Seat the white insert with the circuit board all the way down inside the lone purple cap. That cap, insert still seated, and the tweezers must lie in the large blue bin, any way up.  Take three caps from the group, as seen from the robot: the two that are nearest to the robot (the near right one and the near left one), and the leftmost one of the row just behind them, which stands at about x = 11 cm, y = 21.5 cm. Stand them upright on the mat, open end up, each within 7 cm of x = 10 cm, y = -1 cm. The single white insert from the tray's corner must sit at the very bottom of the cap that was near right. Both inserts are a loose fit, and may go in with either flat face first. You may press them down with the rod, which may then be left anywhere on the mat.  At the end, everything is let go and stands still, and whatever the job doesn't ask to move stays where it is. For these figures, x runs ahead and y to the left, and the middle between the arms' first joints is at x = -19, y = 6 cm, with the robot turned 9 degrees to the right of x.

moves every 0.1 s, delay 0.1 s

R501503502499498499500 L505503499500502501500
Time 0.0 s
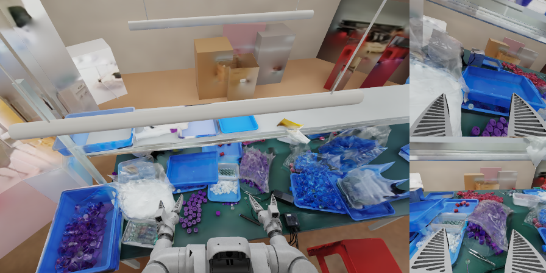C550 R578774366498535594600502502119e561733204 L450773363497537593595471515118e468731200

R501507503498495499500 L510506499499504502500
R500513507497491498460 L519513498498508504460e465498496
R501520510496487497460 L528519496497511505460e454499498
R500512509497491498460 L522513497498509503460
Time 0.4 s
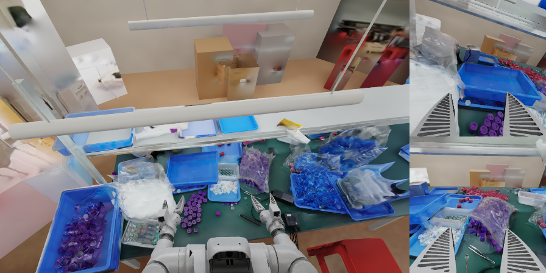C550 R579780367488540591599499514075e567740208 L457778362504539592597475506075e461731200

R500511509497492498460 L521513498498509503462
R501516510496488498468 L527517497497511505473
R502516510496489498491e538521521 L525518496497510505495e473504506
R502515511497489497500e539517522 L526517497497510505500e473506508
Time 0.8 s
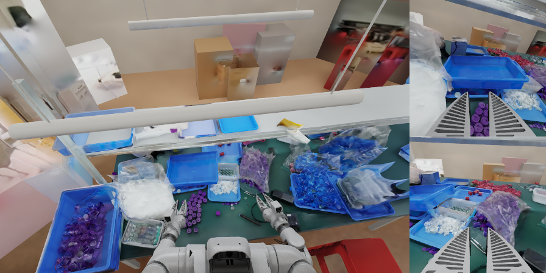C550 R580786371477545586596497527032e579750216 L466784361514543589598481494035e450732201

R501518510496487497500 L530519497497512505500
R502516510496489498500 L525517497498510504500
R502515511496489497500 L525518496497510505500
R503518511496487496500 L529520496497512506500
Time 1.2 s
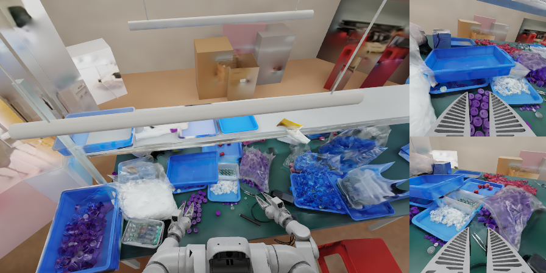C550 R580793374465551579590496543032e593755226 L477791360524547585597486481035e441736205

R504515510497489497500 L525517497498511505500
R504514510497489497500 L524517497497510505500
R503517511496487497500 L528520497497511505500
R503514511496489497500 L523517498498510505500
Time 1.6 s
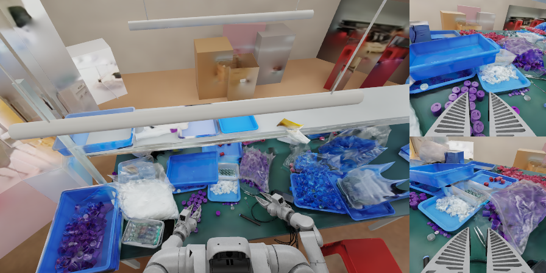C550 R582801377455557568581495558032e606756237 L489798358533552578594491466035e433741212

R503514511496489497500 L523517498498511505500
R502517511496487497500 L527519497497512506500
R504514511497489497500 L522517498497510506500
R506514511497489496500 L522516499498510505500
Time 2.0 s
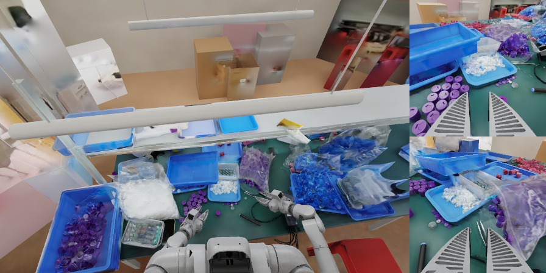C550 R582807381447563557571496570032e616755250 L499805357541558571588496453035e427748223

R505516511496488496500 L524518498498511505500
R507513512497490496500 L521517499498510506500
R507509512498492497500 L516514500498508505500
R505509509498493498500 L513511501499506504500
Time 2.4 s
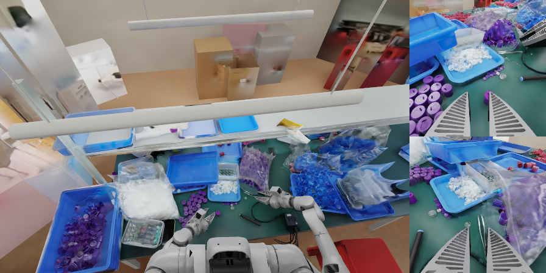C550 R583814383442568545560498580032e622754261 L509811355547563562581498441035e423754234

R505507508499494498500 L510509501499505503500
R504505507499495498500 L507508501499504503500
R503504506499496498500e510491515 L505507501500504503500
R503502505500497498500e510490511 L504506501500503502500
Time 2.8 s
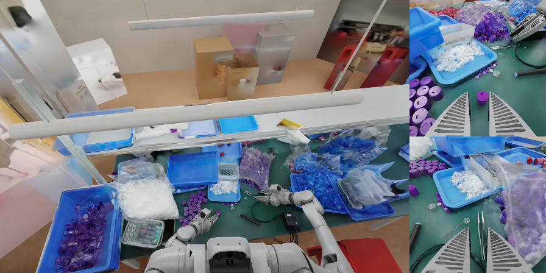C550 R584817385440570538553499585032e625752269 L513814355549565558577500436035e422757241

R504502504500497499500 L503505500
R502503503499497500500 L502504500499502502500
R501501504 L502505500
R501500504500498499500 L502504501500502502500
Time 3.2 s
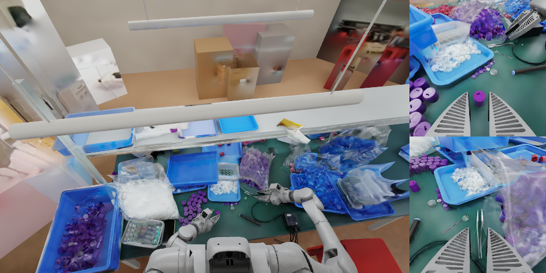C550 R585818386439571536551499586032e627750272 L516815355550566556575501433035e421758244

R500502502499497499500e508491508 L502504500
R502502502e509490505 L500503501
R504499503 L498503501
L498502500
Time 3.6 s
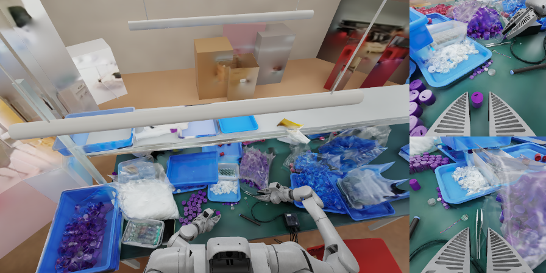C550 R585819387439572534548500588032e629748275 L517816355550566556574501432035e421759246

L498502500
L498501500
L498501501
L498501500
hold
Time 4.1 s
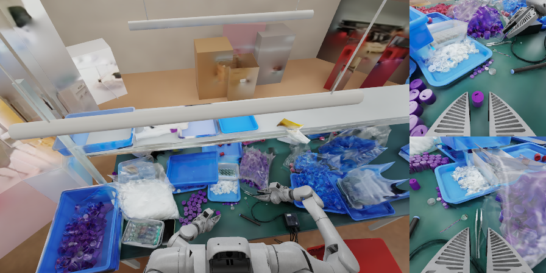C550 R585819387439572534548500588032e629748275 L516816355550567556574502433035e421759246

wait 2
R499503501
R498506501500501500500
R498510503
R497515502500502500500
R497513504
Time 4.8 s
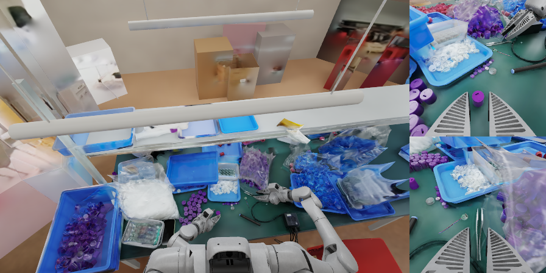C550 R583823387439572535550500587032e628749275 L516816355550567556574501433035e421759246

R497511503
R498508503
R499505503
R500503502500500499475e502498501
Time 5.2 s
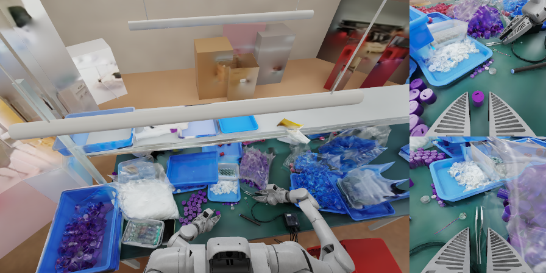C550 R582826388439571535550500587032e627751275 L516816355550567556574501433035e421759246

R502501501500500499475e503497500
R502499501501500500492
hold
hold
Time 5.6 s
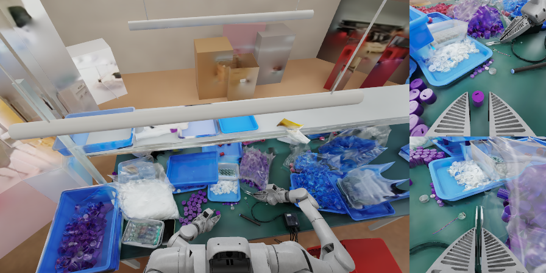C550 R582827389440572535550499587008e627750275 L516816355550567556574501433035e421759246

hold
R501495499
R501489500
R493477501
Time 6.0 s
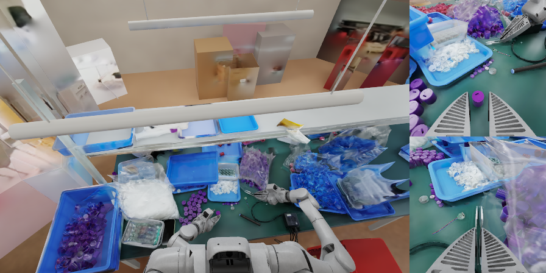C550 R583824389440571536550499586008e628750275 L516816355550567556574501433035e421759246

R487467503500501500500
R475464507500502500500
R465465509500503501500
R460462514501504501500
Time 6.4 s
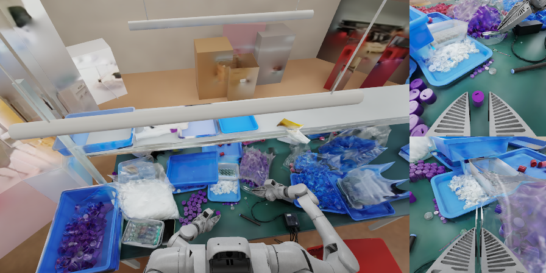C550 R574811391441571537553500585008e629748277 L516816355550567556574501433035e421759246

R459460517502505501500
R457460517502504501500
R457459517502504501500
R457457519502504502500
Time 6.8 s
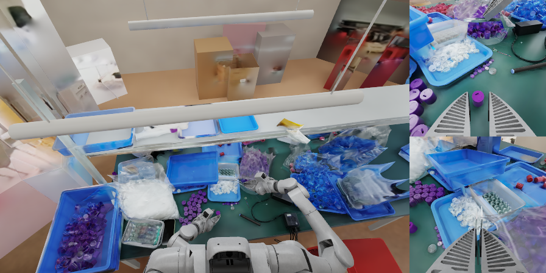C550 R557797397443570543560500580008e625751285 L516816355550567556574502433035e421759246

R456456519502504502500
R461464518503504501500
R465472516503503501500
R466479514502502502500
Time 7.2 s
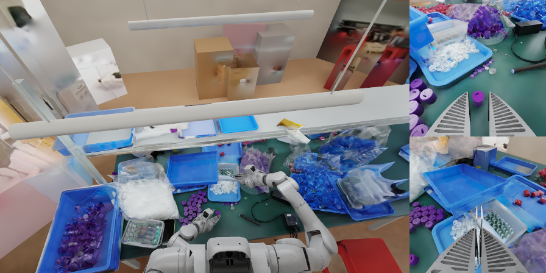C550 R542785403445569547564499576008e617755298 L516816355550567556574502433035e421759246

R465485515502502502500e477506526
R463491515502503501500e482501524
R465494515502503501500
R480494512
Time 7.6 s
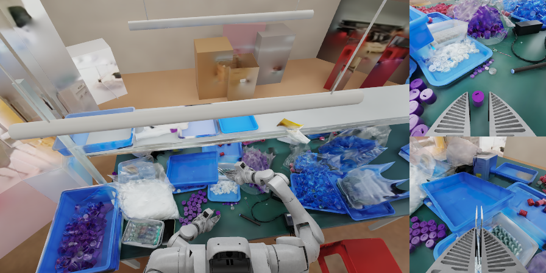C550 R528782408446567550567499574008e608757308 L516816355550567556574502433035e421759246

R479496511501502501500e491498514
R471500512500503501500e485499517
R467497516502503501500
R477495512
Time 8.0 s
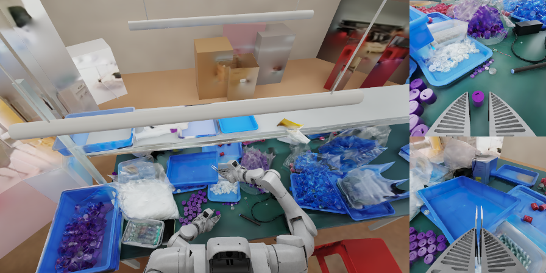C550 R518783412447566553570499571008e602757313 L516816355550567556574502433035e421759246

R475497509501502501500e485499512
R470500513501503501500e480499515
R466497516501503501500
R476496511
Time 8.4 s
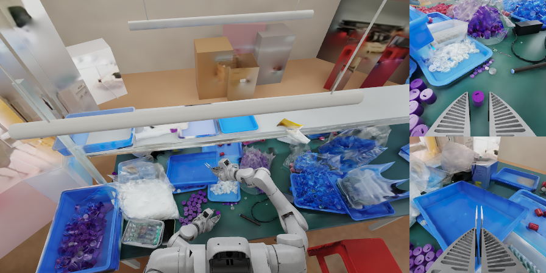C550 R507783416449566555573499569008e594758318 L516816355550567556574502433035e421759246

R474498509501501501500
R471502514501503500500e483496512
R464501515500503501500e480494515
R481495513
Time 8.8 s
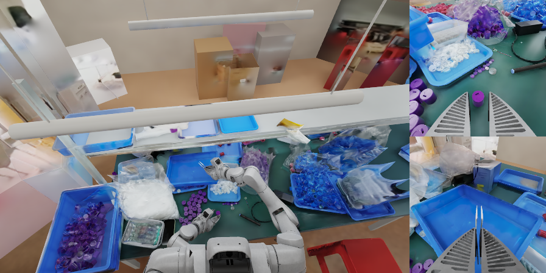C550 R496785420451566557575499566008e584758322 L516816355550567556574502433036e421759246

R483504511500502499500
R479517515498503496500
R478517516497504495500e480486520
R483515515497503495500e486483521
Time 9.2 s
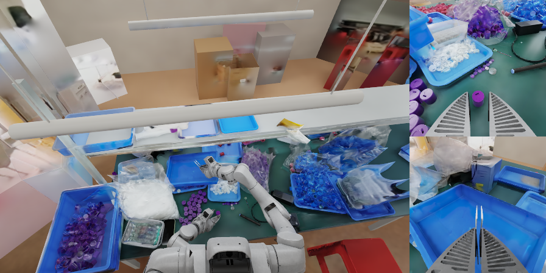C550 R488792423456570556577498564008e576755326 L516816355550567556574502433036e421759246

R493513518498503495500
R494512514498503495500
R493510510499502496500
R494509508499501497500e498487512
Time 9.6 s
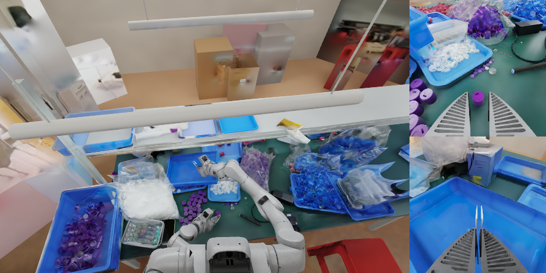C550 R485798429463575555579494561008e571750332 L516816355550567556574502433035e421759246

R496506507e504487513
R502500512500502498500
R500502507
R497503503499500498500
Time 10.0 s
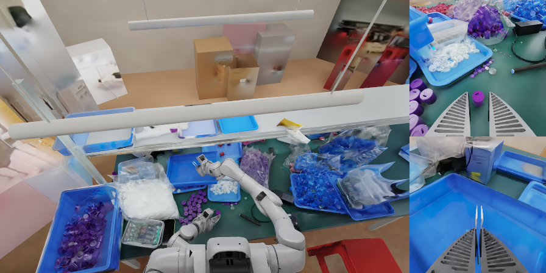C550 R484801431466577554580493560008e570747335 L516816355550567556574502433036e421759246

R497504503e501491508
R497503504500501499500e503491508
R501500508
R501500506500501499500
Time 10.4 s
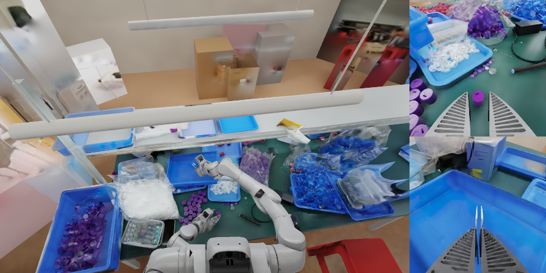C550 R483803431467578553580493559008e569745337 L516816355550567556574502433036e421759246

R499501502
R498499501
hold
hold
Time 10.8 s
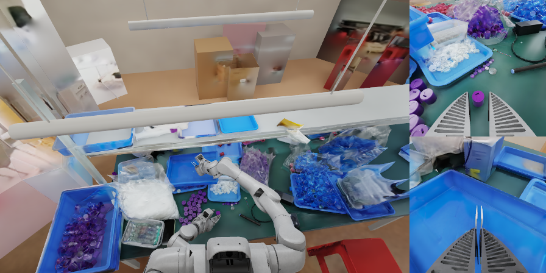C550 R483803432468578553580492559008e569744337 L516816355550567556574502433036e421759246

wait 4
R500502500 L501503502
R500503501 L502506503
R499506503 L505509506
R498509504 L507510509
R498509504 L506509509
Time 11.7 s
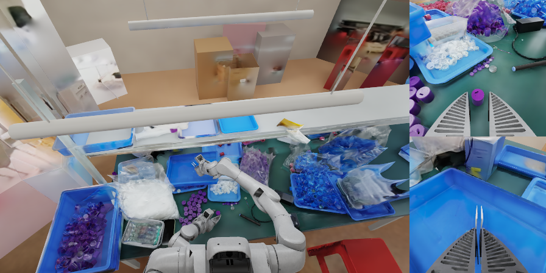C550 R482806432468579553580493560008e568744337 L517821356549567555574501433036e422760247

R498509504e502498502 L505507508
R499507504e503497502 L504505507
R501502505 L504503506
R501500503501500500532 L503500504501501499485
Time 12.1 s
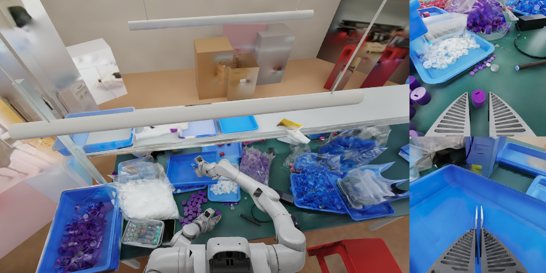C550 R482809433468579553580493560008e569744337 L518824358549567555574501433036e423761249

R501500502501500500532 L502498503501501499485
R501499502501501500519 L502498501500500500493
R500499502 L503498500
L501499501
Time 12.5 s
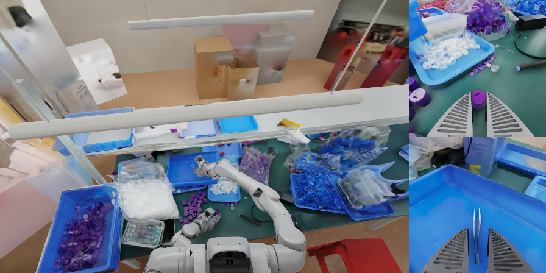C550 R482809433468578554580492559038e569744337 L519823358550567555574501432025e423761249

hold
L501499501500500500507
R500495500 L501496499500500497500
R501490499 L499494498499501495500
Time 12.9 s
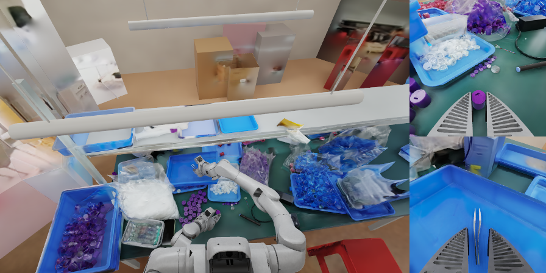C550 R482808434468578554580492559038e570744337 L518823359550566556574501433025e423761249

R502480494501498502500 L500488494497501491500
R506472491502497504500 L499484493496501487500
R512467487506495508500 L499477492496502484500
R514464483508493511500 L498475492495502483500
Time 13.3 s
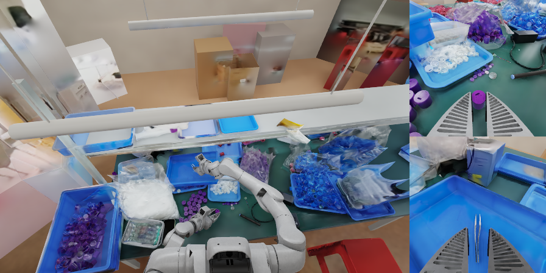C550 R482796431460573556578495563038e579745335 L517815358562559552571486431025e421758244

R519465480509493512500 L499472493495502483500
R521465479510493512500 L499470494495502483500
R522471473511492511500 L498468495496501482500
R524475470511492510500 L498468496496501482500
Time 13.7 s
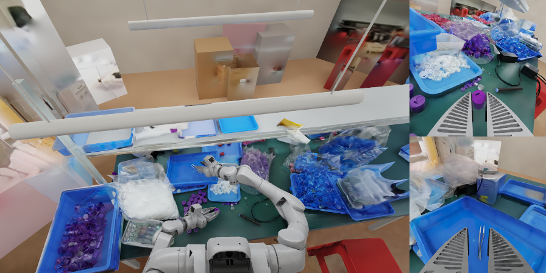C550 R488780422441554560570498571038e602748325 L515803355576545547563464431025e420755239

R524483468509492508500 L498472497496501485500
R523488470509493506500 L498475498496501487500
R520491473508494505500 L498478498496501489500
R519491472507494505500 L498479498496501489500
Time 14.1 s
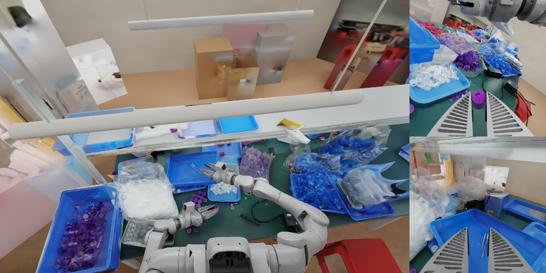C550 R496771410429539559562495578038e621745308 L514792354584531544554450432025e421755238

R519489472508494506500e529488458 L498477498497501488500
R518490473508494505500e524488461 L498479498497501488500
R517495470506494505500 L498479498496501488500
R517491470507493506500 L498477498496501488500
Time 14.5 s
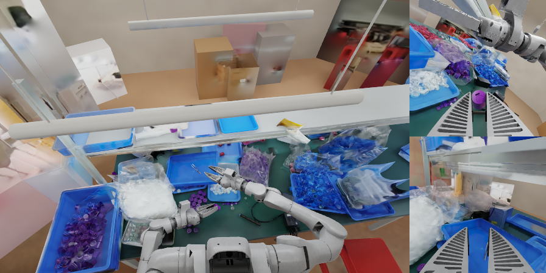C550 R502764400421525556555491583038e632740294 L513782353589518541543439434025e422756238

R517491472507494505500 L498478498497501489500
R519492474508494505500 L498479498497501489500
R519489473508493506500e509488475 L498477498496501488500
R518490476507494506500e506493478 L498478498496501488500
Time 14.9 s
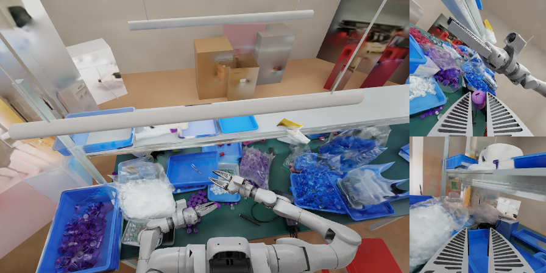C550 R509756390414509549548483586038e638733285 L512773353592505540531430436025e424757238

R516498471506494505500 L497478498497501488500
R518491472508494506500 L497477498497501488500
R517488475508494506500 L498478498497502489500
R517489475508494505500 L498478498496502488500
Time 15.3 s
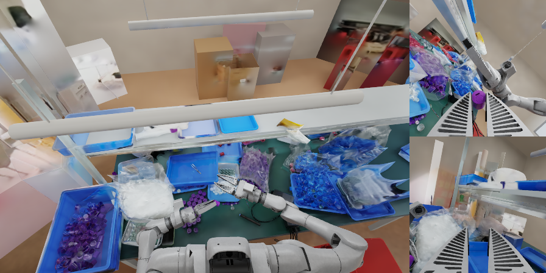C550 R515752378409496541541478588038e640730278 L511764352592491538518423438025e426759239

R517488473508494506500e497507485 L497476499496501487500
R516489475507494506500e495513484 L497478499497501489500e499500501
R516494473506494506500 L497477498497501489500e498499501
R517488473508494507500 L497478498497501488500
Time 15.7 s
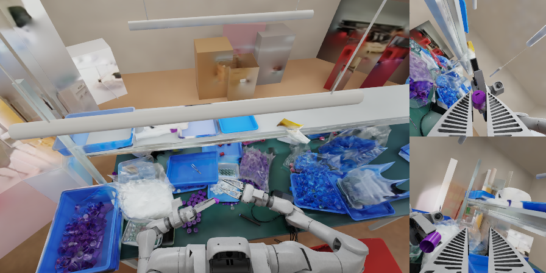C550 R521746367406484531534470589038e639733274 L509754351590477537504419441025e427760240

R516485477508495506500 L497480498497501489500
R509484474509493507500e487525489 L497474497496502486500
R503480468511491509500e480536489 L496468497495502483500
R496485475508494509500 L497474497496502486500e503502500
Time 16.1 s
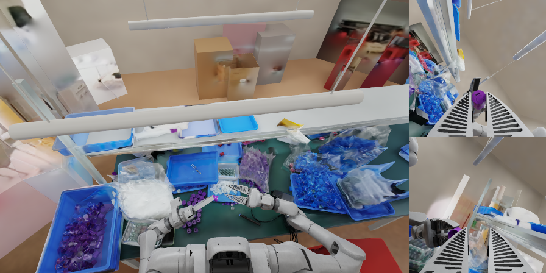C550 R525739354405472516527460588038e635739271 L507743351584461537486417445025e429761240

R491488486506496507500 L499483498497501491500e498499500
R490491490505497504500 L498490500498500495500
R492492493505498503500 L498491499499501495500
R493494493504498503500 L499491499499501495500
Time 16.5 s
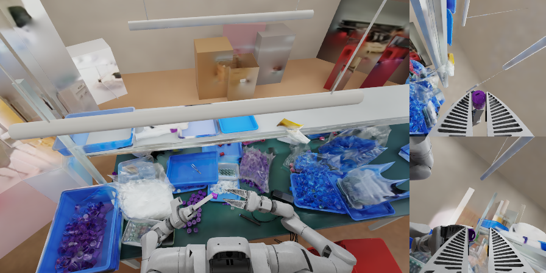C550 R521735348407464509525455586038e630747270 L506738350580454538477418448025e430761240

R495495495502498502500 L500493499499501497500
R496496497502498501500 L500495499499501498500e496498499
R496497497e491510498 L500495498499501497500e495497499
R496496498502499502500e490511497 L500496499
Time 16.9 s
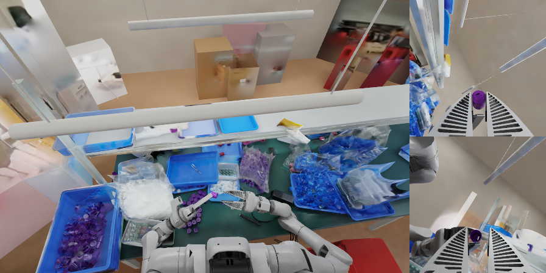C550 R520734347407462505524452585039e627750271 L506735350579451537473418449025e430762240

R496498496 L499497500499500498500
R497498497501499501500 L499496499
R497497498 L500496499500500498500
R497498499 L500497499
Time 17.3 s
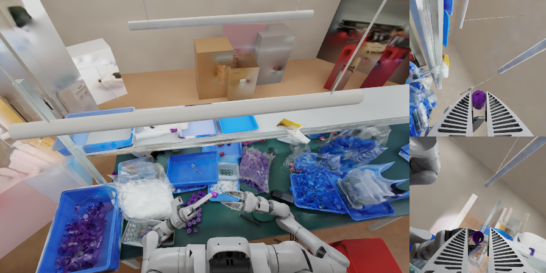C550 R518733345408461503523452585039e625752270 L506735350578450538472418449025e430761240

Re495505499 L500498500
Re495505499
hold
hold
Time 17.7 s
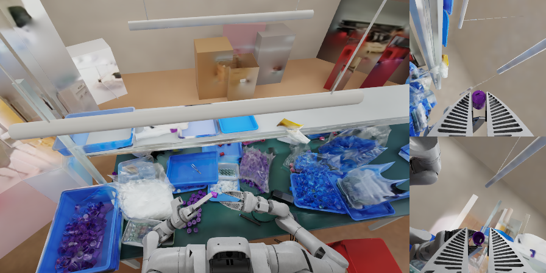C550 R518733345408461503523452585039e624754270 L506734350578450537472419449025e430761240

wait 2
R497501502
R493502504
R487503506
R485503508
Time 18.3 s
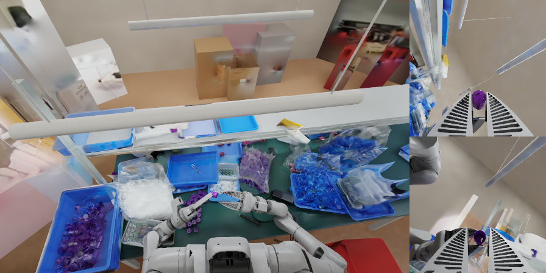C550 R515734346408461503523452585039e622755271 L506734350578449537471419449025e430761240

R489501507
R493500506
R496501503501500501482e493506502
R499501502501500501482e495504501 Le495497499
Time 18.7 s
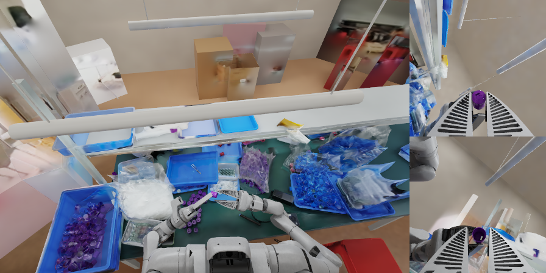C550 R511734347408460503524452585029e620758272 L506734350578449537471419449025e430761240

R500501501500500500493 Le495497499
hold
hold
hold
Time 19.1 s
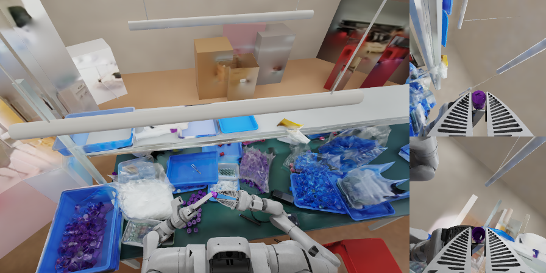C550 R511734348409460503524452584025e619758272 L506734350578449537471419449025e429761240

R500501500500500500506 L500500499500500500514
L500500499500500500512
L500500500500500500507
hold
hold
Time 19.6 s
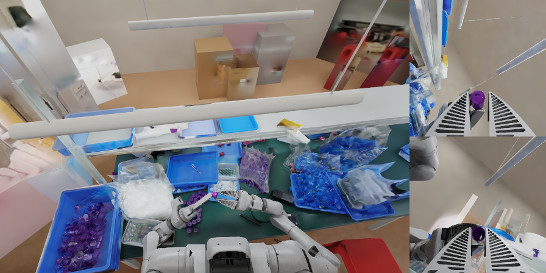C550 R511734348408460503524452585025e620757272 L506734350577449537471419449035e428761240

hold
R502499499499501498500 L498500501500500503500
R504499498498501496500 L495501502501500505500
R507503497496501493500 L492505500503500510500
R509506496494502490500 L489509501504500514500
R508515497492502487500 L491521497505500518500
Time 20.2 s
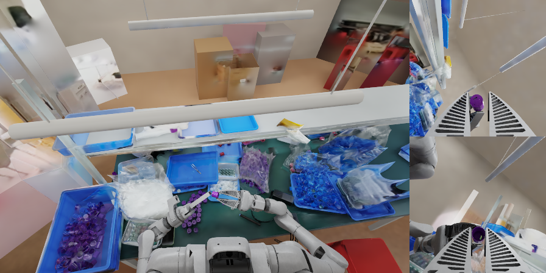C550 R514734348405468507522453586025e627750270 L502735351583457537482418446035e424758240

R506525497491502486500 L492529494505500519500
R503533500490503486500e518471488 L492533491505499519500
R499539501490503485500e510480488 L492536490505499519500
R498527498493501491500 L495522493502500511500
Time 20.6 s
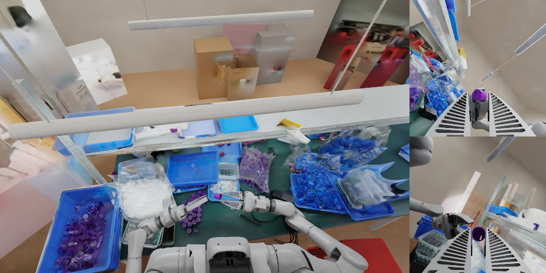C550 R516745349402489514517460590025e635738266 L498747348591478536505420440035e416752238

R499526498494501492500 L495522493502500511500
R499532503493502488500e502494492 L493532492504499516500e485479490
R499523501495501491500e496504489 L495522494503499511500e487483493
R499524499494502492500 L495524493503499512500
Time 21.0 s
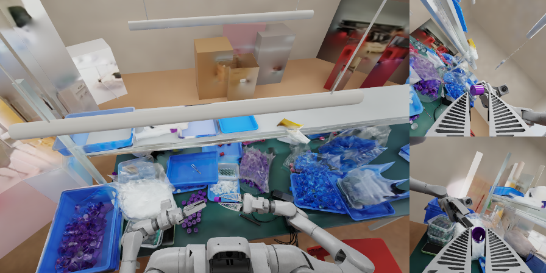C550 R516755350401503516514465593025e637735264 L497756345593491536517425437035e412746235

R499531503493503489500 L492533492504499516500
R499524500494501492500e497503494 L495522493503500511500
R499524500495501491500e495508493 L495522493503500511500
R500529506494503489500 L491531492504499516500
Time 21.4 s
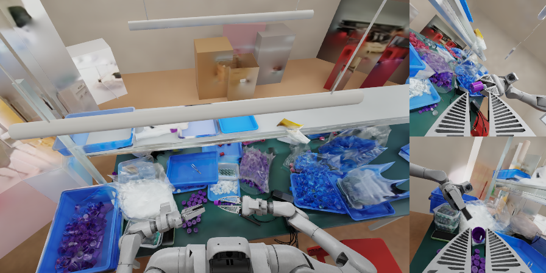C550 R516766351403518518512470595025e637735262 L494766343593506537531432433035e410740232

R499520503495502493500 L494522493503499511500e493483492
R500522502495502491500e498504500 L495522493503499511500e493482491
R500530504494503488500e497506503 L492531491504499515500
R499518504496502492500 L494522493502500511500
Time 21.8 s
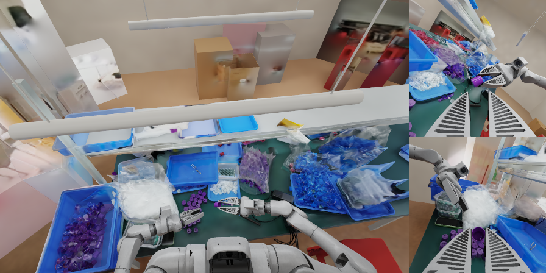C550 R517778352408534519512477597025e636736263 L491777340589522539544444430035e408734228

R499519505496501492500 L494522493502499511500
R500530505494502488500e499506514 L490532492504499516500
R500518506497502492500e495511506 L494521493503499511500
R499516507497502492500 L494521493503499511500
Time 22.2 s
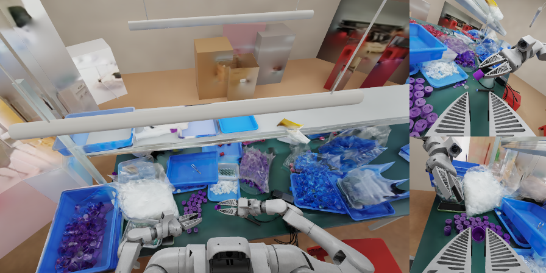C550 R517787354413546519512482598025e636737267 L489785338585534541553454429035e408730224

R500528506494502488500 L490531492505499516500
R501516508497502492500e495511514 L494521494503499510500
R501513511498502492500e491516515 L494520493502499510500
R499527507494503489500 L490531492504499516500
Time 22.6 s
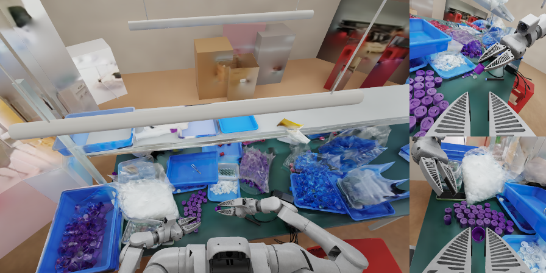C550 R517798354421559517513490599025e634741273 L486795336577546544561468428035e409726220

R500514510497502492500 L494520493503500510500
R501510515499502492500 L494518493503499510500
R501521508496502490500 L491525494504499513500
R500514512498502492500 L495521492503499511500
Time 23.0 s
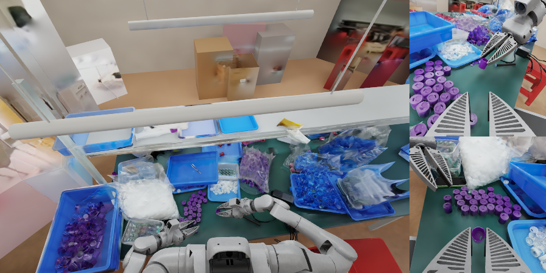C550 R517809355431571513515496599025e630746280 L484805333567557547566483427035e410723217

R499509512499501494500 L494518494502499509500
R499509507498501495500 L495515495502500508500
R501507508499502495500 L495513496502500507500
R501507507499501496500 L496510497502500506500
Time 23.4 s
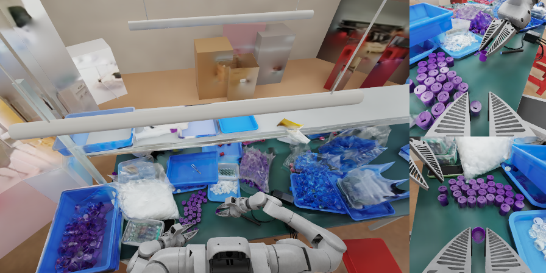C550 R517814357437577512516498599025e626750287 L482811331560562550568493427035e411721215

R500505506499500497500 L496509498501499505500
R501503506 L497507498501500504500
R501502505500501498500 L496507498501500504500
R501504503 L497507498501500503500
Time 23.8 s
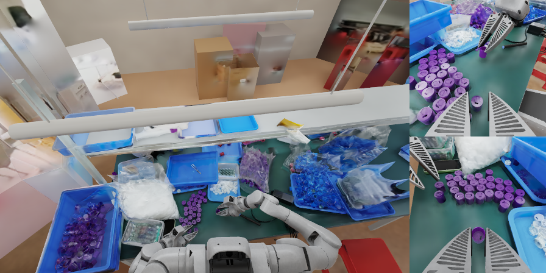C550 R517816357440579511516499599025e624752290 L481814330556565551568498427035e411720214

R500503503500501498500 L497506498501500503500
R500504503499501498500 L496507499500500504500
R500502504 L497505499500500503500
R501500504 L497504499
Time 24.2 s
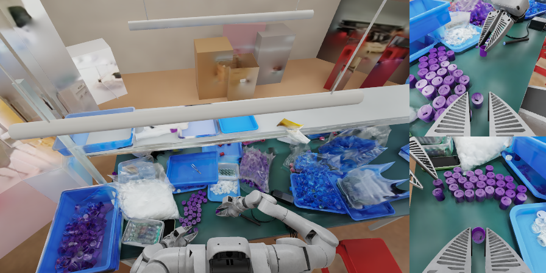C550 R517818358441580510517500599025e622753292 L481816330555566551568500427035e411719214

R501500502 L497503499
L497502499
L497502500
L497502500
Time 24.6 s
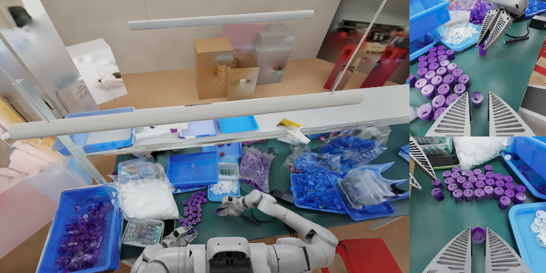C550 R517818358441580510517500598025e622753292 L481816329554566551568500427035e411719214

L498501500
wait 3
R500502500
R500505500
R500509499
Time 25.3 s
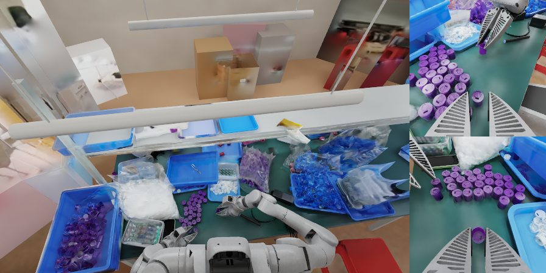C550 R517819359442581511517500599025e622753292 L481816329554567551568501427035e411719214

R500512499
R500510498
R500507498
R500505499500500500514
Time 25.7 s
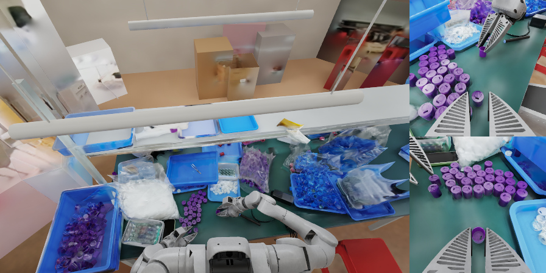C550 R517822358442580511517499599025e622753291 L481816329554567551568501427035e411719214

R500503499500500499511
R499501499500500500506
hold
hold
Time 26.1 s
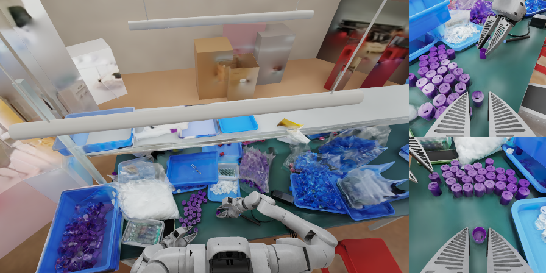C550 R517823358442581510517500599035e622753291 L481816329554567551568501427035e411719214

hold
R500496500500503500500
R500493500500506500500
R501490498500511501500
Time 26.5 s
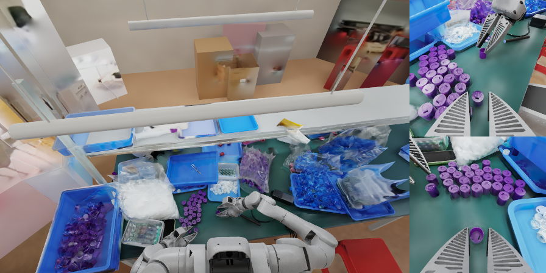C550 R518821360443581514522498598035e621755288 L481816329554567551568501427035e411719214

R503487498500515502500
R510494494499517502500
R516501495499518502500
R521507496498519502500
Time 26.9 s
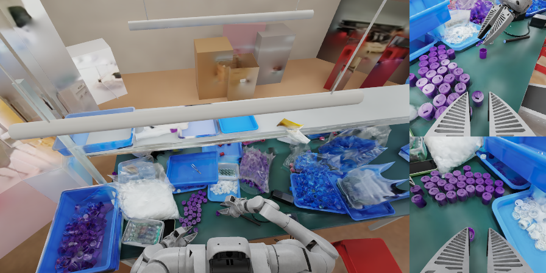C550 R524816364447579531545496589035e618759278 L481816329554567551568501427035e411719214

R523509497498519503500
R523509498499518503500e487506460
R519509497499516502500e488504467
R513506498499511502500
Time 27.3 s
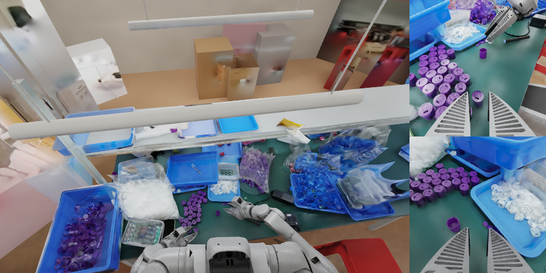C550 R534819366455577544567497574035e613762264 L481816329554567551568501427035e411719214

R511504499499509502500
R510503501500508501500
R508503500500507501500
R508502501500506501500
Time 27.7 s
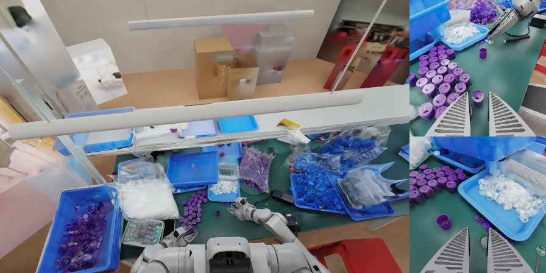C550 R539820367459577549576498565035e609763257 L481816329554567551568501427035e411719214

R506501501500505501500
R505500501500504500500e502499498
R505501501500503500500e504498499
R506501502500503500500
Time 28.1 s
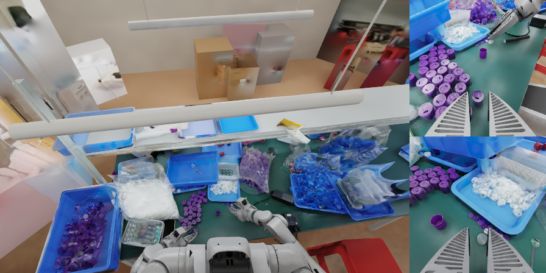C550 R541820367462577552579499561035e607764254 L481816329554567551568501427035e411719214

R505502501500504501500
R505501501500504501500
R503501500e503498500
Re506498502
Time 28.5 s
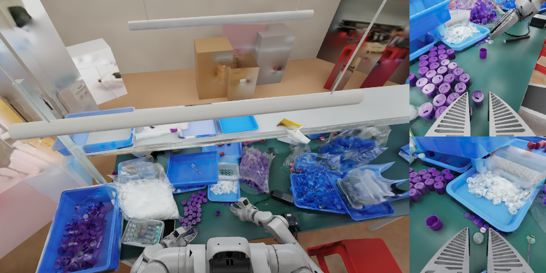C550 R543821368463576553582500557035e607763253 L481816329554567551568501427035e411719214

hold
hold
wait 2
R500503500
R500506500
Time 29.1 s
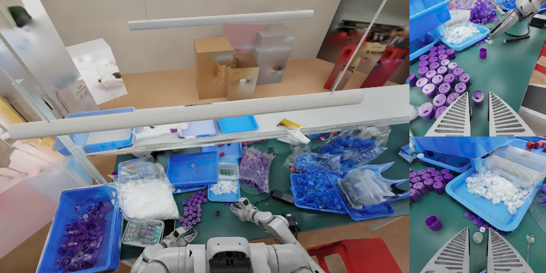C550 R543821368463576554582499557035e608763253 L481816329554567551568501427035e411719214

R499511500
R499514501e508496503
R499512501e509496504
R499509501
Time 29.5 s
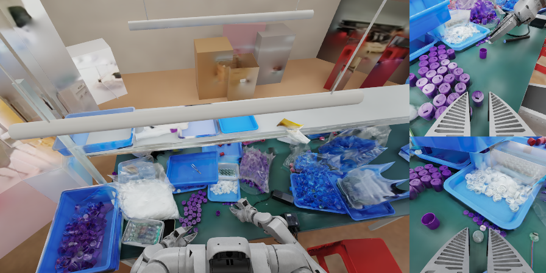C550 R543826368463576553582500557035e610762253 L481816329554567551568501427035e411719214

R499505501
R500502502
R500500501500499499495
R499499501500499499495
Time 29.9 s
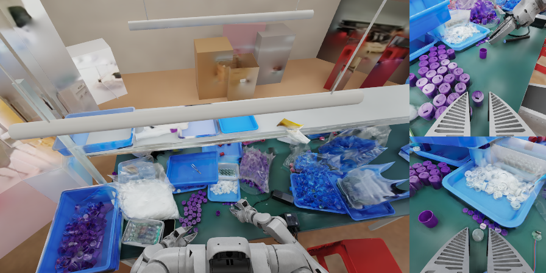C550 R543827368463576553582500557033e611761253 L481816329554567551568501427035e411719214

R499499501500500500495
R498499500500500500495
R499499500500500500495
R499499500500499500495
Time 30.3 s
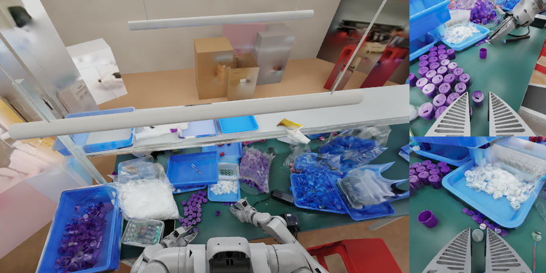C550 R542827368464577553582500557025e611761254 L481816329554567551568501427035e411719214

R499500501500500500495
R500500501500500500495
R500500500500500500495
R501500500500500500495
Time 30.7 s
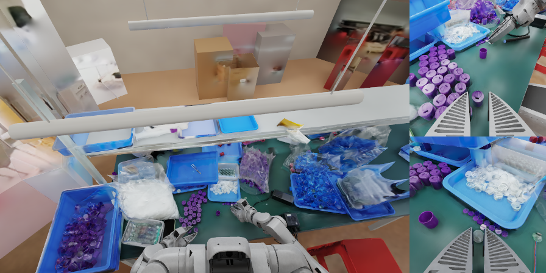C550 R542827368463577553582500557019e611762254 L481816329554567551568501427035e411719214

R501500500500500500495
R501500500500500500495
R500497500501498501507
R500493500502495502500
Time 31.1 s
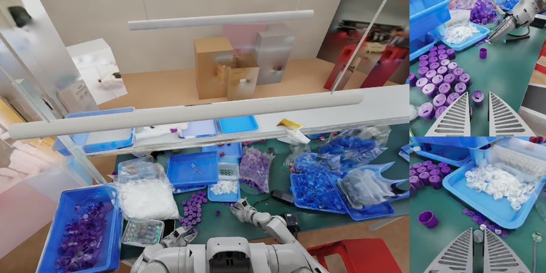C550 R542826369462576553581500558019e613760254 L481816329554567551568501427035e411719214

R501487499503491504500
R501482498504487505500
R497483495504485506500
R494486493504484506500
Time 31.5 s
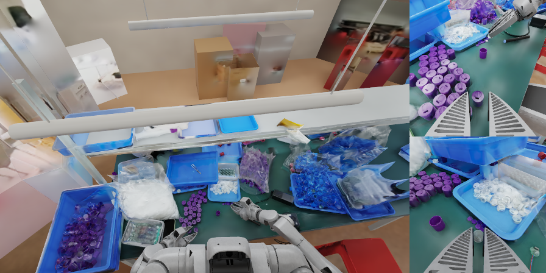C550 R541818369447569550570502571019e621753254 L481816329554567551568501427035e411719214

R486492490505484506500
R478496489505484507500
R472499487505484507500
R473498491506485507500
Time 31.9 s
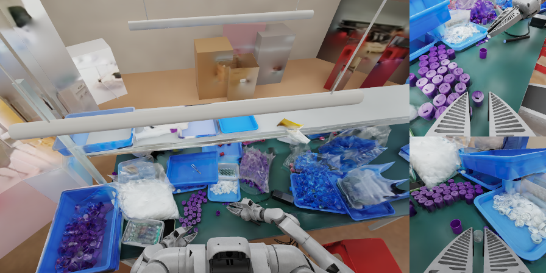C550 R532816364430560539551503586019e627748256 L481816329554567551568501427035e411719214

R484497497504491504500
R487497500504492503500
R483499495503491504500
R485498498503492504500
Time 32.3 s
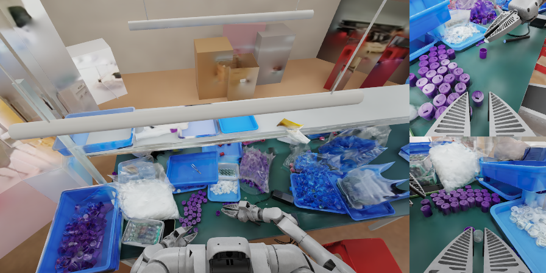C550 R524815360421553531538502593019e626750259 L481816329554567551568501427035e411719214

R489498500503494503500
R491499501503495502500
R492501499502496502500
R493501500502497502500
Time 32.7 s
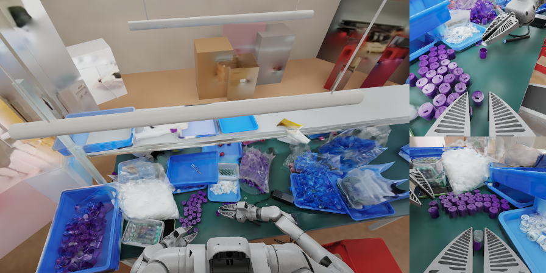C550 R520815359417549526530501595019e624752262 L481816329554567551568501427035e411719214

R494502500501497502500
R495501500501498501500
R496501501501499501500
R497503499
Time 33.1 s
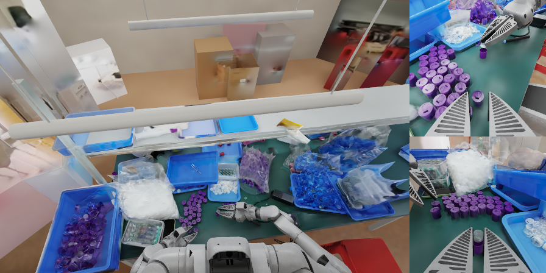C550 R518816359415547524527500596019e623754263 L481816329554567551568501427035e411719214

R498504500501499500500
R498504500
hold
hold
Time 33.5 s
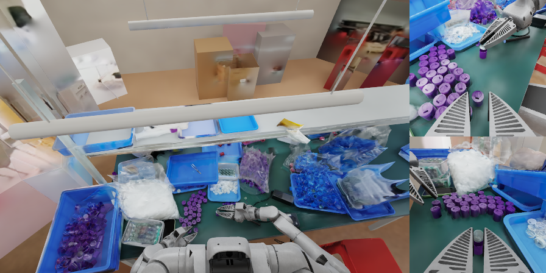C550 R517817359415547524526499596019e622754263 L481816329554567551568501427035e411719214

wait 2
R500502500
R501503500
R501503500
R501504500
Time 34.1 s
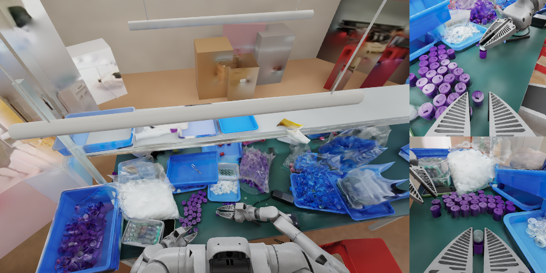C550 R517818359415547523526499596019e622755263 L481816329554567551568501427035e411719214

R501503500
R502501500
R502500499
R503501499
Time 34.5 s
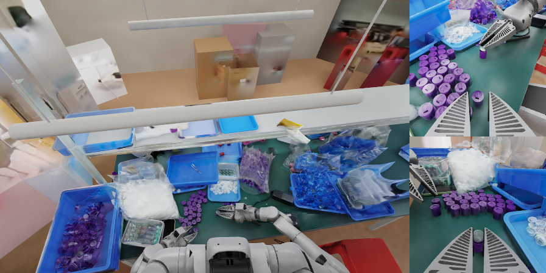C550 R518819358415547523526499597019e622755263 L481816329554567551568501427035e411719214

R504501499499500499500
R504501499499500497500
R501500499498500493500
R500500500497500490500
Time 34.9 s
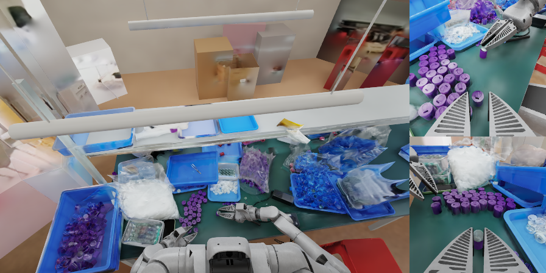C550 R519820358417552522526500597019e623754265 L481816329554567551568501427035e411719214

R500500502497500489500
R499500502498500489500
R500500502498500489500
R500500502498500489500
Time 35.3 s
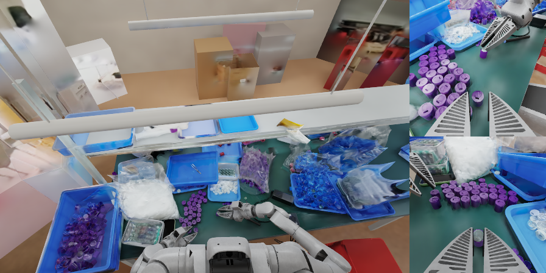C550 R518820358426564520526500597019e624753270 L481816329554567551568501427035e411719214

R500499503498500490500
R500499503498500490500
R500499503498500492500
R499499504499500494500
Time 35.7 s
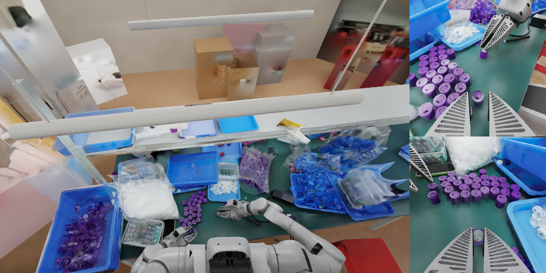C550 R518821358435574517526500597019e623755278 L481816329554567551568501427035e411719214

R500499504500500496500
R501498503
R501499502
hold
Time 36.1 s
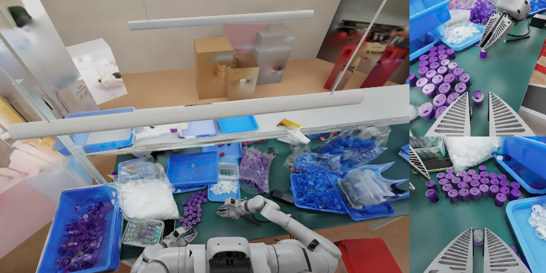C550 R518821359438577517525499597019e622755281 L481816329554567551568501427035e411719214

hold
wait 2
R500500500500500500519
R500500500500500500519
R500500500500500500511
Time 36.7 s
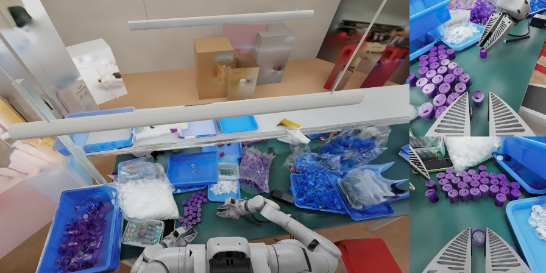C550 R518820358438577517525499597034e622755281 L481816329554567551568501427035e411719214

hold
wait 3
R500501500
R500503500
R500505501
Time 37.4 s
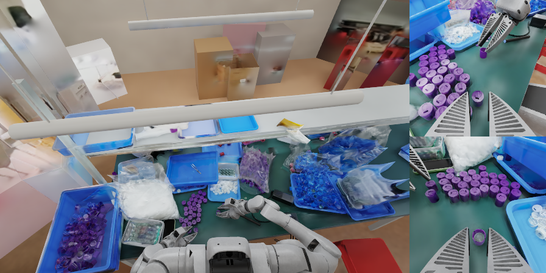C550 R518821358438577517525499597035e622756281 L481816329554567551568501427035e411719214

R500506501
R500506501
R500504501
R500503501
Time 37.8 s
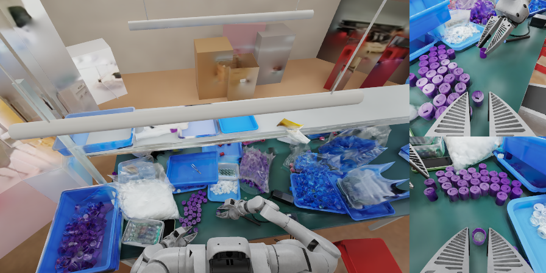C550 R518823358438577517525499597035e621756281 L481816329554567551568501427035e411719214

R500504501
R501503501
hold
hold
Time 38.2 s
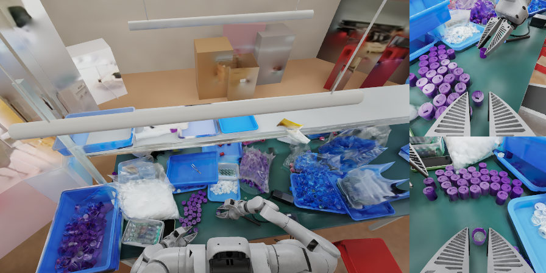C550 R517823358438576517525499597035e621756281 L481816329554567551568501427035e411719214

hold
hold
R501501501500501500486
R501501500500500500486
R500500499499500500493
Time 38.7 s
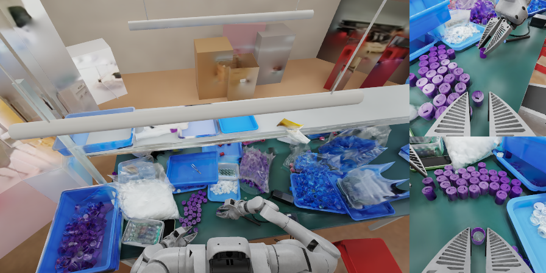C550 R518824359438576517526499597025e621756281 L481816329554567551568501427035e411719214

hold
hold
hold
R499494500500500500506
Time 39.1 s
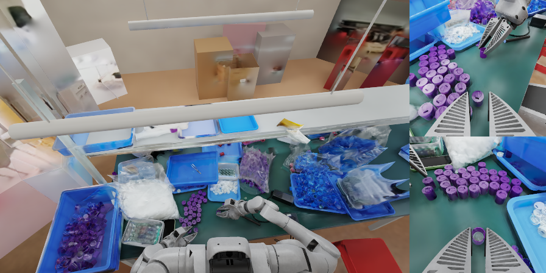C550 R518824359438577517526499597025e621756281 L481816329554567551568501427035e411719214

R499488500
R498474506501502501500
R498464510501504501500
R495458520502509502500
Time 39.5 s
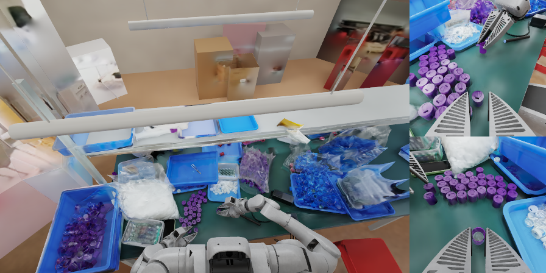C550 R518815361438576519529499596025e619757283 L481816329554567551568501427035e411719214

R493456529502513503500
R491455532502514503500
R490453535503515504500
R489451537503515504500
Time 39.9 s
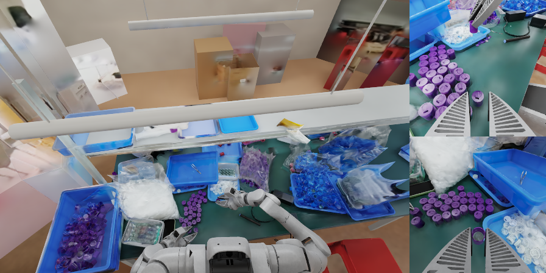C550 R515798373440573533548499588025e613760291 L481816329554567551568501427035e411719214

R494451542504516503500e501479555
R498457548504518502500e498481551
R498461551503518501500e488488546
R498466549503517502500e484491539
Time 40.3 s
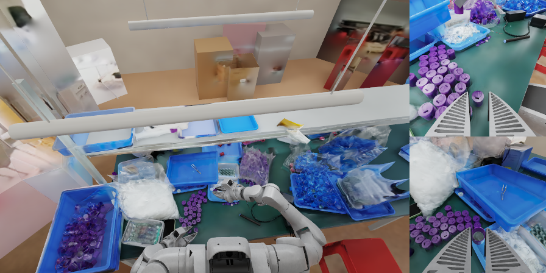C550 R512788384445571544561499579025e610758304 L481816329554567551568501427035e411719214

R496476550503516502500e484494530
R494488547503514502500
R493494542503511503500
R493497523501506502500e500494510
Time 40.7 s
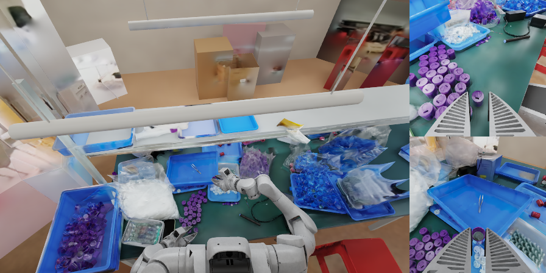C550 R510783402453568557575498566025e604756313 L481816329554567551568501427035e411719214

R494499523501506502500e502491511
R498498536502510501500
R497500539502511501500
R494498524502506502500e494497510
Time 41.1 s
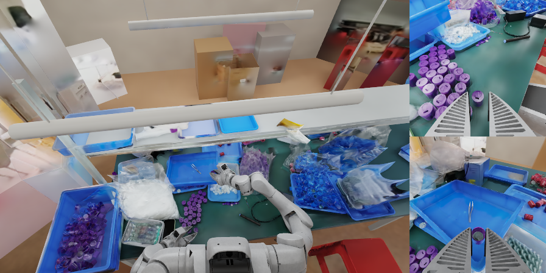C550 R508784413459566562583498556025e600755318 L481816329554567551568501427035e411719214

R493504522500505500500e491493515
R495510531498508497500
R492509531498508497500
R489509523496505497500
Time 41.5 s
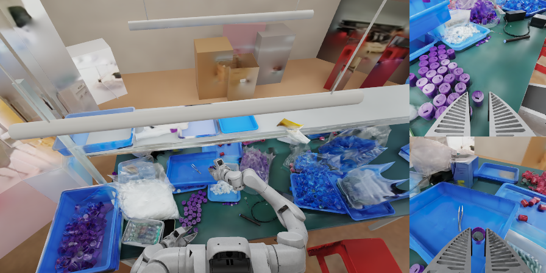C550 R506788423467569564587497548025e593754324 L481816329554567551568501427035e411719214

R491511517495503495500e479487522
R492510513496502495500e485486520
R495505514498503497500
R496504511498502498500
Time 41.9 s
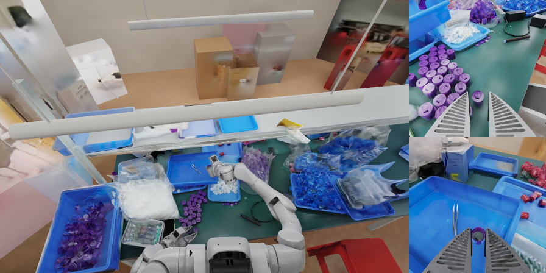C550 R504794428474575561589494545025e585750331 L481816329554567551568501427035e411719214

R495504506498501498500
R496504505
R496504503499500498500e501489510
R498503504498501498500e502488511
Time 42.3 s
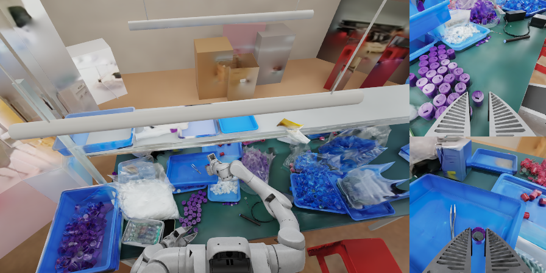C550 R501797429476577559589493545025e581748334 L481816329554567551568501427035e411719214

R502497510
R500501507500501499500
R497504503499500498500
R498501503
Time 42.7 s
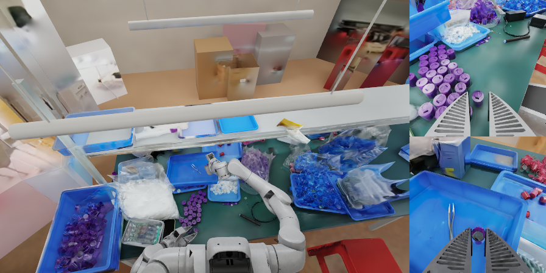C550 R502798432479579558590492543025e581745336 L481816329554567551568501427035e411719214

R499499502e502494504
Re504496503
R501497502
hold
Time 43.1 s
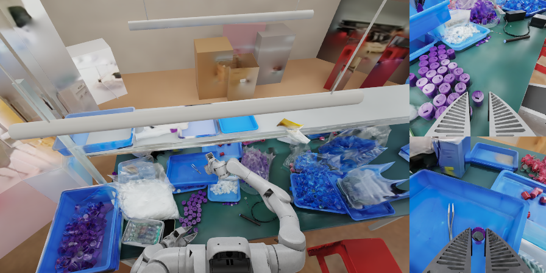C550 R502798432480579558590491544025e581744337 L481816329554567551568501427035e411719214

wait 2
R499501501 L501503502
R499503501 L502506503
R499507502 L503510506
R499511503 L504513507
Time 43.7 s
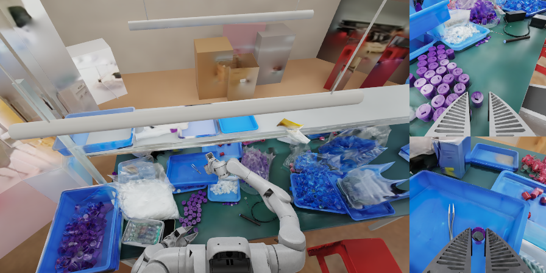C550 R501798432479578558590491543025e581744337 L482818330554566551568500427035e411721216

R499513503 L503513507
R499513503 L502512507
R499511501 L501509505
R499508500 L500506504
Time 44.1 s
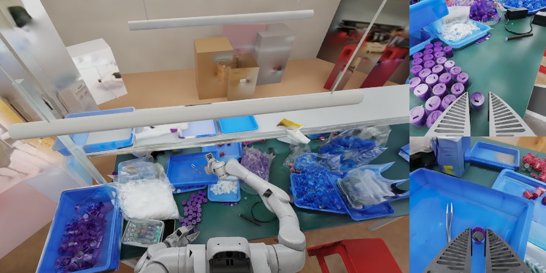C550 R501802434479578559590491543025e580744337 L484822332554566551568501427035e410725218

R500506500500501500515 L500503502500500501486
R500504499500501500515 L499502501500500501486
R501503499499500500510e503498502 L500501501500500500493
R500502499e503497502
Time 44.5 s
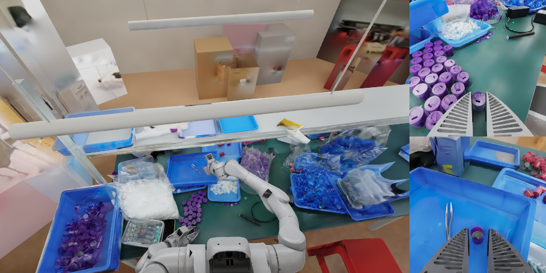C550 R500803433479579558590492543038e580745337 L484823333554567551569501427024e410726219

R502500501
hold
L500501500500500500507
R500496499 L499497499500500498500
R500491498 L498494498499500496500
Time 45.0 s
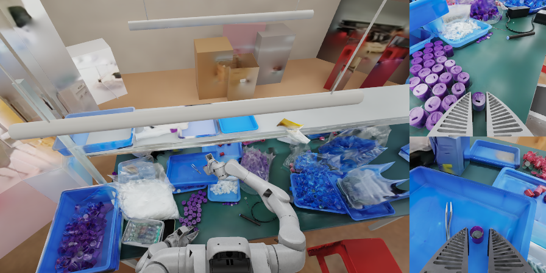C550 R501803433479579558590492543039e581744337 L483823333554566551569500427024e410726219

R502479495503498502500 L498487497497500491500
R504470491506497504500 L498481496496501487500
R509471483509495507500 L499476498496501485500
R511472479511493510500 L501472501496501483500
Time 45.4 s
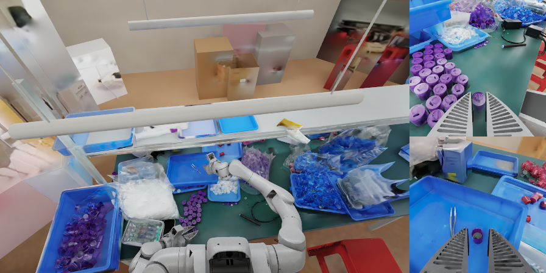C550 R501791430471572563588494547039e591745333 L483816331565559547566485427024e410725219

R514474476512492511500 L505469505496500483500
R515476474512492511500 L508467509496500483500
R516479468512490510500 L510467509496501483500
R517481464512489508500 L509468510496501484500
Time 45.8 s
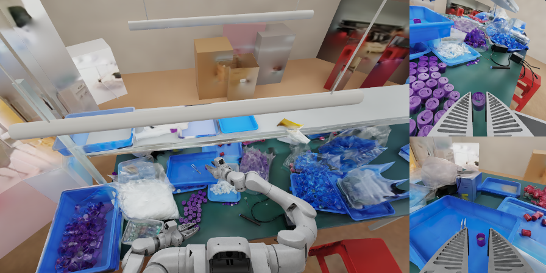C550 R505778421451553570582499558039e613746317 L486802333579543543559464428024e409728221

R518484461512489507500 L509467510495501484500
R517484459512489507500 L509467509495501484500
R516488461511490506500e537474444 L509470509496501485500
R515490465510491505500e528474453 L508472508496501486500
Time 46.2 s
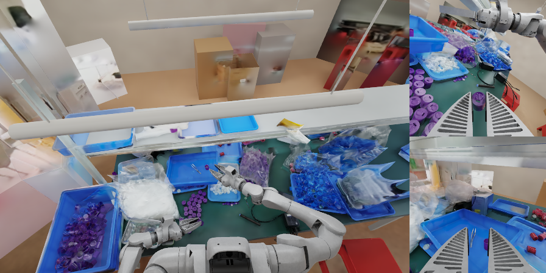C550 R511767407435532569572495569039e632738297 L490789336588526540548447430024e408732226

R510498469506492504500 L506478506497500489500
R510494471507492504500 L506479506497500490500
R512487471510491505500 L508475506496501487500e495504512
R511491475508493504500 L507478506497501489500e494503512
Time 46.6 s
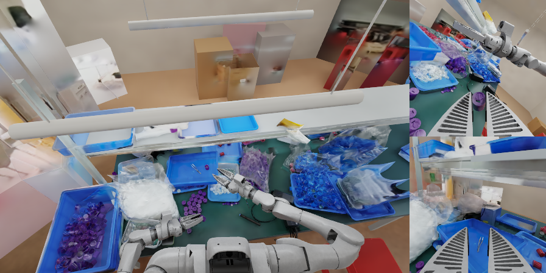C550 R515762395425518563563491577039e640729284 L493779339592512538537436432024e408736230

R511492474507493504500e506486483 L506479505497501490500
R511487470509491506500e504489482 L508475505496501487500
R510499470506492505500 L506479505497501489500
R510494473507493504500 L505478507497500489500
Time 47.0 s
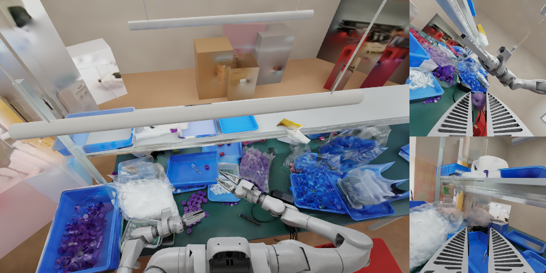C550 R519756385417504556555485582039e642724278 L496771341593500536525429435024e407738234

R510486471509491505500 L507473507496500487500e498505510
R509496471506492505500 L506477506497501489500e497503509
R509490475508493505500 L506480506497501490500
R509485472510492506500 L507474506497501488500
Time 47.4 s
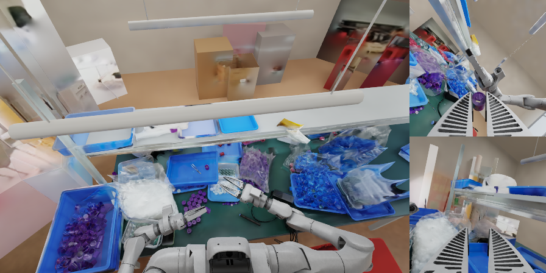C550 R522750374411491546546478586039e642725274 L498761343592486536512422438024e407741237

R509487476508493505500 L505478506497500489500
R510485473509491506500e490524485 L506475507496500488500
R511480465512489507500e486533483 L509469508495501484500
R506484465512490509500 L510466508496501483500
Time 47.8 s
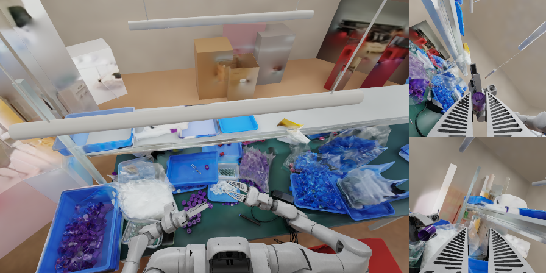C550 R526742361407478530536468588039e639732271 L502750345589471536496418443024e410746239

R496481466513489509500 L508466510496501483500
R490480478511491507500 L506472508496501487500
R489484488508494505500e482527502 L504481506497500491500
R490489491506496504500e483523500 L504486503498500493500
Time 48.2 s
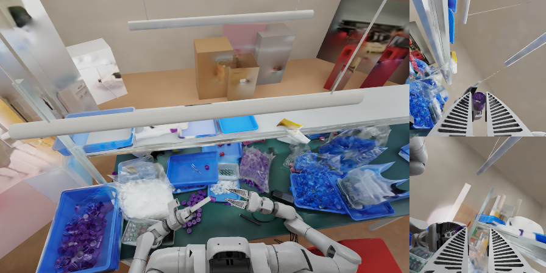C550 R523737350407466512527458587039e632744269 L504740348582457537480417447024e413751242

R492493494504497504500 L503488502499500495500
R493495494504497502500 L502490502499500496500
R495495495503498501500 L501492501499500496500
R496497495503498501500 L501493501500501497500
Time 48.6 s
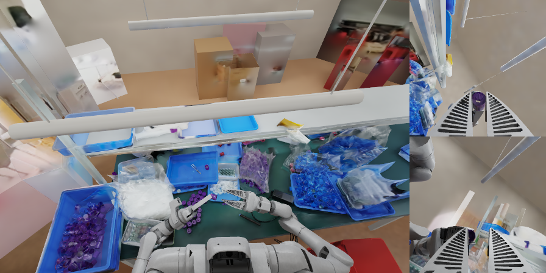C550 R520734348408462508526455586039e628750270 L505737349579453538475418449024e415753242

R495497494503498501500e492509500 L501493501500501497500
R496497496e492509499 L500494501
R496498497501499501500 L500495501499500498500
R495499495501498501500 L500495501499500497500
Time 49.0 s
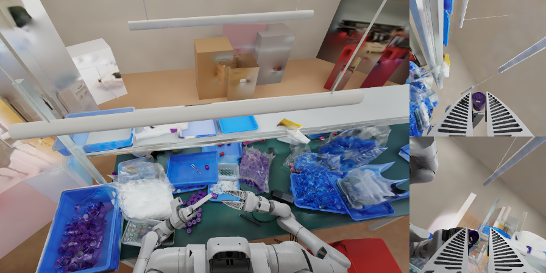C550 R519733346408461505525453585039e625752270 L506735350579451538473418449024e416754243

R496499496502498501500 L501495500
R498499498 L500496500
L499497500
L499497500
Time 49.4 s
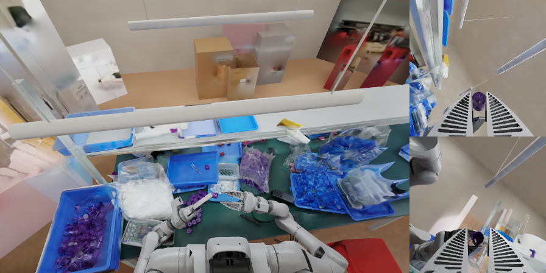C550 R518733345408460503524452584039e624754270 L506735350578450538472419449024e417754243

L500498500
hold
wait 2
R496502502
R492503503
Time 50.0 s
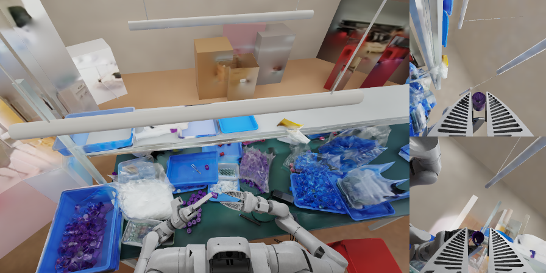C550 R517733345409460503524452584039e623754271 L506734350578449538471419449024e417754242

R487503505
R484503507
R488502506
R492501505
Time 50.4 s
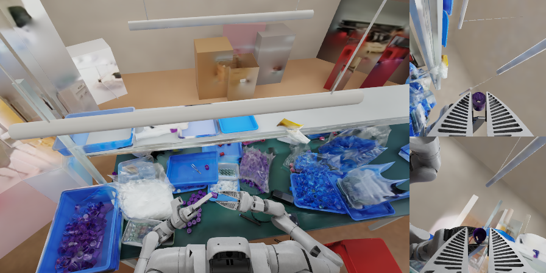C550 R512734346409460502524452584039e620757272 L506734350578449538471419449024e417754243

R496501503499500500482
R499501502499500500482
R500500501500501500492
hold
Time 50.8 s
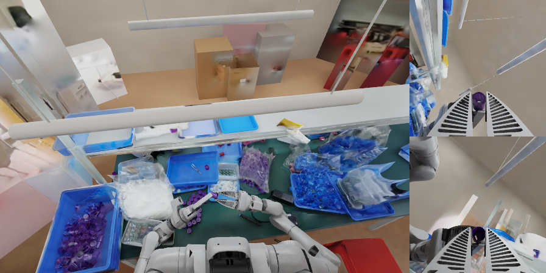C550 R511734347409460503524452584025e619758273 L506734350578449538471419449024e417754243

hold
hold
R500501500500500500506 L499500500500500500514
L499500500500500500513
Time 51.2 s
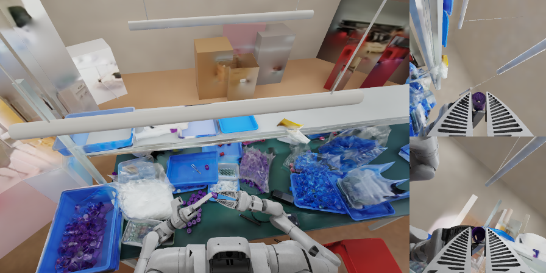C550 R511734347409459503524452584025e619758272 L506734350578449538471419449029e417754243

L500500500500500500508
hold
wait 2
R502500499499500498500 L497500501500499503500
R504499499498501496500 L495501502501499505500
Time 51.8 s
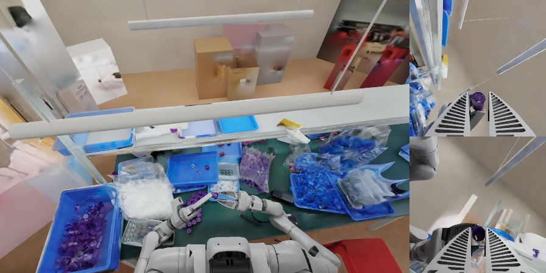C550 R512735347408461503524452584025e621756272 L505734350578450538473418449035e416753242

R507501497495501493500 L491506501501499510500
R509506495493502490500 L487511501502498515500
R507515496492502487500 L488520496502497518500
R504525495491502486500 L489530492502497519500
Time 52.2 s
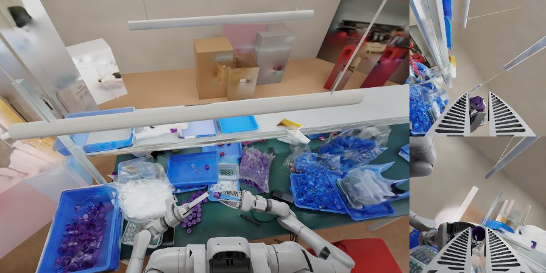C550 R515736347404473509521455587025e630746269 L500737351585464540490417446035e411747239

R500532498491502486500e516473487 L489536490502497519500
R497539498490502486500e508484486 L489535490502497519500
R497526497493502492500 L494522493501498511500
R497526497493501492500 L493523493501498511500
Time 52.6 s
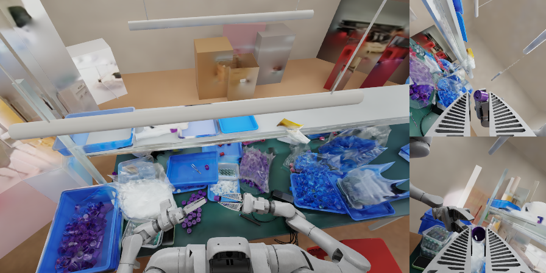C550 R515748347401491514517461590025e636737265 L496749347589483542511418444035e408739233

R497531501492502488500e502494491 L489531492503497516500
R497523500495501491500e496504488 L493522494502498511500
R497525498494502493500 L493522493501497511500
R497530502493503490500 L488531492502496517500
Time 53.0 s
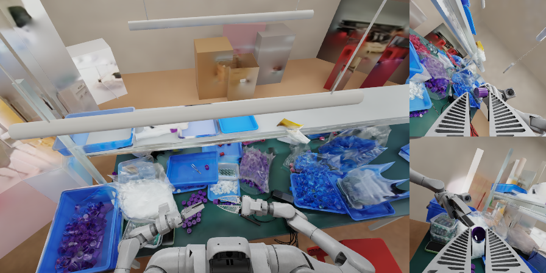C550 R514758349402506517514466593025e636735262 L493759345589499545528423443035e408734228

R497522499494502492500e497503493 L492521494502498511500
R497523498494501491500e495508492 L492521493502498511500
R497529502493503489500 L488530492503497516500
R498520501495502493500 L492521494501497511500
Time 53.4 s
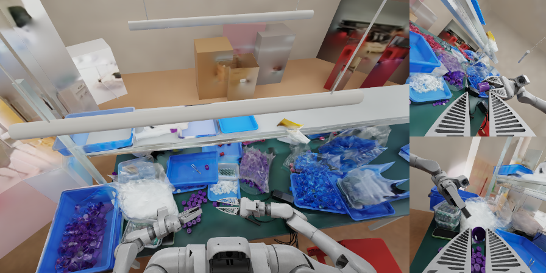C550 R514770350405523520513472595025e636736261 L489770341586515548545432442035e408729223

R498522500495501492500e498505501 L492521494501497511500
R497531502493502488500e497507504 L488530492503497516500
R497518503496502492500 L491520494502498511500
R497518503496502492500 L491520494502498511500
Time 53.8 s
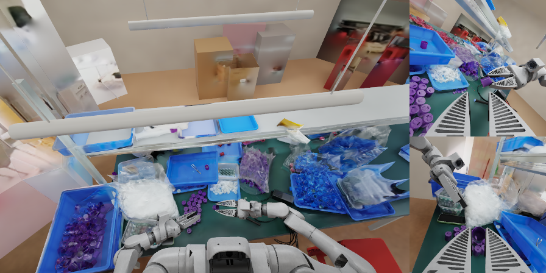C550 R513779350409536520512478597025e636736262 L486778339581528551556441442035e411724217

R497529503494502489500 L487530493503497517500e511489483
R498519503496501492500e495512508 L492520494502497511500e510493487
R499516506497502492500e492517509 L492519494502497510500
R496525506494503489500 L487529493503497516500
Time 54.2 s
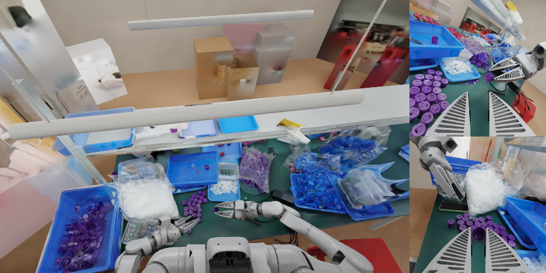C550 R513791350415549519512484598025e635738267 L482788336573541555569455443035e414720212

R497516506496502492500 L492519494502498511500
R499513511498502492500e492514518 L492518493502498511500
R498527505494502489500e486522523 L487528492503497516500
R497514508497502493500 L492518494502498511500
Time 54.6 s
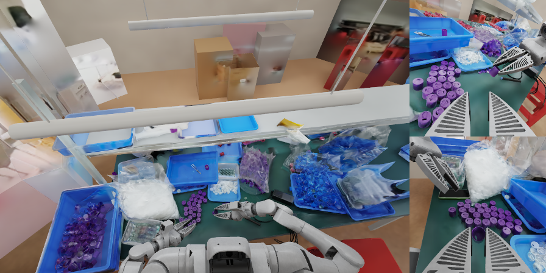C550 R512803349424564515513492599025e632744274 L478799333561553559578471445035e416716209

R497510512499502493500 L492517494501498510500
R497521505496502490500 L490523494502498513500
R498514509497502492500 L492519494502498511500
R497508510498501494500 L493514495502498509500
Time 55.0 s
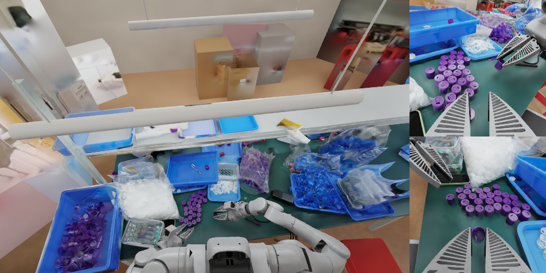C550 R512810352433573514515495599025e627750282 L475807331551561561583484447035e418713206

R498509506498501495500 L493513496502499509500
R499507508499501496500 L494511496502499507500
R499507505499501497500 L496509497502499506500
R499505504499501497500 L496508498501499505500
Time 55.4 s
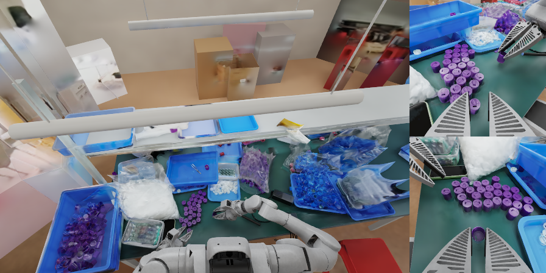C550 R511815353438577512516498599025e623754288 L473813329543564563585494448035e419712205

R499505502 L497506499501500504500
R499503503499500498500 L497505499501500503500
R500504502 L497504499501500503500
R500502504499501498500 L497505499501499503500
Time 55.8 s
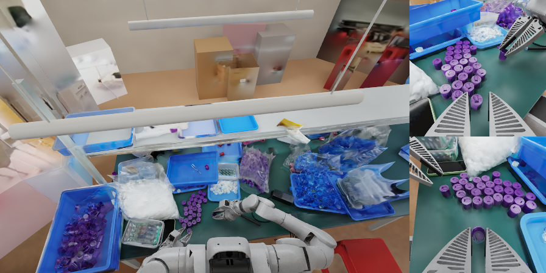C550 R511817353440579511517499599025e621755290 L472815329540566564586498449035e419712205

R499504501 L497505499501499503500
R499502502 L497504499500500503500
R500502502 L498501499
hold
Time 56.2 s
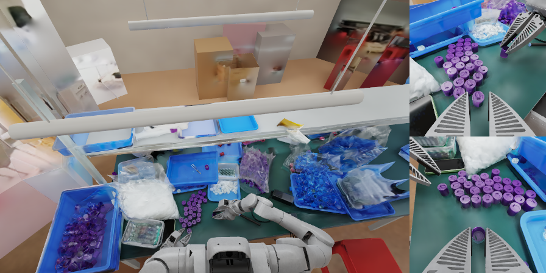C550 R511818353441580511517500598025e619756291 L471816328538567564586500449035e420712205

hold
L499501500
L499501500
hold
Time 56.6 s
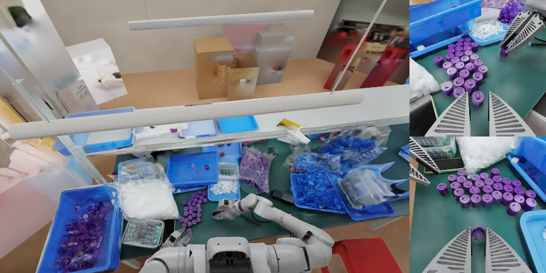C550 R511818353441580511517500598025e619756291 L471816328537567564586501449035e420712205

hold
hold
R500501500 L501503501
R500503500 L502506503
R500506499 L502510506
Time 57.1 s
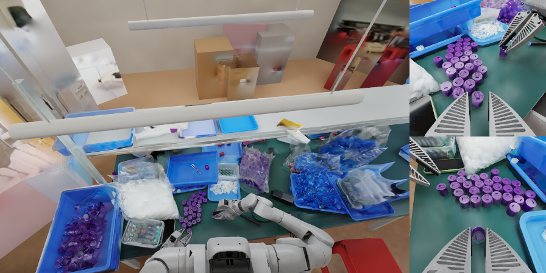C550 R511819354441580511517499598025e619756291 L472817329537567564586501449035e419714206

R500509499 L502513508
R500511498 L502513508
R500511498 L502511507
R500508498 L501508506
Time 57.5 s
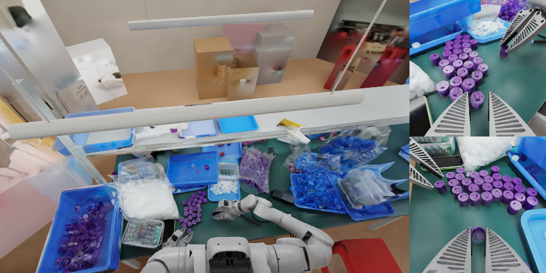C550 R511822354441580511517499598025e619756290 L474822331537567564586501449035e419718208

R500505498 L500506504
R500503498499500499515 L500503502501500500485
R500502498499500499515 L499501501501500500485
R501500500500500500510 L500499502501500500493
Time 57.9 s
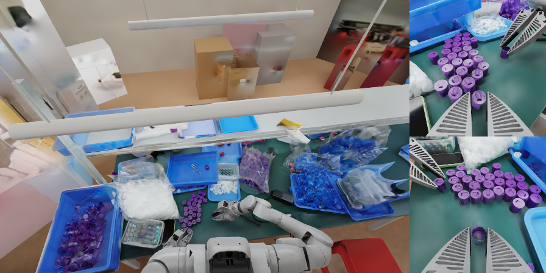C550 R511823354442581511517499598037e619756290 L474824332537567564586501449026e419720209

hold
hold
hold
L500499501500500500506
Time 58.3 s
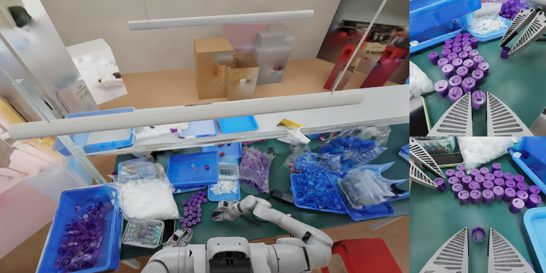C550 R511823354442580511517499598039e620756289 L474823332537567565586501449026e418720208

R500497500501500501500 L499496499500500498500
R500494500502499503500 L499493498499501495500
R498486498504498507500 L500485495498502489500
R499481496505498510500 L499479493497502484500
R500477492506497512500 L503474496497503482500
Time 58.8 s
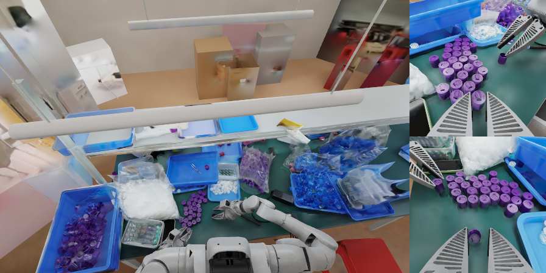C550 R511817356434574515516495599039e624752284 L473817331548562562584488447026e417718208

R501474489507496513500 L507471499497503482500
R502471488507496514500 L512467505498503482500
R504471487506496514500 L515467507497503481500
R504471487506496513500 L516467509497504481500
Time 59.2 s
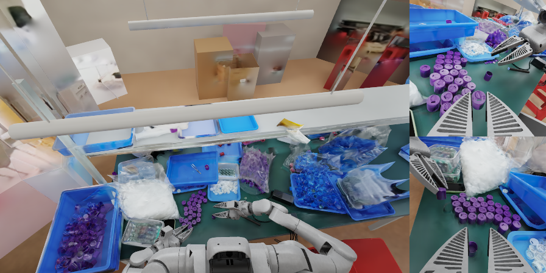C550 R511803355420557519513485598039e632744274 L477803332566548558575464444026e415719211

R504470488506497513500 L515466509497504482500
R503469489506497514500e498499471 L515466509497504482500
R503469489506497514500e490511470 L516466509497504481500
R502468489505497515500 L515465509497504482500
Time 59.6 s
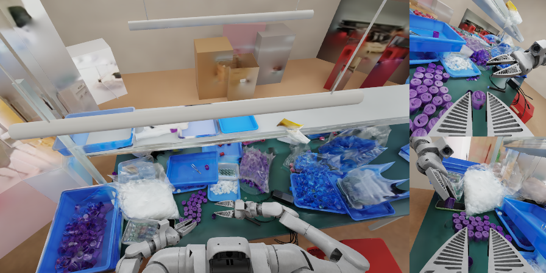C550 R513788352410538520512477597039e634739265 L484789336580530553559444442026e411724216

R502466492506497515500 L515465509497504482500
R503464496508498515500 L516465509497504481500e498521516
R503462496508498515500 L516464509497504481500e500522516
R503461496508497515500 L515463510497503481500
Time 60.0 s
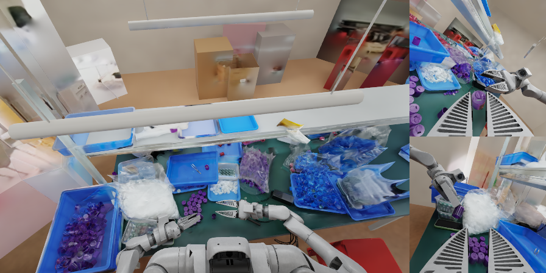C550 R514774349403517518513470594039e631744259 L490774339588509547539429442026e410731223

R503461497508497515500 L515463510497503481500
R503460499508497515500 L515463509497504481500
R504460499509498514500 L515463509497504481500
R504460500509498514500 L515463509497504481500
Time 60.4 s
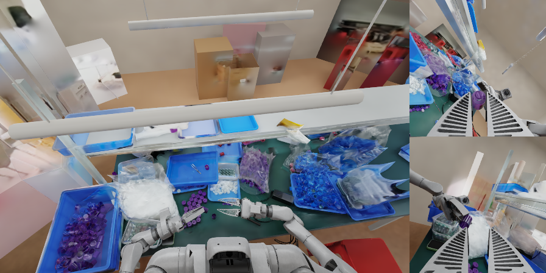C550 R515759347401495514515462591039e625750258 L496760343589487543515419444026e411740230

R503460498508497515500e480522505 L514462509498504481500
R504459499509497515500e479522508 L514462509498504481500
R504459499509498515500 L514462510497504481500
R504462499509498514500 L513464509497503482500
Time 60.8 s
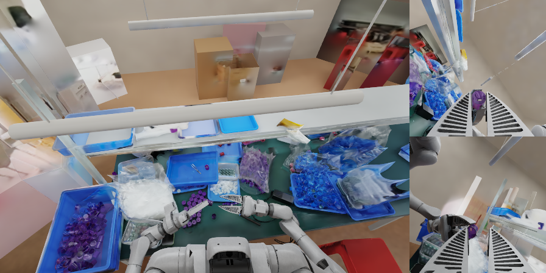C550 R517744345404474508519456588039e619757261 L502745347585464539489416447026e413748237

R504466499508498513500 L512466508498503483500
R503475500505499509500 L508474506499502487500
R501483500504499506500e501501509 L505482505499502492500
R500491500502499503500e504498507 L502491502499501496500
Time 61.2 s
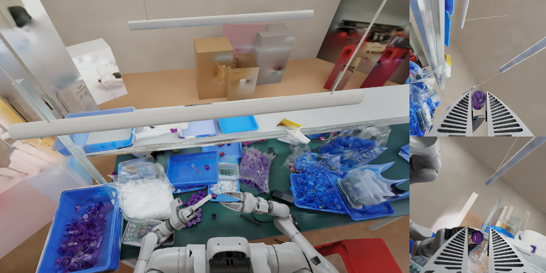C550 R517734344408460503523453585039e615761264 L506735350578451538473418449026e418754241

R502495502 L500496500
R501497502 L500498499
R501497501 L500498499
R501497501 L500498499
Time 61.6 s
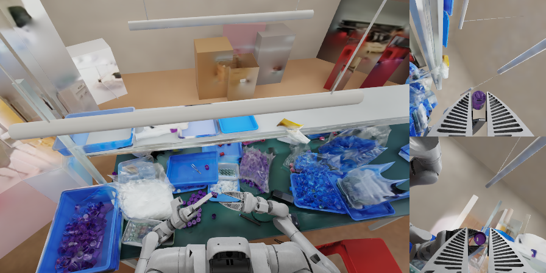C550 R518733345408460503523452585039e615761265 L506735350578450538472418449026e418755242

R501497501 L500498499
R500498501 L500498499
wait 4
R496501502
R492501504
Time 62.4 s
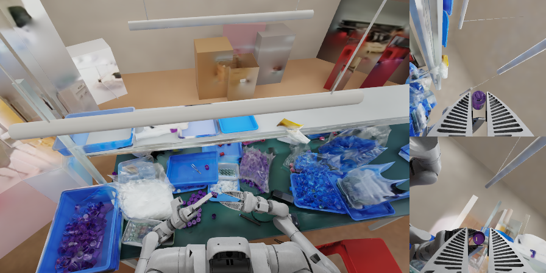C550 R517733345409459503524452585039e615761266 L506734350578450538472418449026e418755242

R487504505
R485505507
R488503506e497503507
R492502504e500500505
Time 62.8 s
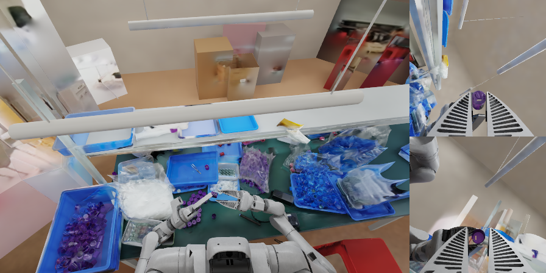C550 R512733347409459503524453585039e612763268 L506734350578450538472418449026e418755242

R496503501501500499482
R498503500500500499482
R499502500500500499492
hold
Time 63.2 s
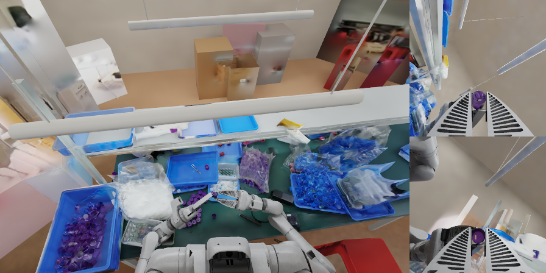C550 R511733347409460502523452584026e612763269 L506734350578450538472418450026e418755242

R500502500
R500502500
R500502500500501500506 L500500499500500500514
L500500499500500500511
L500500500500500500507
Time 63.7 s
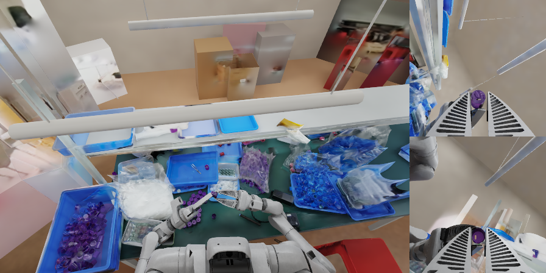C550 R511734348409460503524452584026e613763269 L506734350578450538472418450035e418755241

hold
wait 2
R502500499499500498500 L497501501501500502500
R504500499498500497500 L495502502501499505500
R507502497495501493500 L490506503501498511500
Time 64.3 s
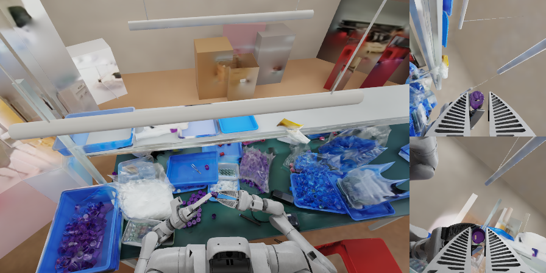C550 R512734347408462504523452585026e616760267 L505734350579452538475418449036e417753241

R510504496493502490500 L487510502501497515500
R507516492492502487500 L486519498501496517500
R504525491491502486500 L486527494501496518500
R500534491490502486500 L486533493501496519500
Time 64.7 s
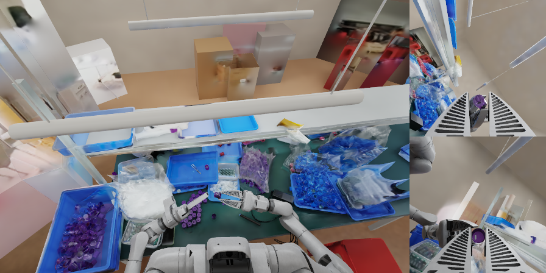C550 R516738347403478511520456587026e626750262 L499741350586471542498416446036e412746236

R498539492490502486500 L485534493501496519500
R498527494493501491500 L491522495501498512500
R498526494493501492500 L491522495501498511500
R499532496493502489500 L486529495502496516500
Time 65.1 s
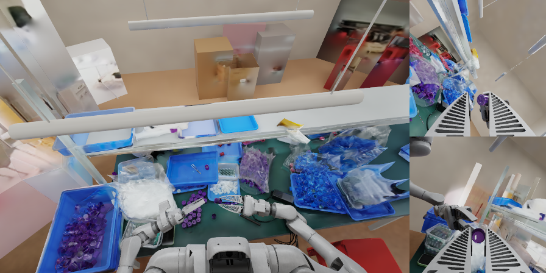C550 R516749346401495516516462591026e633741258 L494752348588489545518418446036e409739230

R498525495494501492500 L491520496501497511500
R498525494494501491500 L491520496501497511500
R499532496493502488500e502491490 L486529496502496516500
R498525494493501492500e499498490 L490520496501497511500
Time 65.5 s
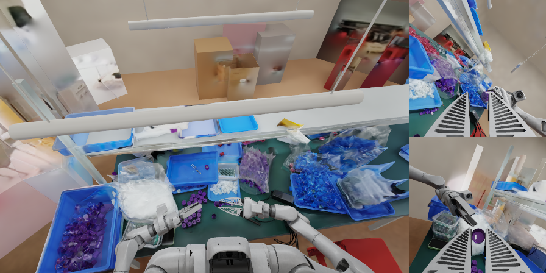C550 R516761345402512518513467593026e635736256 L489763346587506550536424445036e409733225

R499524495494502492500 L490520495501497511500
R499531496493503489500 L486529496502496516500
R498523495494501492500 L490520497501497511500
R499524495494501492500 L490519496501497511500
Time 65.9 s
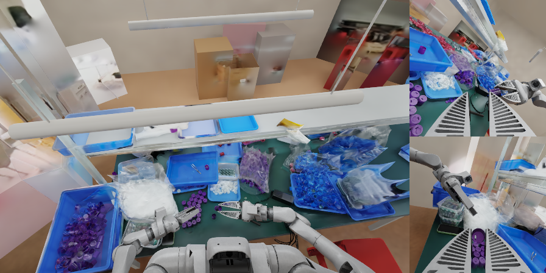C550 R516771344405525519512473595026e636734254 L485771344583519553550432447036e410728220

R500531496493502488500e500499499 L485528495502497516500
R499523495495501491500e497504497 L490518496502498511500
R499520497495502492500 L490519496502497511500e509493488
R499529498493503489500 L485528496502496516500e511491484
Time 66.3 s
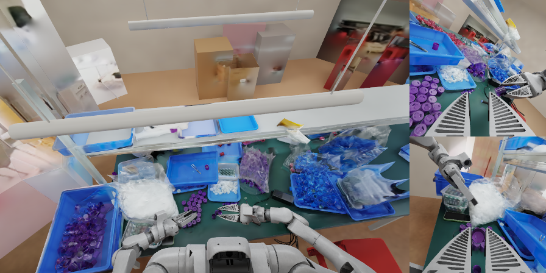C550 R516781343410539520512479597026e636733255 L481781342576534556564444448036e412724216

R499521498495501492500 L490517497502497510500
R498521496495501492500e499506508 L490517496502497510500
R499530497494503489500e498509512 L485527495502496516500
R499518501496502492500 L491518496501498511500
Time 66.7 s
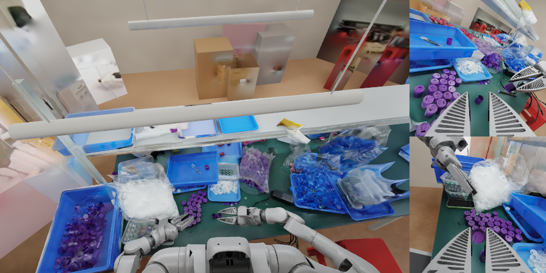C550 R516793341417553518513487598026e637733259 L475792340564547561576459450036e416721211

R500519502496501491500 L491517496502498511500
R500529499494502488500e497513523 L485527496502496516500
R501518503497501491500e493518513 L491517496502497510500
R499512508498502493500 L491516496502498510500
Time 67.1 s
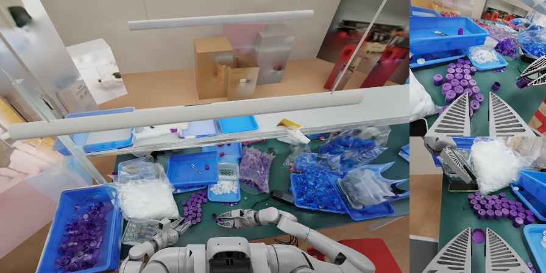C550 R517803341426565516514492599026e636737266 L471800338554555563584472453036e418718208

R499521501496502491500 L487521497502497513500
R501516506498502491500 L491517497501498511500
R501510510499501493500e488520516 L492513497501498509500
R499509507498501495500e487519513 L493512498502498508500
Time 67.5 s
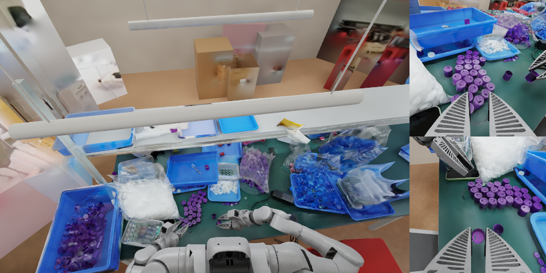C550 R517812340435575513515496599026e633743272 L467809337542563565589487456036e419716206

R497507504498501496500 L494510498502499507500
R499505503499501497500 L495508499501499506500
R499504503500501497500 L496507499501499505500
R499504500 L497505500501500503500
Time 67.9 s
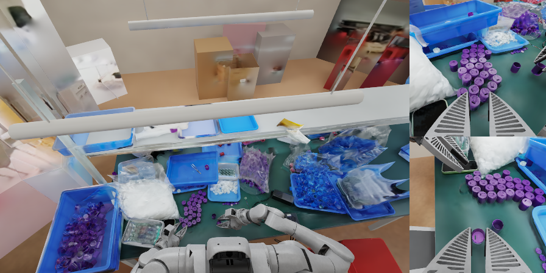C550 R517816340439578512517498599026e629748276 L465813336535566567590495458036e420716205

R499502502499500499500 L497503500501500503500
R499504500499500498500 L497504500501499503500
R500504502 L498503500501500503500
R499503502499500498500 L498503501501500503500
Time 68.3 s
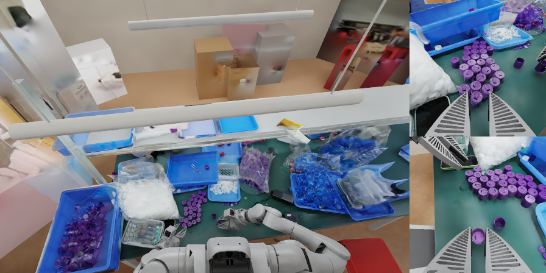C550 R517817340441580511517499599026e627750278 L463815335532567567591499458036e420716205

R500503500 L498503501
R501500503
hold
L500498502
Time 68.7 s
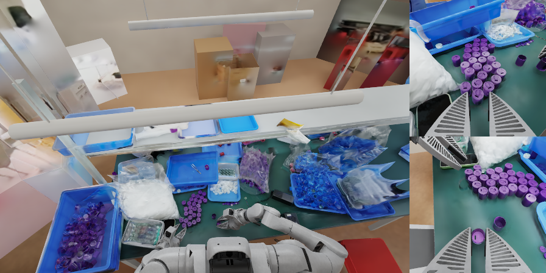C550 R517818340442581510517500599026e627751279 L463816335531567567591500458036e420716205

L500498502
hold
hold
hold
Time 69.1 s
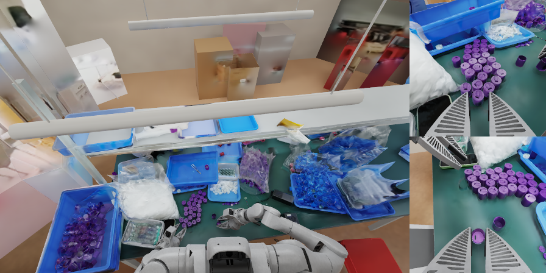C550 R517818340442581510517499599026e627751279 L463816335531567568591501458036e420716206

hold
R500502499 L501503502
R500503499 L501506503
R499506500 L502510506
R499508500 L503512508
R498508501 L502512508
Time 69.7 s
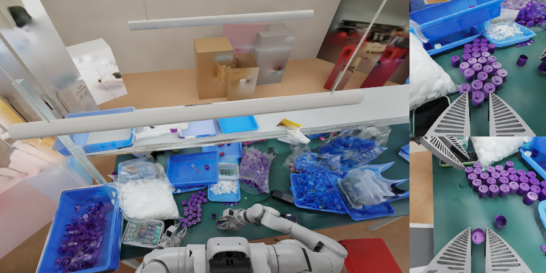C550 R517820340442581510517500599026e627751279 L464819338531566568591501458036e420720207

R498508500 L502512506
R498505500 L501509504
R499503500 L500507502
R499502500500501500515 L500505500499499501485
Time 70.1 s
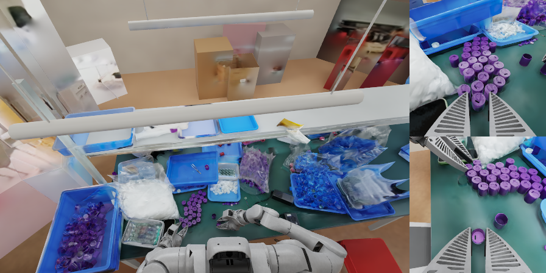C550 R517822340442581510517499599026e626751278 L465822340531566568591501458036e419723209

R499501499500501500515 L499503499499499501485
R499501498500500500509 L500501499500500500493
R498500498
R498500499
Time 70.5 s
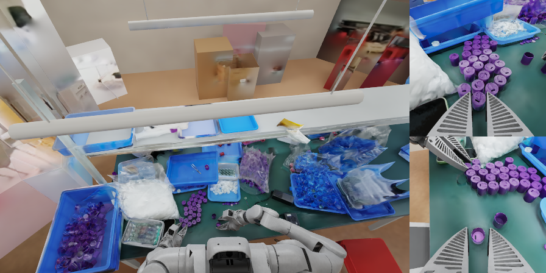C550 R517823340442581511518500598038e626751278 L465823340530566568591502459025e419724210

hold
R499496500501500502500 L500497498499501497506
R499493500502499504500 L499493497499501495500
R500488497503498507500 L500485495499502489500
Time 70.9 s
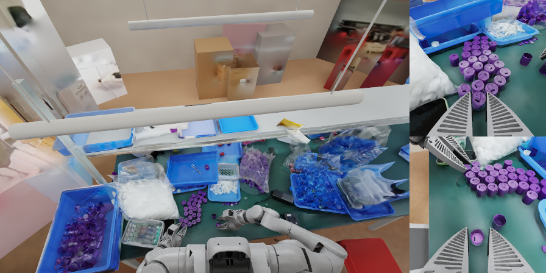C550 R516821341440579512517498599038e628749276 L464821339533566568590498457025e419723209

R501484496505498510500 L501478493499503484500
R502480493505497512500 L504474496498504482500
R502477490505496513500 L509471499498504482500
R502475491506497513500 L514469503498504482500
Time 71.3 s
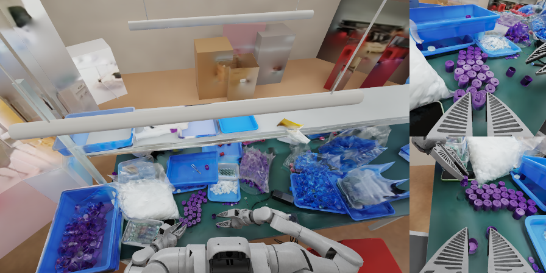C550 R516809344426565518514489598038e634741267 L466810338552556564585476453025e417720210

R501474489505497513500e499492464 L517468504498504481500
R501473489504496513500e490506462 L518466506498504481500
R501470493505497514500 L518466507498504482500
R501467498506498515500 L519466507498504482500
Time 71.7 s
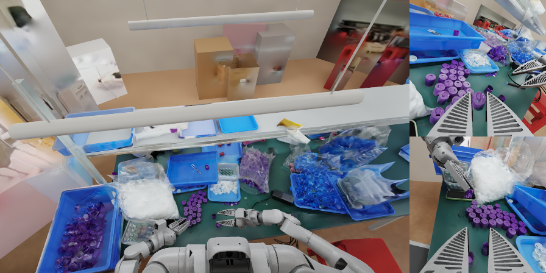C550 R516795342414548519511482598038e634737257 L474796339569541559572453449025e414723214

R501467499506498515500 L519466507498504481500
R502465502507498514500 L518466507498504481500
R502464504508498514500 L518465507499504481500
R502464504508497514500 L518465507499505481500
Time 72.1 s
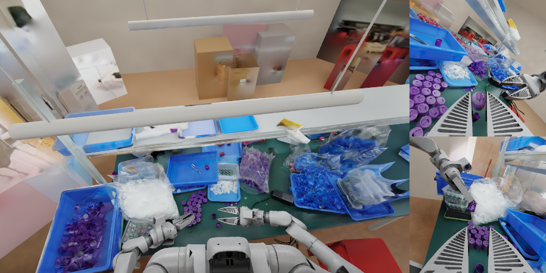C550 R516781342406528519512474596038e631740251 L482781342581521554553434446025e411729219

R502463504508497514500 L518465507498505482500
R503461506509498514500e486519501 L518464507498504482500e501521516
R503461506509498515500e484521503 L518464507498504481500e503522516
R502461506508498515500 L517463508499504480500
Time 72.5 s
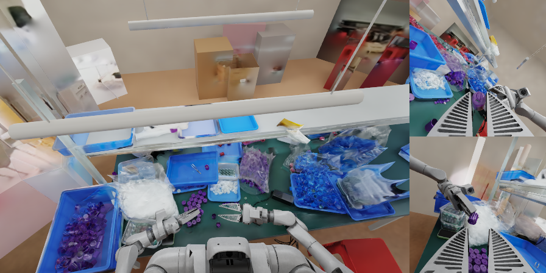C550 R517766342401506516514466593038e626747251 L490767344588500548530421446025e411736226

R503461506509498514500 L517463508499504481500
R503461506509497514500 L517463507499504481500
R503461506509497515500 L517463507498504481500
R503461507509498514500 L516463508498504481500
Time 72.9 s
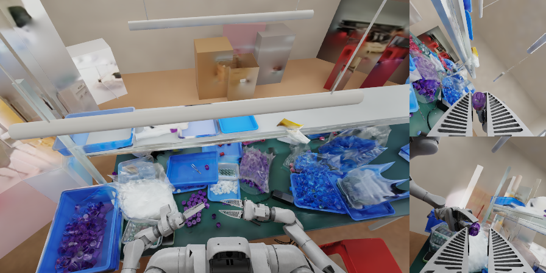C550 R517751343402483511517459590038e620754255 L497752346587476543503416447025e413744233

R503461506509498514500 L517463508499504481500
R502464505508498513500 L516464507499504482500
R502467505508498512500 L514466507499504483500
R502476504506499509500 L510475506499502487500
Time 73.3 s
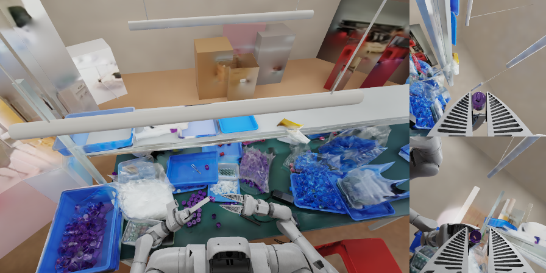C550 R517737344407465505522454586038e615760261 L504739348581455538478417449025e417752239

R502484504504500506500e503500513 L505483505499501491500
R501492502501500503500e508496509 L502491503500501495500
R502497503 L500497501
R502499502
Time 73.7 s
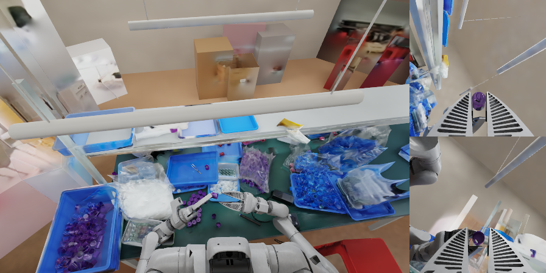C550 R518733344408460503524452585038e614761264 L506734349577449537471419449025e420756241

R502499502
R501499501
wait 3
R496501502
R492502503
R486504504
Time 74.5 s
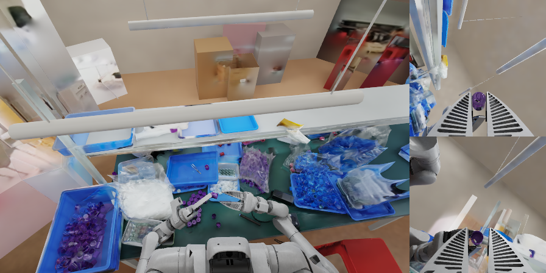C550 R517733345409460503524452584038e614762265 L505735349577449537471419449025e420756241

R484504505e495505510
R487503505e498503509
R492502503
R496501501501499499483
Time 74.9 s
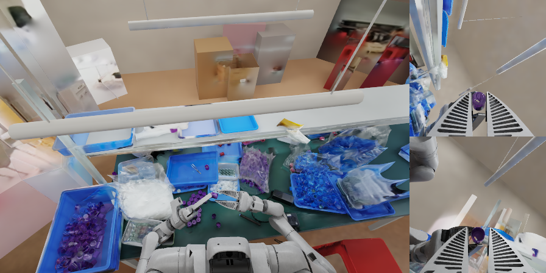C550 R512734347409460504524453585038e612763267 L506735349577449537471419449025e420756241

R498501500501499500483
R499501500500500500492
hold
hold
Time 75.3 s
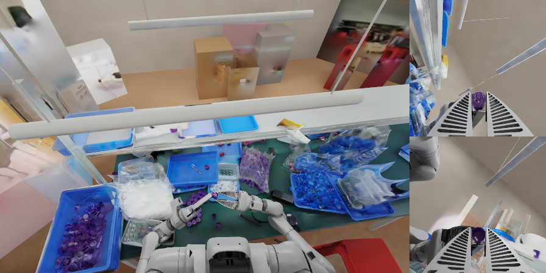C550 R511734347409460503524452584026e612763268 L505735349577449538471419449025e420756241

hold
R500501501500500500506 L500499500500500500514
R500501501 L500499500500500500512
R499500500 L500499500500500500507
hold
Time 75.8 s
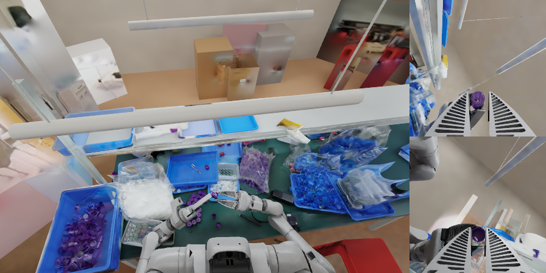C550 R511734347409460503524452584026e612763268 L506735349577449537471419449035e419756241

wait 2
R502500498499500498500 L497501501500500503500
R504500497498501496500 L495501502501499506500
R509505497495502491500 L491505502504499511500
R511510495492502488500 L487509501505499515500
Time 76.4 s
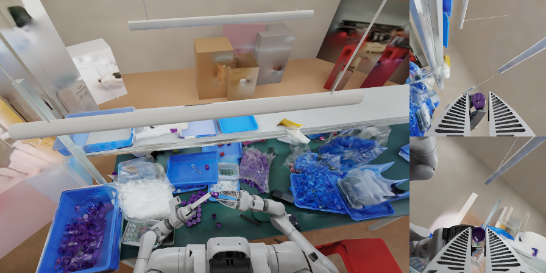C550 R514734347406465506523453585026e618758266 L503735351581454538478418447035e416753241

R509522494491502486500 L488519497506499518500
R507531495490502485500 L489527492506499519500
R505538497490502485500 L488529491506498518500
R503541498490502485500 L488530491506498518500
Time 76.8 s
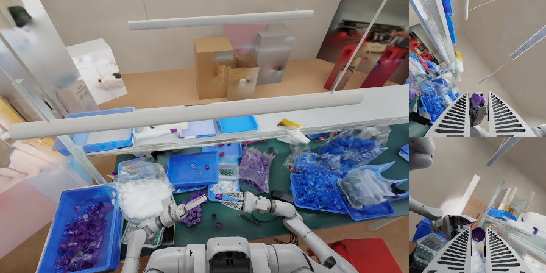C550 R517743347402486513518459589026e629747260 L498743348589474536501420440035e410746239

R502529498493502490500 L492521493504499512500
R502529498493502490500 L493520493504499511500
R503535501492502488500 L489527492506498515500
R502527498494501491500e504492495 L492520493504499512500
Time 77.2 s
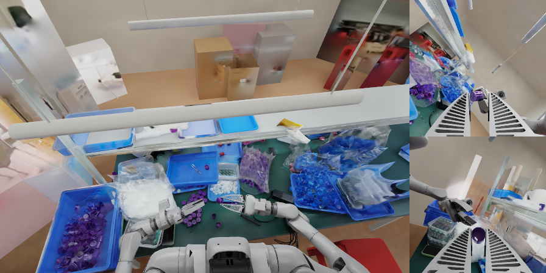C550 R519756348402504517515465593026e634739258 L494753345592489537518426435035e408740235

R503527498494501490500e502494494 L493520493504499512500
R504533501492503488500 L490527492506498516500
R502526499494502491500 L492519493504499511500
R502527498494501491500 L492519492504499511500e495482491
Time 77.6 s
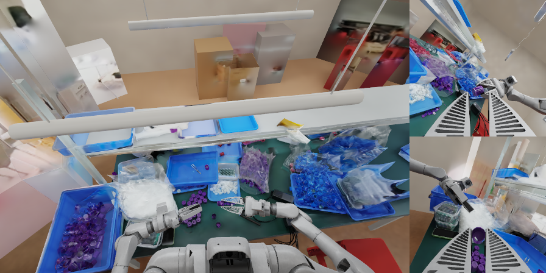C550 R520766349404518519513471595026e635735257 L491761343592503538531434432035e406735230

R504534501493502488500 L488526492506498515500e495478487
R502526500494502491500e499502498 L492520493504499511500
R502526499494502490500e498505499 L492520492504499512500
R504530503493503488500 L489527492506499516500
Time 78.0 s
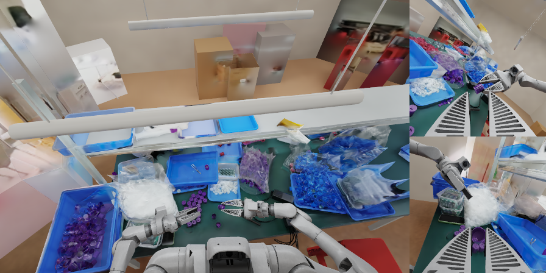C550 R521778349408534520512477597026e637733258 L487770340590517541543445428035e406729226

R503522502495502491500 L492519493504499511500
R503523502495501491500 L491519494504498511500
R504531503494502488500e500505514 L488526492505498516500
R503523502495501491500e496511508 L492518493504499511500e502486489
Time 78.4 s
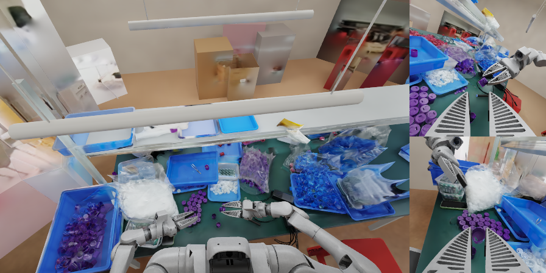C550 R523791350416550519512485598026e638732262 L483780337584532544555459427035e407724221

R503519506496502491500 L492518493504499511500
R504529506494503488500 L488526492506499516500
R503521504496501491500e497510516 L492517493504499511500
R505517508497501491500e493517516 L493516493504499510500
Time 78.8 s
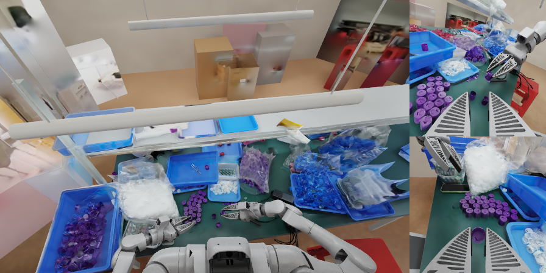C550 R525801351424563516513490599026e637735268 L479788335577543548561473426035e409719216

R502522506495503490500 L490521493505499513500
R504518509497502491500 L492518493504499511500
R504512512498502492500 L494515493504499509500
R503512509498502493500e489518514 L494513494504500508500
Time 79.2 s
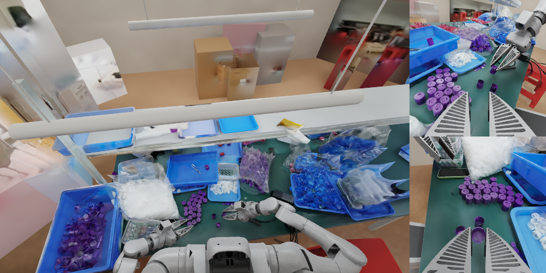C550 R526811350433573513515497599026e634740274 L476796332568552552566487426035e412715212

R502508509499501495500e489517511 L495510495503500507500
R499507504498501497500 L496509497502500506500
R500506504499501497500 L498507497502500505500
R501504504499500497500 L498505498502500504500
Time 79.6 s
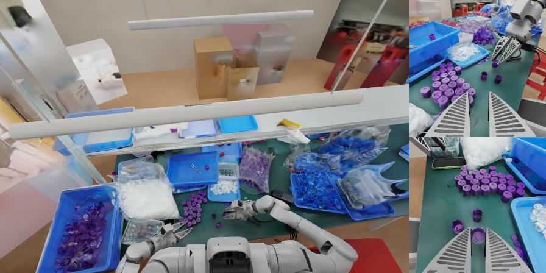C550 R527815352438578512517498599026e631745278 L474800331563556554567495426035e413713210

R500503502 L498504498501500503500
R501503504500501498500 L498504498501500503500
R501506502499501498500 L498505498502500503500
R500504502499500498500 L498504498502500503500
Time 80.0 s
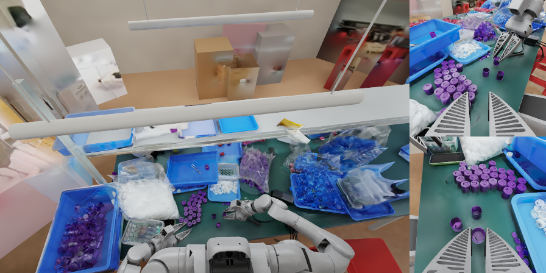C550 R527817352441580511517499599026e630746281 L473802330561558555568499426035e414712209

R501503502 L498504498501500503500
R502501503 L500502499
hold
hold
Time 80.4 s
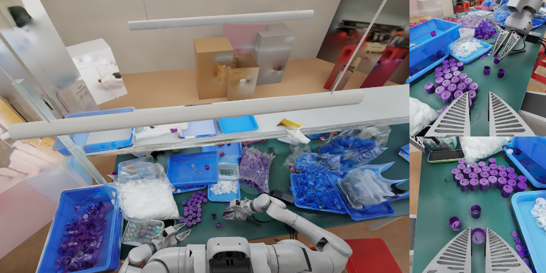C550 R527818353442580511517499599026e629747282 L473802330559559555568501427035e415712208

hold
R500503500
R500506500
R499510501
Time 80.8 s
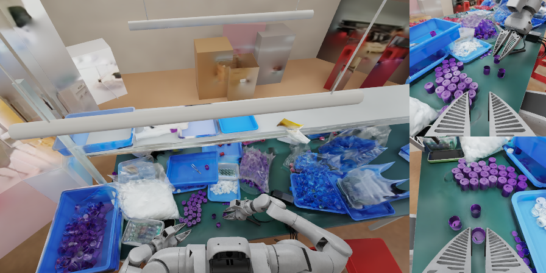C550 R527819353442581510517499599026e629747282 L472803330559559555568501427035e415712208

R499512501
R500510502
R500507501
R500504500500501500514
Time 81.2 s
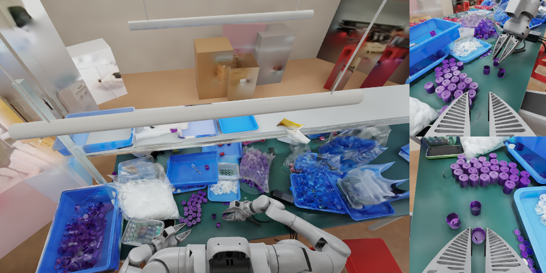C550 R527823353442581511517499599026e629748281 L472803330559559555568501426035e415712208

R500502500500501500511
R500501499499500500506
hold
hold
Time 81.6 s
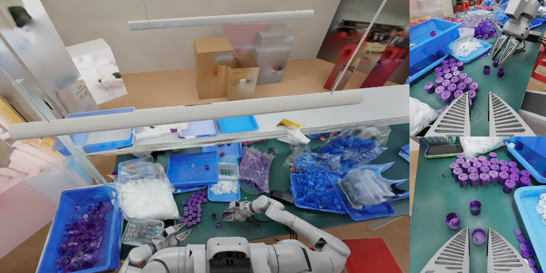C550 R527823353442581511517499599035e628749281 L472803330559559555568501426035e415712208

hold
R500496500500501500500
R500490500500503500500
R495481500501505501500
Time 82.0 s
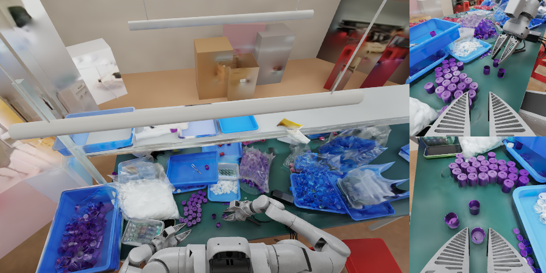C550 R527821354442581512519499598035e628749281 L472803330559559555568501426035e415712208

R492476500501507502500
R480480504500507503500
R471488509500507502500
R473488512501505502500
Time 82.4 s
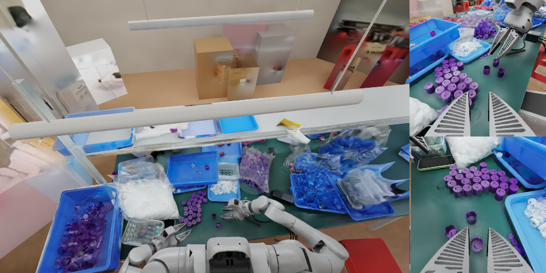C550 R521815355442580518530499596035e623753282 L472803330559559555568501426035e415712208

R472489516502504502500
R469493518501505502500
R465491521501505502500
R477493516502504501500
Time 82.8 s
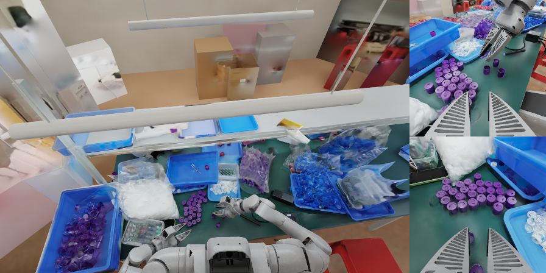C550 R509813361442578522536500593035e612762288 L472803330559559555568501426035e415712208

R477493516502504502500
R471496516501505502500
R466494518501505502500e473506525
R476494513501503501500e489499524
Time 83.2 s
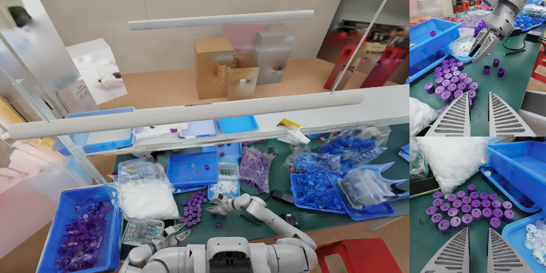C550 R498812365442577527542500591035e601766293 L472803330559559555568501426035e415712208

R480493518502504501500
R472495518501505501500
R466495518501505502500e475500525
R479493516502504501500
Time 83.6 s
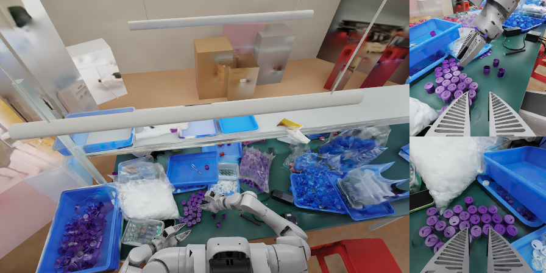C550 R488811371443576532548499588035e594767301 L472803330559559555568501426035e415712208

R477493514501503501500
R470496514500504502500e471502513
R465494517501505502500
R475495511500503502500
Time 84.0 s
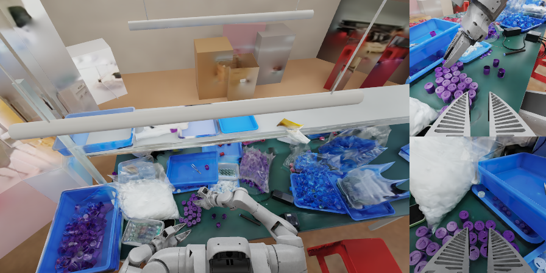C550 R478810378445575537554498584035e584767306 L472803330559559555568501426035e415712208

R475497510500503502500
R472500517501505501500e480496512
R466500519501505502500e478494516
R481497518501504502500
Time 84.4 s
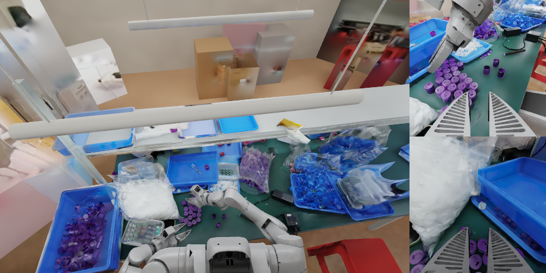C550 R467811383446574540558499581035e575767308 L472803330559559555568501426035e415712208

R484499515501503501496
R483503516501504501500e492494512
R482503515501504501500e494492514
R488501516501503501500
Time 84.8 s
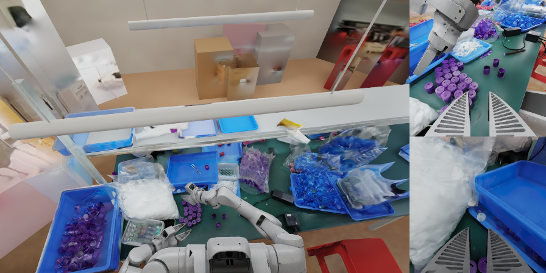C550 R461813388447573543562499578032e570765312 L472803330559559555568501426035e415712208

R489500512
R491500508500501501500
R492500507
R493500505501502501500
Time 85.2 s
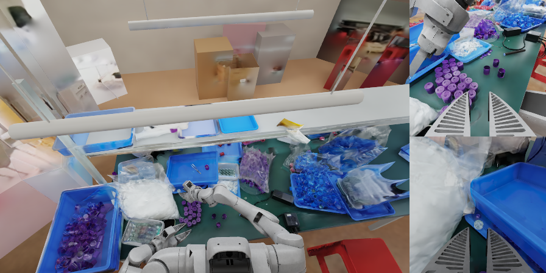C550 R457813391447572544564500577032e568763315 L472803330559559555568501426035e415712208

R494500505e502495508
R495502503e503494510
R499499510
R497500507
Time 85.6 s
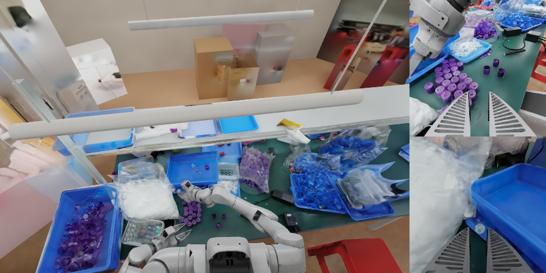C550 R455814392447572546565499576032e568763316 L472803330559559555568501426035e415712208

R496500504500501500500
R497499503
R499498502
R500499502
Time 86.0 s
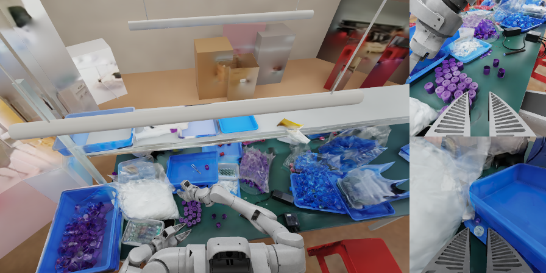C550 R454814393448572546565499576032e567762317 L472803330559559555568501426035e415712208

hold
hold
R500498501
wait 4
R498503501
R497506502
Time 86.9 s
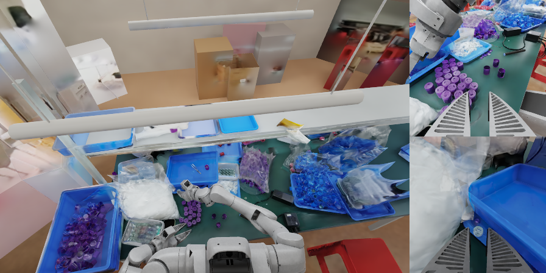C550 R454814394448572546566499575032e566762317 L472803330559559555568501426035e415712208

R495511503
R494514504
R495511503
R497508503
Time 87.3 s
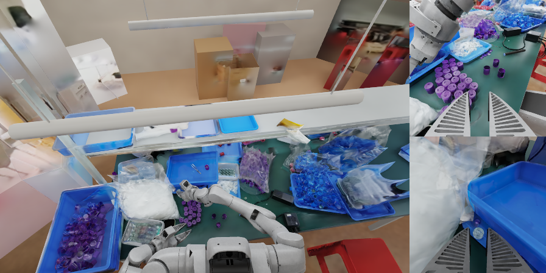C550 R452818395448572546566499575032e565762317 L472803330559559555568501426035e415712208

R497505502500500500495
R497503503500500500495
R497501502500500500495
R498501501
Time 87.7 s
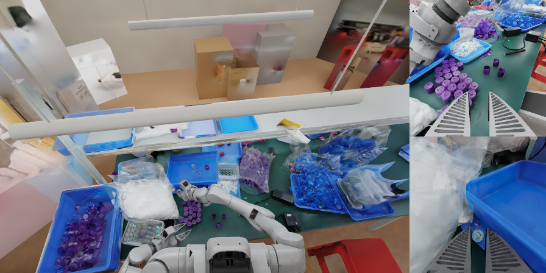C550 R451819396448572546566500575025e565761317 L472803330559559555568501426035e415712208

hold
R500502500
R501502500500499499495
R501502500500499500495
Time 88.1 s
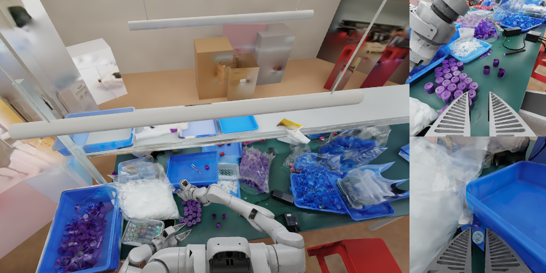C550 R451819397447572546566500575021e564761318 L472803330559559555568501426035e415712208

R501502500500500500495
R501502499500500500495
R500501498500500500495
R500501499500500500495
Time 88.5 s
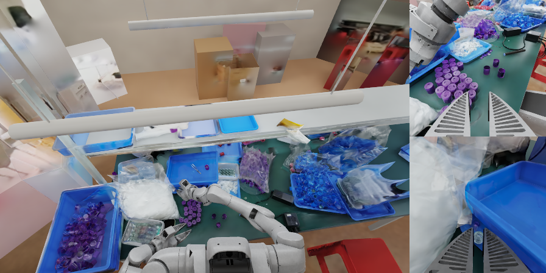C550 R451819397447571546566499575017e564761318 L473803330559559555568501426035e415712208

R500501499500500500495
R500501499500500500507
R501498497
R503495496
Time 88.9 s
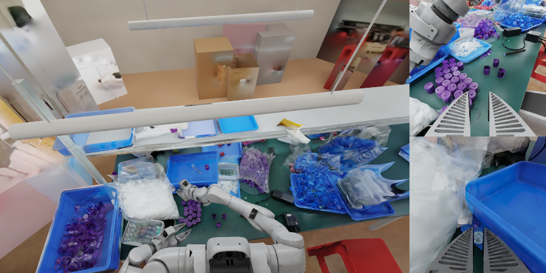C550 R451819396447571546566499575017e565761318 L473803330559559555568501426035e415712208

R508488493
R513482491
R520486484501497502500
R526491480502495504500
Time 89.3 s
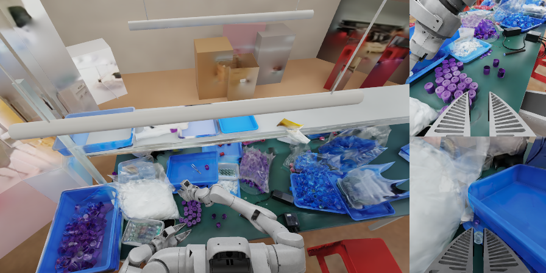C550 R455813392446570546564499577017e570763316 L473803330559559555568501426035e415712208

R522497487501497502500
R523500489501497503500
R526499483502494505500
R533503482503494504500
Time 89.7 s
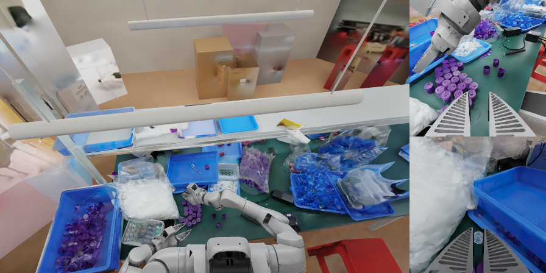C550 R464812385438566543558501581017e586763311 L473803330559559555568501426035e415712208

R533504481503494504500
R533504481503494504500
R534504481502494504500
R533504480502494505500
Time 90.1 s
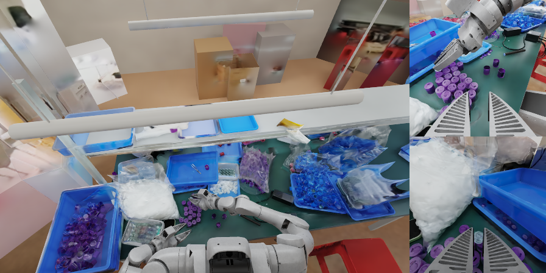C550 R476812377430560539550502587017e607759303 L473803330559559555568501426035e415712208

R533504480503494505500
R533504479503494504500
R533504479502494504500
R533504479502494504500
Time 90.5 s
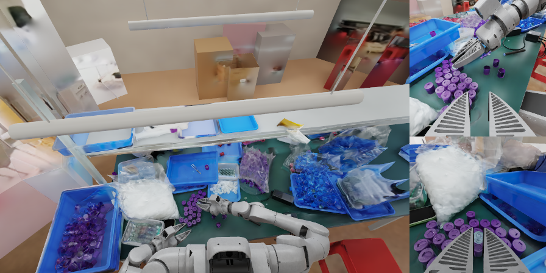C550 R488813369422553534541502591017e623751293 L473803330559559555568501426035e415712208

R533504480503494504500e524479472
R533506480503495504500e520481474
R530507480501495504500
R525505484501495503500
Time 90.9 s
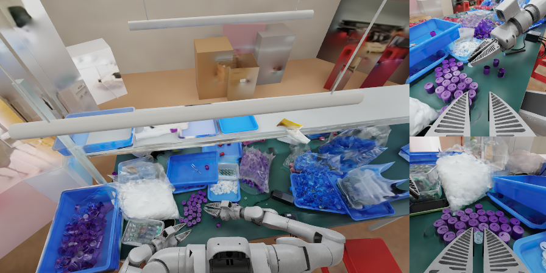C550 R500814360416546529533501594017e632744284 L473803330559559555568501426035e415712208

R521504489502497502500
R516505491501498502500
R513505492501498502500
R510504494501498501500
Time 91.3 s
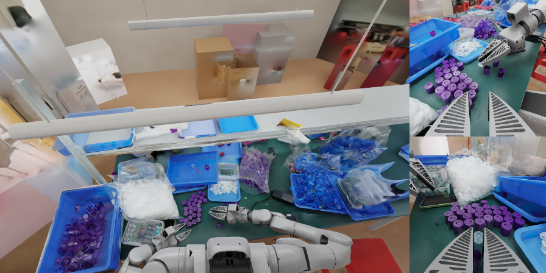C550 R507815356413542526529500596017e635740281 L473803330559559555568501426035e415712208

R508504495501498501500
R507503497e499503493
R506503498e499503493
R504504494499499501500
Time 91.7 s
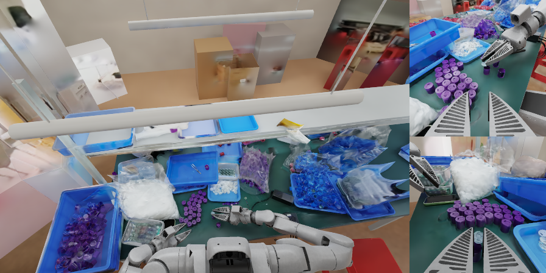C550 R509816354412541525527500596017e635739279 L473803330559559555568501426035e415712208

R503503497
R502503502
R501503501
hold
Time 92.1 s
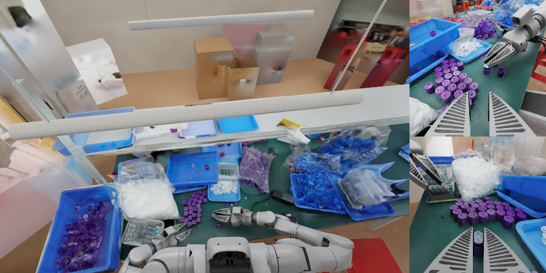C550 R510818354412541524526500597017e635740278 L473803330559559555568501426035e415712208

hold
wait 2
R500502500
R501503500
R501503499
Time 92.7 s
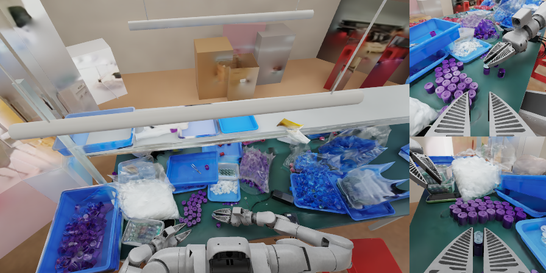C550 R511818354412541524526500597017e634740278 L473803330559559555568501426035e415712208

R501502499
R502501499
R503501500
R503501500
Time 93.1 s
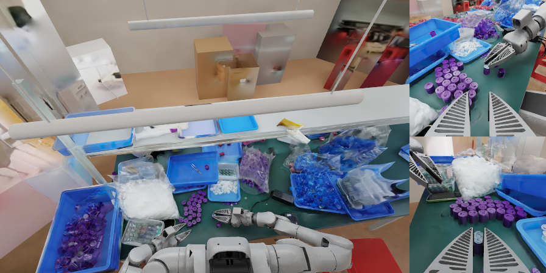C550 R511819353412541524526500597017e635740278 L473803330559559555568501426035e415712208

R504501499
R502501499499500495500
R501502500498500490500e504494501
R500499503497500488500e503495504
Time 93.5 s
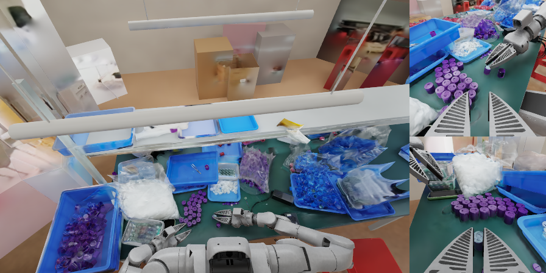C550 R512819354415547524526499597017e635739278 L473803330559559555568501426035e415712208

R499503496496500489500
R499501499497500489500
R500500502497500488500
R500500502497500489500
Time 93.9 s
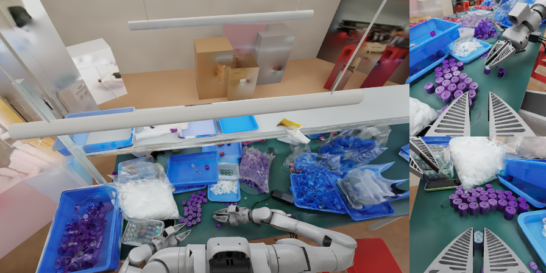C550 R511820353424561521526499597017e635739282 L473803330559559555568501426035e415712208

R499499502497500489500
R498499503498500491500
R498499503499500493500e489514509
R499498502499500497500e493510503
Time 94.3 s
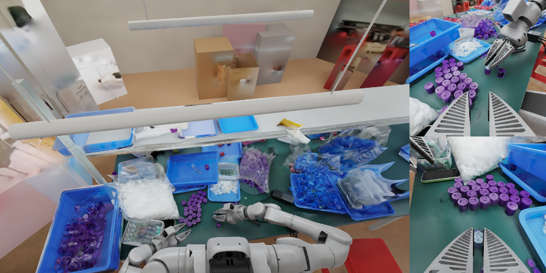C550 R511820354432571519526499597017e633741286 L473803330559559555568501426035e415712208

R498499499
hold
hold
hold
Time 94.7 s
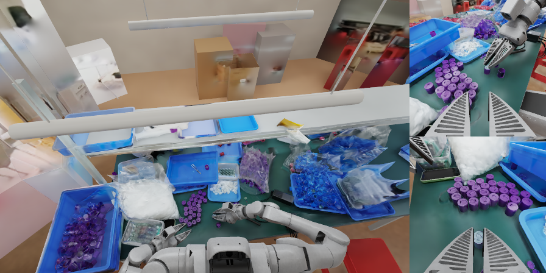C550 R511820353433572518526500597017e631743287 L473803330559559555568501426035e415712208

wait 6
R500500501
R501500502
hold
hold
R500499501501500500528
R500499501501500500528
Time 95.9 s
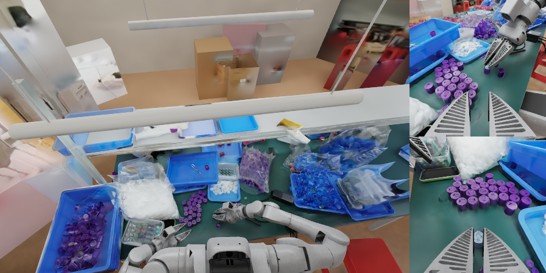C550 R511820354433572518526500597029e631743287 L473803330559559555568501426035e415712208

R500499501501500500516
hold
hold
hold
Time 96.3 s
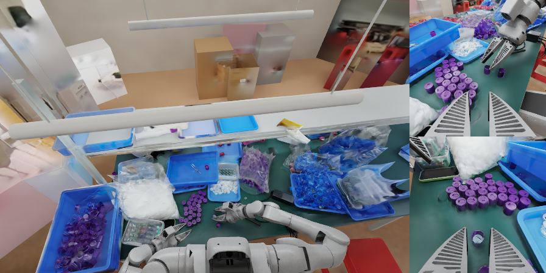C550 R511820354433572519526499597043e632743287 L473803330559559555568501426035e415712208

hold
R501497499
R502493498
R505484497
R508479495
R510478495
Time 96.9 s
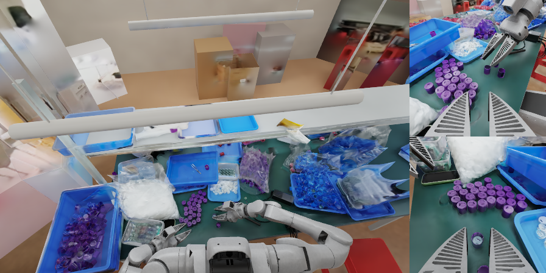C550 R513813354432571519526498597043e634740287 L473803330559559555568501426035e415712208

R511478494e508487495
R509484496e504494494
R504496487496500500500
R502499492
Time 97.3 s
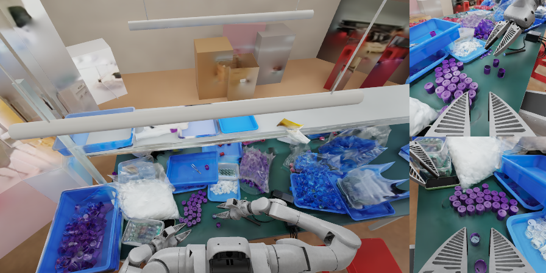C550 R516806353433571519526499597043e636735286 L473803330559559555568501426036e415712208

R501501496
R500501497
R499501498
R499501498
R500500498
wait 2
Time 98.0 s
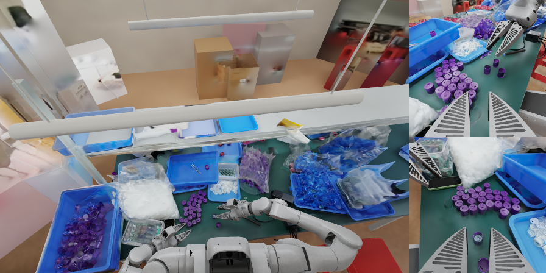C550 R516806352433572518526500597043e637735286 L473803330559559555568501426035e415712208

hold
hold
hold
hold
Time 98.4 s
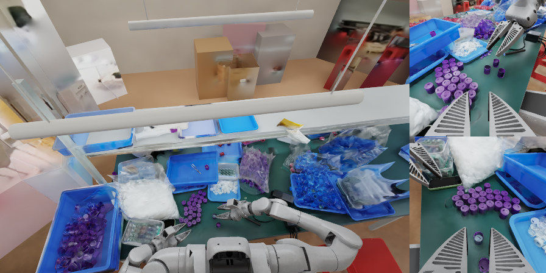C550 R516806352433572518526500597043e637735286 L473803330559559555568501426036e415712208

hold
hold
hold
hold
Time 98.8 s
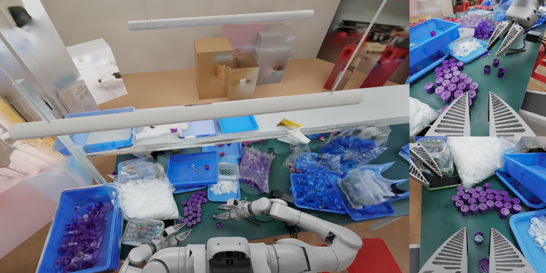C550 R516806352433572518526500597043e637735286 L473803330559559555568501426035e415712208

hold
hold
hold
hold
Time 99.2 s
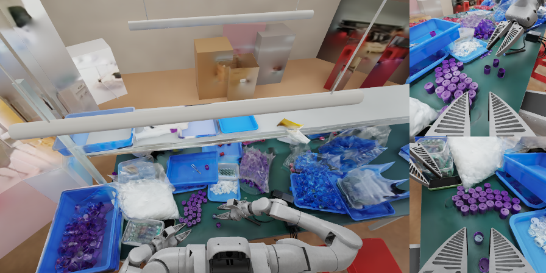C550 R516806352433572518526500597043e637735286 L473803330559559555568501426036e415712208

done
